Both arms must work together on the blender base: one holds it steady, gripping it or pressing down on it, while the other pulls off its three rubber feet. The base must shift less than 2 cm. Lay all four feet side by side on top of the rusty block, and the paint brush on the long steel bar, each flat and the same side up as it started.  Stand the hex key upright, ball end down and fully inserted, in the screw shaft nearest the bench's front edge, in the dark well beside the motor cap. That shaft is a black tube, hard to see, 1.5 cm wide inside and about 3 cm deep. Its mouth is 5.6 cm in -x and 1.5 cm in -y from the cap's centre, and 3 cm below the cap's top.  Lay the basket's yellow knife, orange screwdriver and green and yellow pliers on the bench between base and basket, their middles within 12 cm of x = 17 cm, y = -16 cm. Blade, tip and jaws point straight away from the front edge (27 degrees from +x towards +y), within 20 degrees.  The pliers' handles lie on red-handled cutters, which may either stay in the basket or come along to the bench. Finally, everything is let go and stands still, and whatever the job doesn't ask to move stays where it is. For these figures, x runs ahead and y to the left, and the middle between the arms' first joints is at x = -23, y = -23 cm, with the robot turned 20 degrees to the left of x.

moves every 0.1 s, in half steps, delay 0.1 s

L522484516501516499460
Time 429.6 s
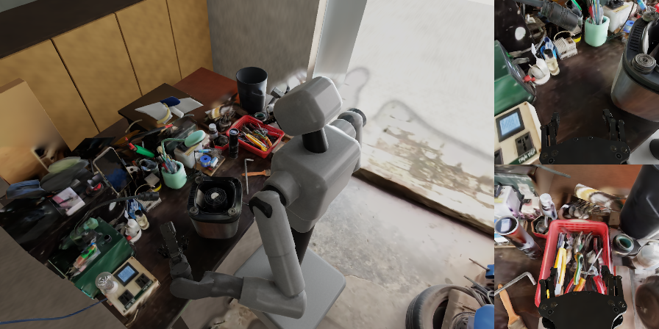C549 R524752549431561540549497587072e612741461 L429753374464558574590501543073e530725314

L542468530504534499460
L549462531504540502460e471450449
L548466530503540500460e467442444
L551472527499540499471
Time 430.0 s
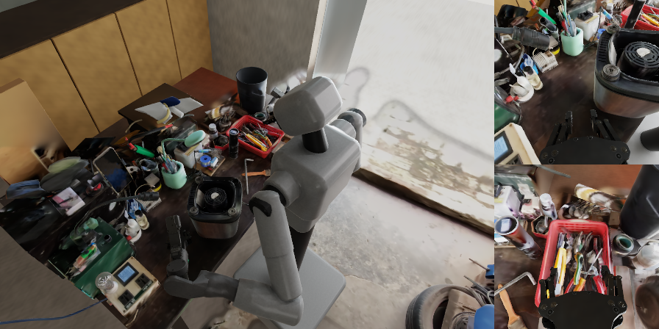C549 R524752549431561540549497587072e612741461 L440745382489555583599500514007e524718308

L551466530501540499487
L548464530504538499500e455452465
L546464531503538500500e447428456
L548472527500538500500
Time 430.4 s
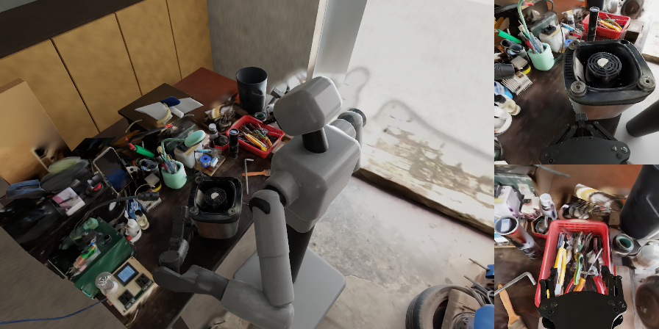C549 R524752549431561540549497587072e612741461 L449737388510552585599500489000e516709302

L548472527501538499500
L546468528501538499500e438424475
L547470526501538499500e435420480
L530496516500522500500
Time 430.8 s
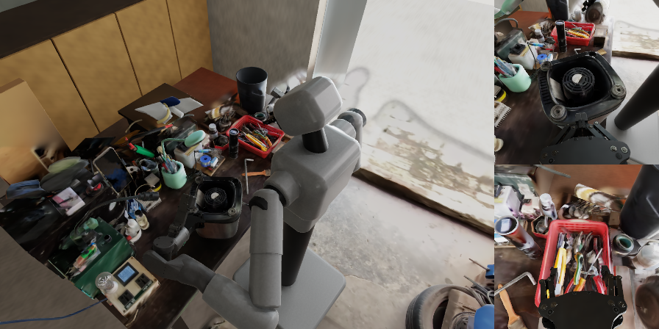C549 R524752549431561540549497587072e612741461 L460730394534550580592500461000e506696296

L515520508
L511524506e498472494
L512520505e496470493
L513520502
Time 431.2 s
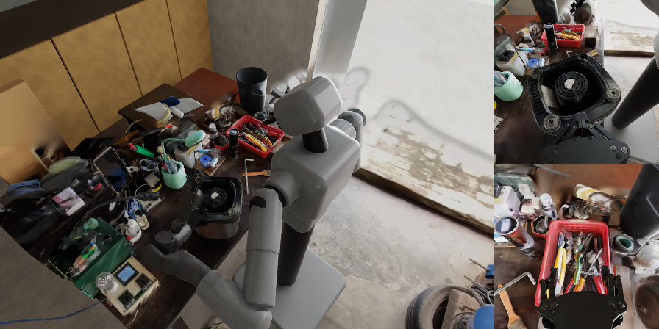C549 R524752549431561540549497587072e612741461 L462734396535550579591500460000e502691295

L510516505
L508512506
L507512505
L507512505
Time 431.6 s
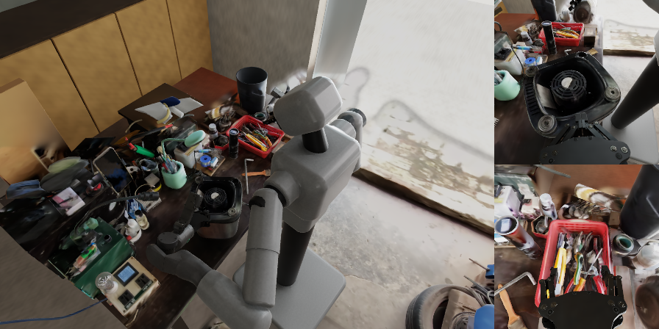C549 R524752549431561540549497587072e612741461 L463736396535550579591500460000e502690295

L508512503
L508510503
L505510503
L505510503
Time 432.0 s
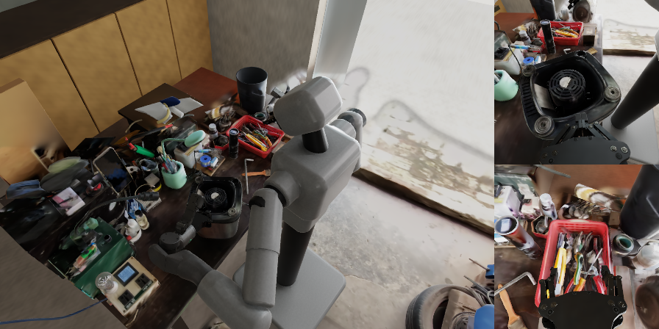C549 R524752549431561540549497587072e612741461 L464738397535550579591500460000e502690295

L504508502
L505508503
L505508503
L505508503
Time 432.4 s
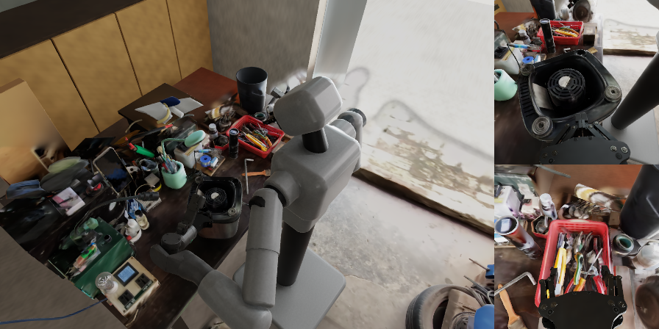C549 R524752549431561540549497587072e612741461 L465740398535550579591500460000e502690295

L505508503
L505510503
L505510503
L505508503
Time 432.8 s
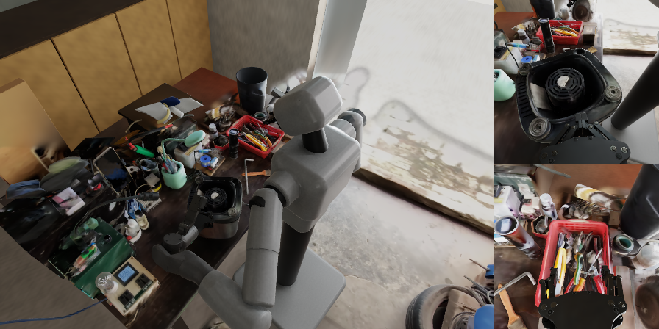C549 R524752549431561540549497587072e612741461 L465741398535550579591500460000e502690295

L504506502
L503504500
hold
hold
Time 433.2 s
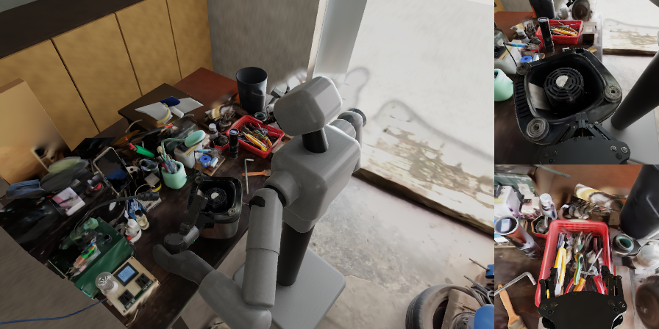C549 R524752549431561540549497587072e612741461 L466742398535550579591500459000e502690295

hold
L504504502
L505506503
L507506502
L507506502
L507506502
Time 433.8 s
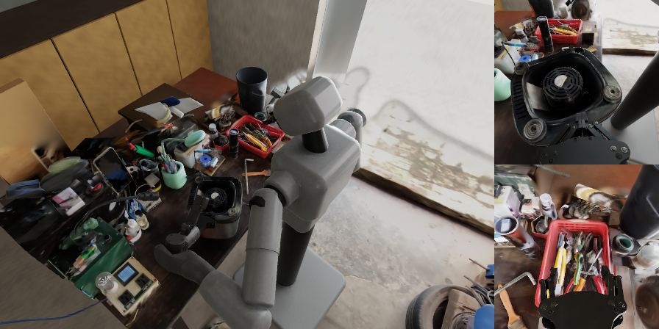C549 R524752549431561540549497587072e612741461 L467743399535550579591500459000e502690295

L507504502500498500500
L507504502
L507506502
L505506503
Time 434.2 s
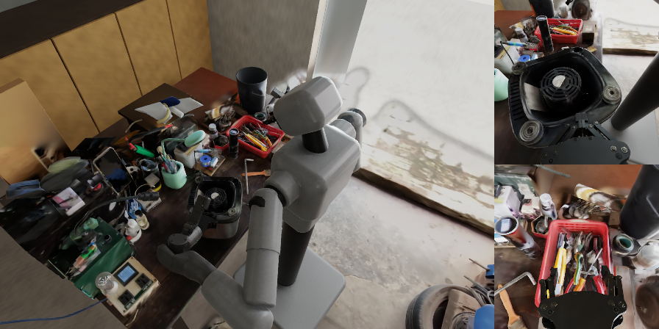C549 R524752549431561540549497587072e612741461 L468744399534550579592500460000e503690295

L504504502
L503504500
L501506501
L500508500
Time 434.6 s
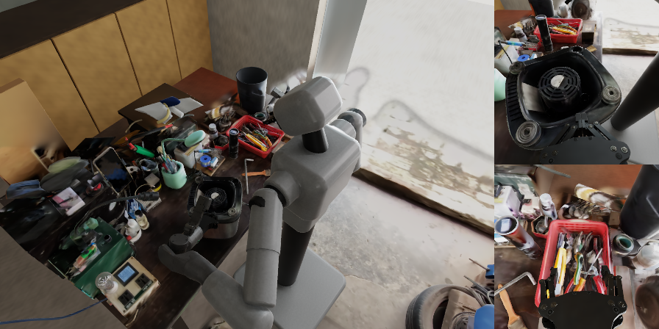C549 R524752549431561540549497587072e612741461 L469745400534550579592500460000e503690295

L500510500
L499510499
L499508499
L499512499
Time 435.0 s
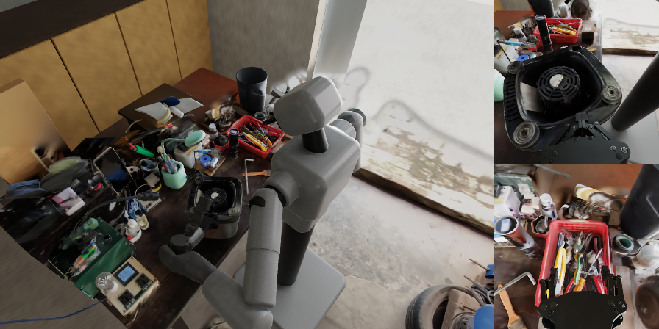C549 R524752549431561540549497587072e612741461 L469746400535549580592501460000e503690295

L500500500500500500500
L500500500
hold
hold
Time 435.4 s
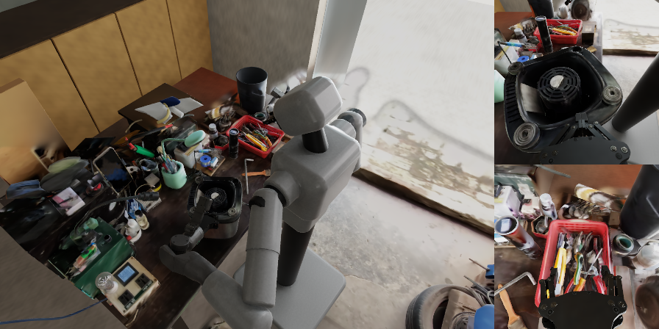C549 R524752549431561540549497587072e613740462 L469746400535549580592501460000e503690295

hold
L500504500
L499504499
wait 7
Re525490513
Re549476526
R504506499e560468532
R503504497e559464533
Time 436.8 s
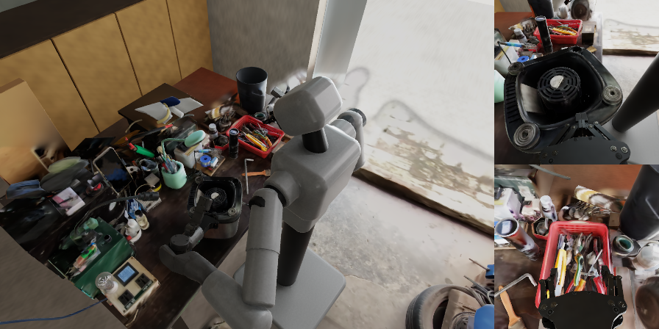C549 R524752549430560540549499587072e619737465 L469746400535549580591501460000e503690295

R504504502e563456538
R505506503e564450542
R507510502e565442544
R507508499e564436545
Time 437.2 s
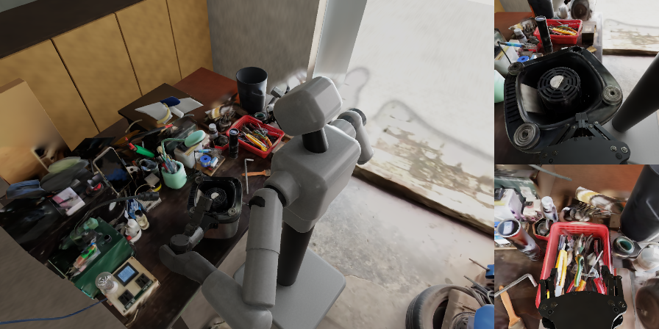C549 R524751549431560540548497588072e627731470 L469746400535549580591501460000e503690295

R504506499e563428551
R503506500e563420556
R504508499e559414557
R506508500e550414554
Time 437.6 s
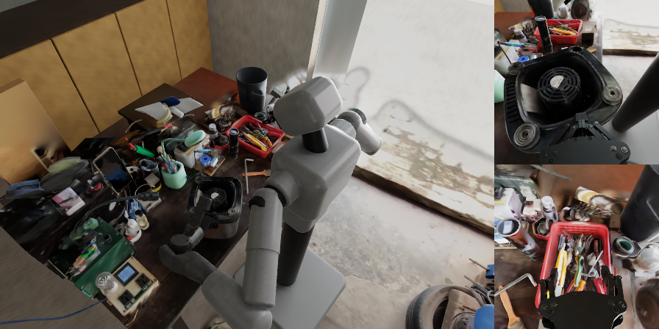C549 R523751549430560540547497588072e635722477 L469746400535549580591501460000e503690295

R506506500e541416552
R506506500e535414552
R506506500e527420546
R506506500
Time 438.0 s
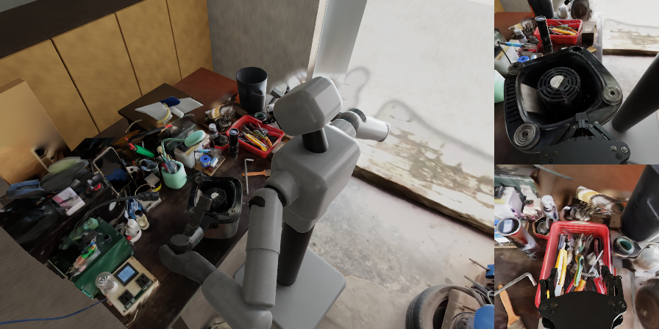C549 R524752548431560540547496588072e640712483 L469746400535549580591501460000e503690295

R504502502
R501500501
hold
hold
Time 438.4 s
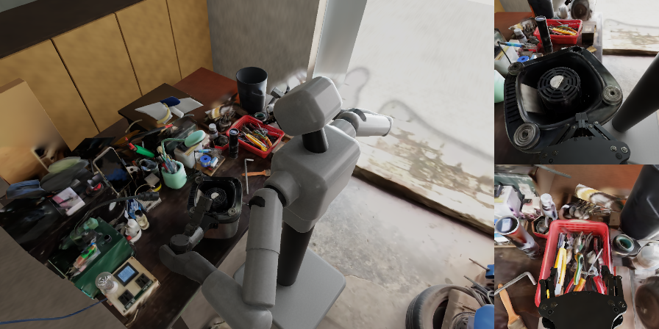C549 R524752549431561540548497588072e642707486 L469746400535549580591501460000e503690295

hold
hold
hold
hold
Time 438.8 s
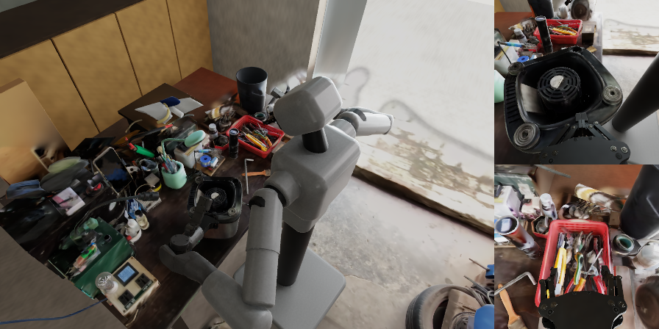C549 R524752549431561540548497587072e642706486 L469746400535549580591501460000e503690295

hold
hold
R484512476497496497500
R470522451495492494500
R461524438493490493500
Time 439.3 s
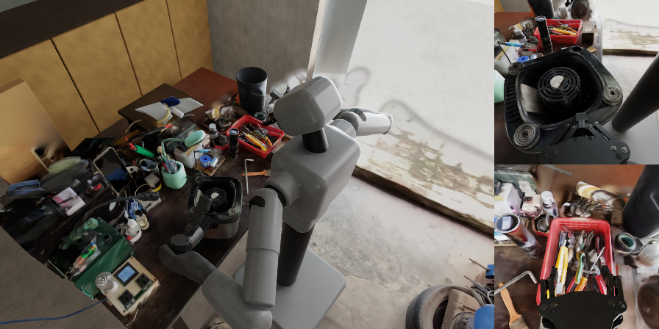C549 R521756543432564536546498589072e640708487 L469746400535549580591501460000e503690295

R459522438493490493500
R459520438493490493500
R457520439493490493500
R457520439493490493500
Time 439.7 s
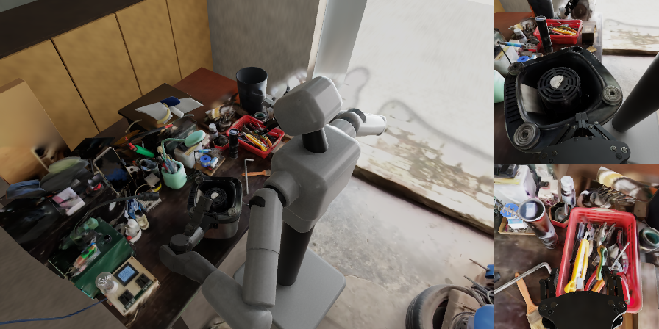C549 R514761531435570529540499592072e634713489 L469746400535549580591501460000e503690295

R459520438493490493500
R460520439495490494500
R461522438495490494500
R464524438493490493500
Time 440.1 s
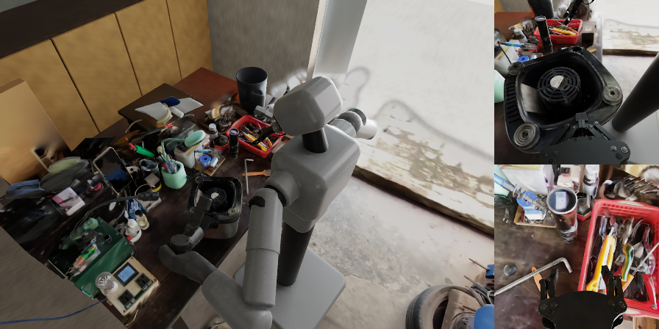C549 R508766520437575523535501594072e628718490 L469746400535549580591501460000e503690295

R464524438493490493500e462514515
R465526440496486496479e470498524
R468528440499480496479
R474530440500478494486
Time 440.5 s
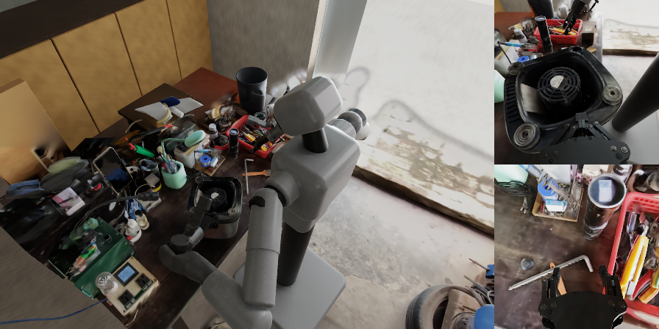C549 R502772508439578514525502597054e622720492 L469746400535549580591501460000e503690295

R475532439500474494500
R478534436500472497500e477488526
R478532439501474499500e476488524
R484534442502472496500
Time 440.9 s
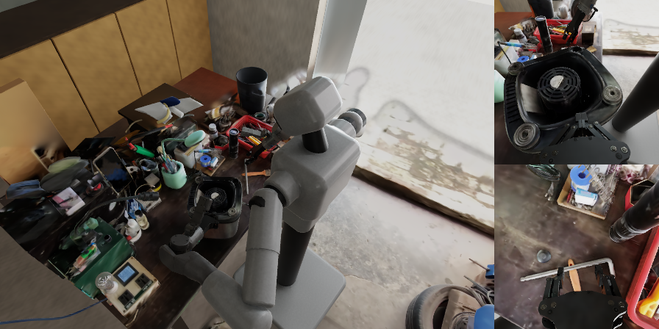C549 R497780493440580502504501600052e617720496 L469746400535549580591501460000e503690295

R484532445502474496500
R485528452501478499500
R488514468500488500500
R492512475500490500500
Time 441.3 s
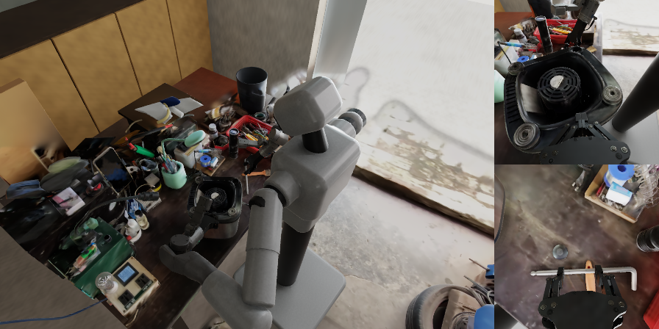C549 R495785486441581495492501600052e613720498 L469746400535549580591501460000e503690295

R492512475501488499500
R493514474500488497500
R490510480500492500500
R493508483500494500500
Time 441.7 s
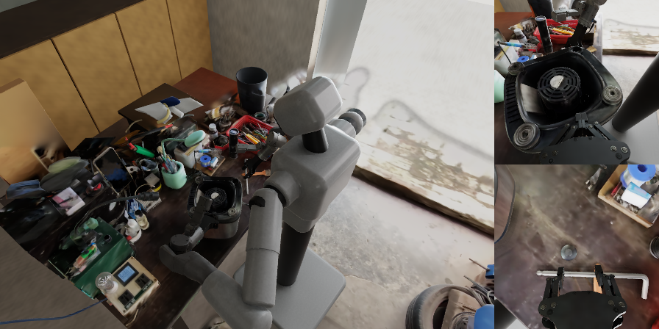C549 R494788481443581491485500599052e610720499 L469746400535549580591501460000e503690295

R494506484500494500500e488494511
R494504487500494500500e488492511
R495504491501494499500
R495504491501494499500
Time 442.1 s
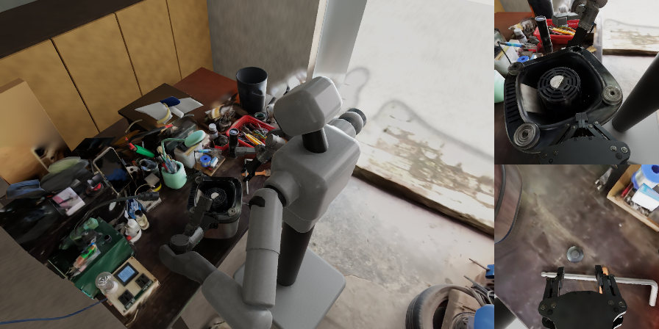C549 R494789479443582489482500598052e609720500 L469746400535549580591501460000e503690295

R495504488
R498502494
hold
hold
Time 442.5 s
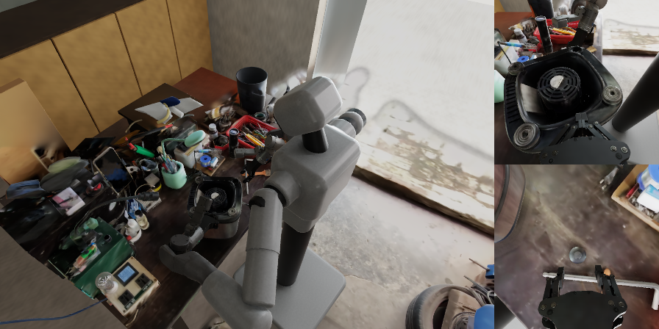C549 R493790478444582488480500598052e606721499 L469746400535549580591501460000e503690295

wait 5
R478516493
R457534487500498500500
R460538485
R472534493
R486532496
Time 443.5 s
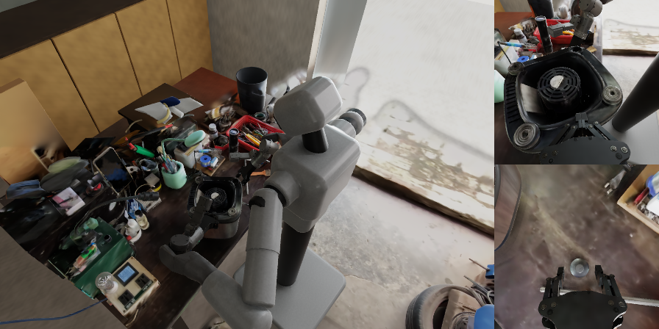C549 R486797476444582488479500598052e601724498 L469746400535549580591501460000e503690295

R492532497
R497518500499500501460
R499506499499500501460
R500500500500500500460
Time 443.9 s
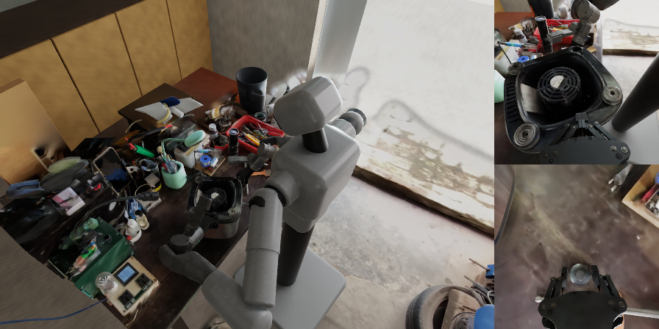C549 R485801475444582488479500598033e599725497 L469746400535549580591501460000e503690295

R501502501500500500467
R501500501500500500467
R500500500500500500467
R500486500
R500472500
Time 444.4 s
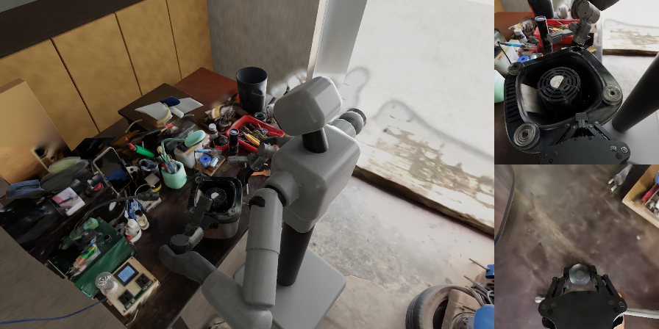C549 R485800475444582487479501598033e599725497 L469746400535549580591501460000e503690295

R498448504
R497434505
R496448504
R496470504
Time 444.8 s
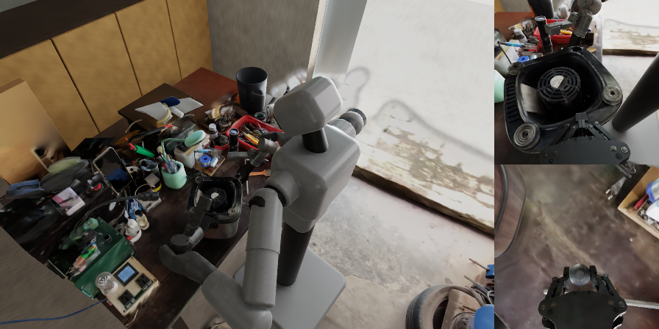C549 R485790475444582487479501598033e600723499 L469746400535549580591501460000e503690295

R500488503
R498494504
R500496506
R500498506
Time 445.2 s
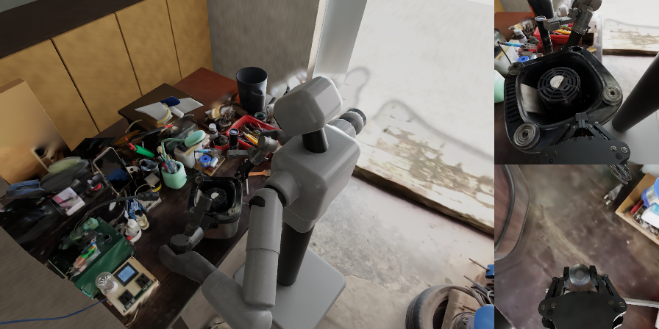C549 R485789475444582487479500598033e601723499 L469746400535549580591501460000e503690295

R498498504
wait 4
R523490517500504500490
R545480535500508500490
R557476546501512499490
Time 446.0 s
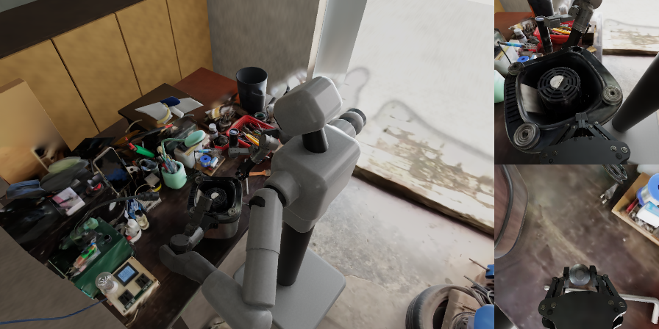C549 R490786480443582490483500599033e606720500 L469746400535549580591501460000e503690295

R556476542500512500490
R556476542500510500490
R557478543500510500490
R554478543501510501490
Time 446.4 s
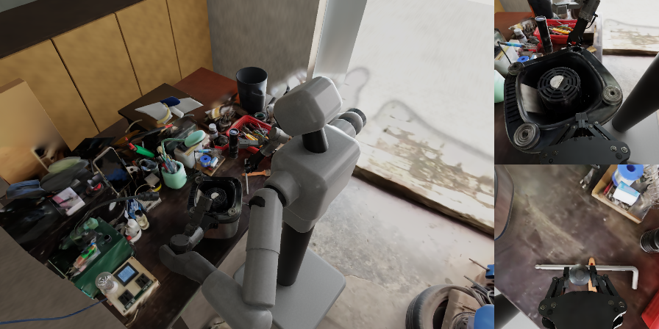C549 R500782487443582493490501599033e616713501 L469746400535549580591501460000e503690295

R555480545501510501490
R555480545501510499490
R557482546501510499490
R557484546500510500490
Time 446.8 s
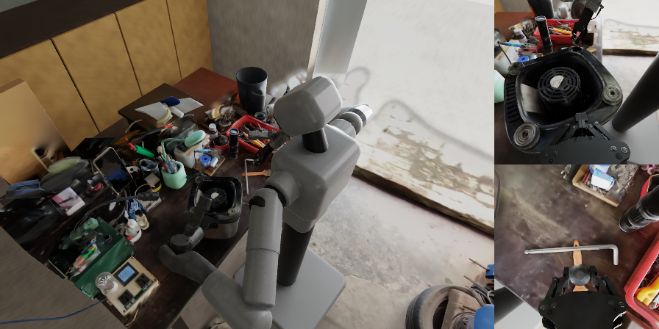C549 R511777497442581498497500600033e627703502 L469746400535549580591501460000e503690295

R558488548501510499490
R555492547501510499490
R555496547500510500490
R556498549500510500490
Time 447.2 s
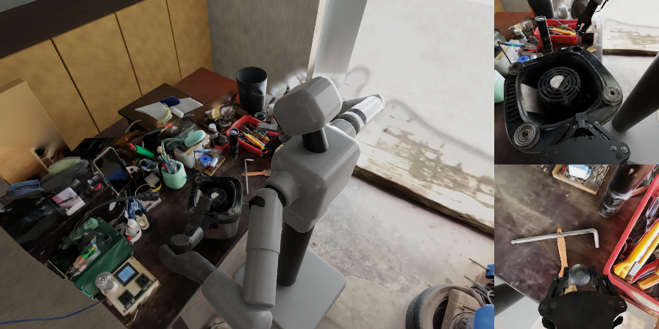C549 R521775506442581502504501600033e634690502 L469746400535549580591501460000e503690295

R558502550500510497490
R552504547500510497490
R544506541501508499490
R538506531501506499490
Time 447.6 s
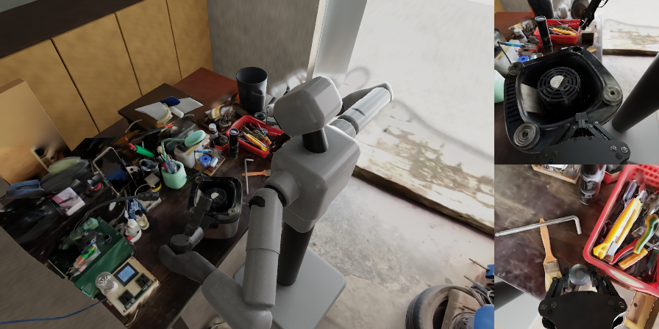C549 R532775517442581507512500599033e638679502 L469746400535549580591501460000e503690295

R523506514
R516512510
R515518508497502500490
R518520511
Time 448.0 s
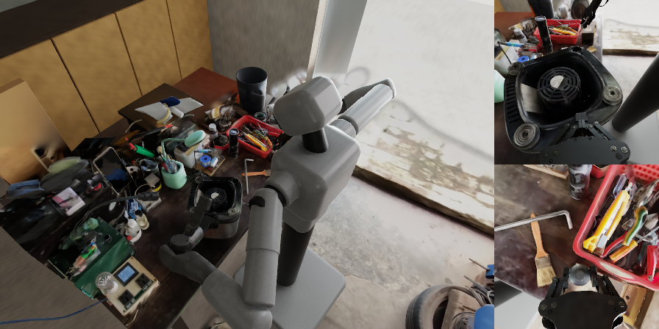C549 R535777519443582507513500599033e638676502 L469746400535549580591501460000e503690295

R511512506
R506512500
R503514497
R502518496
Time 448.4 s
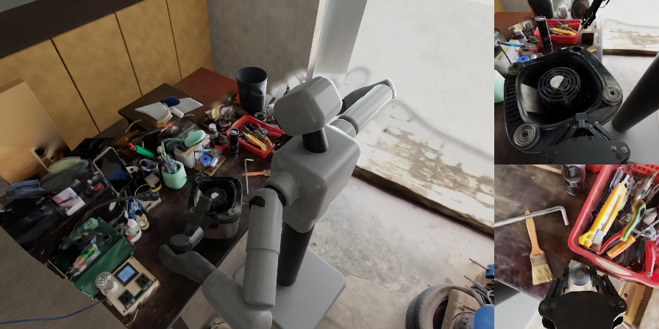C549 R536778520443582508514500599033e638677502 L469746400535549580591501460000e503690295

R500518497
R502516496
R502514496
R502508496500500500514
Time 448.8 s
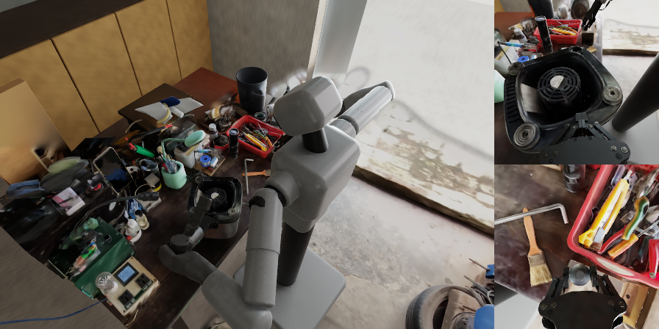C549 R536781520443582508514500599033e638679502 L469746400535549580591501460000e503690295

R500504494500500500514
R500502497500500500512
R502504496
R502504496
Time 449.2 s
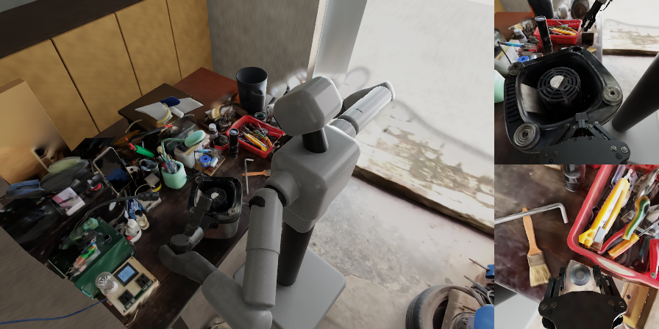C549 R536781520443582508514500599045e638680502 L469746400535549580591501460000e503690295

hold
hold
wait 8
R507466499
R516432497
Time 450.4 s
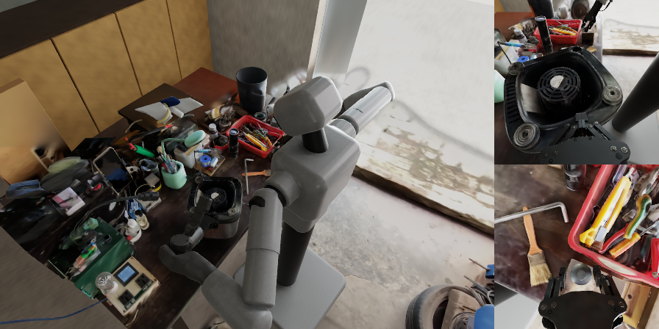C549 R536780519443582507514502599045e638677502 L469746400535549580591501460000e503690295

R497422484501496501500
R474430467503492503500
R456448456501490504500
R450462459500490506500
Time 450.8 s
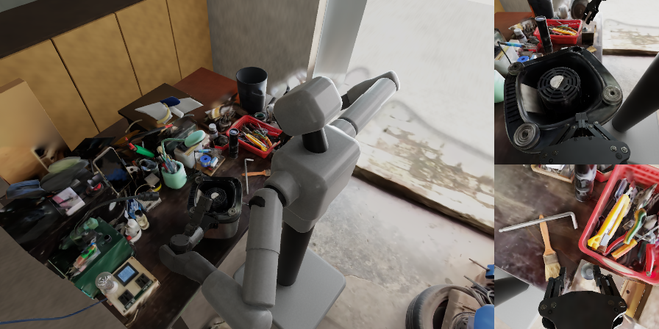C549 R533767513442581505510501599045e639669501 L469746400535549580591501460000e503690295

R445468455498490507500
R446466457500490506500
R446466454500490506500
R445466455501490507500
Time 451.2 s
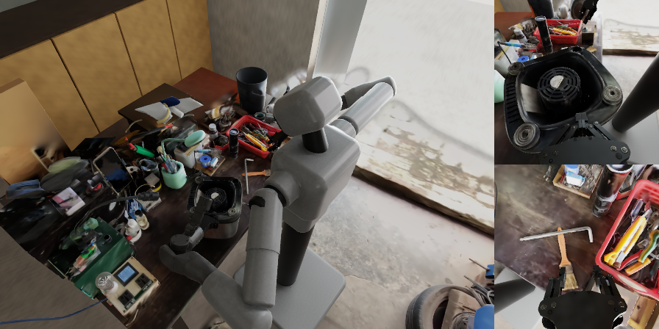C549 R523761504439579500503502600045e638677502 L469746400535549580591501460000e503690295

R445466455501490507500
R445466455500490506500
R445466455498490507500
R445464455499490508500
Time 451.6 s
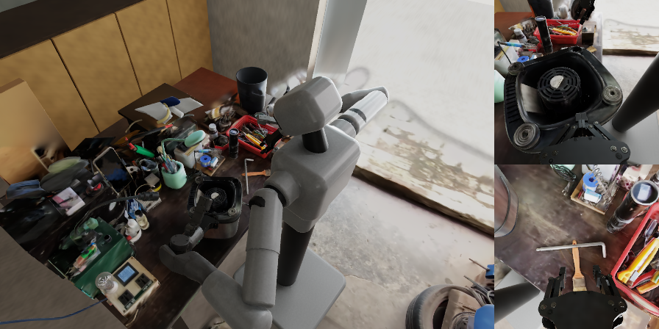C549 R513756494436577495496503600045e633689503 L469746400535549580591501460000e503690295

R447466456500490506500
R448468453500488506500e457568503
R446468454498490507500
R446466454498490507500
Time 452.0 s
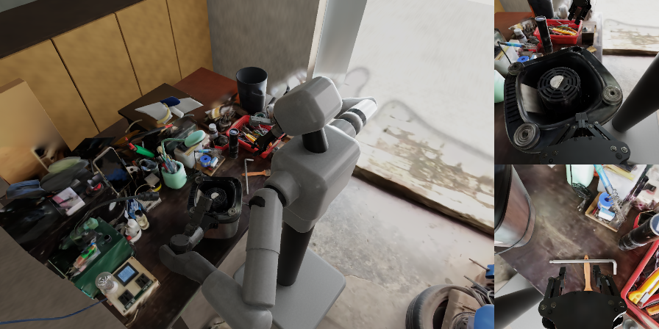C549 R501749484434574489487503599045e624703504 L469746400535549580591501460000e503690295

R446466454500490506500
R447470456500490506500
R446472454498490507500e436516519
R447474456498490504500e435504523
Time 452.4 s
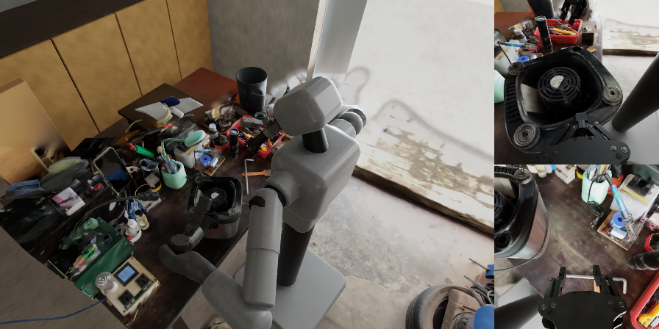C549 R492744475432572484481504598045e613710505 L469746400535549580591501460000e503690295

R446474457501490504506
R445476455500490506506
R448478453498490504500e433502511
R446482457501492504500e430494514
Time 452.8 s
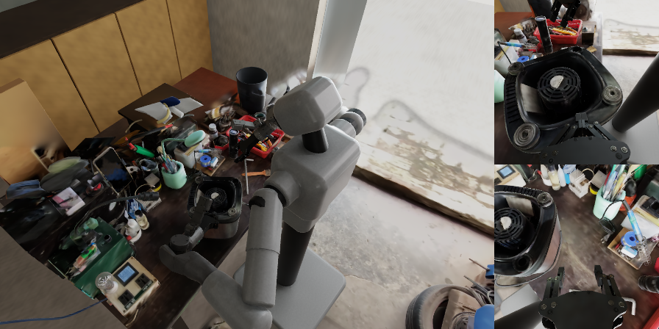C549 R482740465431570479475504597051e599713507 L469746400535549580591501460000e503690295

R442482458502492506500
R443484454501492504500
R445486455501492504500
R445490455501492504500e433478506
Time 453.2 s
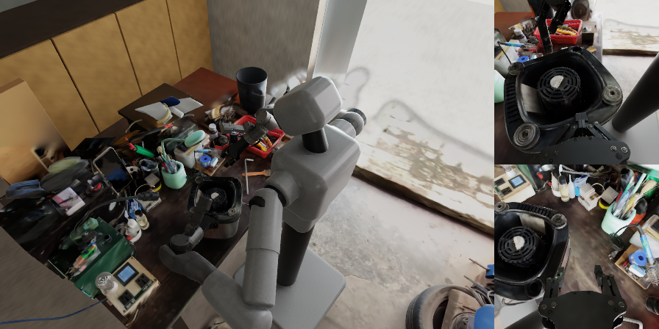C549 R469736455430567475469502595051e584713507 L469746400535549580591501460000e503690295

R447492458500492503500e438468512
R466494479
R473494481500496503500
R470496478e467478505
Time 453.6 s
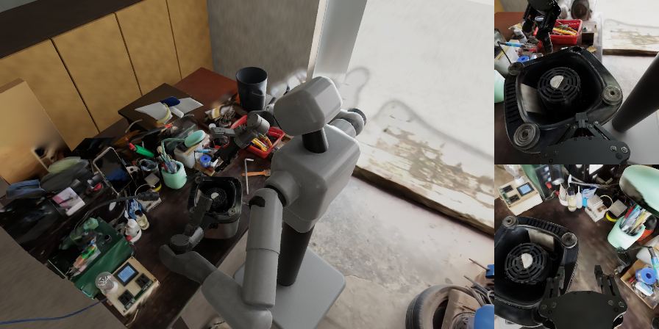C549 R462736450429566473466501594051e576710508 L469746400535549580591501460000e503690295

R469496477500496503500e464470508
R482498492
R488498492
R485498489
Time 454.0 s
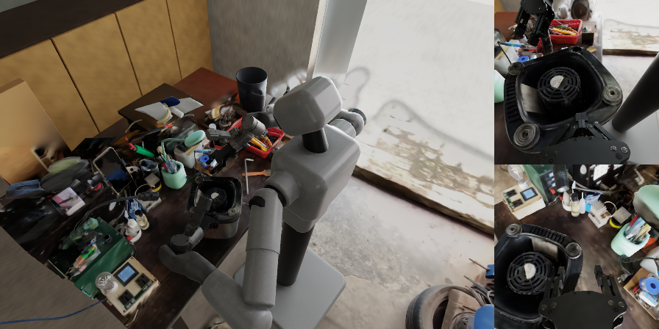C549 R458735447429565472464501593051e571706508 L469746400535549580591501460000e503690295

R485498489500498500500e481476506
R489500494e485470510
R489498499
R489500496501498501500
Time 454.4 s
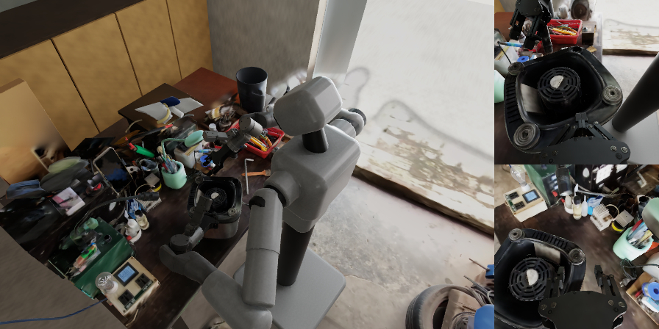C549 R455735444429564471463500593051e567704508 L469746400535549580591501460000e503690295

R488498492
R490498495
R495498497e493486504
Re497486505
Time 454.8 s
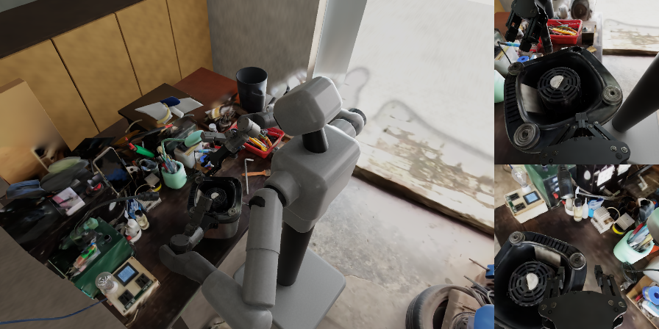C549 R454734443429564470462501592051e566703508 L469746400535549580591501460000e503690295

R498500504
R500500506
R500500506
R500500506
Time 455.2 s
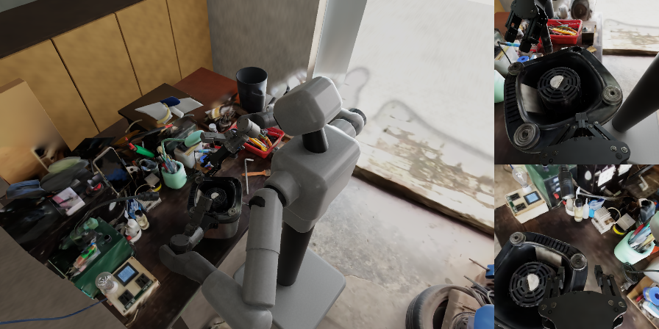C549 R454734443429564471462500592051e566702509 L469746400535549580591501460000e503690295

hold
hold
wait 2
R480514486500496500500
R458530473500494500500
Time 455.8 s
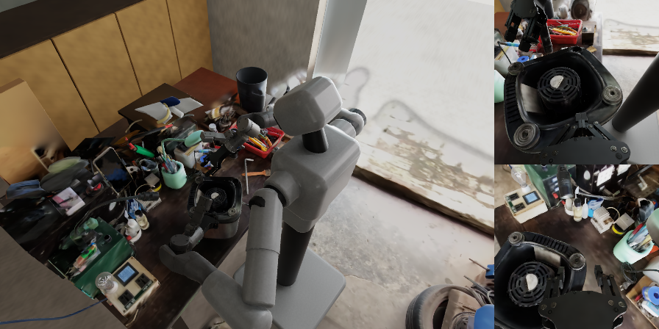C549 R451736442429564470461500592051e564702508 L469746400535549580591501460000e503690295

R463536474
R477536483
R488534489
R494536490
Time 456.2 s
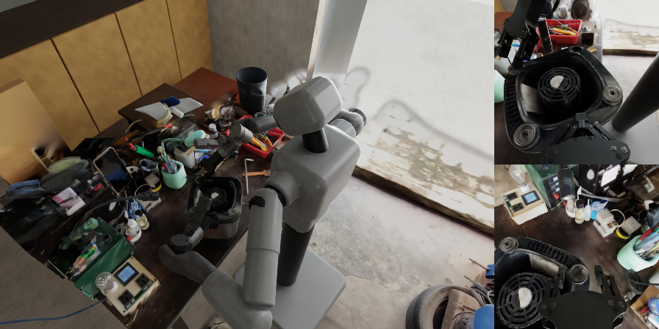C549 R446743439429564469460500592051e560703505 L469746400535549580591501460000e503690295

R498522494500498500460
R502510496500498500460
R500500497500498500461
R499500499500500500467
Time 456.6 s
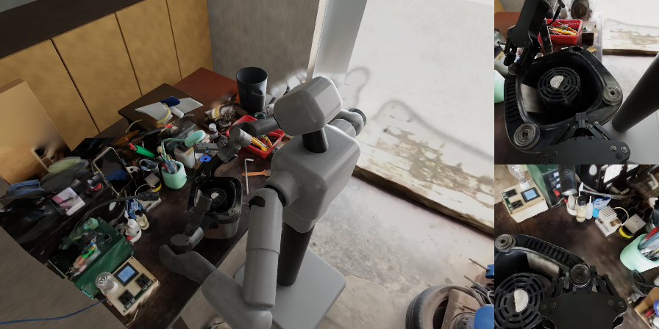C549 R446745439430564469459500591034e559704505 L469746400535549580591501460000e503690295

R499500499500500500467
R499500499500500500467
R499486499
R499472499
R499450499
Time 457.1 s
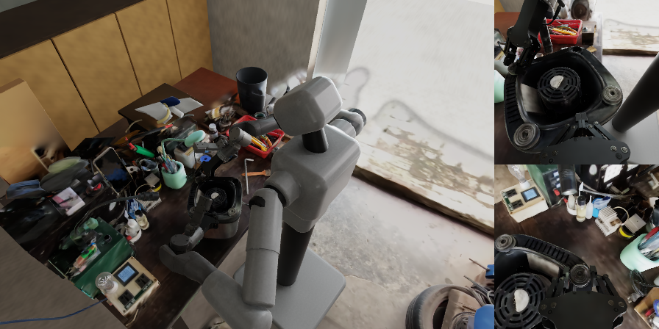C549 R446742439430565469460501591034e559703505 L469746400535549580591501460000e503690295

R499436499
R499450499
R499472499
R500488497
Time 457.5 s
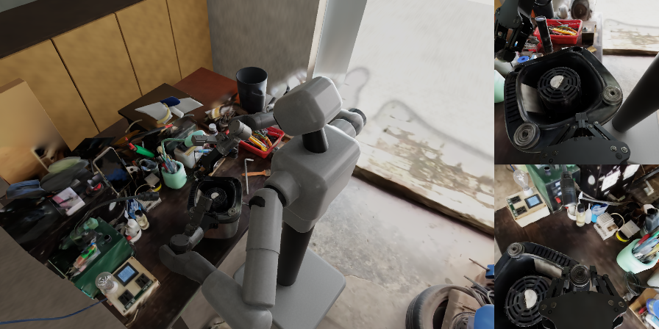C549 R446735439430564469459500591034e558701505 L469746400535549580591501460000e503690295

R500494497
R500496497
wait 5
R526500517500504500490
R549502534500508500490
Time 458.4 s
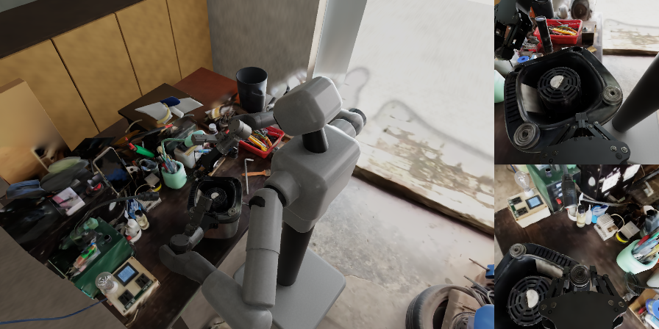C549 R447733439430564469460500592034e561701507 L469746400535549580591501460000e503690295

R561508545500510500490
R561506542500510500490
R563504541500510500490
R561504542500510500490
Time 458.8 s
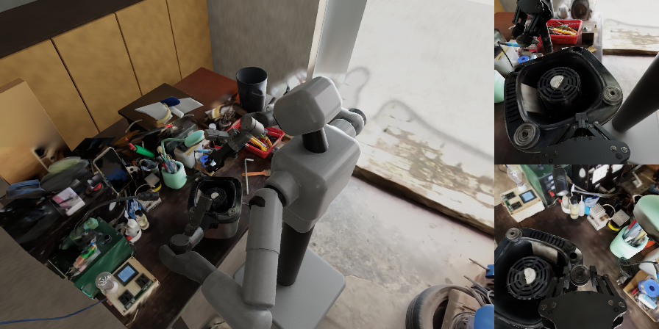C549 R460734448428564474466499594034e573702511 L469746400535549580591501460000e503690295

R560506543499510499490
R561508545499512499490
R559508546500512500490
R558512545500510500490
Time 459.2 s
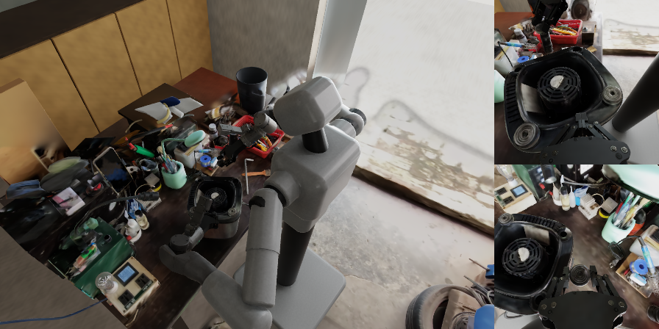C549 R472735457426564480474500596034e588701514 L469746400535549580591501460000e503690295

R557514546500510500490
R557516546500510500490
R555520547500510500490
R555522550499508499490
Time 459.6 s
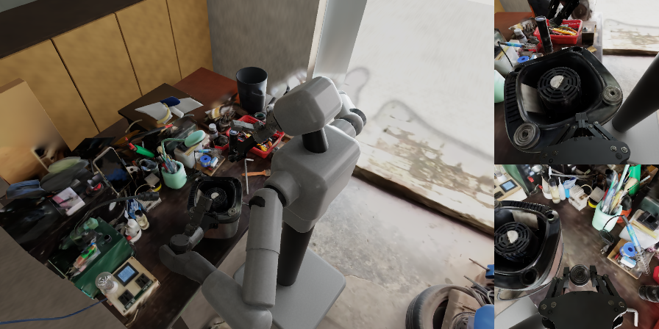C549 R483737466424564485480499598034e604697514 L469746400535549580591501460000e503690295

R555524550499508499490
R553526552500508500490
R554530549499508499490
R554534549500508497490
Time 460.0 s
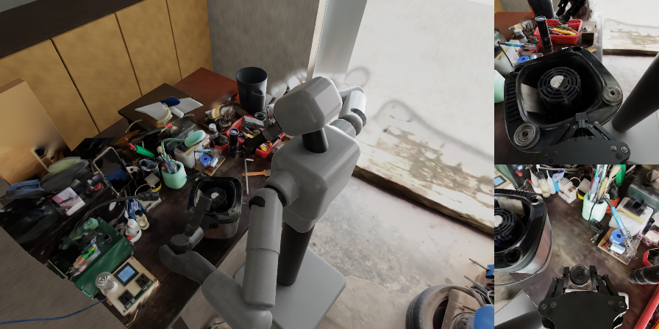C549 R493742476423563488485500599034e618690512 L469746400535549580591501460000e503690295

R552534550500508497490
R552534550499508499490
R551534551499508499490
R552538553500510497490
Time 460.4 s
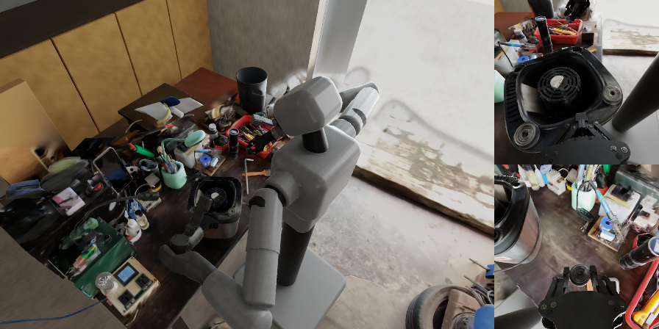C549 R502747486423563492490500599034e629683508 L469746400535549580591501460000e503690295

R550538554500510497490
R551536551500508497490
R552536553500508497490
R552536553499508499490
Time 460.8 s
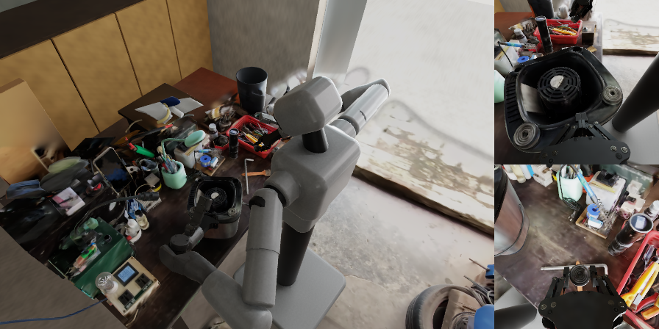C549 R511753496423563496495500600034e635677504 L469746400535549580591501460000e503690295

R552536553500508497490
R553536552500508497490
R553536552499508499490
R553536552500508497490
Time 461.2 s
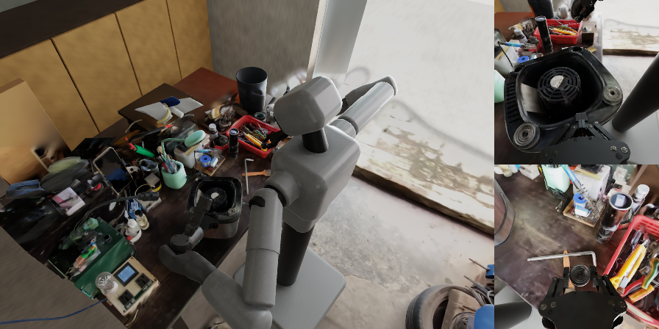C549 R521760507423563501501500600034e639672501 L469746400535549580591501460000e503690295

R552536553500508497490
R552534553499508499490
R553536552500508497490
R553536552500508497490
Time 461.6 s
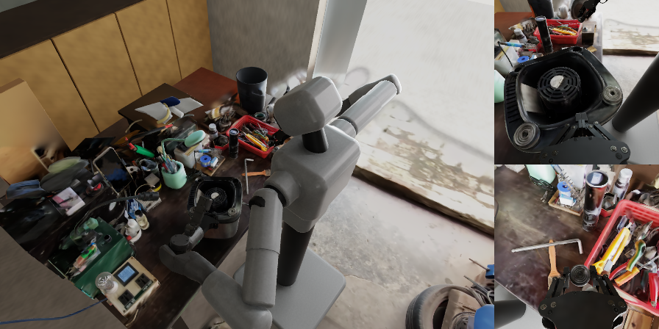C549 R529765517423564504506500600034e640670500 L469746400535549580591501460000e503690295

R552534550500508497490
R552534550500508497490
R534522529
R530522525500504500490
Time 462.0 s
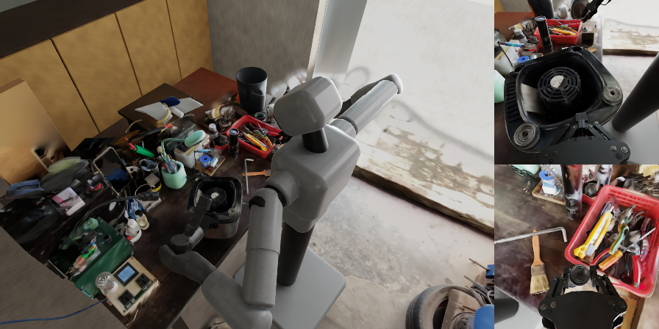C549 R538770525424564508510500599034e641670500 L469746400535549580591501460000e503690295

R530524525500504500490
R534530526499506499490
R524522519
R518516511
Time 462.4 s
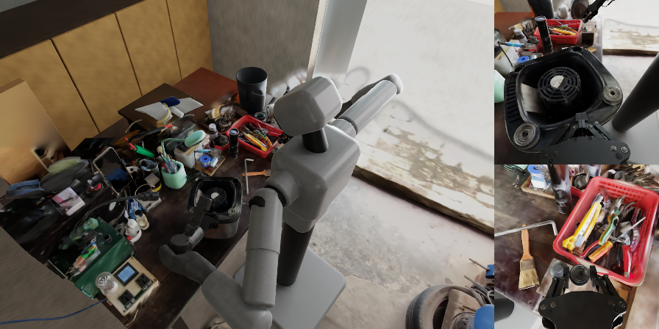C549 R542774530424564510513500599034e640671500 L469746400535549580591501460000e503690295

R510518505
R506520500
R504520499
R504518499
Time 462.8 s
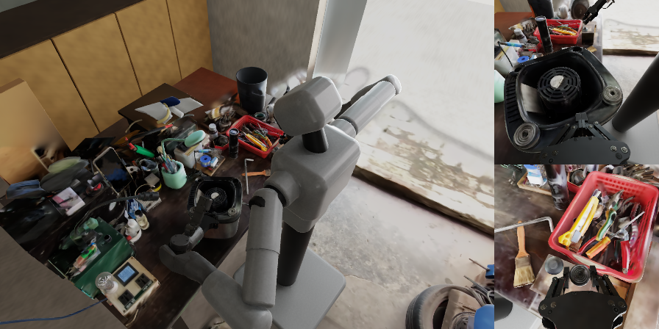C549 R543777531424564510513500599034e639672501 L469746400535549580591501460000e503690295

R504518499
R506518500
R506516500
R504510499501500499514
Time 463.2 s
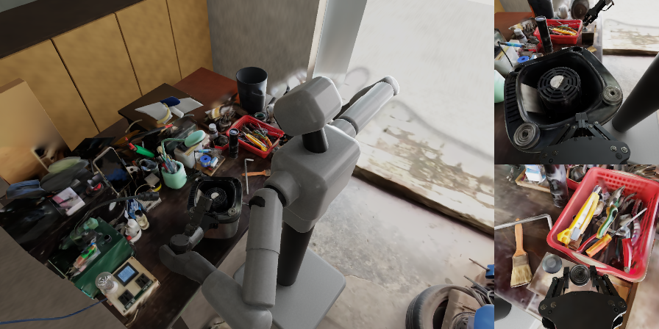C549 R543780532424564510513500599034e639674501 L469746400535549580591501460000e503690295

R504506499501500499514
R503504497499500499512
R504504496
R503504497
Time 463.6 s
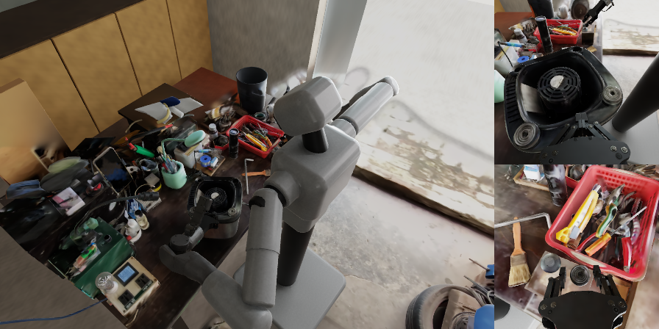C549 R544780532424564511514500599046e639674502 L469746400535549580591501460000e503690295

R503502497
R503502497
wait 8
R511468498
R522434494
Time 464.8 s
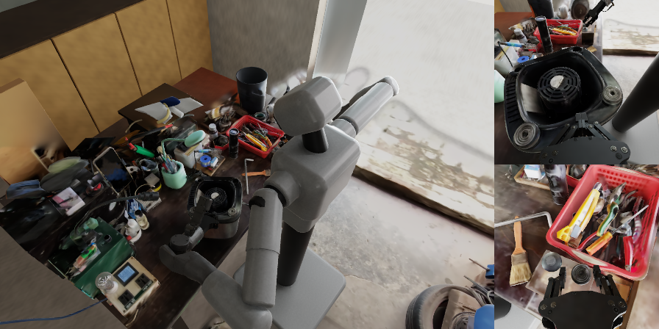C549 R545779530424565510513501599046e640672500 L469746400535549580591501460000e503690295

R503426476501494501500
R477434453501486501500
R461452441501482501500
R458462446503482500500
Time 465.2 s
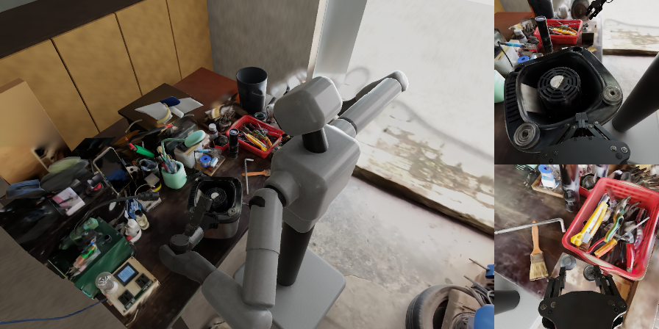C549 R543767523424564504506501600046e643665497 L469746400535549580591501460000e503690295

R458468446500482500500
R458466446501482501500
R457468445503482500500
R457470445501482501500
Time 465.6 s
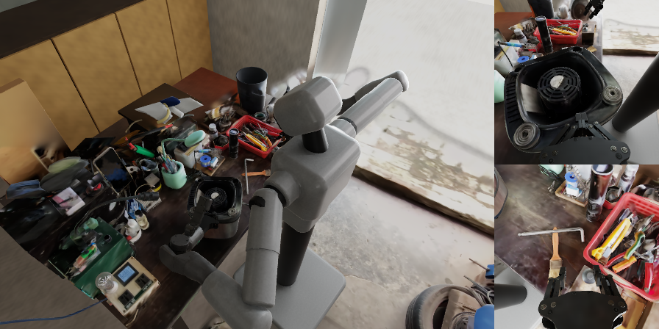C549 R536761511424565495493500600046e643665496 L469746400535549580591501460000e503690295

R454468445501482501500
R455468443501482501500
R455466443501482501500
R457470445501482501500
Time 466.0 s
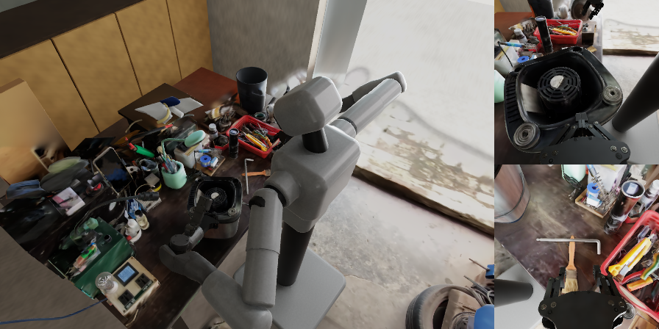C549 R528756500426565486481500598046e642667498 L469746400535549580591501460000e503690295

R455468443501482501500
R455468443501482501500
R455466443501482501500
R455466443501482501500
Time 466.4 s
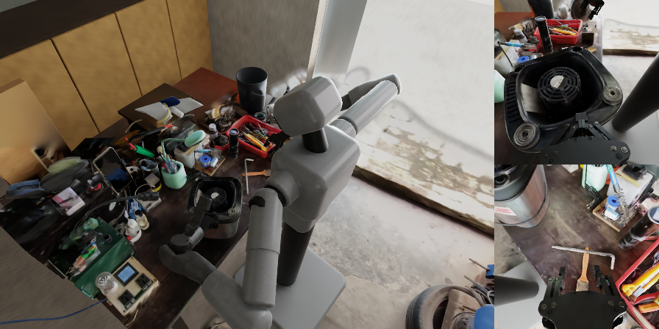C549 R519750487429566476468500595046e639672501 L469746400535549580591501460000e503690295

R455466443501482501500
R455468443501482501500
R457468442500482503500
R457468442500482503500
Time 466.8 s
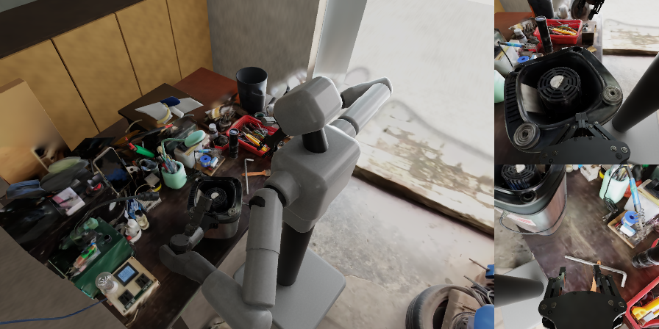C549 R511745475432566467457501590046e632679506 L469746400535549580591501460000e503690295

R458470441501482501500
R459470438501480501500e452556521
R461470438501480501500e448558519
R463474437500482503506
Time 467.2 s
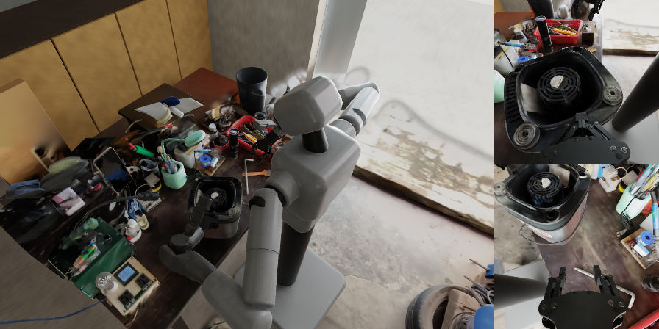C549 R504740463438566458445500583047e622688510 L469746400535549580591501460000e503690295

R464478435500482503506
R466480437501482501500
R470484433501482501500
R472484432501482501500
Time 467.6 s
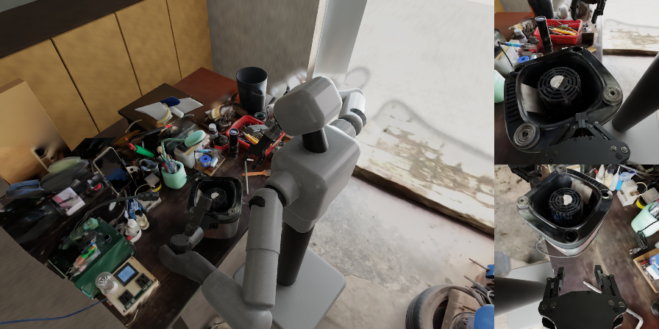C549 R498737451442566452436500577051e611696513 L469746400535549580591501460000e503690295

R474488432500482500500
R476490430500482500500
R480494429500482500500
R480494429501482501500
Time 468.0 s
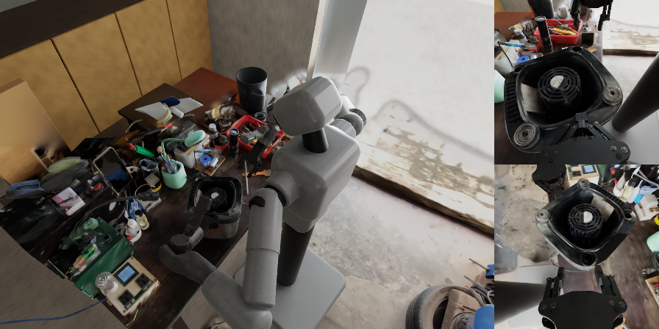C549 R494735437449566445427500568051e596701513 L469746400535549580591501460000e503690295

R482496428501482501500
R485498428500482500500
R485500428501482499500
R486500435503484500500
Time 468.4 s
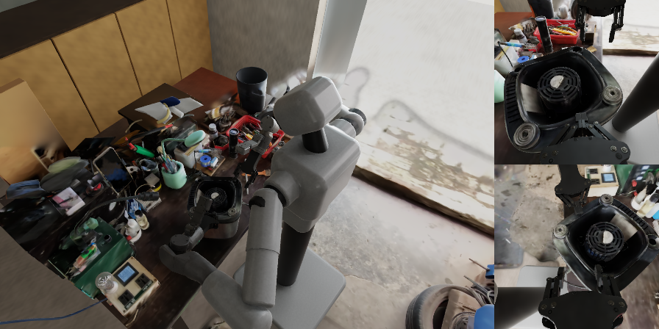C549 R491735422457566439419501558051e583704512 L469746400535549580591501460000e503690295

R488500444501486501500e442492492
R491500457500490500500e454486496
R491500478
R494498481501496501500
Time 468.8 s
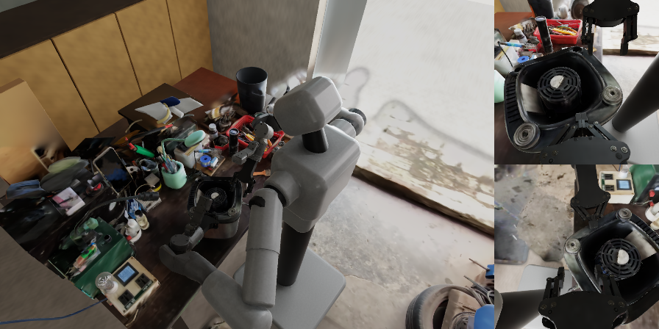C549 R490735413461567436415500552051e572704510 L469746400535549580591501460000e503690295

R494498478501494501500
R494500478
R494500484500496500500e477482501
R495500486e479478503
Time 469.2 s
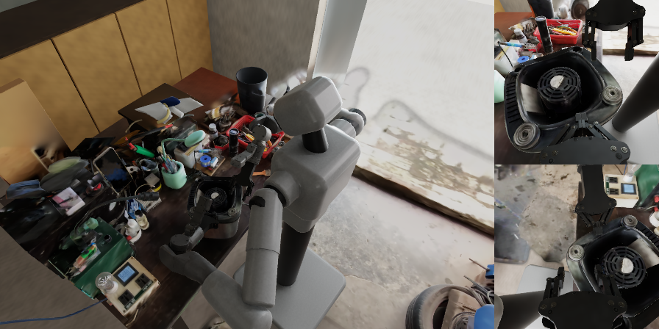C549 R489735409464566435413501549051e568703509 L469746400535549580591501460000e503690295

R494500490503496500500
R495500486
R494498487
R496500490501498501500
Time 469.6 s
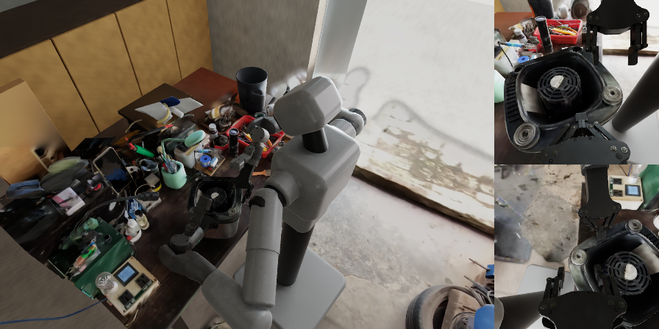C549 R488735407465567434412500548051e565701509 L469746400535549580591501460000e503690295

R499500496e494488502
Re496488504
R497498503
hold
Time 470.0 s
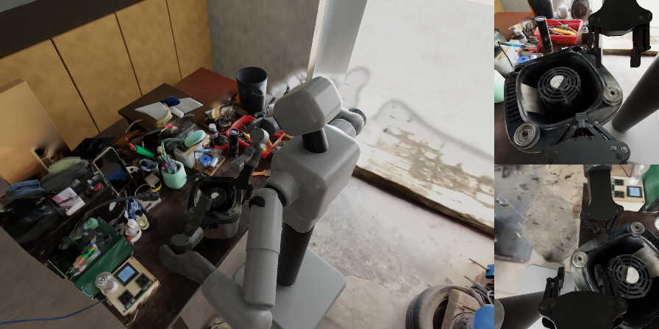C549 R488735406465567434412500547051e563700508 L469746400535549580591501460000e503690295

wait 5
R486514478
R474526456
R484532455
R490534471
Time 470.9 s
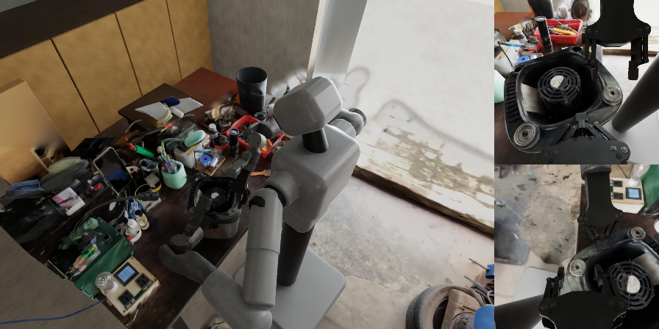C549 R484740400465567435412500547051e559703505 L469746400535549580591501460000e503690295

R494534484
R498532489
R502520493499500499460
R503508495499500499460
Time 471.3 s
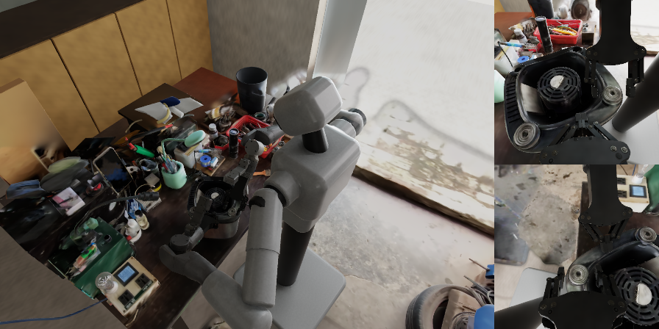C549 R484745399465567434412500547036e558704504 L469746400535549580591501460000e503690295

R502500496500498500460e497492503
R500500497500498500468e496490504
R500500497500500500468
R499500499500500500468
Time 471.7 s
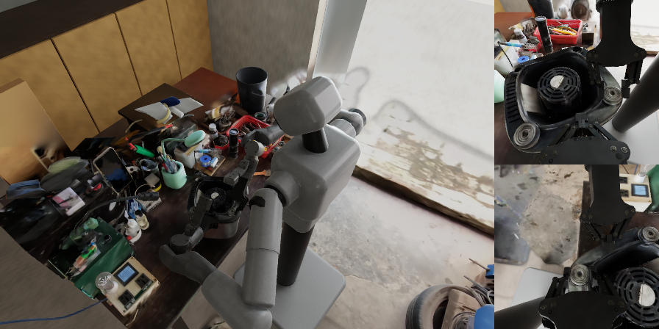C549 R484745399465567434412500547033e558704504 L469746400535549580591501460000e502690295

R500486497
R500472497
R499450499
R499436499
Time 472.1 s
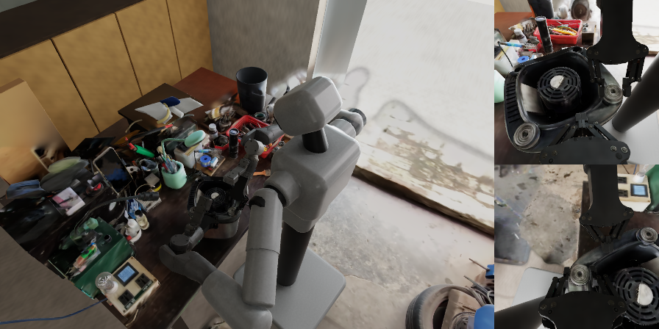C549 R484740399466567435412501547033e557703504 L469746400535549580591501460000e502690295

R500454497
R500472497
R501488499e497478508
R501494499e497478508
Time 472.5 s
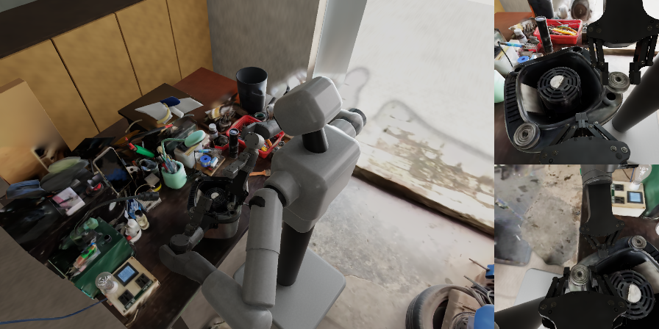C549 R483734398465567434412501547033e556701504 L469746400535549580591501460000e502690295

hold
hold
hold
hold
hold
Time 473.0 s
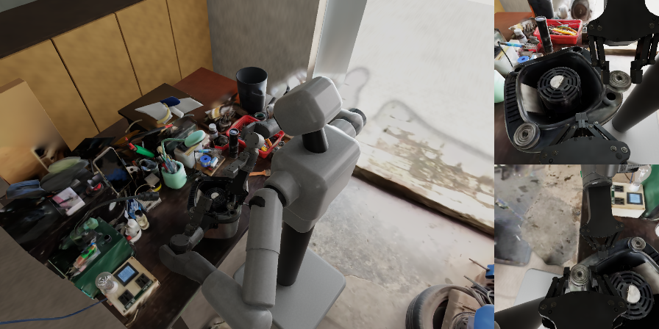C549 R484734398465567434412500547033e556699506 L469746400535549580591501460000e502690295

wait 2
R510500529500506500490
R519500558500512500490
R520500571500514500490
R521498569499514499490
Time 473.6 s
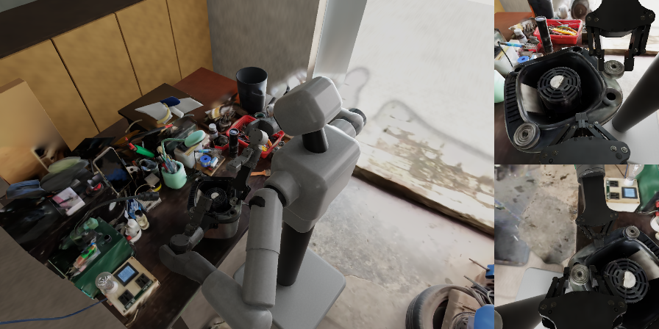C549 R487734409461567437415500553033e566697510 L469746400535549580591501460000e502690295

R523498568499514499490e572476533
R523498568500514500490e572472530
R521500572503514500490
R523500571501514499490
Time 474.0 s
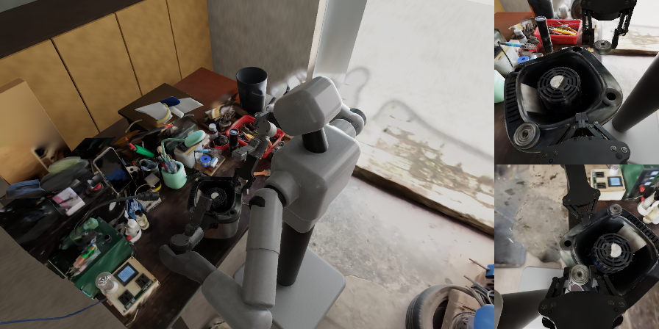C549 R492734423455568442421501562033e581693516 L469746400535549580591501460000e502690295

R521498569499514499490
R523498568499514499490
R525502571500514500490
R524502570500514500490
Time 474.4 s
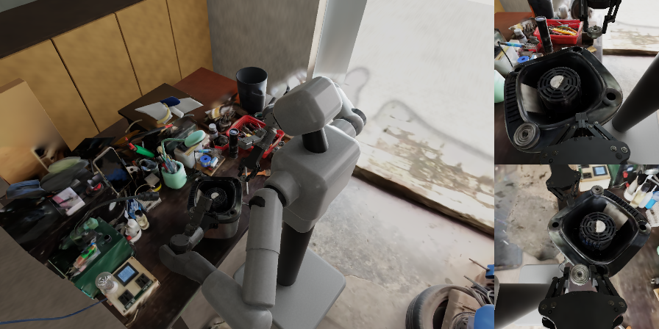C549 R496734437450567446428502569033e596689517 L469746400535549580591501460000e502690295

R524506570501514499490
R526508568501514499490
R528510568501514499490
R530514567501516499490
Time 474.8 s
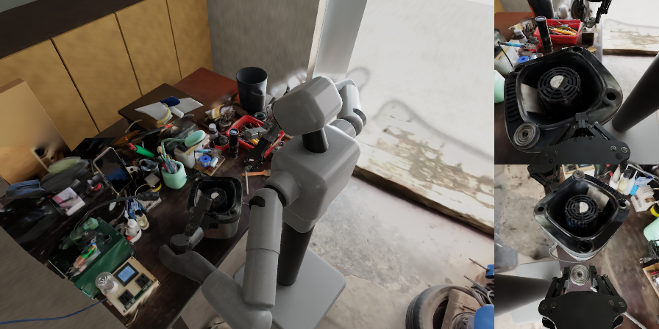C549 R501735449446568451434502575033e610685516 L469746400535549580591501460000e502690295

R533518564500518500490
R535522560499518499490
R537528560500520497490
R536530559501520499490
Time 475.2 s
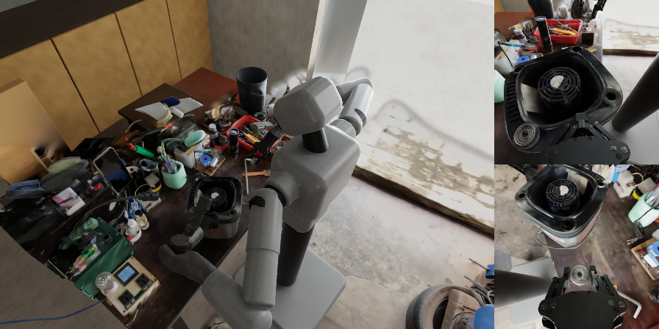C549 R508739464439568460446501584033e625680510 L469746400535549580591501460000e502690295

R538530558500520500490
R541532555499522499490
R543538555499522499490
R542538551500520500490
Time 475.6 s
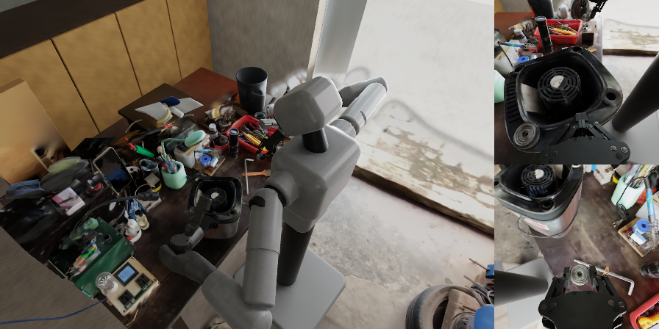C549 R515745475433567469459501591033e635675504 L469746400535549580591501460000e502690295

R544542552500522497490
R544542552500522497490
R542542551501522499490
R542542551500522500490
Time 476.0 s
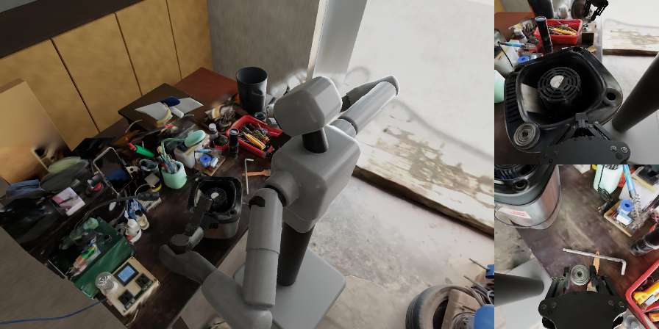C549 R523753486428567480474500596033e641670499 L469746400535549580591501460000e502690295

R544544549499520499490
R545544551500520497490
R544542549500520497490
R545542551499522499490
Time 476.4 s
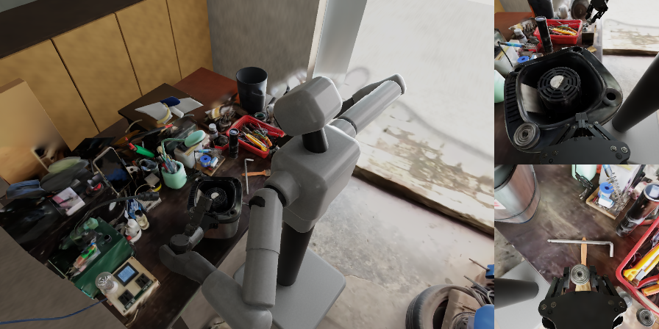C549 R531760496426567491488500599033e644668496 L469746400535549580591501460000e502690295

R545542551499522499490
R544544549500520497490
R544542549501520499490e494492505
R542540548500520500490e493494507
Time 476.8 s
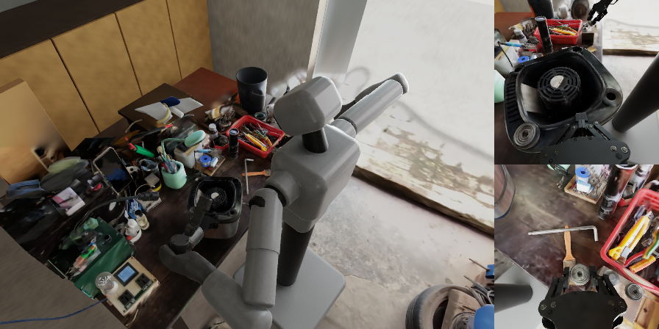C549 R537767505425566501501500600033e644666496 L469746400535549580591501460000e502690295

R529530527499512499490
R521528521499510499490
R519528521500510500490
R521530521499510499490
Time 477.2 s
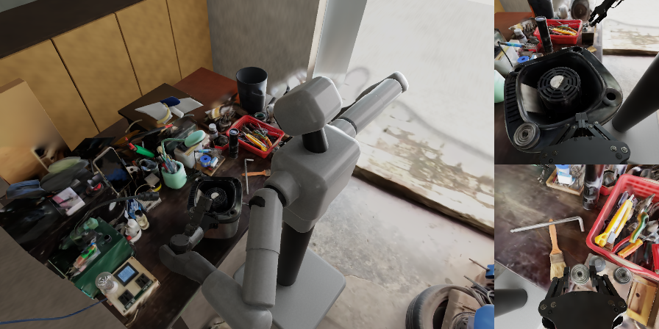C549 R543773512426566508511500599033e643666497 L469746400535549580591501460000e502690295

R517524517499508499490
R511516509
R504516502
R500518500
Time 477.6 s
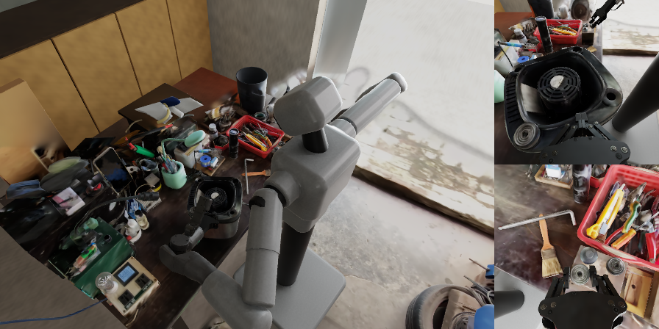C549 R545776514426567510514500599033e642668498 L469746400535549580591501460000e502690295

R501520499
R501518499
R501516499
R501516499
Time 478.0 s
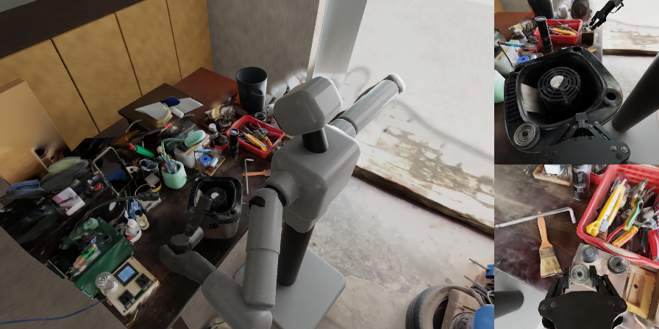C549 R545779514426567510514500599033e641670499 L469746400535549580591501460000e502690295

R501516499
R500510497500500500514
R499504499500500500514
R500502497500500500512
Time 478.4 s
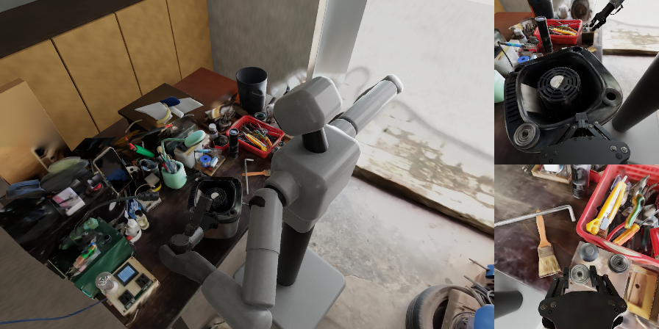C549 R545780514426567511515500599044e641671499 L469746400535549580591501460000e502690295

hold
hold
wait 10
R510468499
R520436496
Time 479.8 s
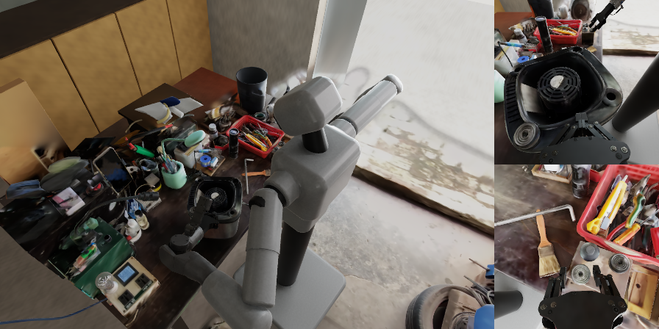C549 R546779513426567510514501599045e642669498 L469746400535549580591501460000e502690295

R500426484500494500500
R470434466500488500500
R450450459501486501500
R447462458500486503500
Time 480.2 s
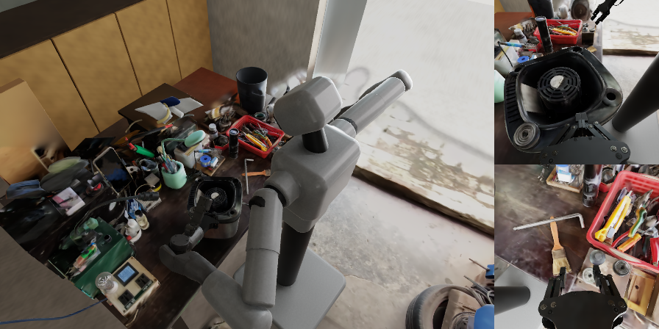C549 R542767507426567505507501600045e645663494 L469746400535549580591501460000e502690295

R446468457500486503500
R443470457500484503500
R444470458500484503500
R444470458500486503500
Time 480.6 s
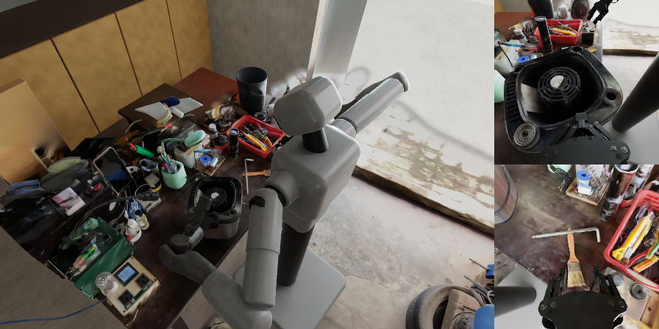C549 R531761496425566495496502600045e643666497 L469746400535549580591501460000e502690295

R445468455500486503500
R445468455500486503500
R444468458500486503500
R443470457500486503500
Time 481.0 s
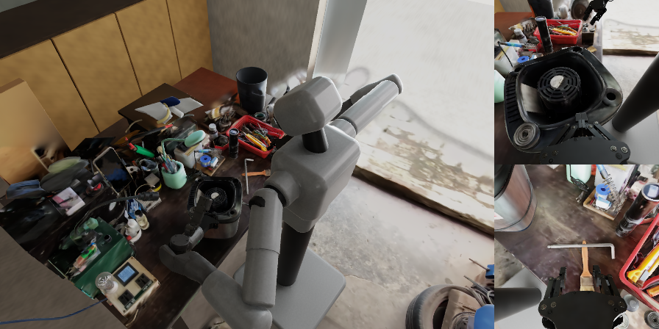C549 R520756487426566487486503599045e639672501 L469746400535549580591501460000e502690295

R443470457500486503500
R443468457500486503500
R444468458500486503500
R445468455500486503500
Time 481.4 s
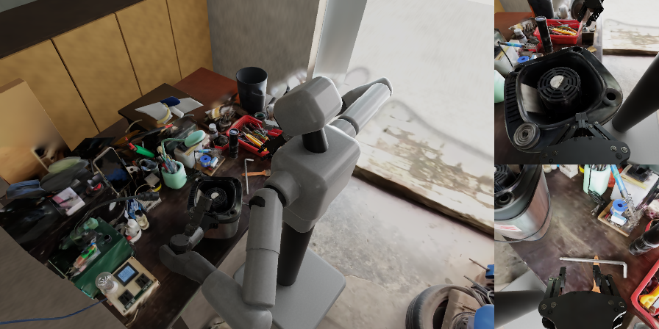C549 R511751479427565480477503597045e633678505 L469746400535549580591501460000e502690295

R445468455500486503500
R445468455500486503500
R444470458500486503500e448552519
R444472458500486503500e445554516
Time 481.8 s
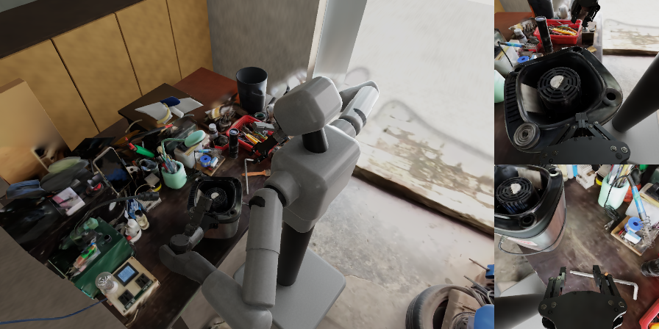C549 R500746469429565473467503594045e623686510 L469746400535549580591501460000e502690295

R448476453499486501500
R449478451499486501500
R448476453500486503500
R449478451500486503506
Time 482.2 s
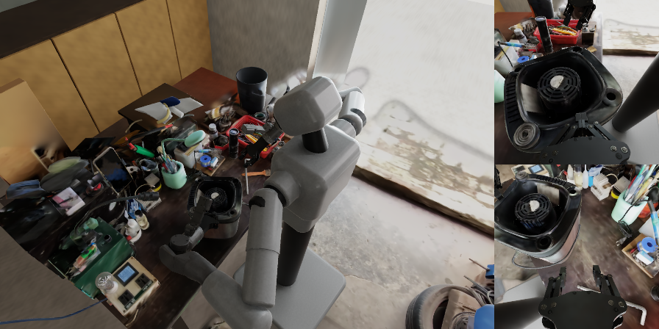C549 R491742459432564465457504590045e610695513 L469746400535549580591501460000e502690295

R449480449500486503506
R452484449501486501500
R454486448501488499500
R452488446500488500500
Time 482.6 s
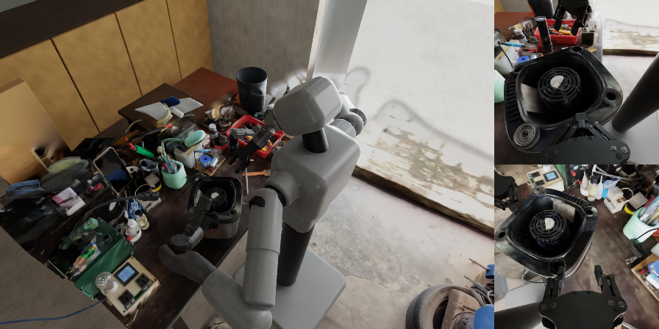C549 R480738447435563458448503585050e593700514 L469746400535549580591501460000e502690295

R454488445501486501500
R457492445503486500500
R457494442503486500500
R458496441501486501500
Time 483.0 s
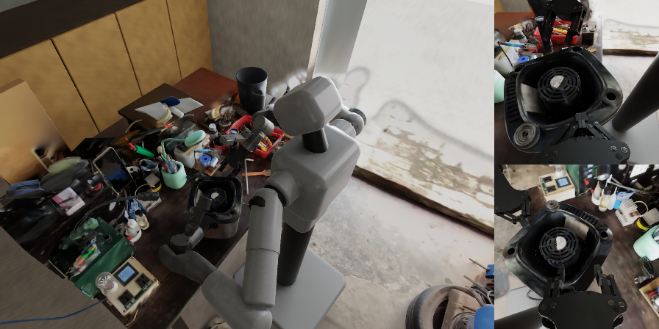C549 R472737436439563453441502580050e579703512 L469746400535549580591501460000e502690295

R458496441500486500500
R458496441501488499500
R458496444503488500500
R460498442501486501500
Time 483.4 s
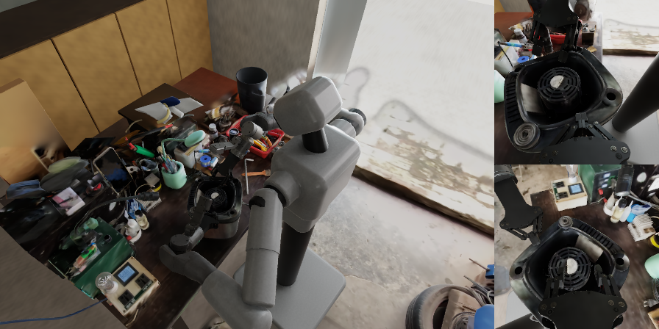C549 R464736424443564448433502575050e565703508 L469746400535549580591501460000e502690295

R459498445501488501500
R465496451503490500500
R479496470501494499500
R481498479500494500500
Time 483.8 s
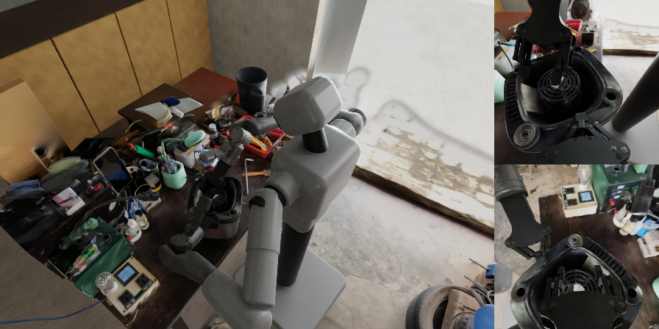C549 R457735413447564444428501569050e553701502 L469746400535549580591501460000e502690295

R481502479500494500500e472480490
R482498476500494500500e471480488
R485498484
R488498487503498500500
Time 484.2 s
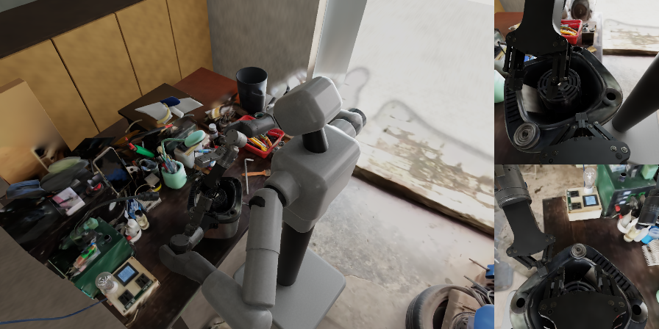C549 R454735409449564442425501567050e549699500 L469746400535549580591501460000e502690295

R489500488503496500500
R489500491
R491500492
R492498491500498500500
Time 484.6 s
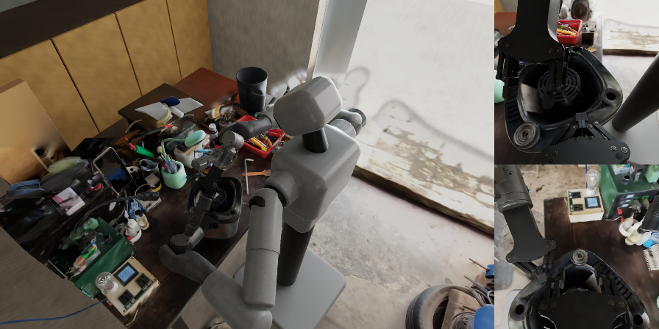C549 R453735407450564442424500565050e546698498 L469746400535549580591501460000e502690295

R492500491
R493500495
hold
hold
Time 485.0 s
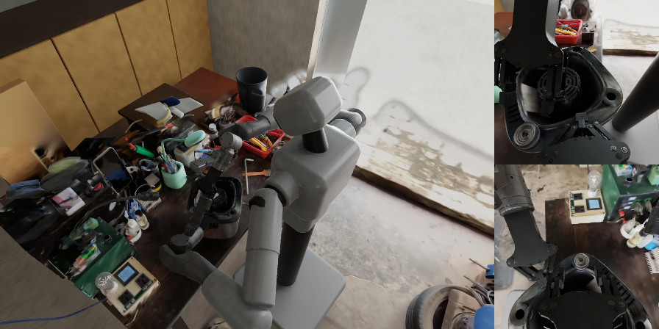C549 R452735406451564441424500565050e543698496 L469746400535549580591501460000e502690295

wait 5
R483512483
R465524467
R471532467
R483534481
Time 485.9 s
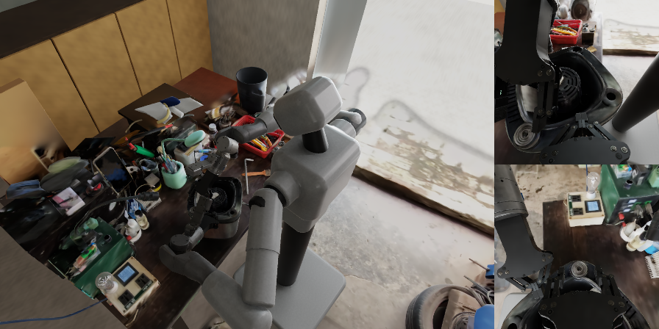C549 R447739401450564441424500564050e541698493 L469746400535549580591501460000e502690295

R492534491
R498534494
R500522497499498499460
R501508499499500499460
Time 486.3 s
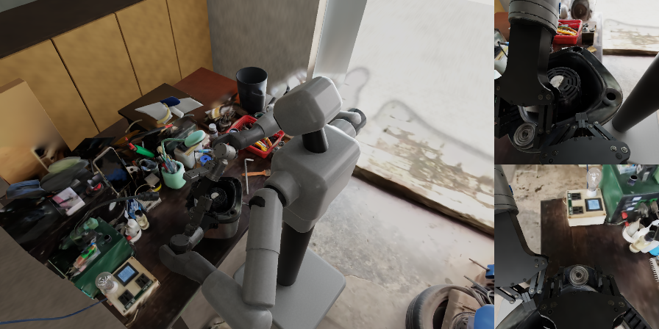C549 R445745400451564441423500564039e540700491 L469746400535549580591501460000e502690295

R501500499500500500461
R499500501500500500467
R499500501500500500467
R499500501500500500467
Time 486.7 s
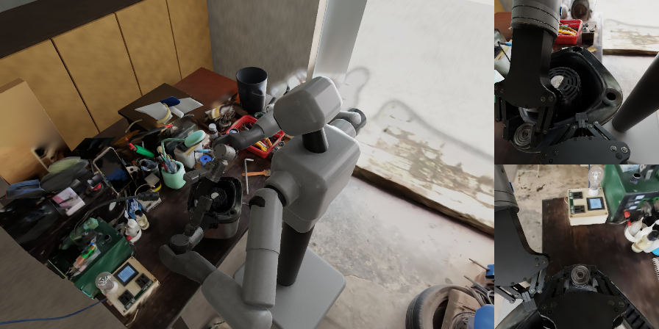C549 R446745400451564441423501564033e539700491 L469746400535549580591501460000e502690295

R499486501
R499472501
R499450501
R499438501
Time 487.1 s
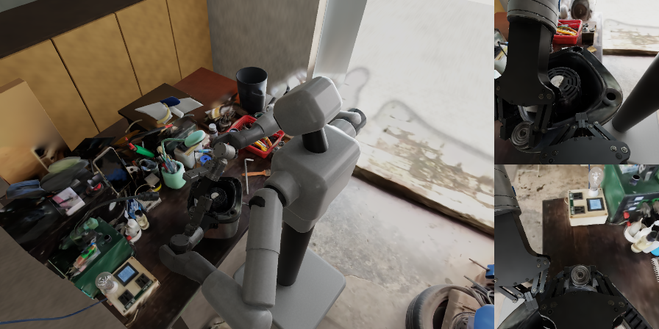C549 R445739400451564441423501564033e539698491 L469746400535549580591501460000e502690295

R500452500
R500474500
R501490499
R501494499
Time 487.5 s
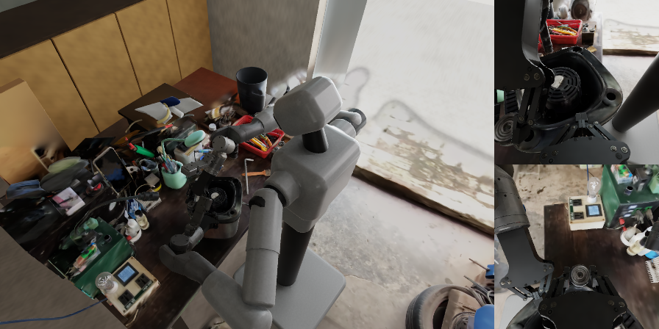C549 R445734400451564441423500564033e539696492 L469746400535549580591501460000e502690295

hold
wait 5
R518502524500506500490
R535502549500510500490
R543506561500512500490
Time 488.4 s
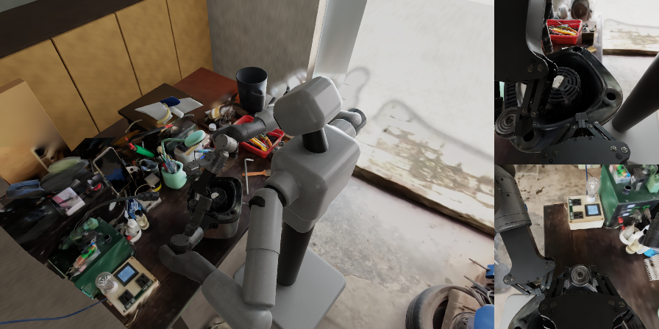C549 R450734406448564443426500567034e544698496 L469746400535549580591501460000e502690295

R544504559500510500490
R546504558500510500490
R543504561500512500490
R544504559500510500490
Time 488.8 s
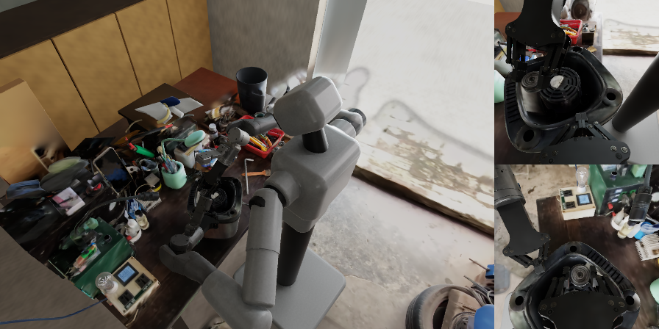C549 R458734416444564447431500572034e555700504 L469746400535549580591501460000e502690295

R544504559500510500490e567494540
R543504561500512500490
R544506559500512500490
R544506559499512501490
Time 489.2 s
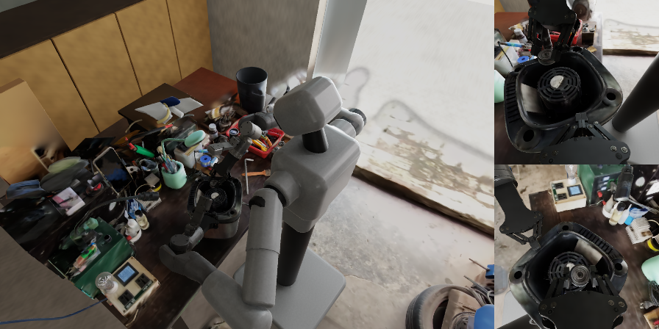C549 R468735430440564452437500578034e570700511 L469746400535549580591501460000e502690295

R543504558499510501490
R544504559500510500490
R544506559500512500490
R543506558500512500490
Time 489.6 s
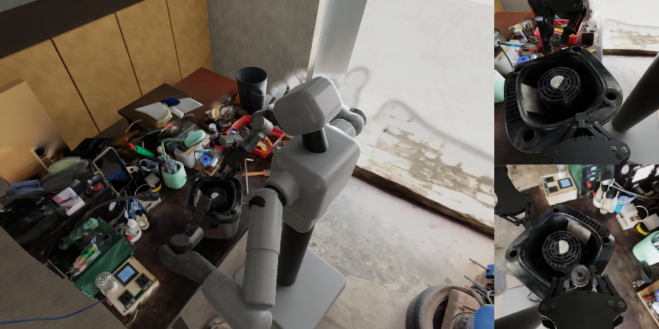C549 R475735440437564456442499582034e583698514 L469746400535549580591501460000e502690295

R545510557500512500490
R546512558500512500490
R547514557500512500490
R546514555500512500490
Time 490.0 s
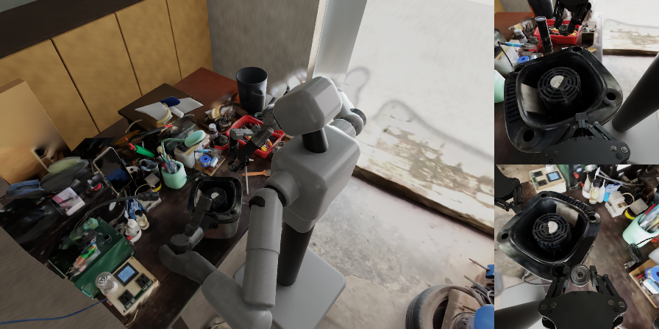C549 R485737453433564462450499587034e601694515 L469746400535549580591501460000e502690295

R546516555499512499490
R547518557499512499490
R547522557500514500490
R550526554500514500490
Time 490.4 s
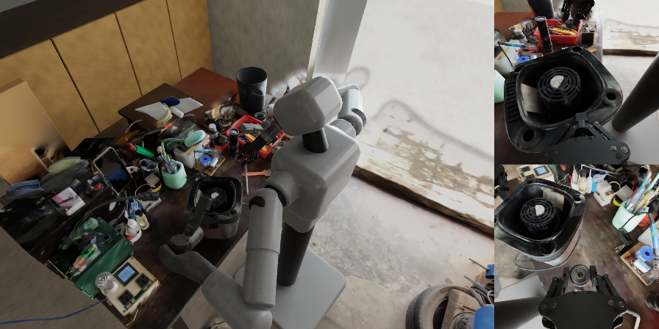C549 R493740463430563467457499590034e614690513 L469746400535549580591501460000e502690295

R552528550499514499490
R551530551500514497490
R551530549500514497490
R551532549499512499490
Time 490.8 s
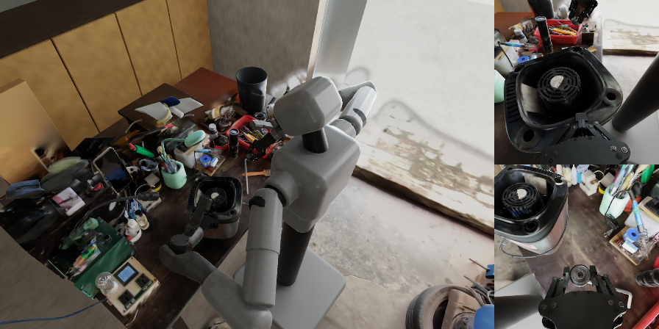C549 R503745473427563474466499594034e627683509 L469746400535549580591501460000e502690295

R551532549499512499490
R553534552500514497490
R552534550500514497490
R552536550500514497490
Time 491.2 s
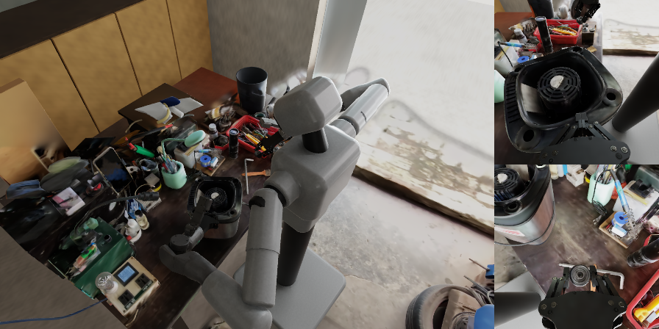C549 R513751484425563482476499597034e636675503 L469746400535549580591501460000e502690295

R552534550499514499490
R554534549499514499490
R553534552500514497490
R553534552500514497490
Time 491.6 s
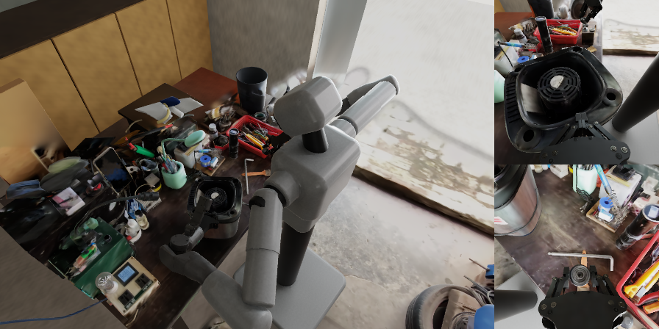C549 R521755493423563488484500599034e640671500 L469746400535549580591501460000e502690295

R553534552500514497490
R554534549500514497490
R554534549499514499490
R554534549499514499490
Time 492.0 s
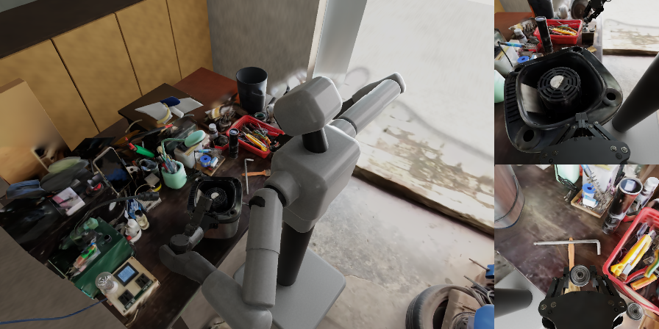C549 R532762505422563496495500600034e643666497 L469746400535549580591501460000e502690295

R555534550500514497490
R554532549500512497490e496484501
R554532549499514499490e494486502
R555536547497514497490
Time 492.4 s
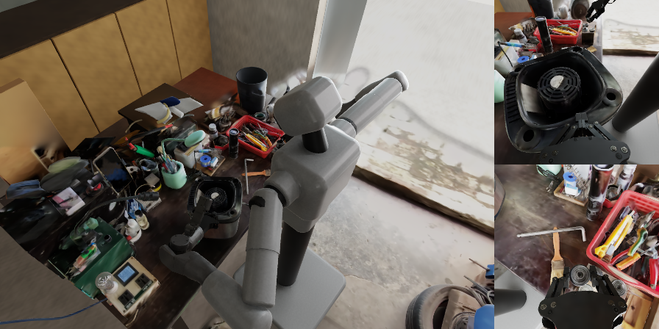C549 R542767515423563503504500600034e643664497 L469746400535549580591501460000e502690295

R554534549500512497490
R548528543500512497490
R535522528499508499490
R526522520499506499490
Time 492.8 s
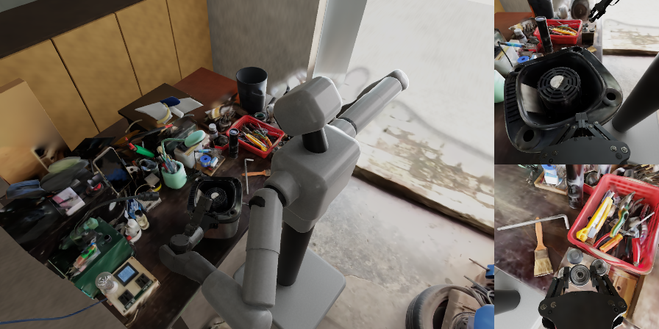C549 R549772523424564509511500599034e643665497 L469746400535549580591501460000e502690295

R522526518
R519524513500504500490
R516520510
R510520505
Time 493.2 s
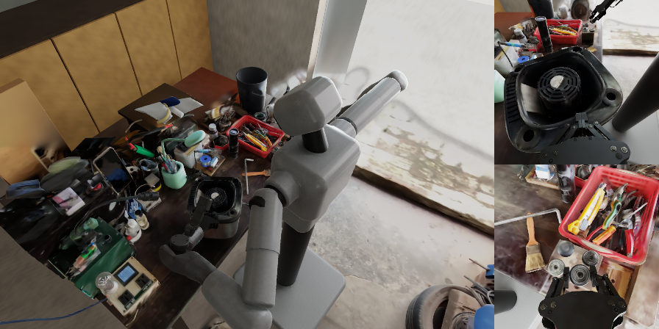C549 R552775525424564511514500599034e642666498 L469746400535549580591501460000e502690295

R506518500
R503518497
R504518499
R503516497
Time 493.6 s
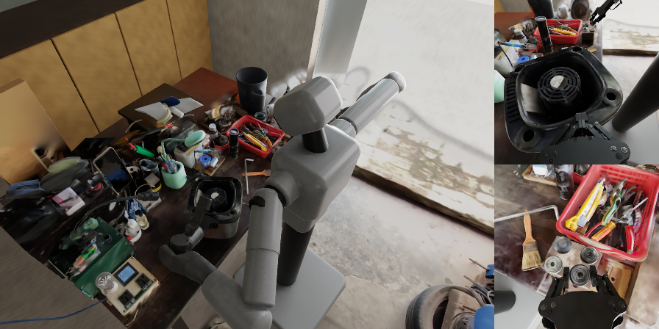C549 R552778526424564510514500599034e641668499 L469746400535549580591501460000e502690295

R503516497
R504512499500500500514
R504506499500500500514
R504504499499500499512
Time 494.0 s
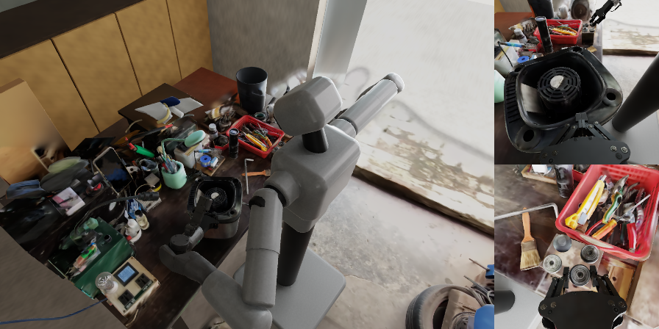C549 R552780526424564511514500599044e641669499 L469746400535549580591501460000e502690295

R501504499
hold
hold
hold
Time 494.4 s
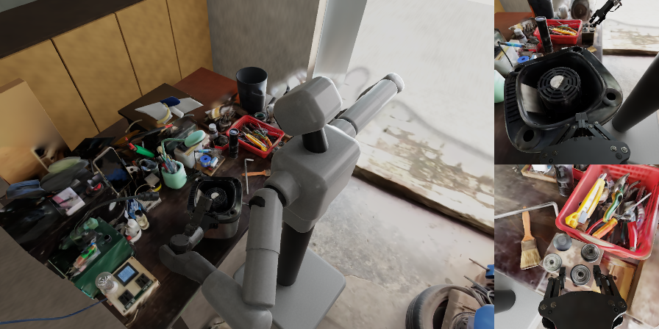C549 R553780525424564510514501599046e641667498 L469746400535549580591501460000e502690295

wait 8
R511468498
R523436496
R499440490497512497500
R467460478495520494500
R440478465490520495500
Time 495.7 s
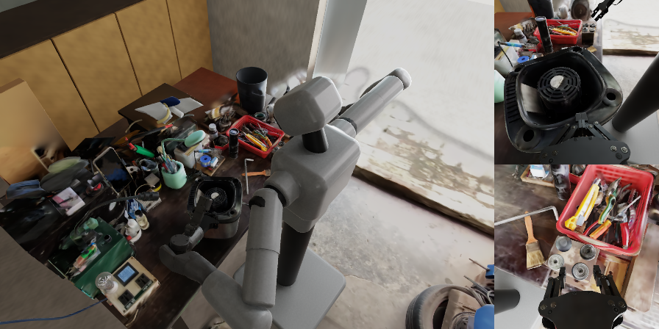C549 R551771522428568515524504597046e643663496 L469746400535549580591501460000e502690295

R433492469489522494500
R433498469490522495500
R430496466490522495500
R430500466488524495500
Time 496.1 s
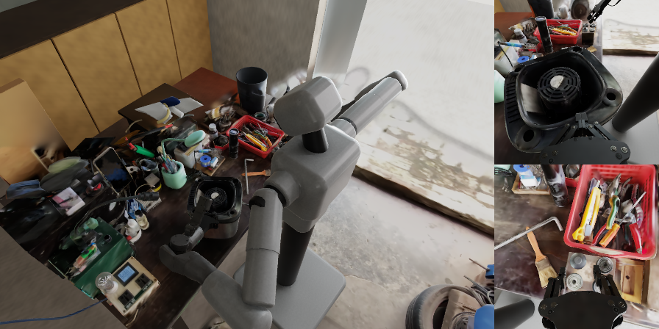C549 R541772518435573522540508591046e641667498 L469746400535549580591501460000e502690295

R434498468489518496500
R437502468489520494483
R435506469488528492483
R446500473492518497489
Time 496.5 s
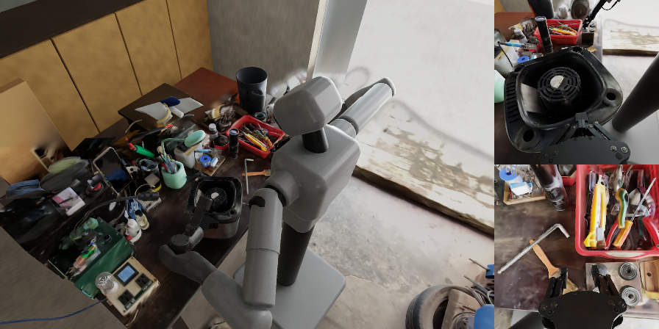C549 R529773512444579527557513581032e635679504 L469746400535549580591501460000e502690295

R448504474495520497500
R445514474495532491500
R434518462493536493500
R437518465493536493500e406610500
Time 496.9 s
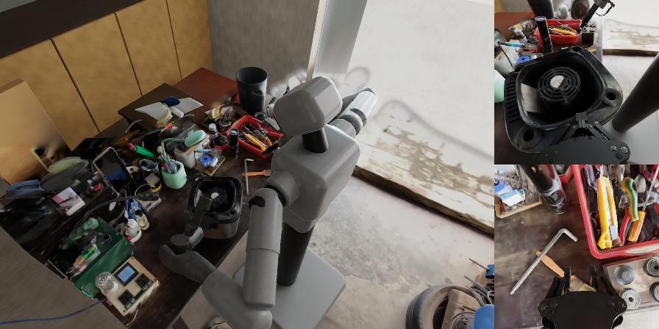C549 R518777506457583536576511564030e619698507 L469746400535549580591501460000e502690295

R443522465492536491500e404602488
R448526466489538491500
R451526469492536491500
R449524473492538491500
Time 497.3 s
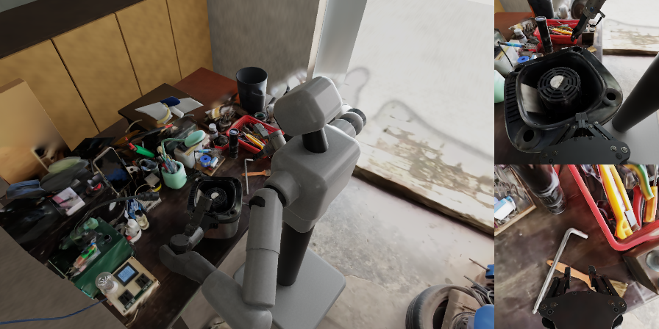C549 R509784498475589537592509539030e595707509 L469746400535549580591501460000e502690295

R452514491501532489500e333414538
R455504500505524493500e373444508
R465506496503520495500
R482506497500512497500
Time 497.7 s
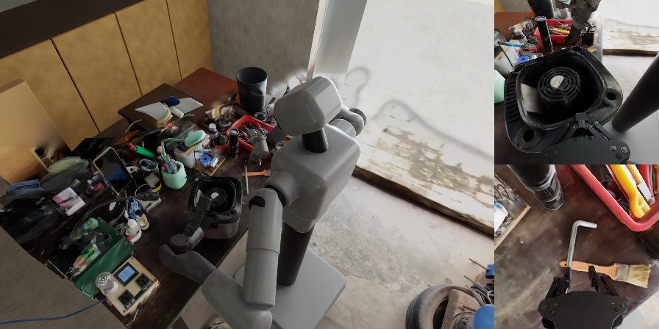C549 R502786496486591540597504523030e574699512 L469746400535549580591501460000e502690295

R486506496500510497500
R490510495499512496500
R486508493499512496500
R490506495499510496500
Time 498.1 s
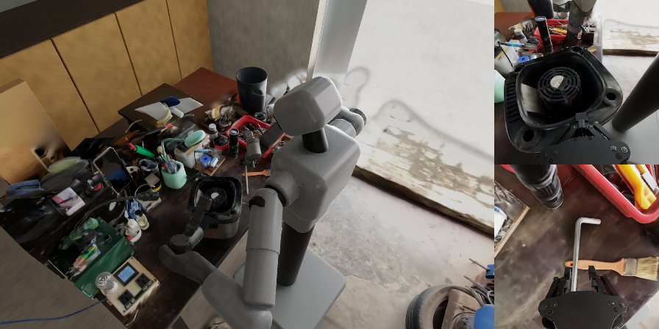C549 R499787494492591540599502516030e566698510 L469746400535549580591501460000e502690295

R490506495500510497500
R492506497499510499500
R493506495499508499500
R495506497499508499500
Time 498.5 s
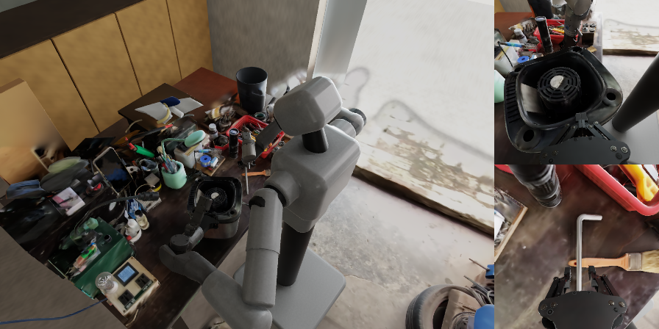C549 R497788493495592539600501510030e561698509 L469746400535549580591501460000e502690295

R497504497
hold
hold
hold
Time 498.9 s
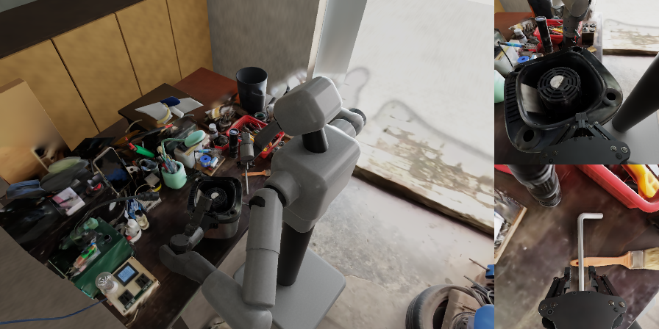C549 R497789493496592539600501508030e561698508 L469746400535549580591501460000e502690295

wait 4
R501518523
R501536547
R505528539
R506526524500502497500e517532493
R500532518e519542488
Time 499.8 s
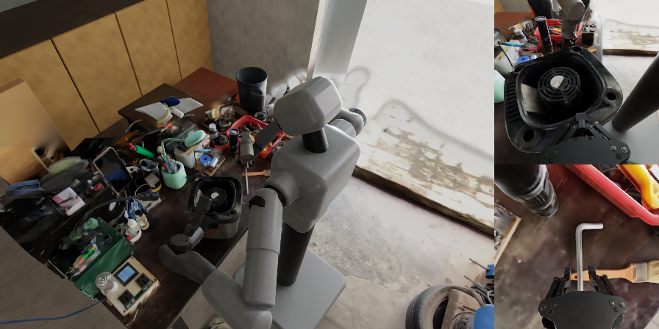C549 R496794500496592540600501508030e563701508 L469746400535549580591501460000e502690295

R508542515
R504538510
R500520506500500500470
R500506500500500500470
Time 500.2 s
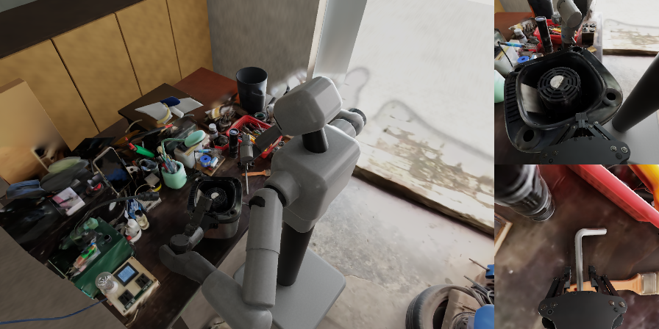C549 R497801502498592539600500507014e565706506 L469746400535549580591501460000e502690295

R500500500501500501482
R499500501501500501491
R499500501500498500490
R500500500500498500490
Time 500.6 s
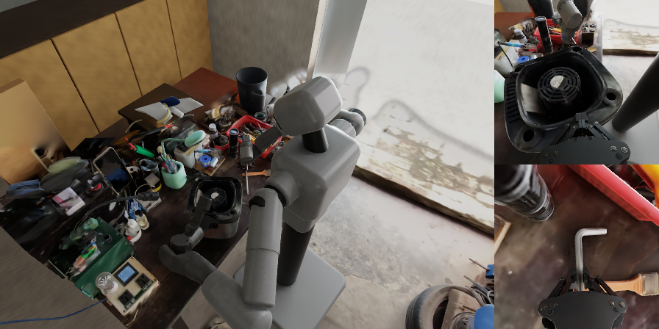C549 R497801502498592539600500507010e565706506 L469746400535549580591501460000e502690295

R500486500
R500472500
R498442504e510482515
R497420503e500450524
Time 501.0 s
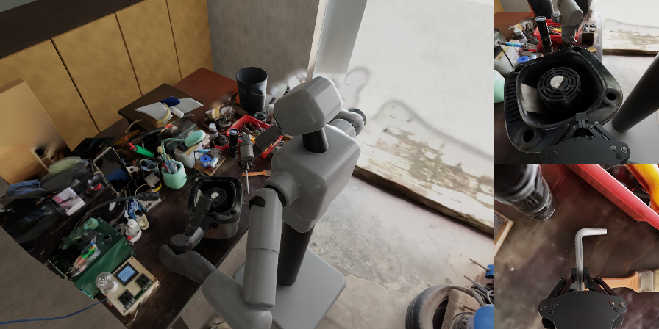C549 R498796501498592539600499507010e565703507 L469746400535549580591501460000e502690295

R491438502
R492464509
R502488506
R503496503
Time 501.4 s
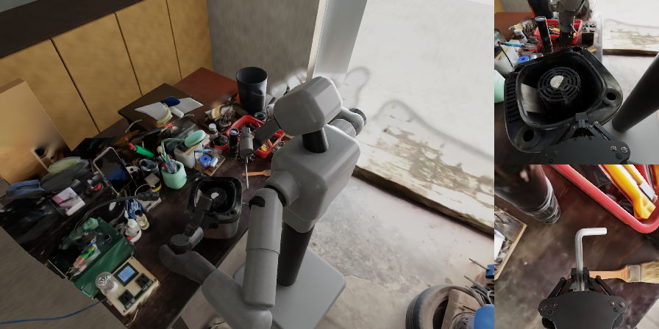C549 R497787502497592539600500507010e565698510 L469746400535549580591501460000e502690295

hold
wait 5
R489478488499488511490
R477458475500476524490
R472448469500472530490
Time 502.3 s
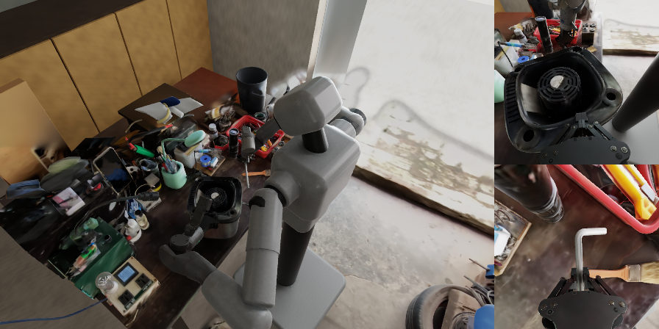C549 R494782499483591538598511517010e570696512 L469746400535549580591501460000e502690295

R475448466498470528490
R475448466498470528490e556500515
R477448467498470528490e557504511
R477450465497472527490
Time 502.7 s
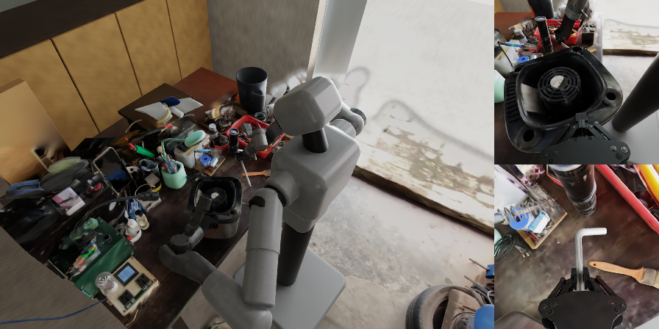C549 R488771492457585531588530537010e580694516 L469746400535549580591501460000e502690295

R475448466498472528490
R474444464500470530490
R478444466498470528490
R482446465498472528490e554500501
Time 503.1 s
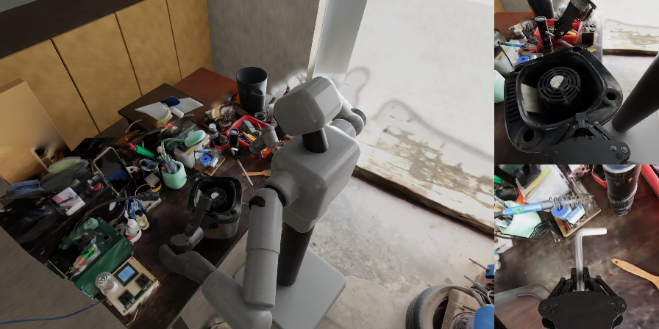C549 R483762485438576520572546552010e589692517 L469746400535549580591501460000e502690295

R484444466500472527490e552502499
R487444461498472528490
R486440459500472530490
R490440458504474529490
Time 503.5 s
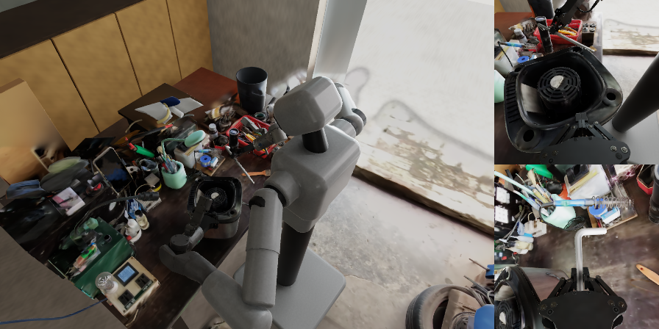C549 R479748477419558503545560566010e599691517 L469746400535549580591501460000e502690295

R493440458510476529490
R496438456511476528490
R496438453510476529490
R497434452511476530490e522506494
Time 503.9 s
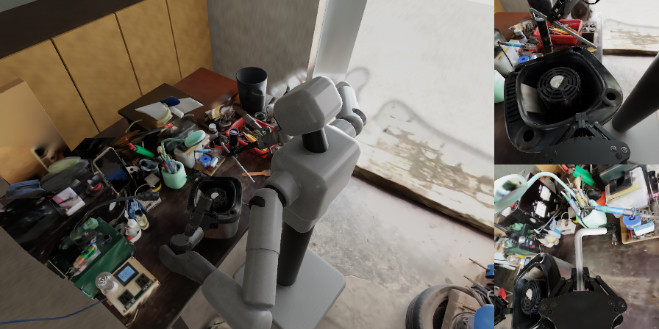C549 R478736469409542493523561576010e604690516 L469746400535549580591501460000e502690295

R500434452511478530490e522508494
R502432448511478530490
R502430448511478530490
R502434445511476530490
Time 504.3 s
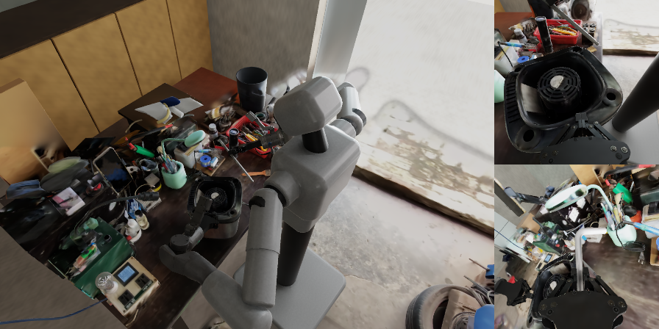C549 R478722458404522481496557582010e606690516 L469746400535549580591501460000e502690295

R501438443511476530490
R500444439511476530490
R498446435511476530490
R498454435511480530490e473528497
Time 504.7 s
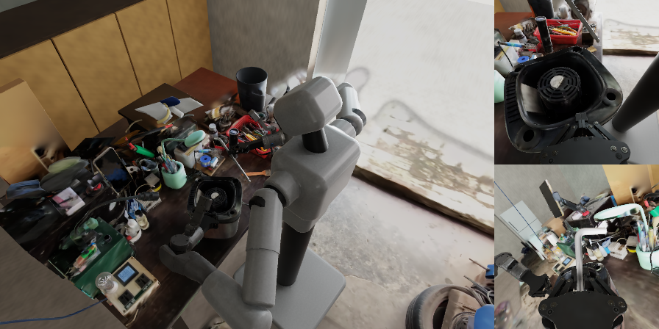C549 R478710446406503465470546584010e604692516 L469746400535549580591501460000e502690295

R497460436511482530490e466536495
R498476456504488520490
R496480453504490520490
R495476437508488527490
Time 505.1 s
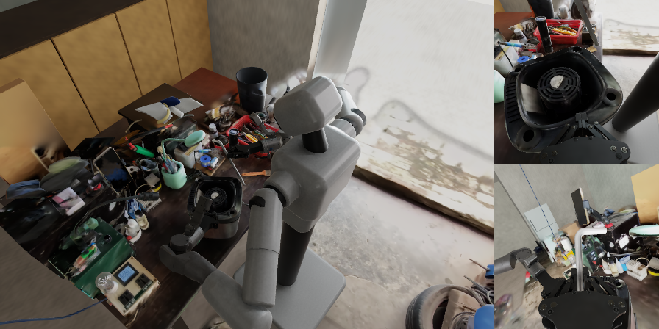C549 R478703436411489456455533583010e598697515 L469746400535549580591501460000e502690295

R498484446506488522490
R496492447506490519490
R494490436508488525490
R495490437506488522490
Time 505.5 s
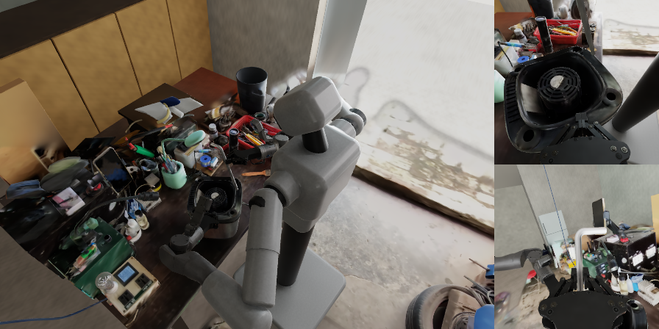C549 R477700422419475447442518580010e588703513 L469746400535549580591501460000e502690295

R495494440506488522490e456540477
R496494432508486527490e449544470
R495494446504490520490
R494510463502494514490
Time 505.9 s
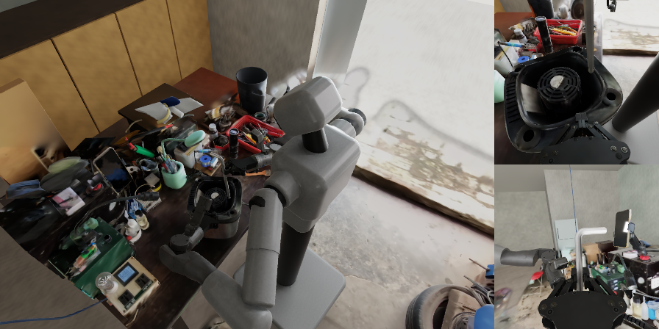C549 R477699411428466440435504576010e579709509 L469746400535549580591501460000e502690295

R493524468505494514490
R493538477502496506490
R495538491
R499532496
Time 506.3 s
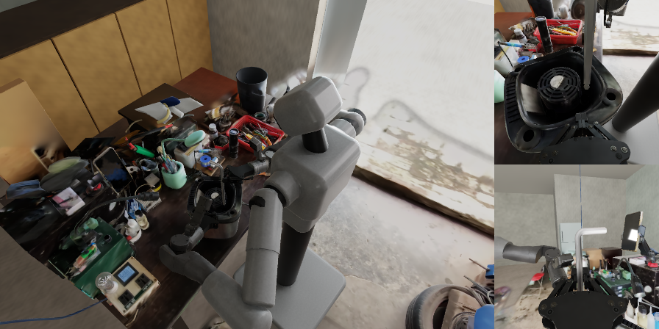C549 R475706408430464438434500575010e576713506 L469746400535549580591501460000e502690295

R499526499
R499520499
R500516497
R500514497
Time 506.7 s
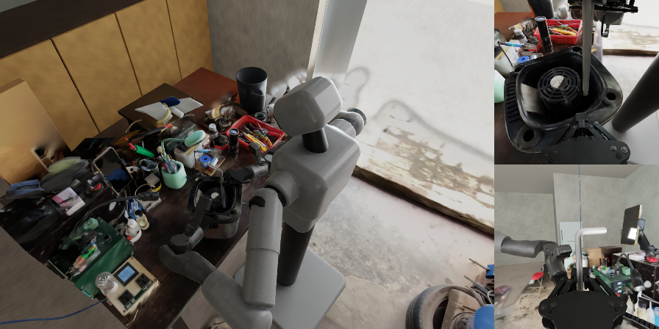C549 R475709408430464438434501575010e576715505 L469746400535549580591501460000e502690295

R500512497
R500512497
R502512496e505514490
R500508497e506512492
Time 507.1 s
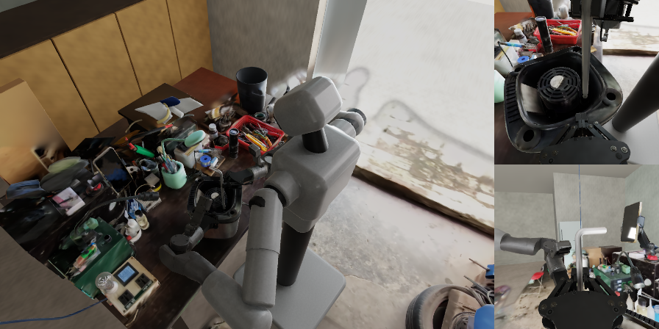C549 R475712408430464438433500574010e576716504 L469746400535549580591501460000e502690295

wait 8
R501500501
R503500503
R502500506
R504500507
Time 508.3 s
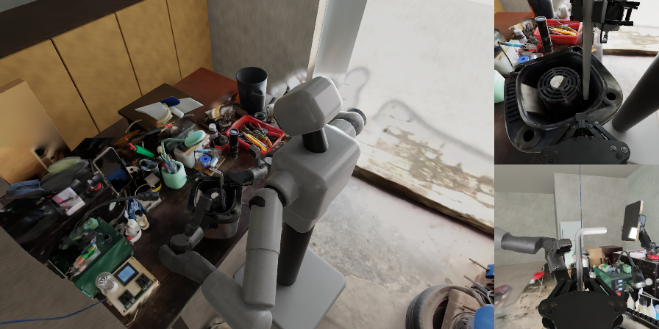C549 R475713408431464438433500574010e577717503 L469746400535549580591501460000e502690295

R502502506
R501506504
R500510503
R501512501
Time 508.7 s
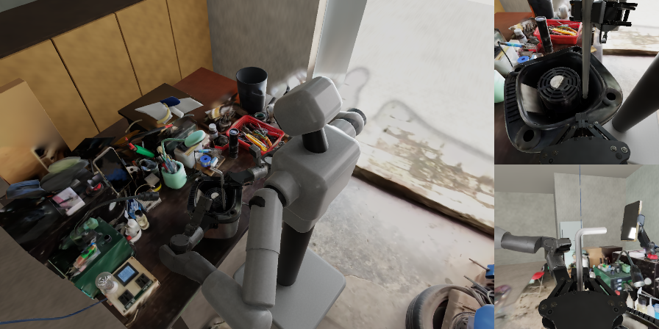C549 R475714409430464438433500575010e577717503 L469746400535549580591501460000e502690295

R501512499
R501512499
R501512499
R503512497
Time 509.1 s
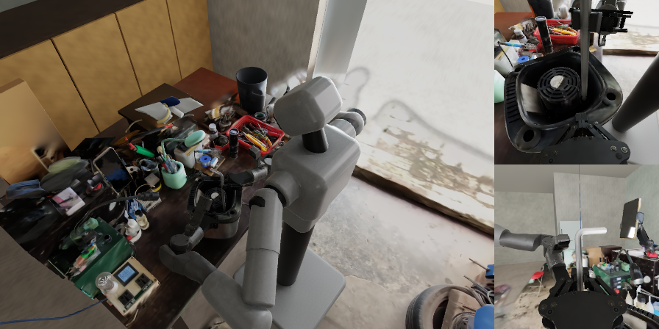C549 R475716409430464438433500575010e577718503 L469746400535549580591501460000e502690295

R503512497
R501510499
R503510500
R503512500
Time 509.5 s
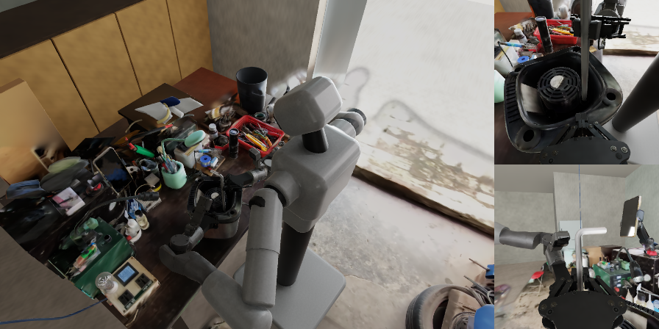C549 R475718409430464438433500575010e577718502 L469746400535549580591501460000e502690295

R503512497
R503512497
R501510499
R501512499
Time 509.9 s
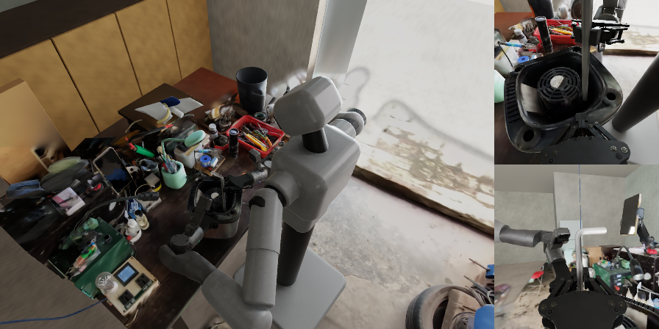C549 R475720409430464438433500575010e577719501 L469746400535549580591501460000e502690295

R501512499
R503512497
R501510499
R501514499
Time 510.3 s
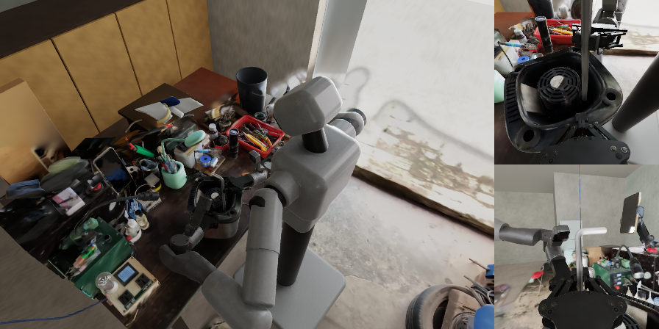C549 R475721409431463438433500575010e577720501 L469746400535549580591501460000e502690295

R501518499
R500500500500500500490
hold
hold
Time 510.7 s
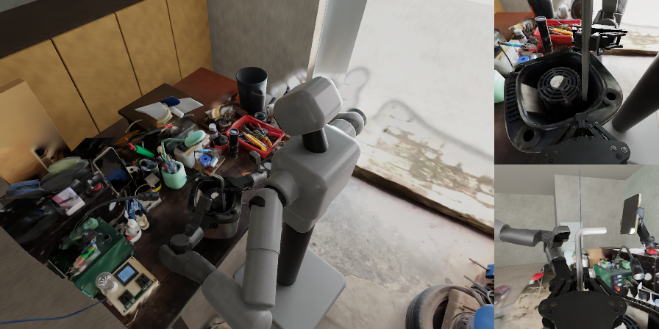C549 R475721409431462438433500574010e577720500 L469746400535549580591501460000e503690295

hold
hold
L499482496
L498460494
L490446485
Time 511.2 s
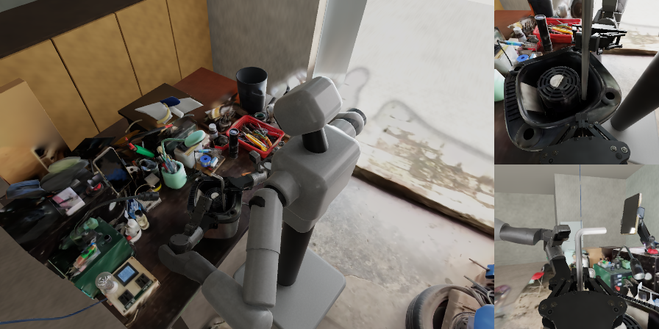C549 R475721409431463438433500574010e577720501 L469742399535550579591500459000e504690295

L483446472
L477446465
L474448464
L483468478
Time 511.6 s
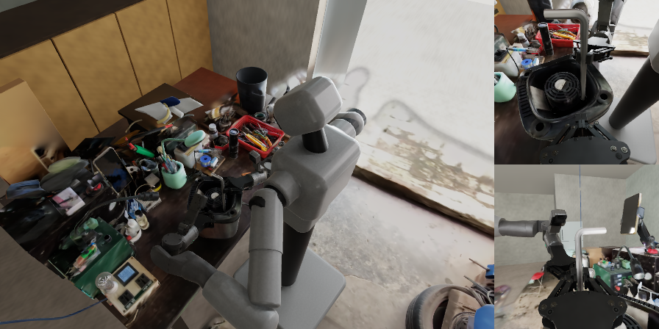C549 R475721409431463438433500574010e577720501 L465732393535550579591500459000e507689294

L491488492
L499496499
hold
hold
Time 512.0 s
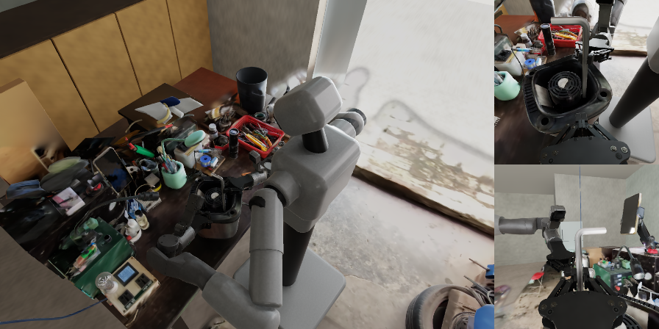C549 R475721409431463438433500574010e577720501 L464731392535550579591501460000e507689294

hold
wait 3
R497502503
R495502507
R494500505500500500514
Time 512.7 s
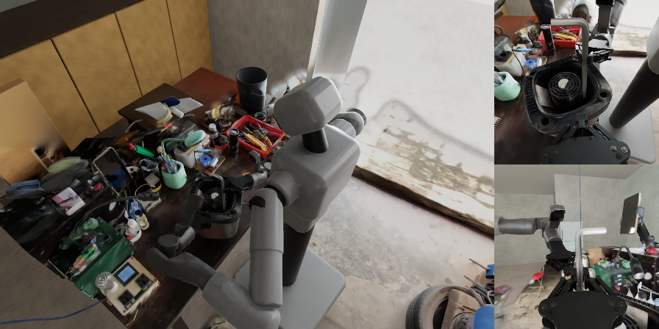C549 R475721409431462438433501574010e577720501 L464731392535550580592501460000e507689294

R497500503
hold
R499500501501500501493
R499500501501500501491
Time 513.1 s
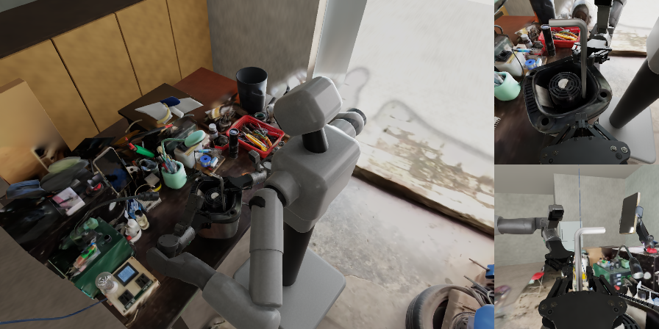C549 R475721410431463438433501574020e576720501 L464731392535550580592501460000e507689294

R499498499499500501494
hold
hold
hold
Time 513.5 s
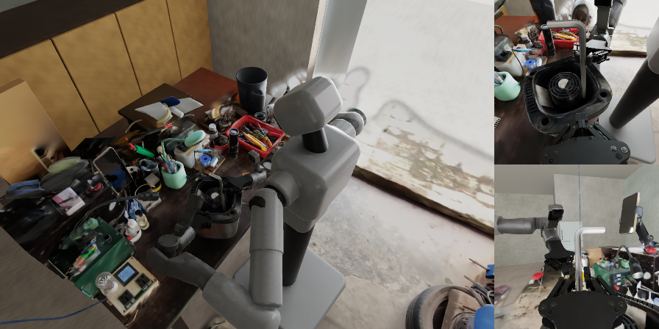C549 R474722410431463438433501575014e576720501 L464731392535550580592501460000e507689294

R500498500500500500540
R500498500500500500540
R500500500500500500533
R500500500500500500514
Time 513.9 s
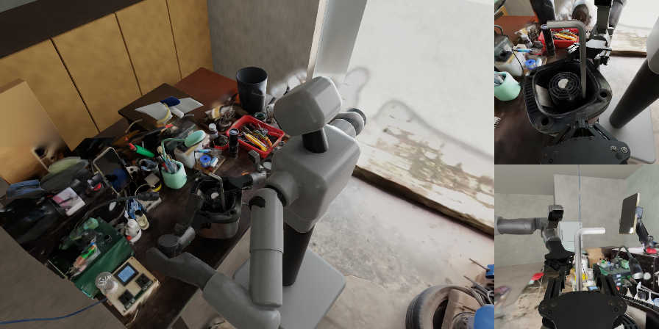C549 R474721410431462438433501575056e576720501 L464731392535550580592501460000e507689294

R500500500500500500505
hold
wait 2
R522508518
R543516540
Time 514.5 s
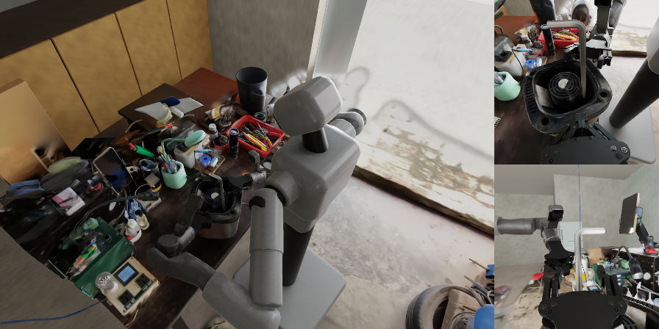C549 R477722412431462438433500574059e579719502 L464731392535550580592501460000e507689294

R540520537
R539520535
R546520543501500499500
R536522540
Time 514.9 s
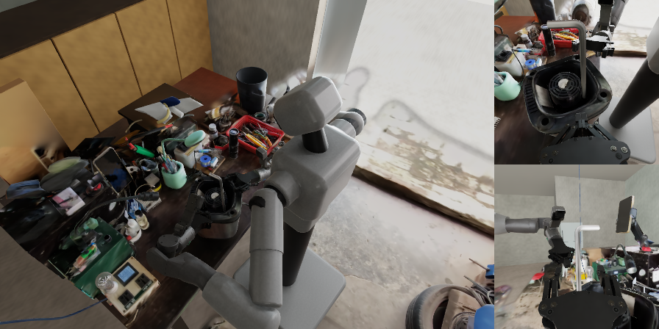C549 R484725419431462438433500574059e587716505 L464731392535550580592501460000e507689294

R528522544505502485500e557474519
R529524554510504472500e572454527
R525518553510506475500
R525516550510506478500
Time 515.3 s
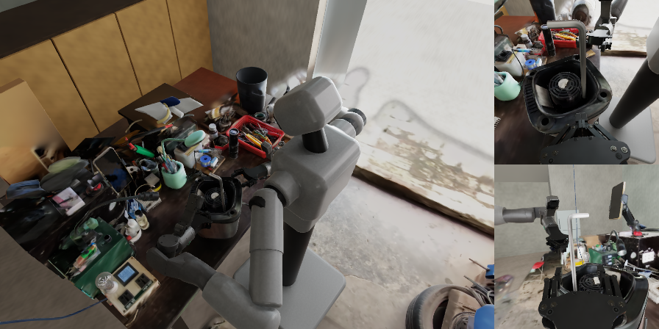C549 R490729429425476438436505576059e598709509 L464731392535550580592501460000e507689294

R528524556512506474500
R524522554510506478500
R524522551510504478500
R529532554510504472500
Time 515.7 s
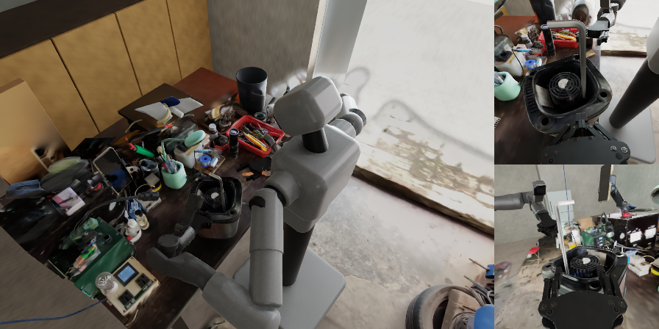C549 R495734439421493440439511579059e608699512 L464731392535550580592501460000e507689294

R525528553511506477500
R524530548510508478500
R527536551509510474500
R525536550509510476500
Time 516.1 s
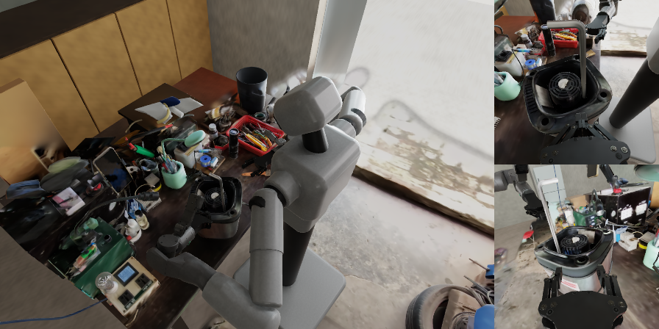C549 R500742451418515445447516583059e618690512 L464731392535550580592501460000e507689294

R525534547508510479500
R528540550510510475500
R525538547509510476500
R525538547507510478500
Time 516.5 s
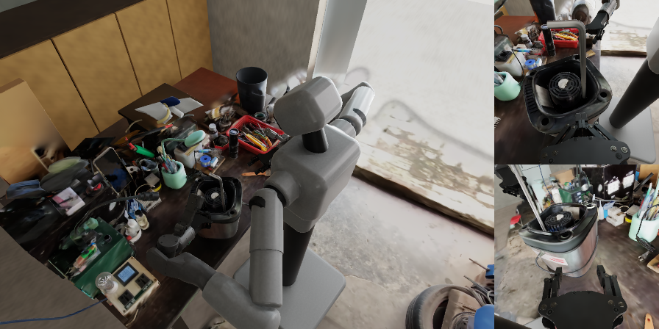C549 R506750460418532452456518588059e624685510 L464731392535550580592501460000e507689294

R527544548507510475500
R525542547509510476500
R527540546510510478500
R530544549510510475500
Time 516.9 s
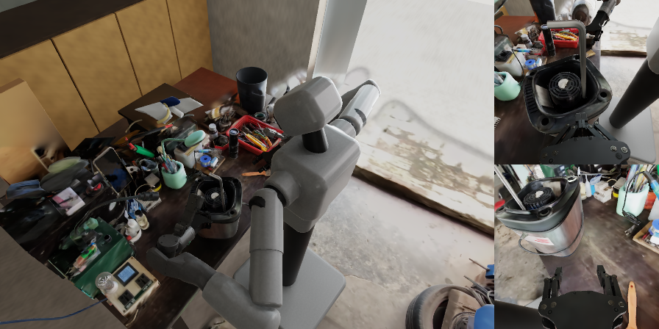C549 R510758468421546459464520591059e627682509 L464731392535550580592501460000e507689294

R528542547509510476500
R527542548510510478495
R529546551513510478495
R527544548514510480500
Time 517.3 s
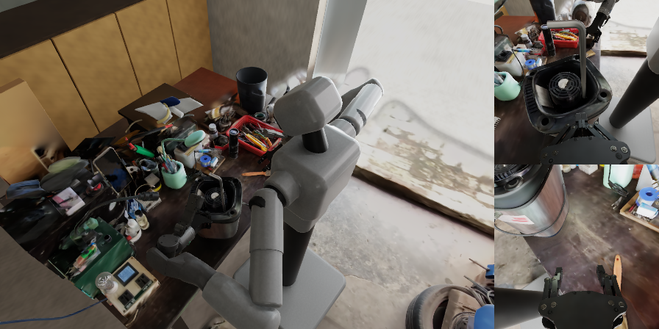C549 R516768478428562468473518595055e629680508 L464731392535550580592501460000e507689294

R530546546514510480500
R533548546516510478500
R535550546517510480500
R534546542515508481500e504510496
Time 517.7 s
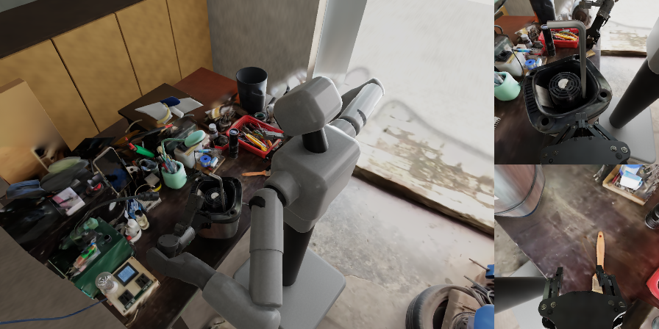C549 R523778488438576481483510598055e630681508 L464731392535550580592501460000e507689294

R532542533511506482500e503512497
R524536527509506486500
R513520515506504492500
R511516512505502493500
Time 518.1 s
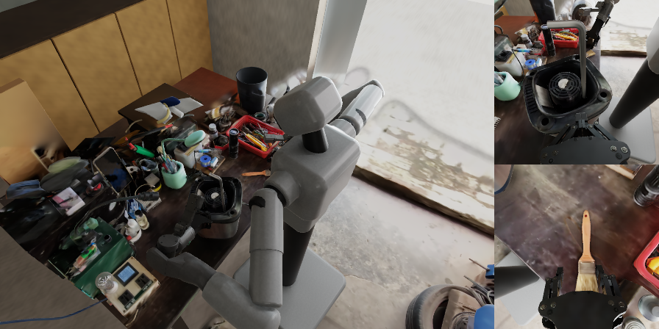C549 R527784493443582488487506599055e630682508 L464731392535550580592501460000e507689294

R513518515505502493500
R512518516505504493500
R511516512505504493500
R511514506503502495500
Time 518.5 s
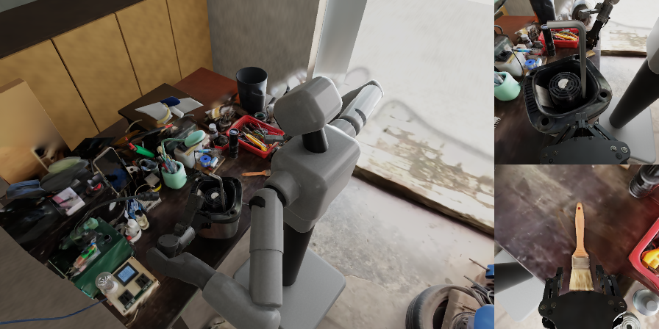C549 R529787496447584492489503599055e629682508 L464731392535550580592501460000e507689294

R510514505503502495500
R509514508
R508512506502500496500
R509512508503502495500
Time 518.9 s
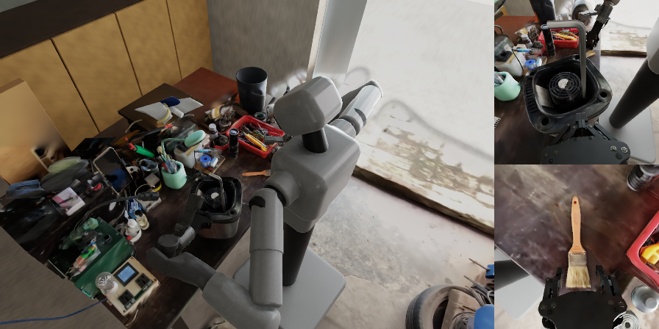C549 R531789497449586494490501599055e629683508 L464731392535550580592501460000e507689294

R505506503
R503502497
hold
hold
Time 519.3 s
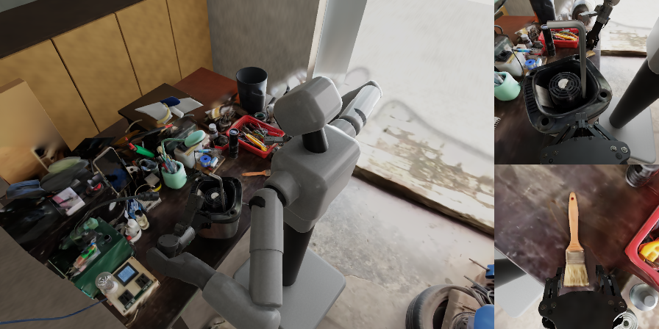C549 R531789498450586495490500600055e627684509 L464731392535550580592501460000e507689294

hold
R503502500
R501502499
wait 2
R481520493
R461538486500498500500
R468542485
R482538492
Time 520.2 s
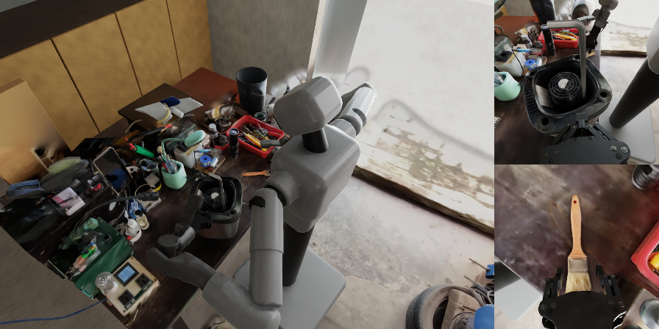C549 R526795495450587495489500599055e623688510 L464731392535550580592501460000e507689294

R492536499
R493532498
R499520501500500500460
R499508501500500500460
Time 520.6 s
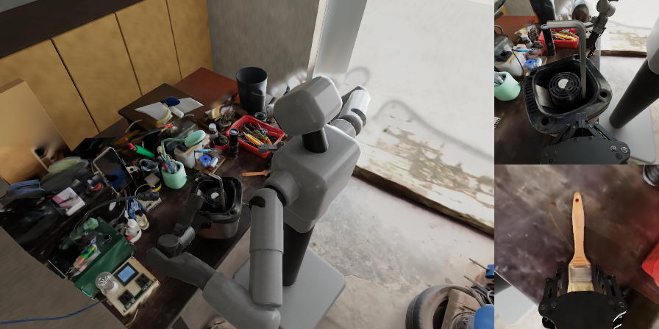C549 R525801495451587494490501599042e619692511 L464731392535550580592501460000e507689294

R499500501501500501460
R499500501501500501462
R499500501500500500462
R500500500499500501462
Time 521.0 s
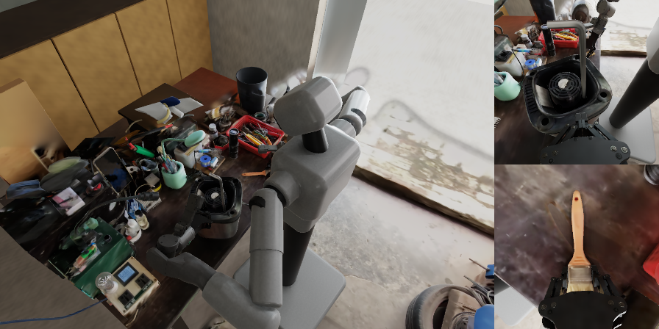C549 R525801495450587495490500599038e619692511 L464731392535550580592501460000e507689294

R500486500
R501472501
R499458501
R496450504
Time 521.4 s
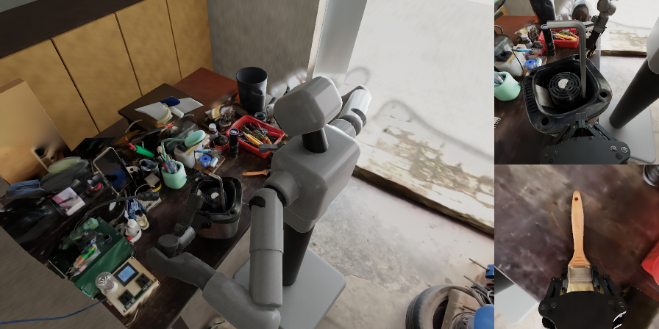C549 R526797495451587494490501599038e621690511 L464731392535550580592501460000e507689294

R496448504
R496448504
R494460502
R494474502
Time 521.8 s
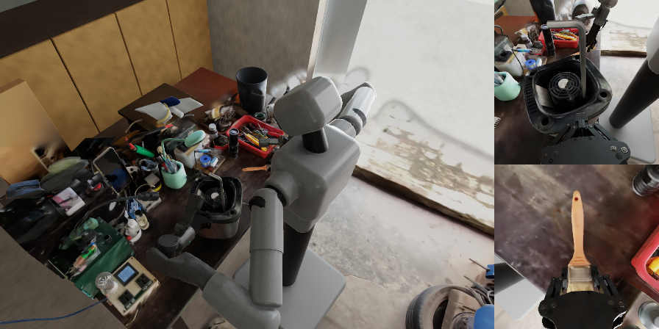C549 R525788495450587494490501599038e624686510 L464731392535550580592501460000e507689294

R497486503
R497492503
R497496503
R499496501
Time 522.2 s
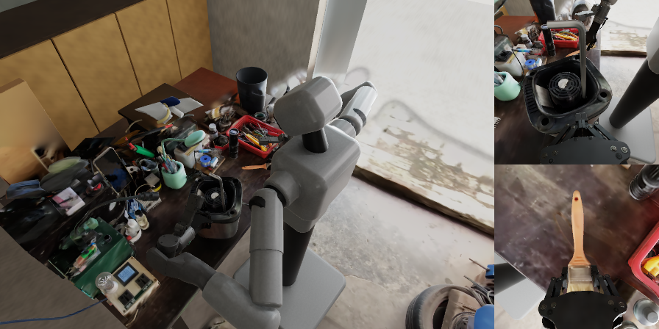C549 R525787495450586494490501599038e625685510 L464731392535550580592501460000e507689294

R499496501
R499496501
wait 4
R536478514501508499490
R572454524500518497490
R589444534500522497490
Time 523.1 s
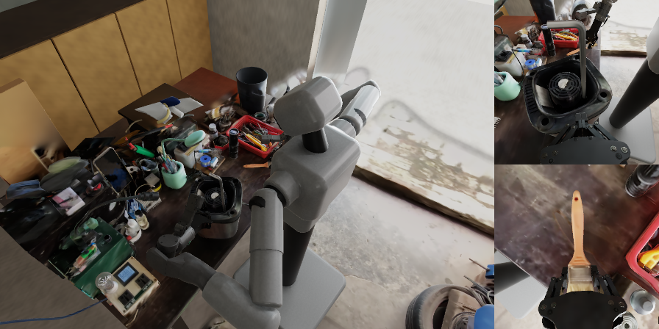C549 R532782497451587497496501600038e631680506 L464731392535550580592501460000e507689294

R587442532501522499490
R576454532501520499490
R565468531500518500490
R559472531500516500490
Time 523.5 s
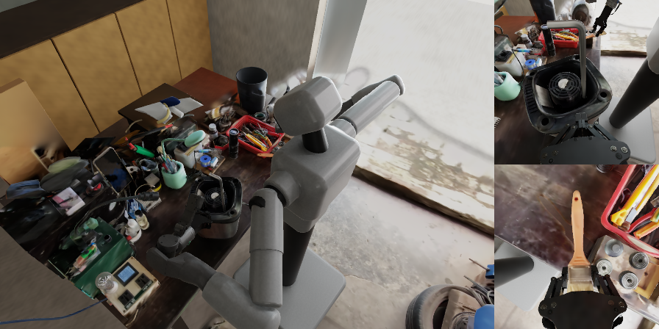C549 R548773504452587504510501600038e644667495 L464731392535550580592501460000e507689294

R561480536501520499490
R560486541500524500490
R561492542500524500490e515458466
R561498545501524499490e509460474
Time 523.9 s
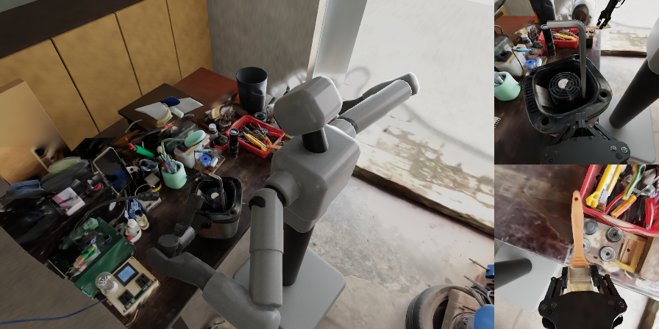C549 R559769511452587511525501597038e650660486 L464731392535550580592501460000e507689294

R564504548501524499490
R561506548501526501490
R561510548500526500490
R561512551501526499490
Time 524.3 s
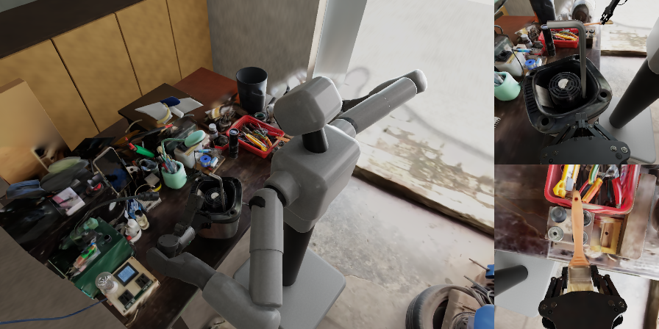C549 R572770522455587521544501590038e652655482 L464731392535550580592501460000e507689294

R558512553501524499490
R553518554500526500490
R549524555501528501490
R546526552503526500490e490502519
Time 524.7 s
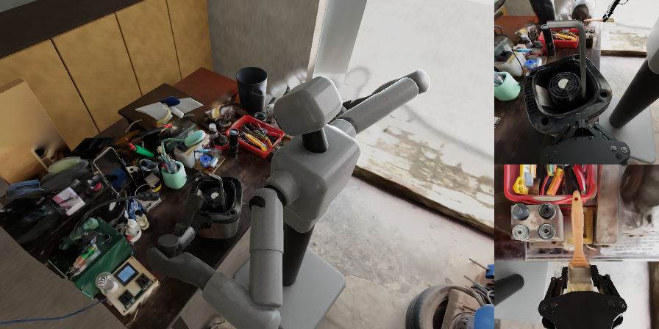C549 R582773533459586530560501580038e651655483 L464731392535550580592501460000e507689294

R531540547501514499490e482514534
R518554545
R509556543
R490550543
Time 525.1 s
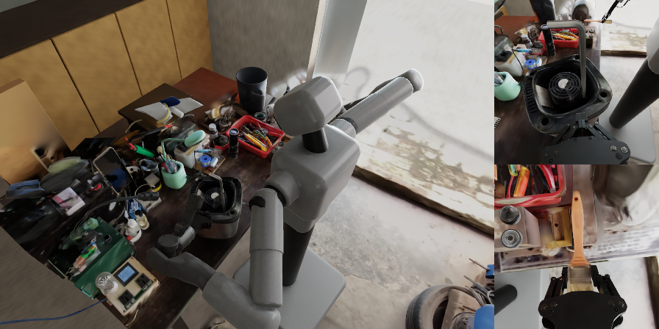C549 R585781542461586532563500578038e648660489 L464731392535550580592501460000e507689294

R472544546
R462538547
R454524548
R454514541
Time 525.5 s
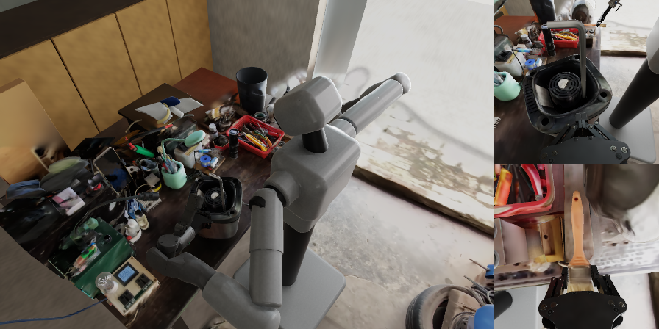C549 R578789551461587531563500578038e643668497 L464731392535550580592501460000e507689294

R455506537
R466506530
R481502517
R485506513
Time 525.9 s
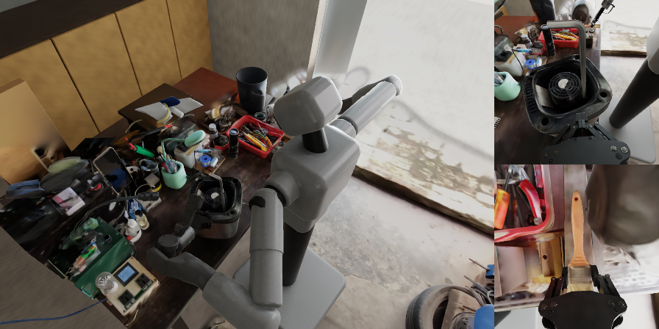C549 R572790556461587531563500578038e640673501 L464731392535550580592501460000e507689294

R486508515
R482508516
R485506513
R488506511
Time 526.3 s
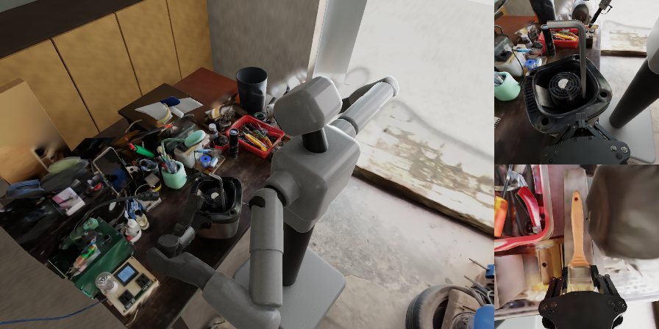C549 R569791558461587531563500578038e638674502 L464731392535550580592501460000e507689294

R490506509
R490506509
R490506509
R494504508
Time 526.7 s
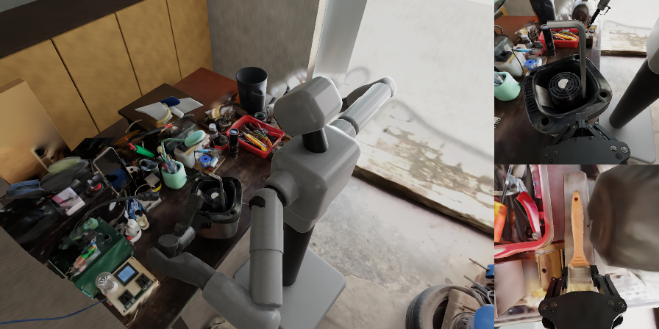C549 R567792560461587532563500578038e636676503 L464731392535550580592501460000e507689294

R497502505500500500514
R499502501500500500514
R497502500500500500512
hold
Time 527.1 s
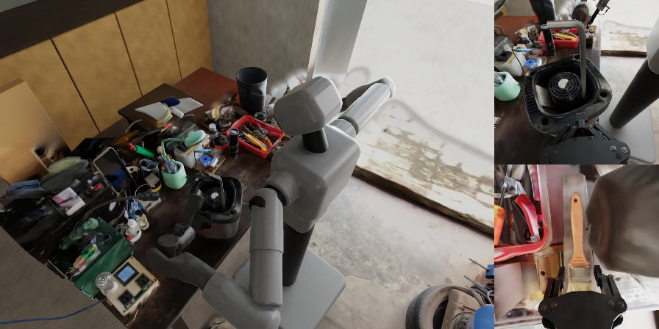C549 R567792560461587531563500578050e636676504 L464731392535550580592501460000e507689294

hold
hold
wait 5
R512468489
R522436480
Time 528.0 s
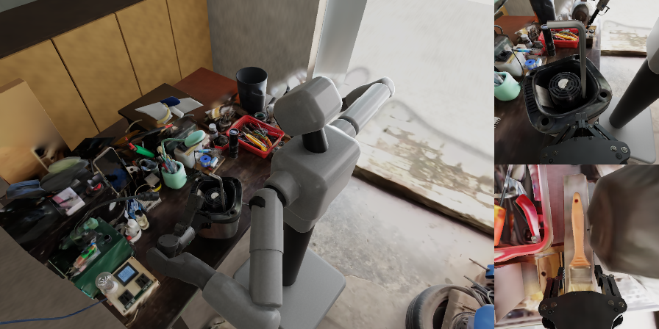C549 R567791559461587531563501578051e637675502 L464731392535550580592501460000e507689294

R501424480
R472430477
R442448474499498501500
R435464480499498499500
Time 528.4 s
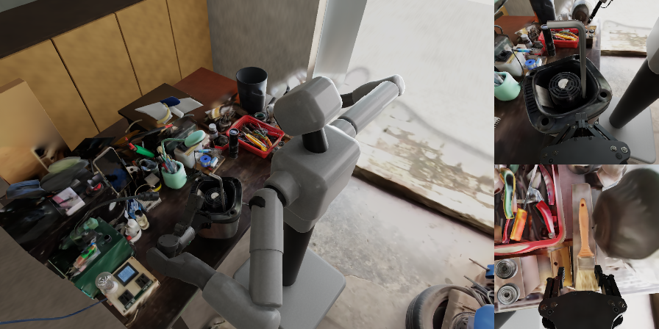C549 R563778554463587531564500577051e641671499 L464731392535550580592501460000e507689294

R426472480
R425480478497498500500
R425488478
R425490478499498499500
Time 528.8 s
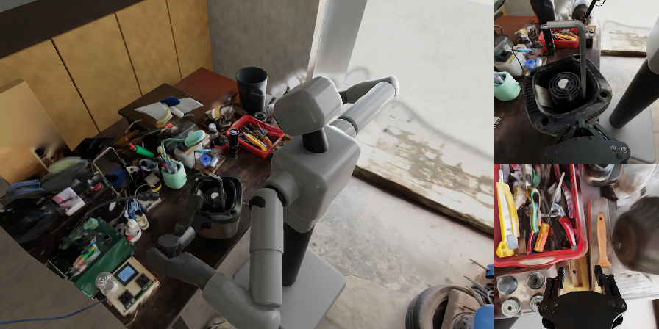C549 R551775551464588530563500577051e637674502 L464731392535550580592501460000e507689294

R425494475
R424498477
R425502475499498499500
R426504477
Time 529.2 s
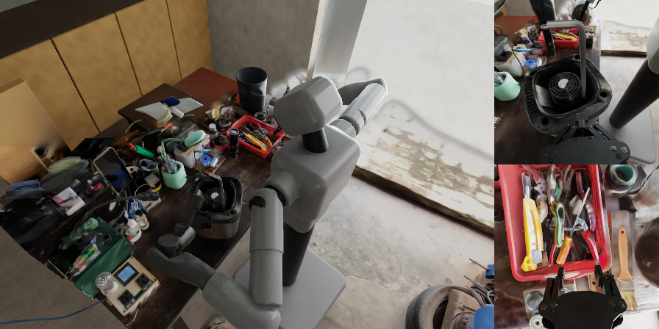C549 R537775546465589529563500577051e629680508 L464731392535550580592501460000e507689294

R426504480497498500500
R432506480e454542517
R457502490e473532508
R467506487499498499500
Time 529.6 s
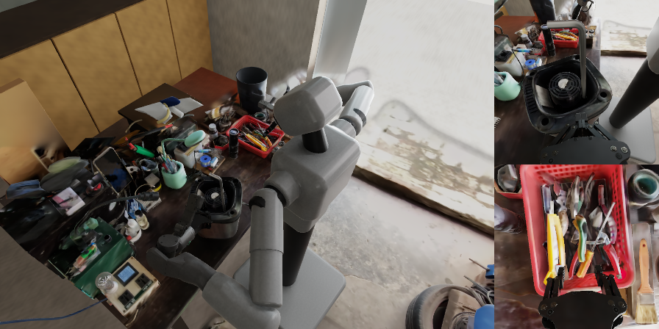C549 R524775543465589528563501578051e621686512 L464731392535550580592501460000e507689294

R469506490
R463502488
R479500494
R483500496499500499500
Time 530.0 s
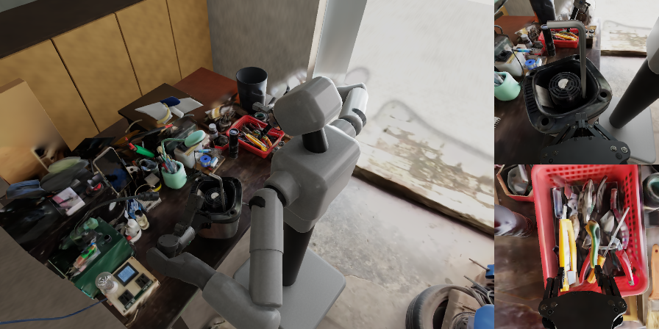C549 R518777541466590527562500578051e616689513 L464731392535550580592501460000e507689294

R483500496
R480500496
R485500498
R486500496
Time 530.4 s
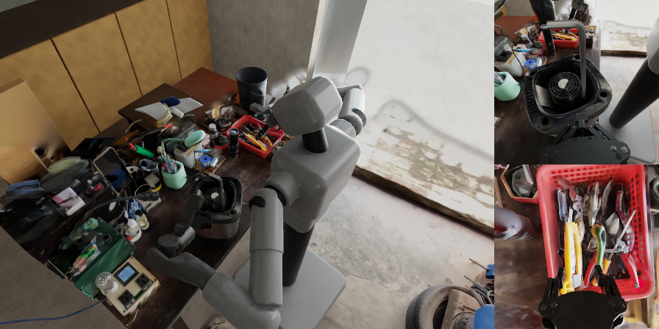C549 R516777540467590527562500578051e613690514 L464731392535550580592501460000e507689294

R486500496
R485500498
R489498499
R494498500
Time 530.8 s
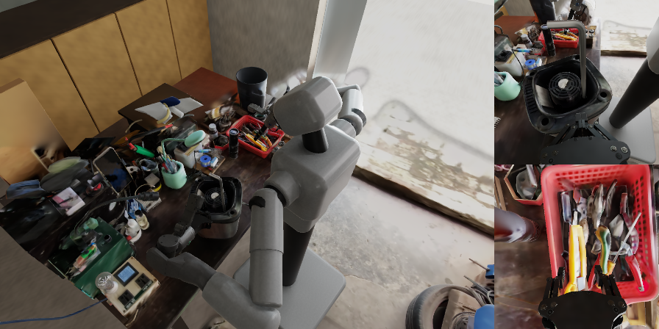C549 R513777539467590527562500578051e611691514 L464731392535550580592501460000e507689294

hold
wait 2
R490520509
R479540516500502500500
R484548509
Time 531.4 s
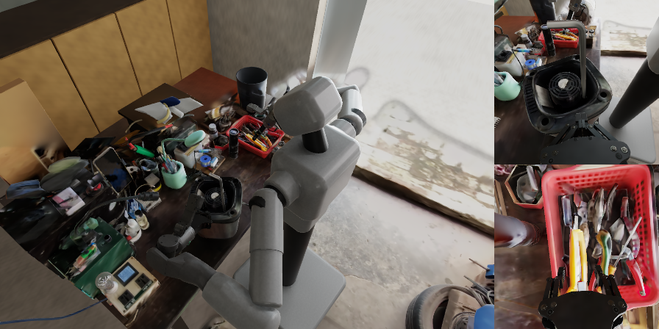C549 R511780541466590527563500578051e609693514 L464731392535550580592501460000e507689294

R491544505
R497536503
R499534501
R500522500499500499460
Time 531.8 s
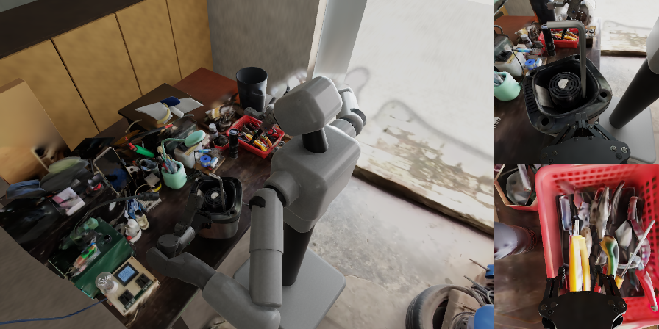C549 R509787543467590527563500578051e605696514 L464731392535550580592501460000e507689294

R503510497499500499460
R503502497500500500461
R503502497500500500465
R503504497499500499465
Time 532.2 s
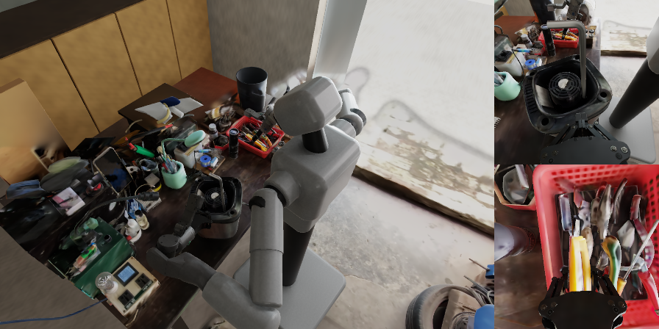C549 R509788542467590527563500577035e604697514 L464731392535550580592501460000e507689294

R503504497499500499465
R503488497
R501474499
R498452504
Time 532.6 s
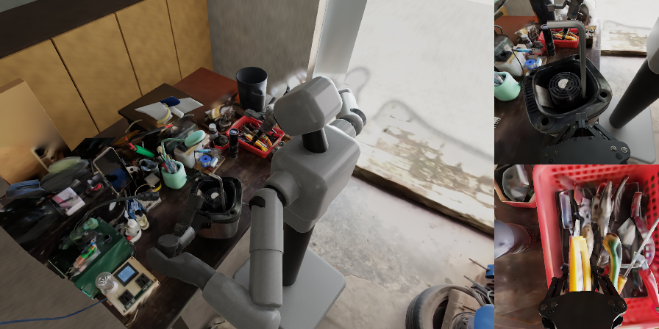C549 R509787541468591526563500578035e605696514 L464731392535550580592501460000e507689294

R497438505
R496432504
R496434504
R494452505e511496498
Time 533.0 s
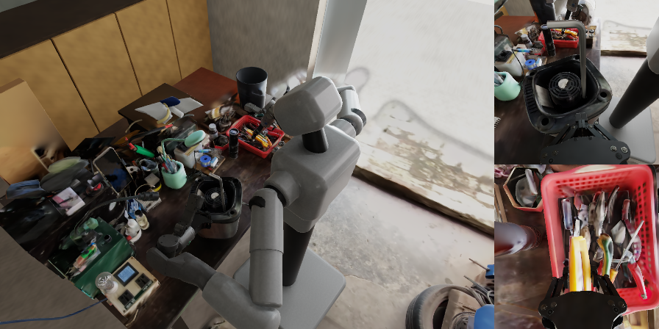C549 R510776541468591526563500577035e607693515 L464731392535550580592501460000e507689294

R496470504e509502498
R499490501
R500496500
R500496503
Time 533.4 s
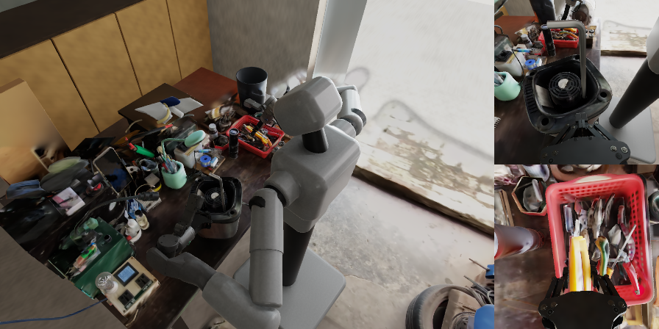C549 R509772542467591527563500577035e609692515 L464731392535550580592501460000e507689294

R500496503
R500496503
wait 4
R516494475497498497490
R531488451493494495490
R539484442493492495490
R532492437493494493490
R521500430492492491490
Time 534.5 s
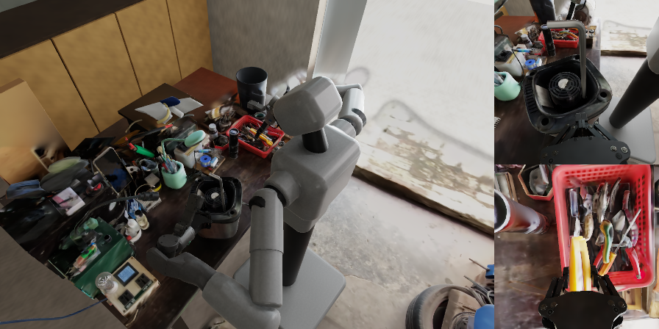C549 R516769532470593521561501579035e613690514 L464731392535550580592501460000e507689294

R514504431492492491490
R501514435496496496490
R486520433
R480526427497498497490
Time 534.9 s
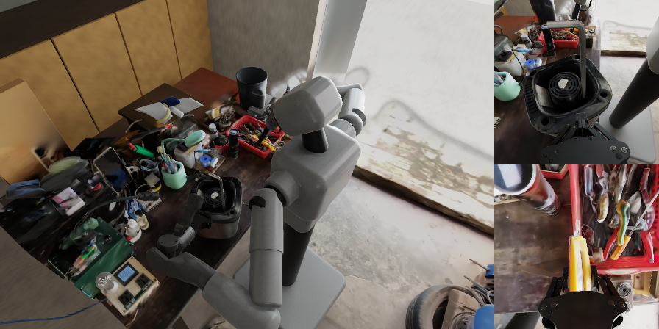C549 R516771519473595518558501581035e612691514 L464731392535550580592501460000e507689294

R476530430
R470532433
R470534433499500499490
R469534434
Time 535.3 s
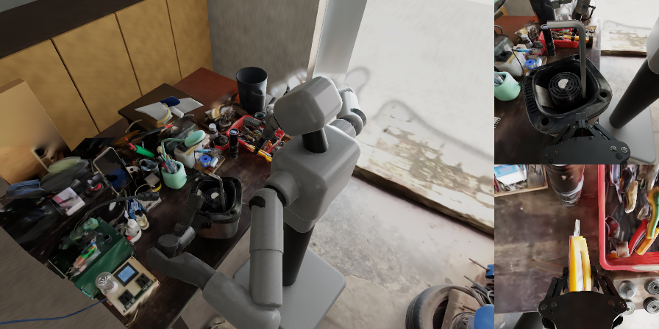C549 R510777505474595518559501581035e603698514 L464731392535550580592501460000e507689294

R466534437
R465534440497500497490
R465536440
R464536438
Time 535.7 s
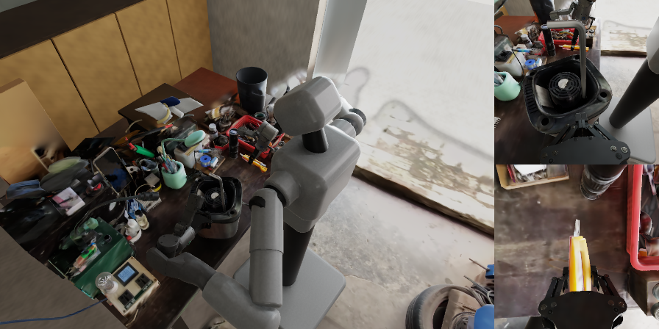C549 R502783493475595517559501581035e592704512 L464731392535550580592501460000e507689294

R467536438e437520489
R467536438500500497490e434514489
R465532443
R469528447
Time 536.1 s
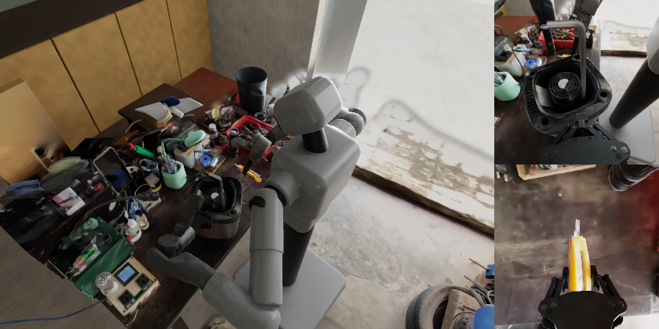C549 R496789483476596517559500581035e582708510 L464731392535550580592501460000e507689294

R481522463
R486524472499500499490e463494495
R487526477e460488498
R487520482
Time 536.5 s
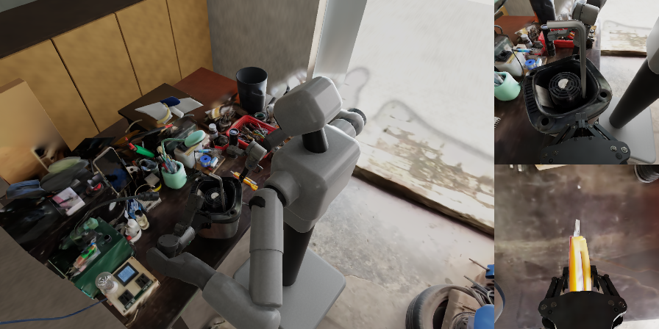C549 R493794477477596516559501580035e575710507 L464731392535550580592501460000e507689294

R490518485
R494518490
R499518493e482490500
R502518496e481486503
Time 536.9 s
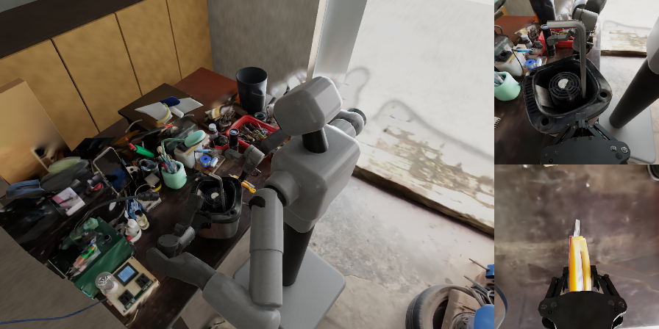C549 R492797474477596516560501580035e571710507 L464731392535550580592501460000e507689294

R499514501
R500514500
R500516497
R499512496
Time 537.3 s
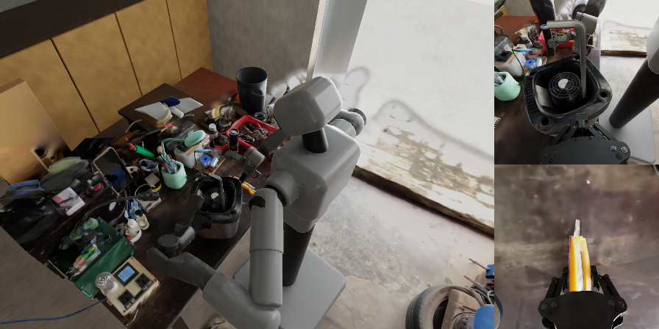C549 R492799475477596517559500581035e570708507 L464731392535550580592501460000e507689294

R500506497499500499514e487490501
R500502497500500500514e489488502
R499500501503500500512
hold
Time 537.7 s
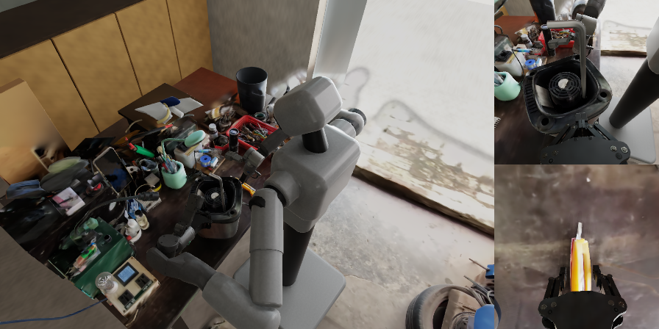C549 R492800475477596517560500580047e569707507 L464731392535550580592501460000e507689294

hold
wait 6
R500464500
R503430500
R511422525
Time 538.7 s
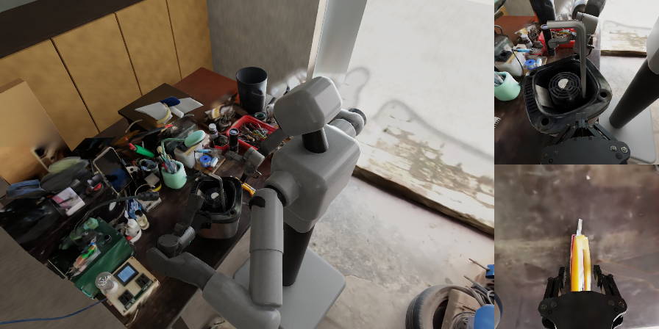C549 R493794474478596517560499580047e570705509 L464731392535550580592501460000e507689294

R525434547500498503500
R536456562
R536470562500498503500
R536478562
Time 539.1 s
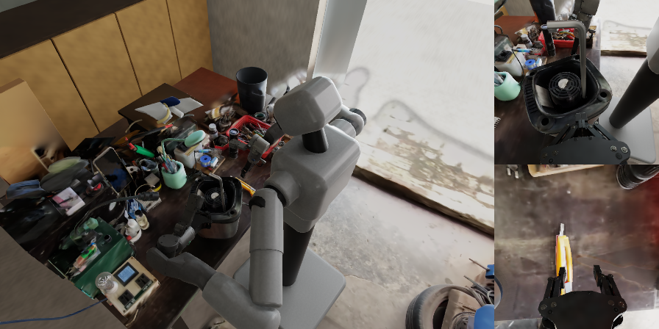C549 R500785486477596516558500581047e581697515 L464731392535550580592501460000e507689294

R536478565501498501500
R534478563
R536478562503498503500
R536478562
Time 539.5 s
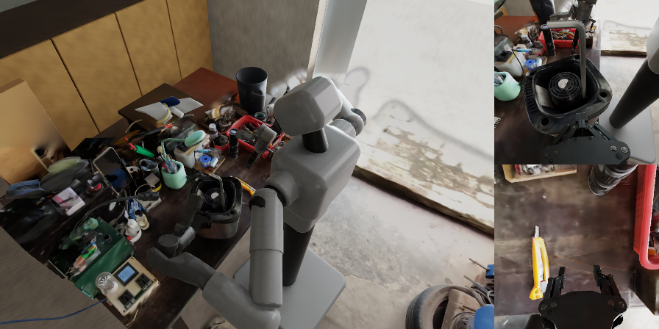C549 R506781497476595517557500582047e592692517 L464731392535550580592501460000e507689294

R536478562
R536478565501498501500
R530480567
R528482568501498501500
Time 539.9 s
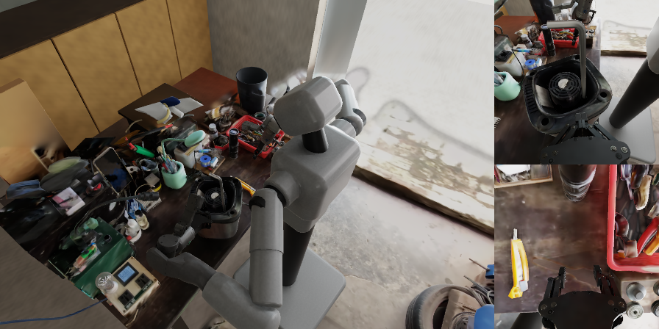C549 R513778509475595517556500583047e603687517 L464731392535550580592501460000e507689294

R527482570
R522486574501500501490
R515488575501500504490
R514488576503500503493
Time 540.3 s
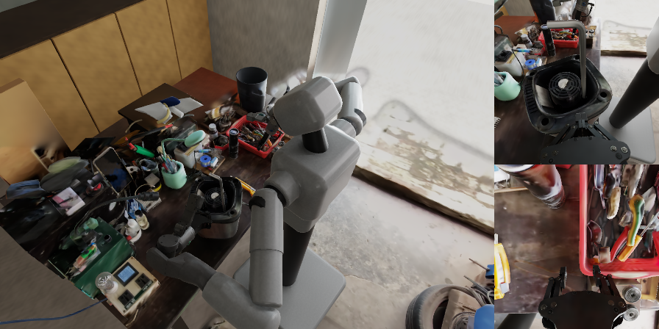C549 R518775525473595517554500584039e610683516 L464731392535550580592501460000e507689294

R507494577501498501500
R497498578
R495500576
R486502571501498501500
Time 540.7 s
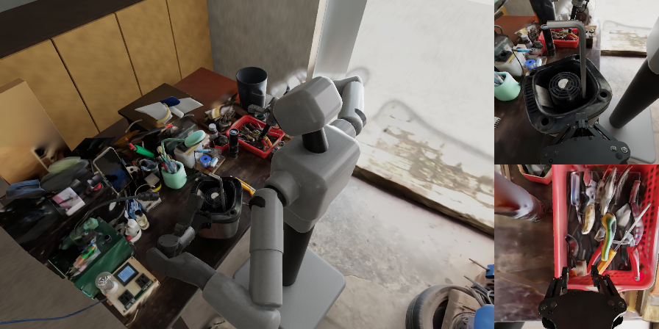C549 R518775538472595517553500585038e610682516 L464731392535550580592501460000e507689294

R483504566e479514503
R484504554e479516503
R491504526
R493502522
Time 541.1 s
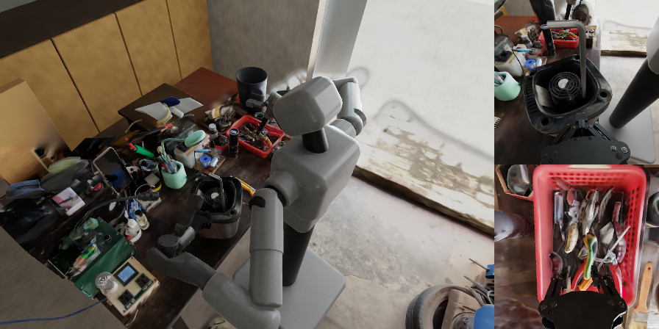C549 R515776549471594518552500585038e606684517 L464731392535550580592501460000e507689294

R493502525501498501500
R491502526
R493502519
R493502517
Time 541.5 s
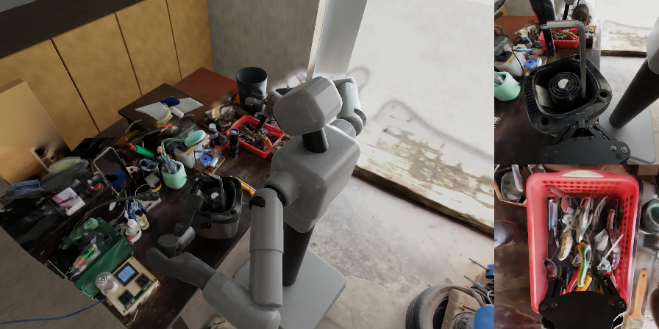C549 R514777553470594518552500586038e604685517 L464731392535550580592501460000e507689294

R496502514
R496502511
R496502511
R498502513
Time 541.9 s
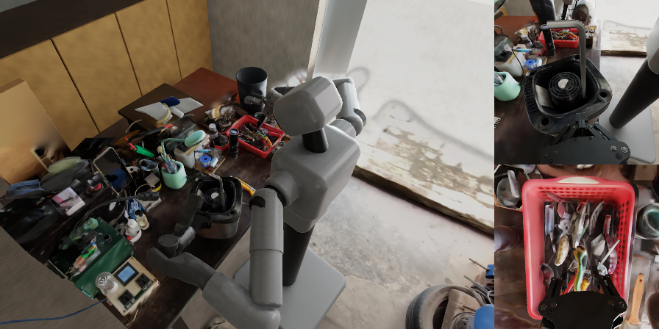C549 R513777556470594518552500586038e602685518 L464731392535550580592501460000e507689294

R498500510
hold
hold
hold
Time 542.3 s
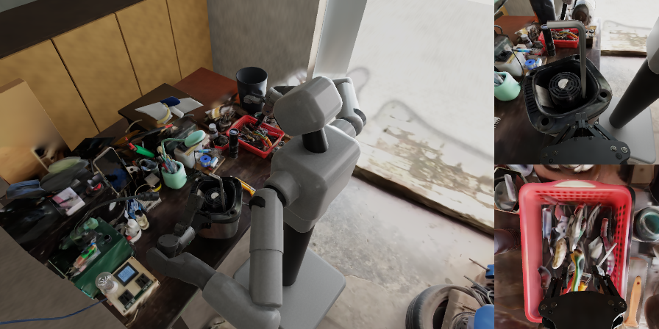C549 R512777558471594518552500585038e600685518 L464731392535550580592501460000e507689294

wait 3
R491522505499494501500
R478546511499490501500
R482550510
R488542505
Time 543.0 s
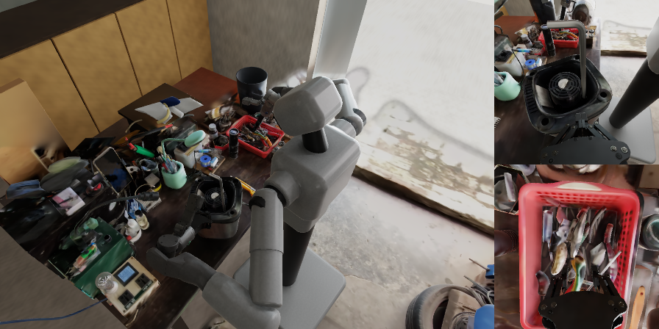C549 R509783559469594516548501588038e597687518 L464731392535550580592501460000e507689294

R494534505
R497532503
R499520501500500500461
R500508500500500500461
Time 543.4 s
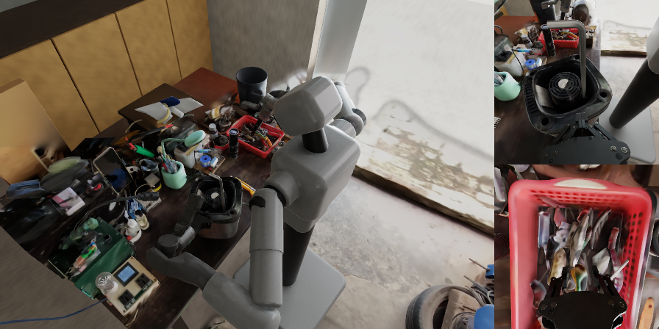C549 R508789560469594516548501588028e593690518 L464731392535550580592501460000e507689294

R500502500500500500472
R500502500500500500472
R500502500501500499472
R500486500
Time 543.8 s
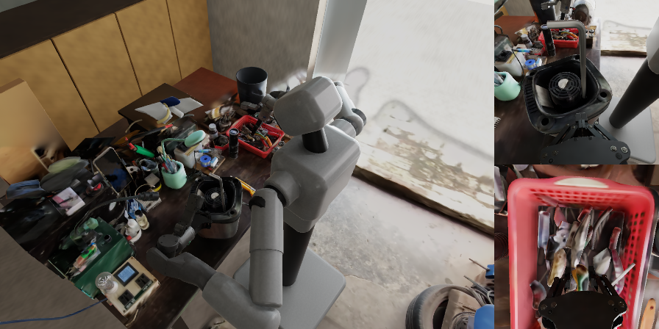C549 R508789560469594516548501588029e593689518 L464731392535550580592501460000e507689294

R500472500
R500452503
R497438505
R496430504
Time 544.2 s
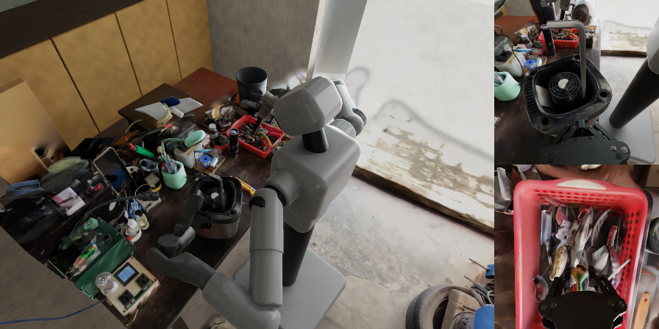C549 R509782559471594516547500588029e595687518 L464731392535550580592501460000e507689294

R496430504
R496450504
R496468504
R499486501
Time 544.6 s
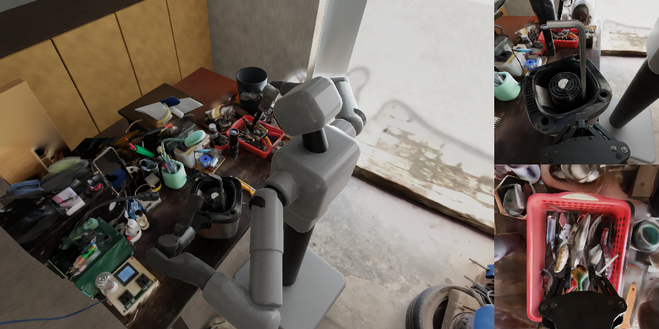C549 R508773559470594516547500588029e597684519 L464731392535550580592501460000e507689294

R499492501
R499494501
R499494501
R500494503
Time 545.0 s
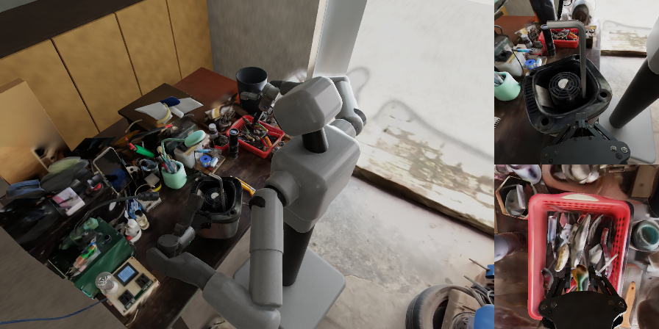C549 R508772560470594516547500588029e597683519 L464731392535550580592501460000e507689294

R500494503
R499496501
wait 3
R510498472497500500490
R523494445
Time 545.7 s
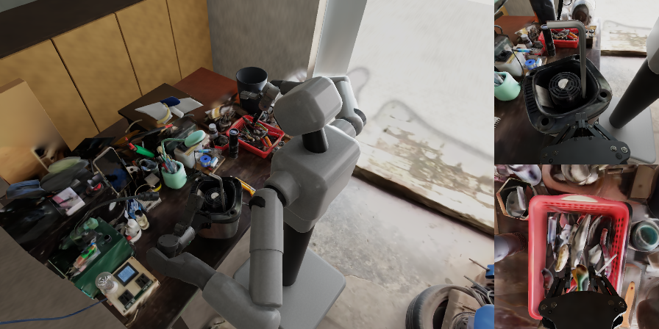C549 R509771556470594516548501588029e601683518 L464731392535550580592501460000e507689294

R531496433496498498490
R530496431495496497490
R528494432
R528494432497498497490
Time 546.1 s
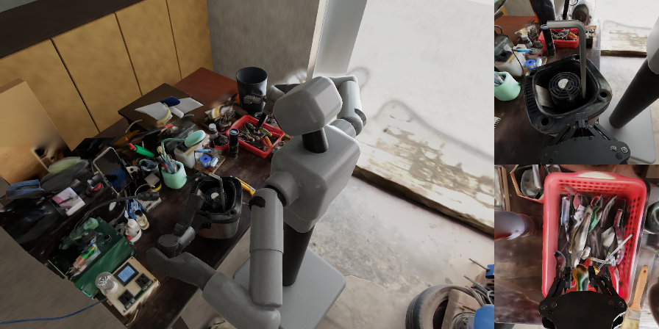C549 R516770543472595513547502588029e608682517 L464731392535550580592501460000e507689294

R524500431496498496490
R517504429
R514506429496498498490
R509516428
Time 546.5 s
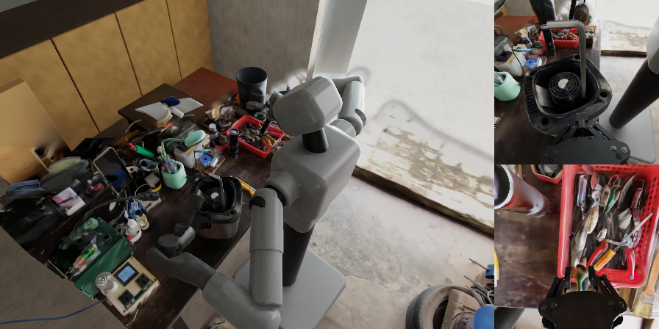C549 R519770529473596510546503589029e612682516 L464731392535550580592501460000e507689294

R500522428
R496524426
R487530428
R480534432
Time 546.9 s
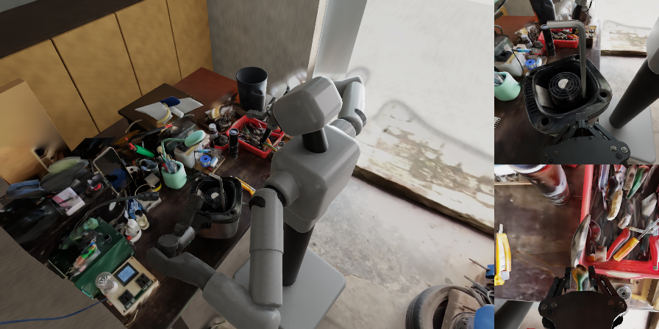C549 R517774516473596511546503589029e609684516 L464731392535550580592501460000e507689294

R479536431500500497490
R474538435
R470542436
R471542440500498500490
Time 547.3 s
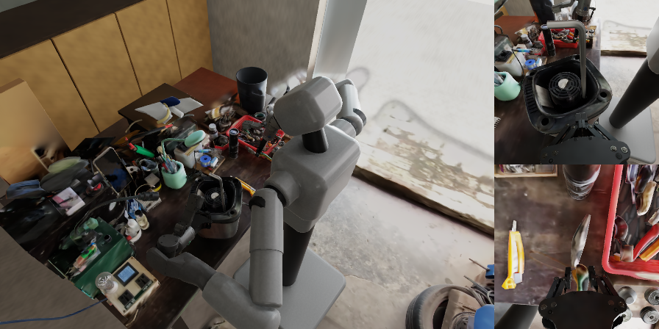C549 R512780505474596511547502588029e602689517 L464731392535550580592501460000e507689294

R470544441
R468544443501500499490
R469542444
R482526465
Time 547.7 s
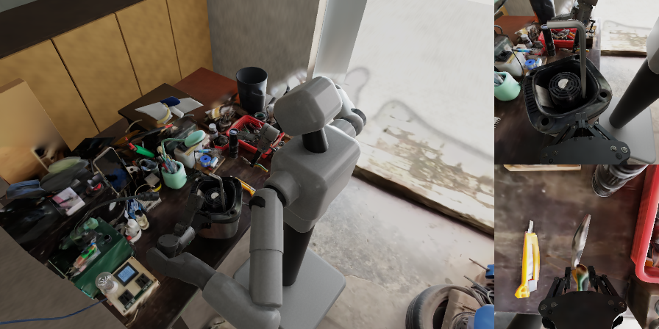C549 R505788494474596512547502588029e593695516 L464731392535550580592501460000e507689294

R486526472503500500490e478530490
R483530475e475532487
R484532464
R487526477
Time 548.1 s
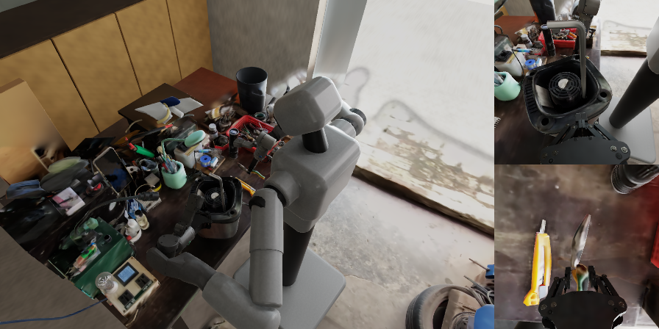C549 R501793489473595513547501588029e587701514 L464731392535550580592501460000e507689294

R494518484
R499518490
R500520497
R502522496
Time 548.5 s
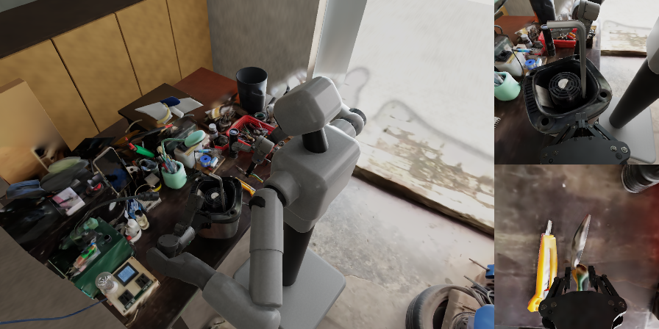C549 R500796487473595514547500588029e585703513 L464731392535550580592501460000e507689294

R500520494
R499518496
R500516497
R500516497
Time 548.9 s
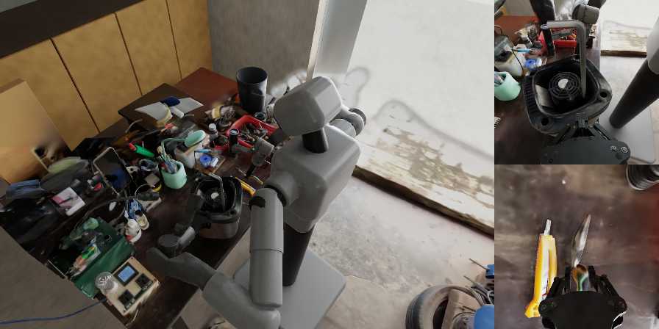C549 R500799487474595514547500588029e584704512 L464731392535550580592501460000e507689294

R502512496500500500514
R502508496500500500514
R502504496500500500512
R502504496
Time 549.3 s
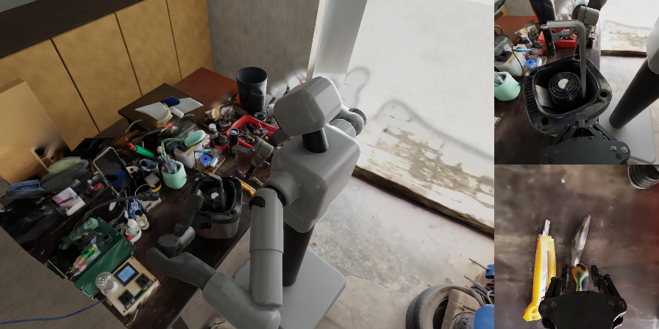C549 R500799487473595514547500588041e584704512 L464731392535550580592501460000e507689294

R502504496
R502504496
R501504499
hold
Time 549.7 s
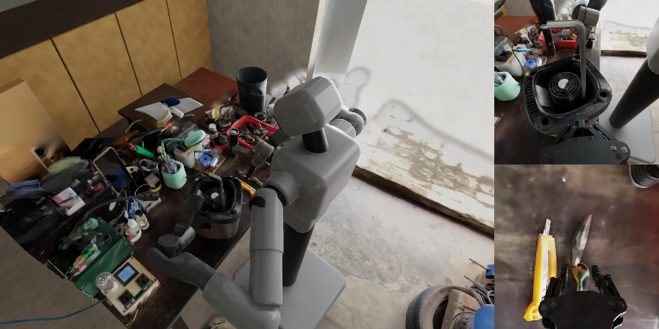C549 R500800487474595514547500588041e584704513 L464731392535550580592501460000e507689294

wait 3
R501466499
R504430499
R515420526501506501500
R528432550500512503500
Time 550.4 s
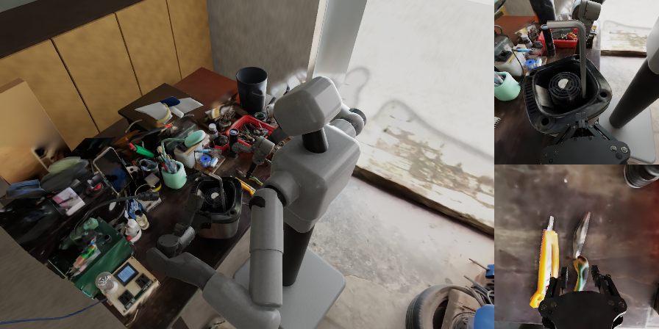C549 R503789489474596514549501587041e589700514 L464731392535550580592501460000e507689294

R539454562501514501500
R537468563503516503500
R539476562500516503500
R539478562500516503500
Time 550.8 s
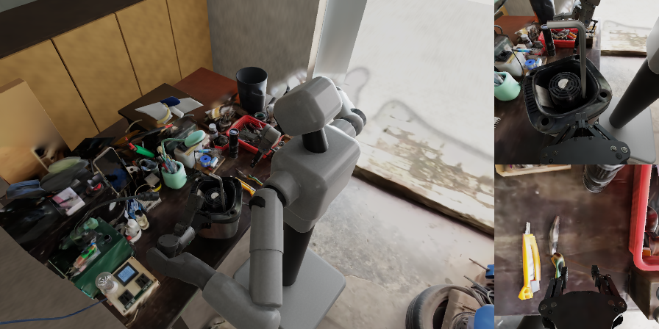C549 R510784499474595516558501582041e598694516 L464731392535550580592501460000e507689294

R538478565501516501500
R537478560500516503500
R537480563500516503485
R538484565500518500485
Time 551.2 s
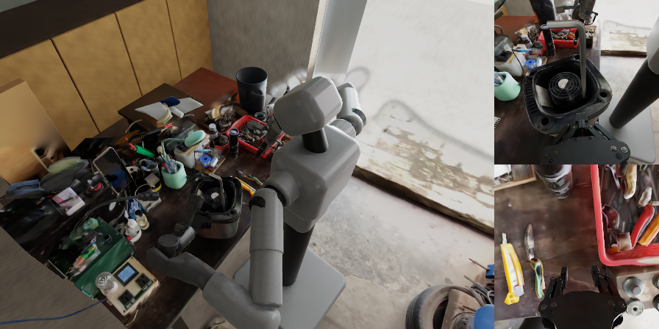C549 R519780513476595519568502574032e609689515 L464731392535550580592501460000e507689294

R536484565500520500490
R532486570501524499500
R532490570501526499500
R529492566503524500500
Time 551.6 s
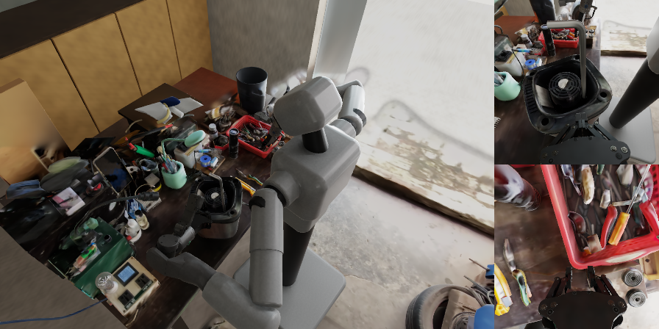C549 R525778524479595523577502563027e614686515 L464731392535550580592501460000e507689294

R518492545503514500500
R513494536500512500500
R515496535500514500500e509506495
R515496535501512499500e509508495
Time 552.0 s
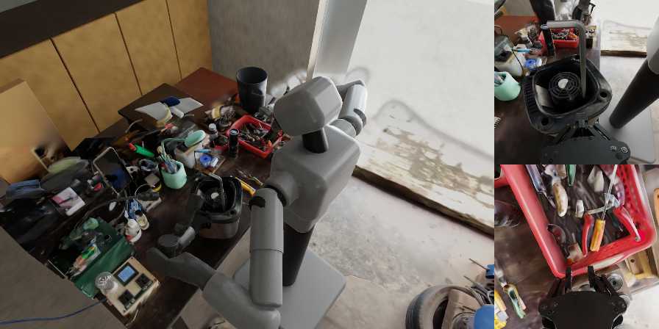C549 R528778532482595526584501555027e616686514 L464731392535550580592501460000e507689294

R514498525501510499500
R511498522500508500500
R509498519500506500500
R507496517500506500500
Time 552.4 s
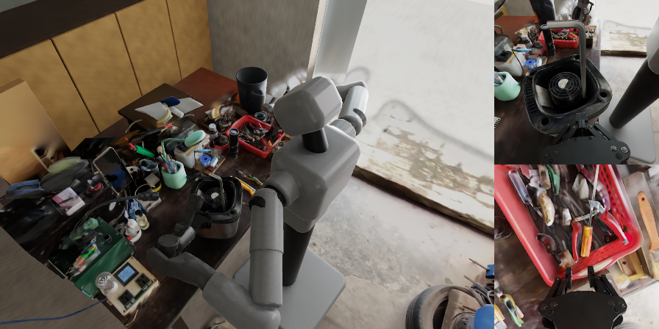C549 R530778536484595527586501550027e617686514 L464731392535550580592501460000e507689294

R508496515
R507496517500506500500
R506496516500506500500
R503496513
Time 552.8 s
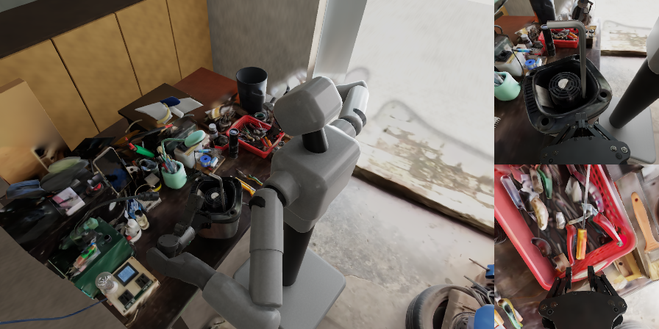C549 R532778539485595527588501547027e617686513 L464731392535550580592501460000e507689294

R501496507
R501496504
R500496503
R500496503
hold
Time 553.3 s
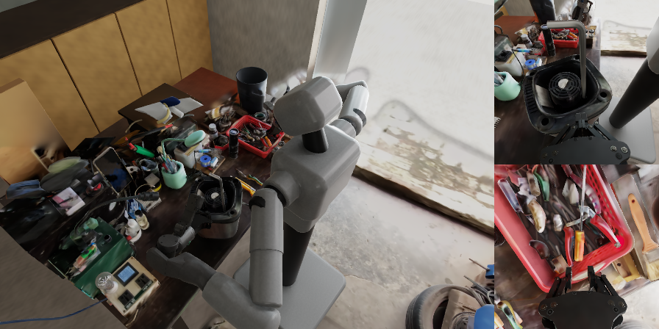C549 R532778539485595527588501547027e618686513 L464731392535550580592501460000e507689294

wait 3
R501506510492498512500
R502512520487498525500
R512518532484500527500
R511520528483498526500
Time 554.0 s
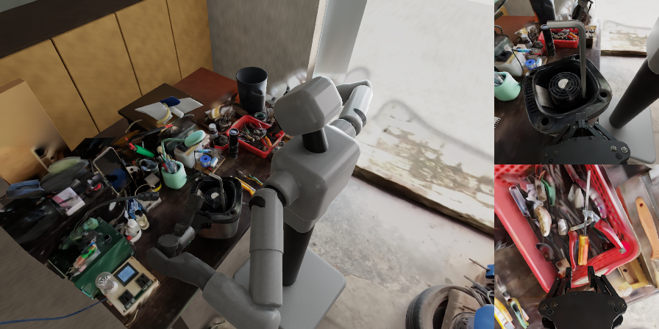C549 R531779542470593518586518548027e622684512 L464731392535550580592501460000e507689294

R512520529486498523500
R511518522489500521500
R512516516490500516500
R511512509494500508500
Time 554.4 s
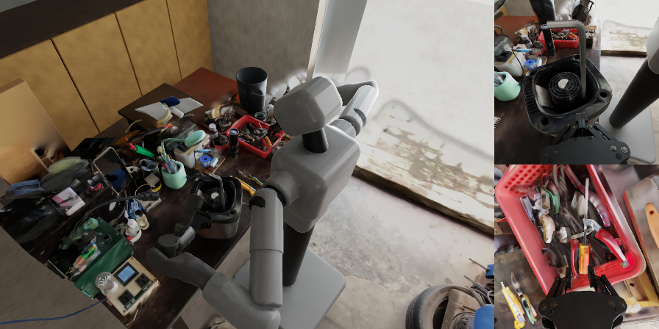C549 R531781547454588510580537546027e625683510 L464731392535550580592501460000e507689294

R509512508494500505500
R505512506492498509500
R508514509491498511500
R507514507491498511500
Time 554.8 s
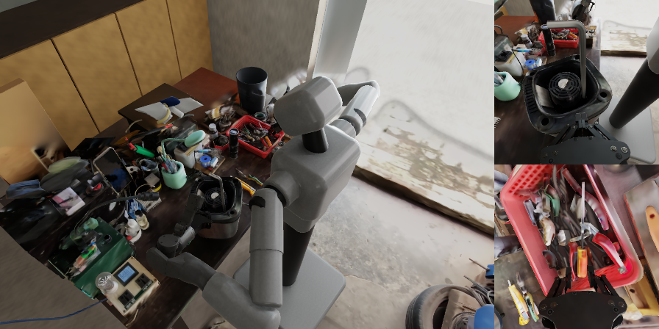C549 R532782549447584505577546545027e626684510 L464731392535550580592501460000e507689294

R505514509494498508500
R504512502
R503508497
R500506494
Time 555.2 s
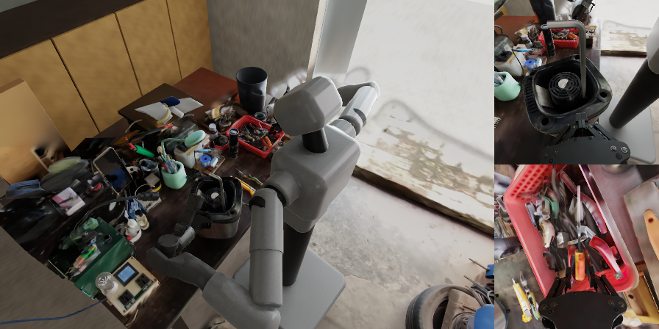C549 R532783551444583503575549544027e625684510 L464731392535550580592501460000e507689294

R500506494
R500506494
R502506496
R502504496
hold
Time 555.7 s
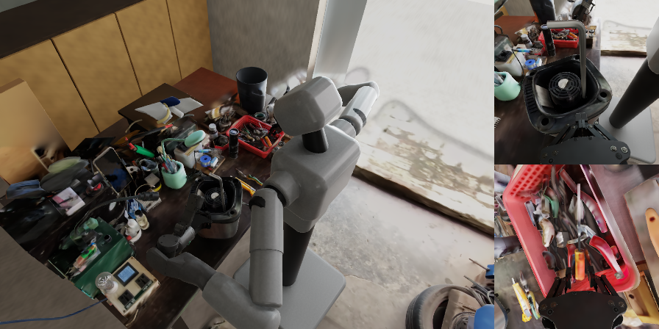C549 R532784550444583503575549544027e625685510 L464731392535550580592501460000e507689294

hold
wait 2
R492512499
R484524500
R480530502
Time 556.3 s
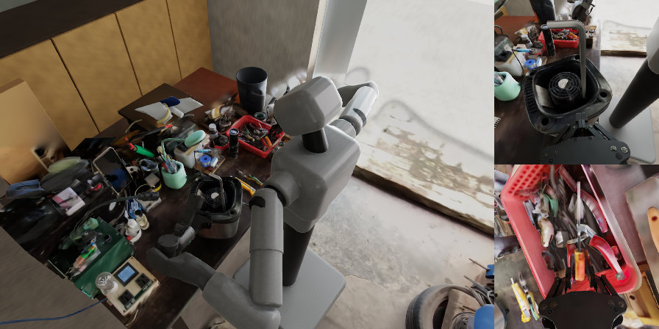C549 R530787550445583502575549545027e623687511 L464731392535550580592501460000e507689294

R481530503
R480530504
R481530503
R489518502501500501473
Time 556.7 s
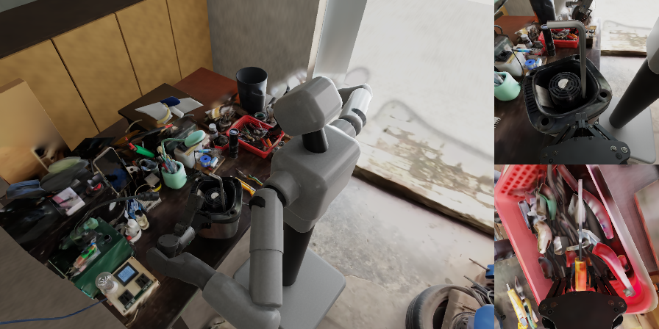C549 R527792550444583502575549545023e619690512 L464731392535550580592501460000e507689294

R497506503501500501473
R501500504500502500482
R501500504500502500482
R501500504500502500482
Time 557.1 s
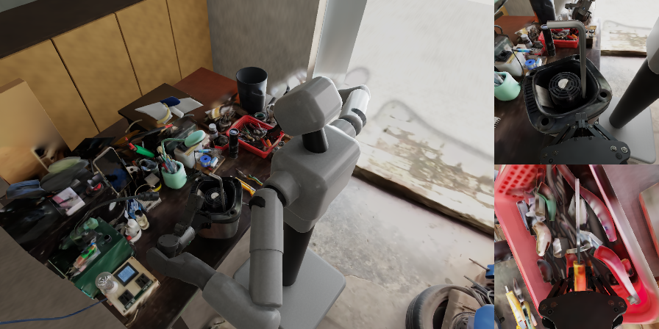C549 R526793550444583502575549544019e618690512 L464731392535550580592501460000e507689294

R501486504
R500472503
R499442501
R497422503
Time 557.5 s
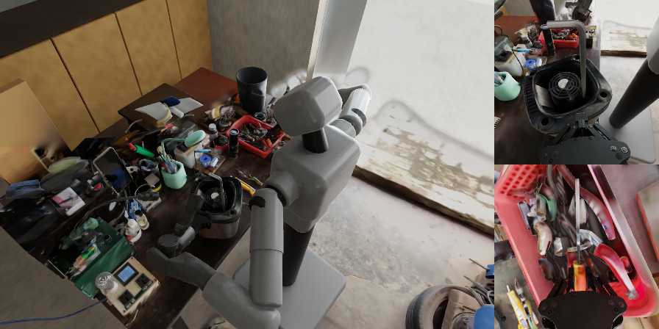C549 R527786549445583502576549544019e621687511 L464731392535550580592501460000e507689294

R495412507
R494412505
R496438504
R496464504
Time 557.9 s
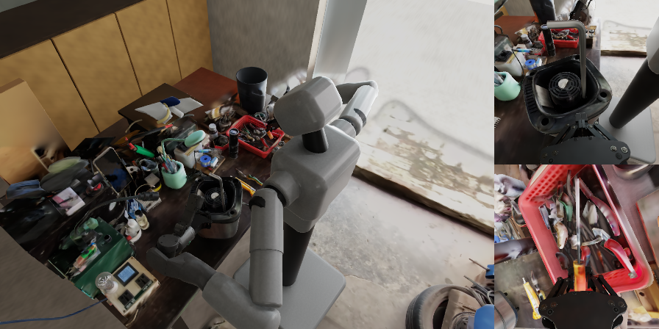C549 R527773550444583503575549544019e625683510 L464731392535550580592501460000e507689294

R500486500
R499492501
R499494501
R499496501
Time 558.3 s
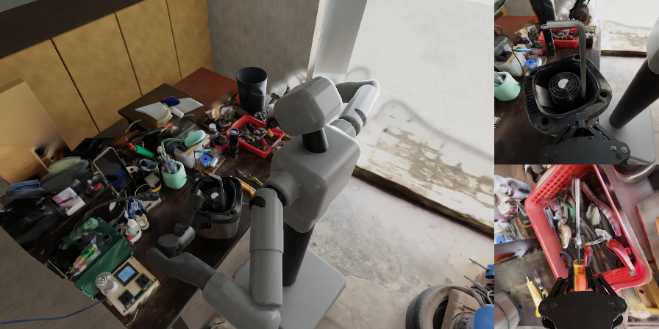C549 R527772550444583503575549544019e626682510 L464731392535550580592501460000e507689294

R499496501
R499496501
R499496501
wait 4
R500498470500494494490
R502496439501490489490
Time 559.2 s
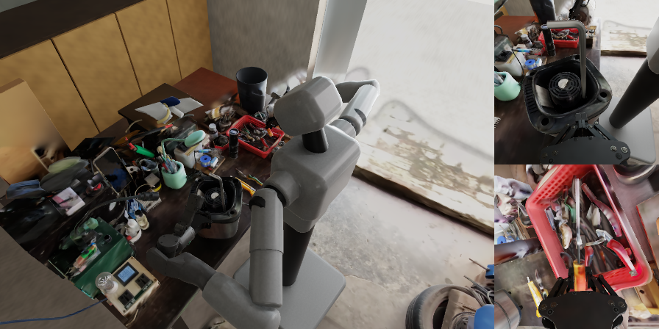C549 R527772547447585502576547546019e626682510 L464731392535550580592501460000e507689294

R499492423499486487490
R499494426501486486490
R498494425501488486490
R498494425499488487490
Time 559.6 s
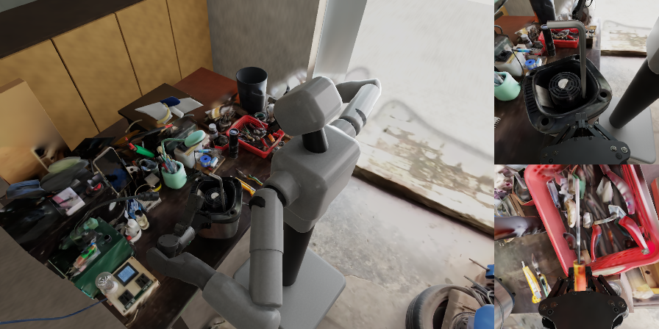C549 R527771532456590498576539553019e627681510 L464731392535550580592501460000e507689294

R496504426499486487490
R493512426501486486490
R489516421500486484490
R485522428502484485490
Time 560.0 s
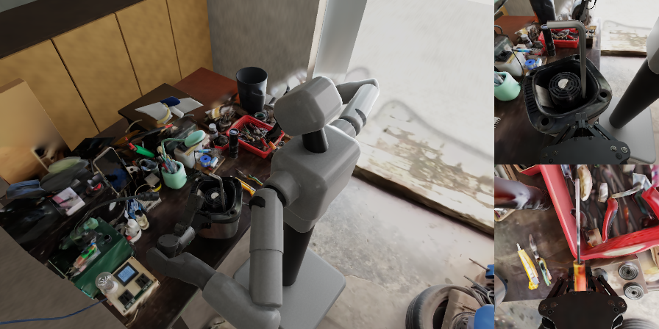C549 R527772519465594495575531559019e624683511 L464731392535550580592501460000e507689294

R479532433508482485490
R479536433510482484490e452546513
R476542436508484485490e447554509
R471548440507484486490
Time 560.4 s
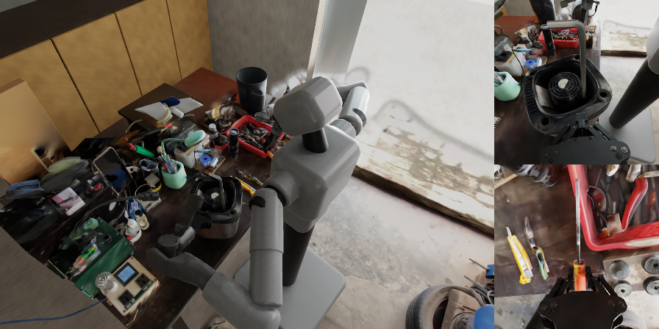C549 R523779507477597498570518569019e614689513 L464731392535550580592501460000e507689294

R474550446507484486490
R475554447508484485490
R476552452508486485490
R479546458507488486490
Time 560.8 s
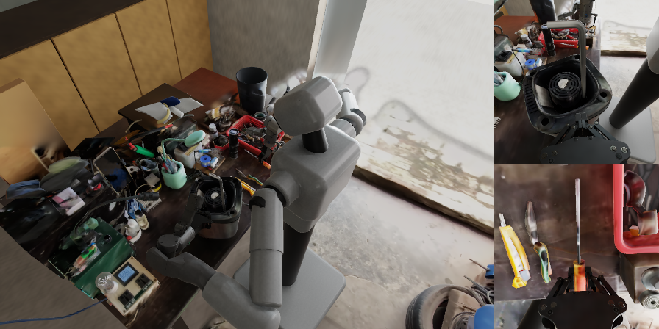C549 R517790497488599503563505578019e601698514 L464731392535550580592501460000e507689294

R486534469505492490490
R491532478503494495490
R494530487502496496490
R497528487
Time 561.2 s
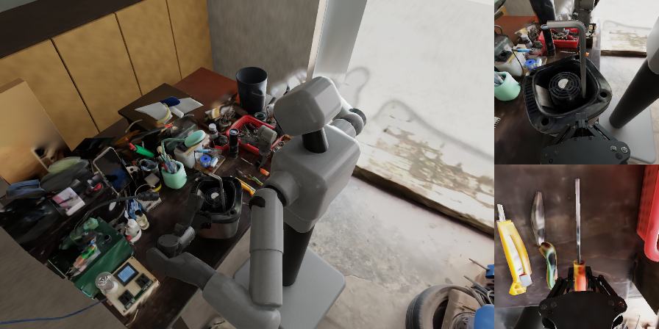C549 R515795493492600505560501580019e594703513 L464731392535550580592501460000e507689294

R496522490501498499490
R501520492
R500518494
R503518497e490498501
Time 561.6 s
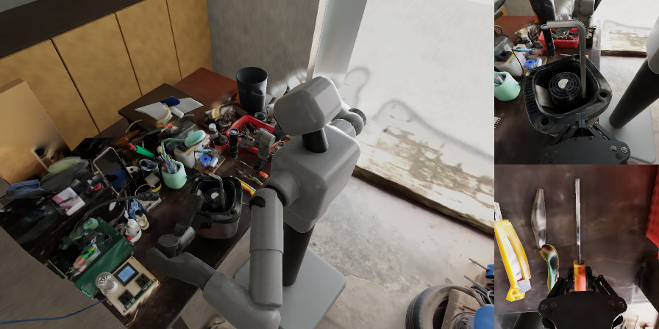C549 R515798492492600505559501580019e592704513 L464731392535550580592501460000e507689294

R500516497e489496502
R500514500
R499512499
R500508497500500500514
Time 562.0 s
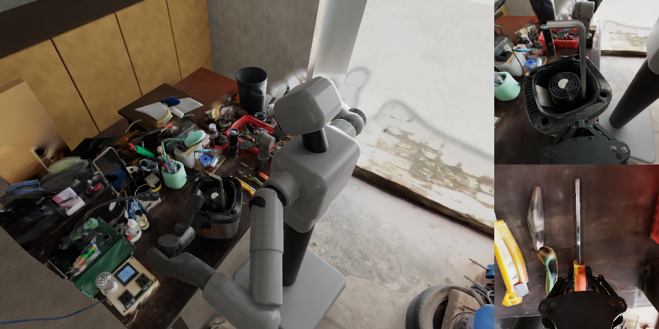C549 R515800493492600505559501580019e591704513 L464731392535550580592501460000e507689294

R502506496499500499514
R500504497500500500512
R500504497
R500502497
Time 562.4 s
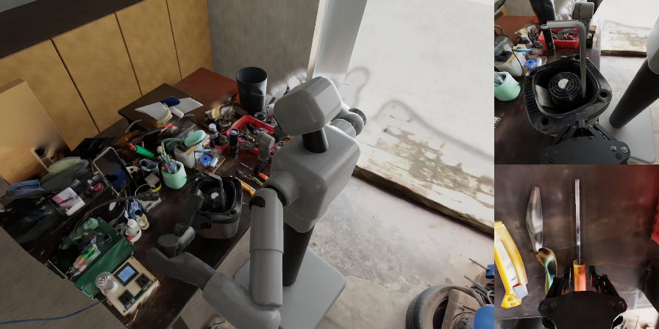C549 R515801493492600505560501580031e591704513 L464731392535550580592501460000e507689294

R502504496
R500502497
hold
hold
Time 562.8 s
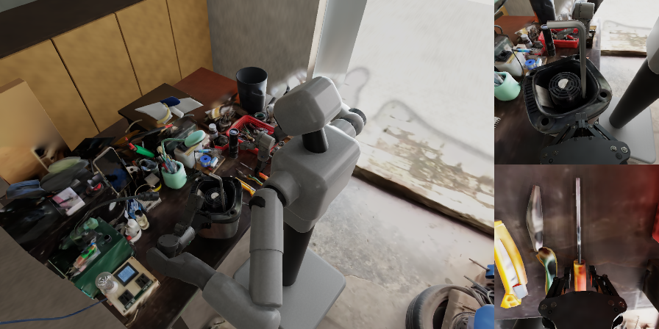C549 R515800492493600505559501580031e591703513 L464731392535550580592501460000e507689294

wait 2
R501468499
R501438499
R496418504504498504500
R494416502508496509500
R495416494513492521500
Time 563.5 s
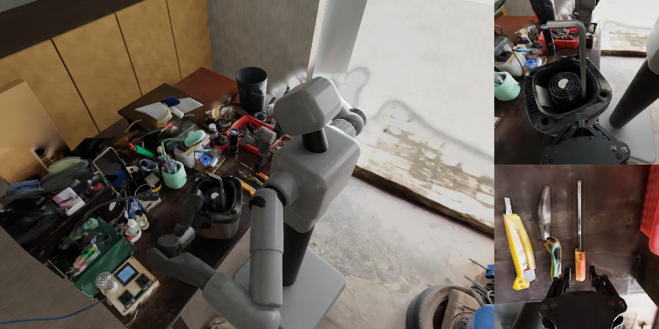C549 R515785491488599508557500582031e596699515 L464731392535550580592501460000e507689294

R496416490517488528500
R500416484517488528500
R497416484517488528500
R498448491512492516500e524474503
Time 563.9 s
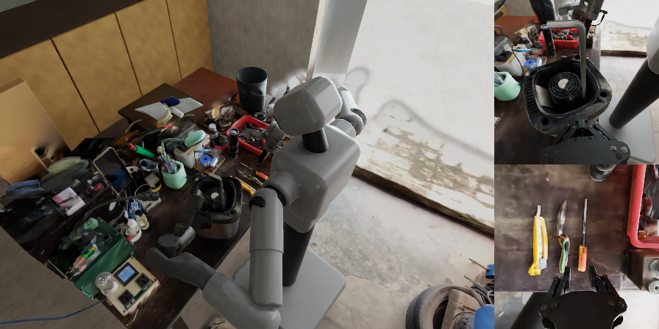C549 R514770488468593518550500586031e602694516 L464731392535550580592501460000e507689294

R503482497504498504500e505484503
hold
hold
hold
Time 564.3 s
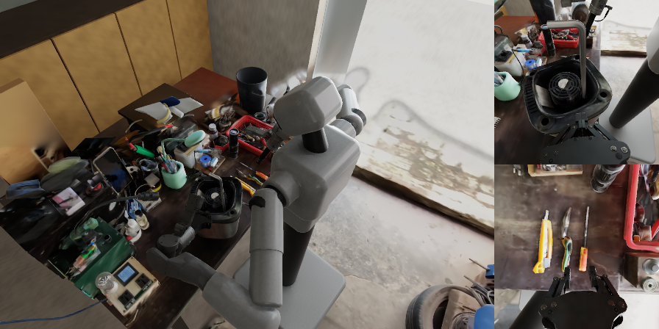C549 R514768488467593519550500587031e604692516 L464731392535550580592501460000e507689294

hold
hold
hold
hold
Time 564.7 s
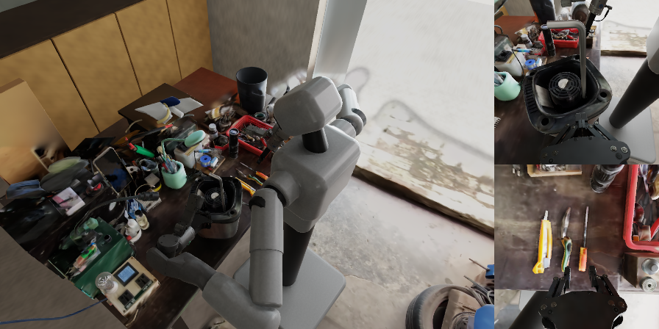C549 R514768488467593519550500587031e604692516 L464731392535550580592501460000e507689294

hold
hold
hold
hold
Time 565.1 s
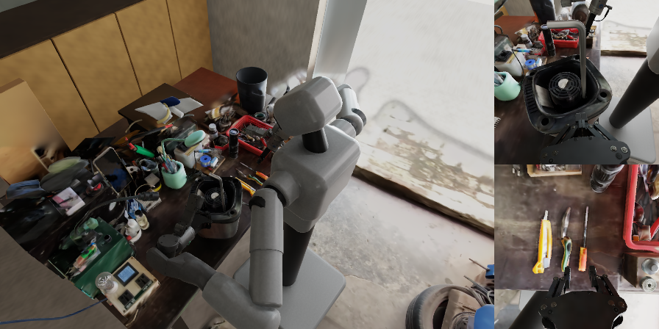C549 R514768488467593519550500587031e604692516 L464731392535550580592501460000e507689294

hold
hold
hold
hold
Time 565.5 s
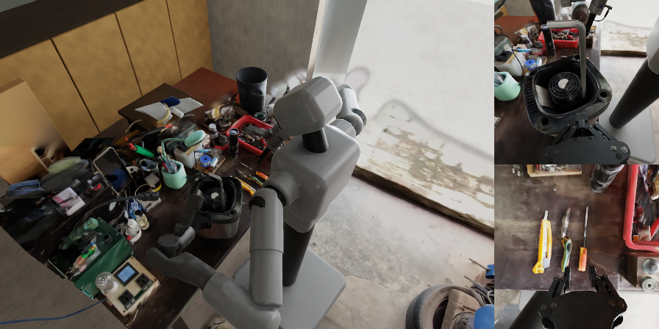C549 R514768488467593519550500587031e604692516 L464731392535550580592501460000e507689294

done
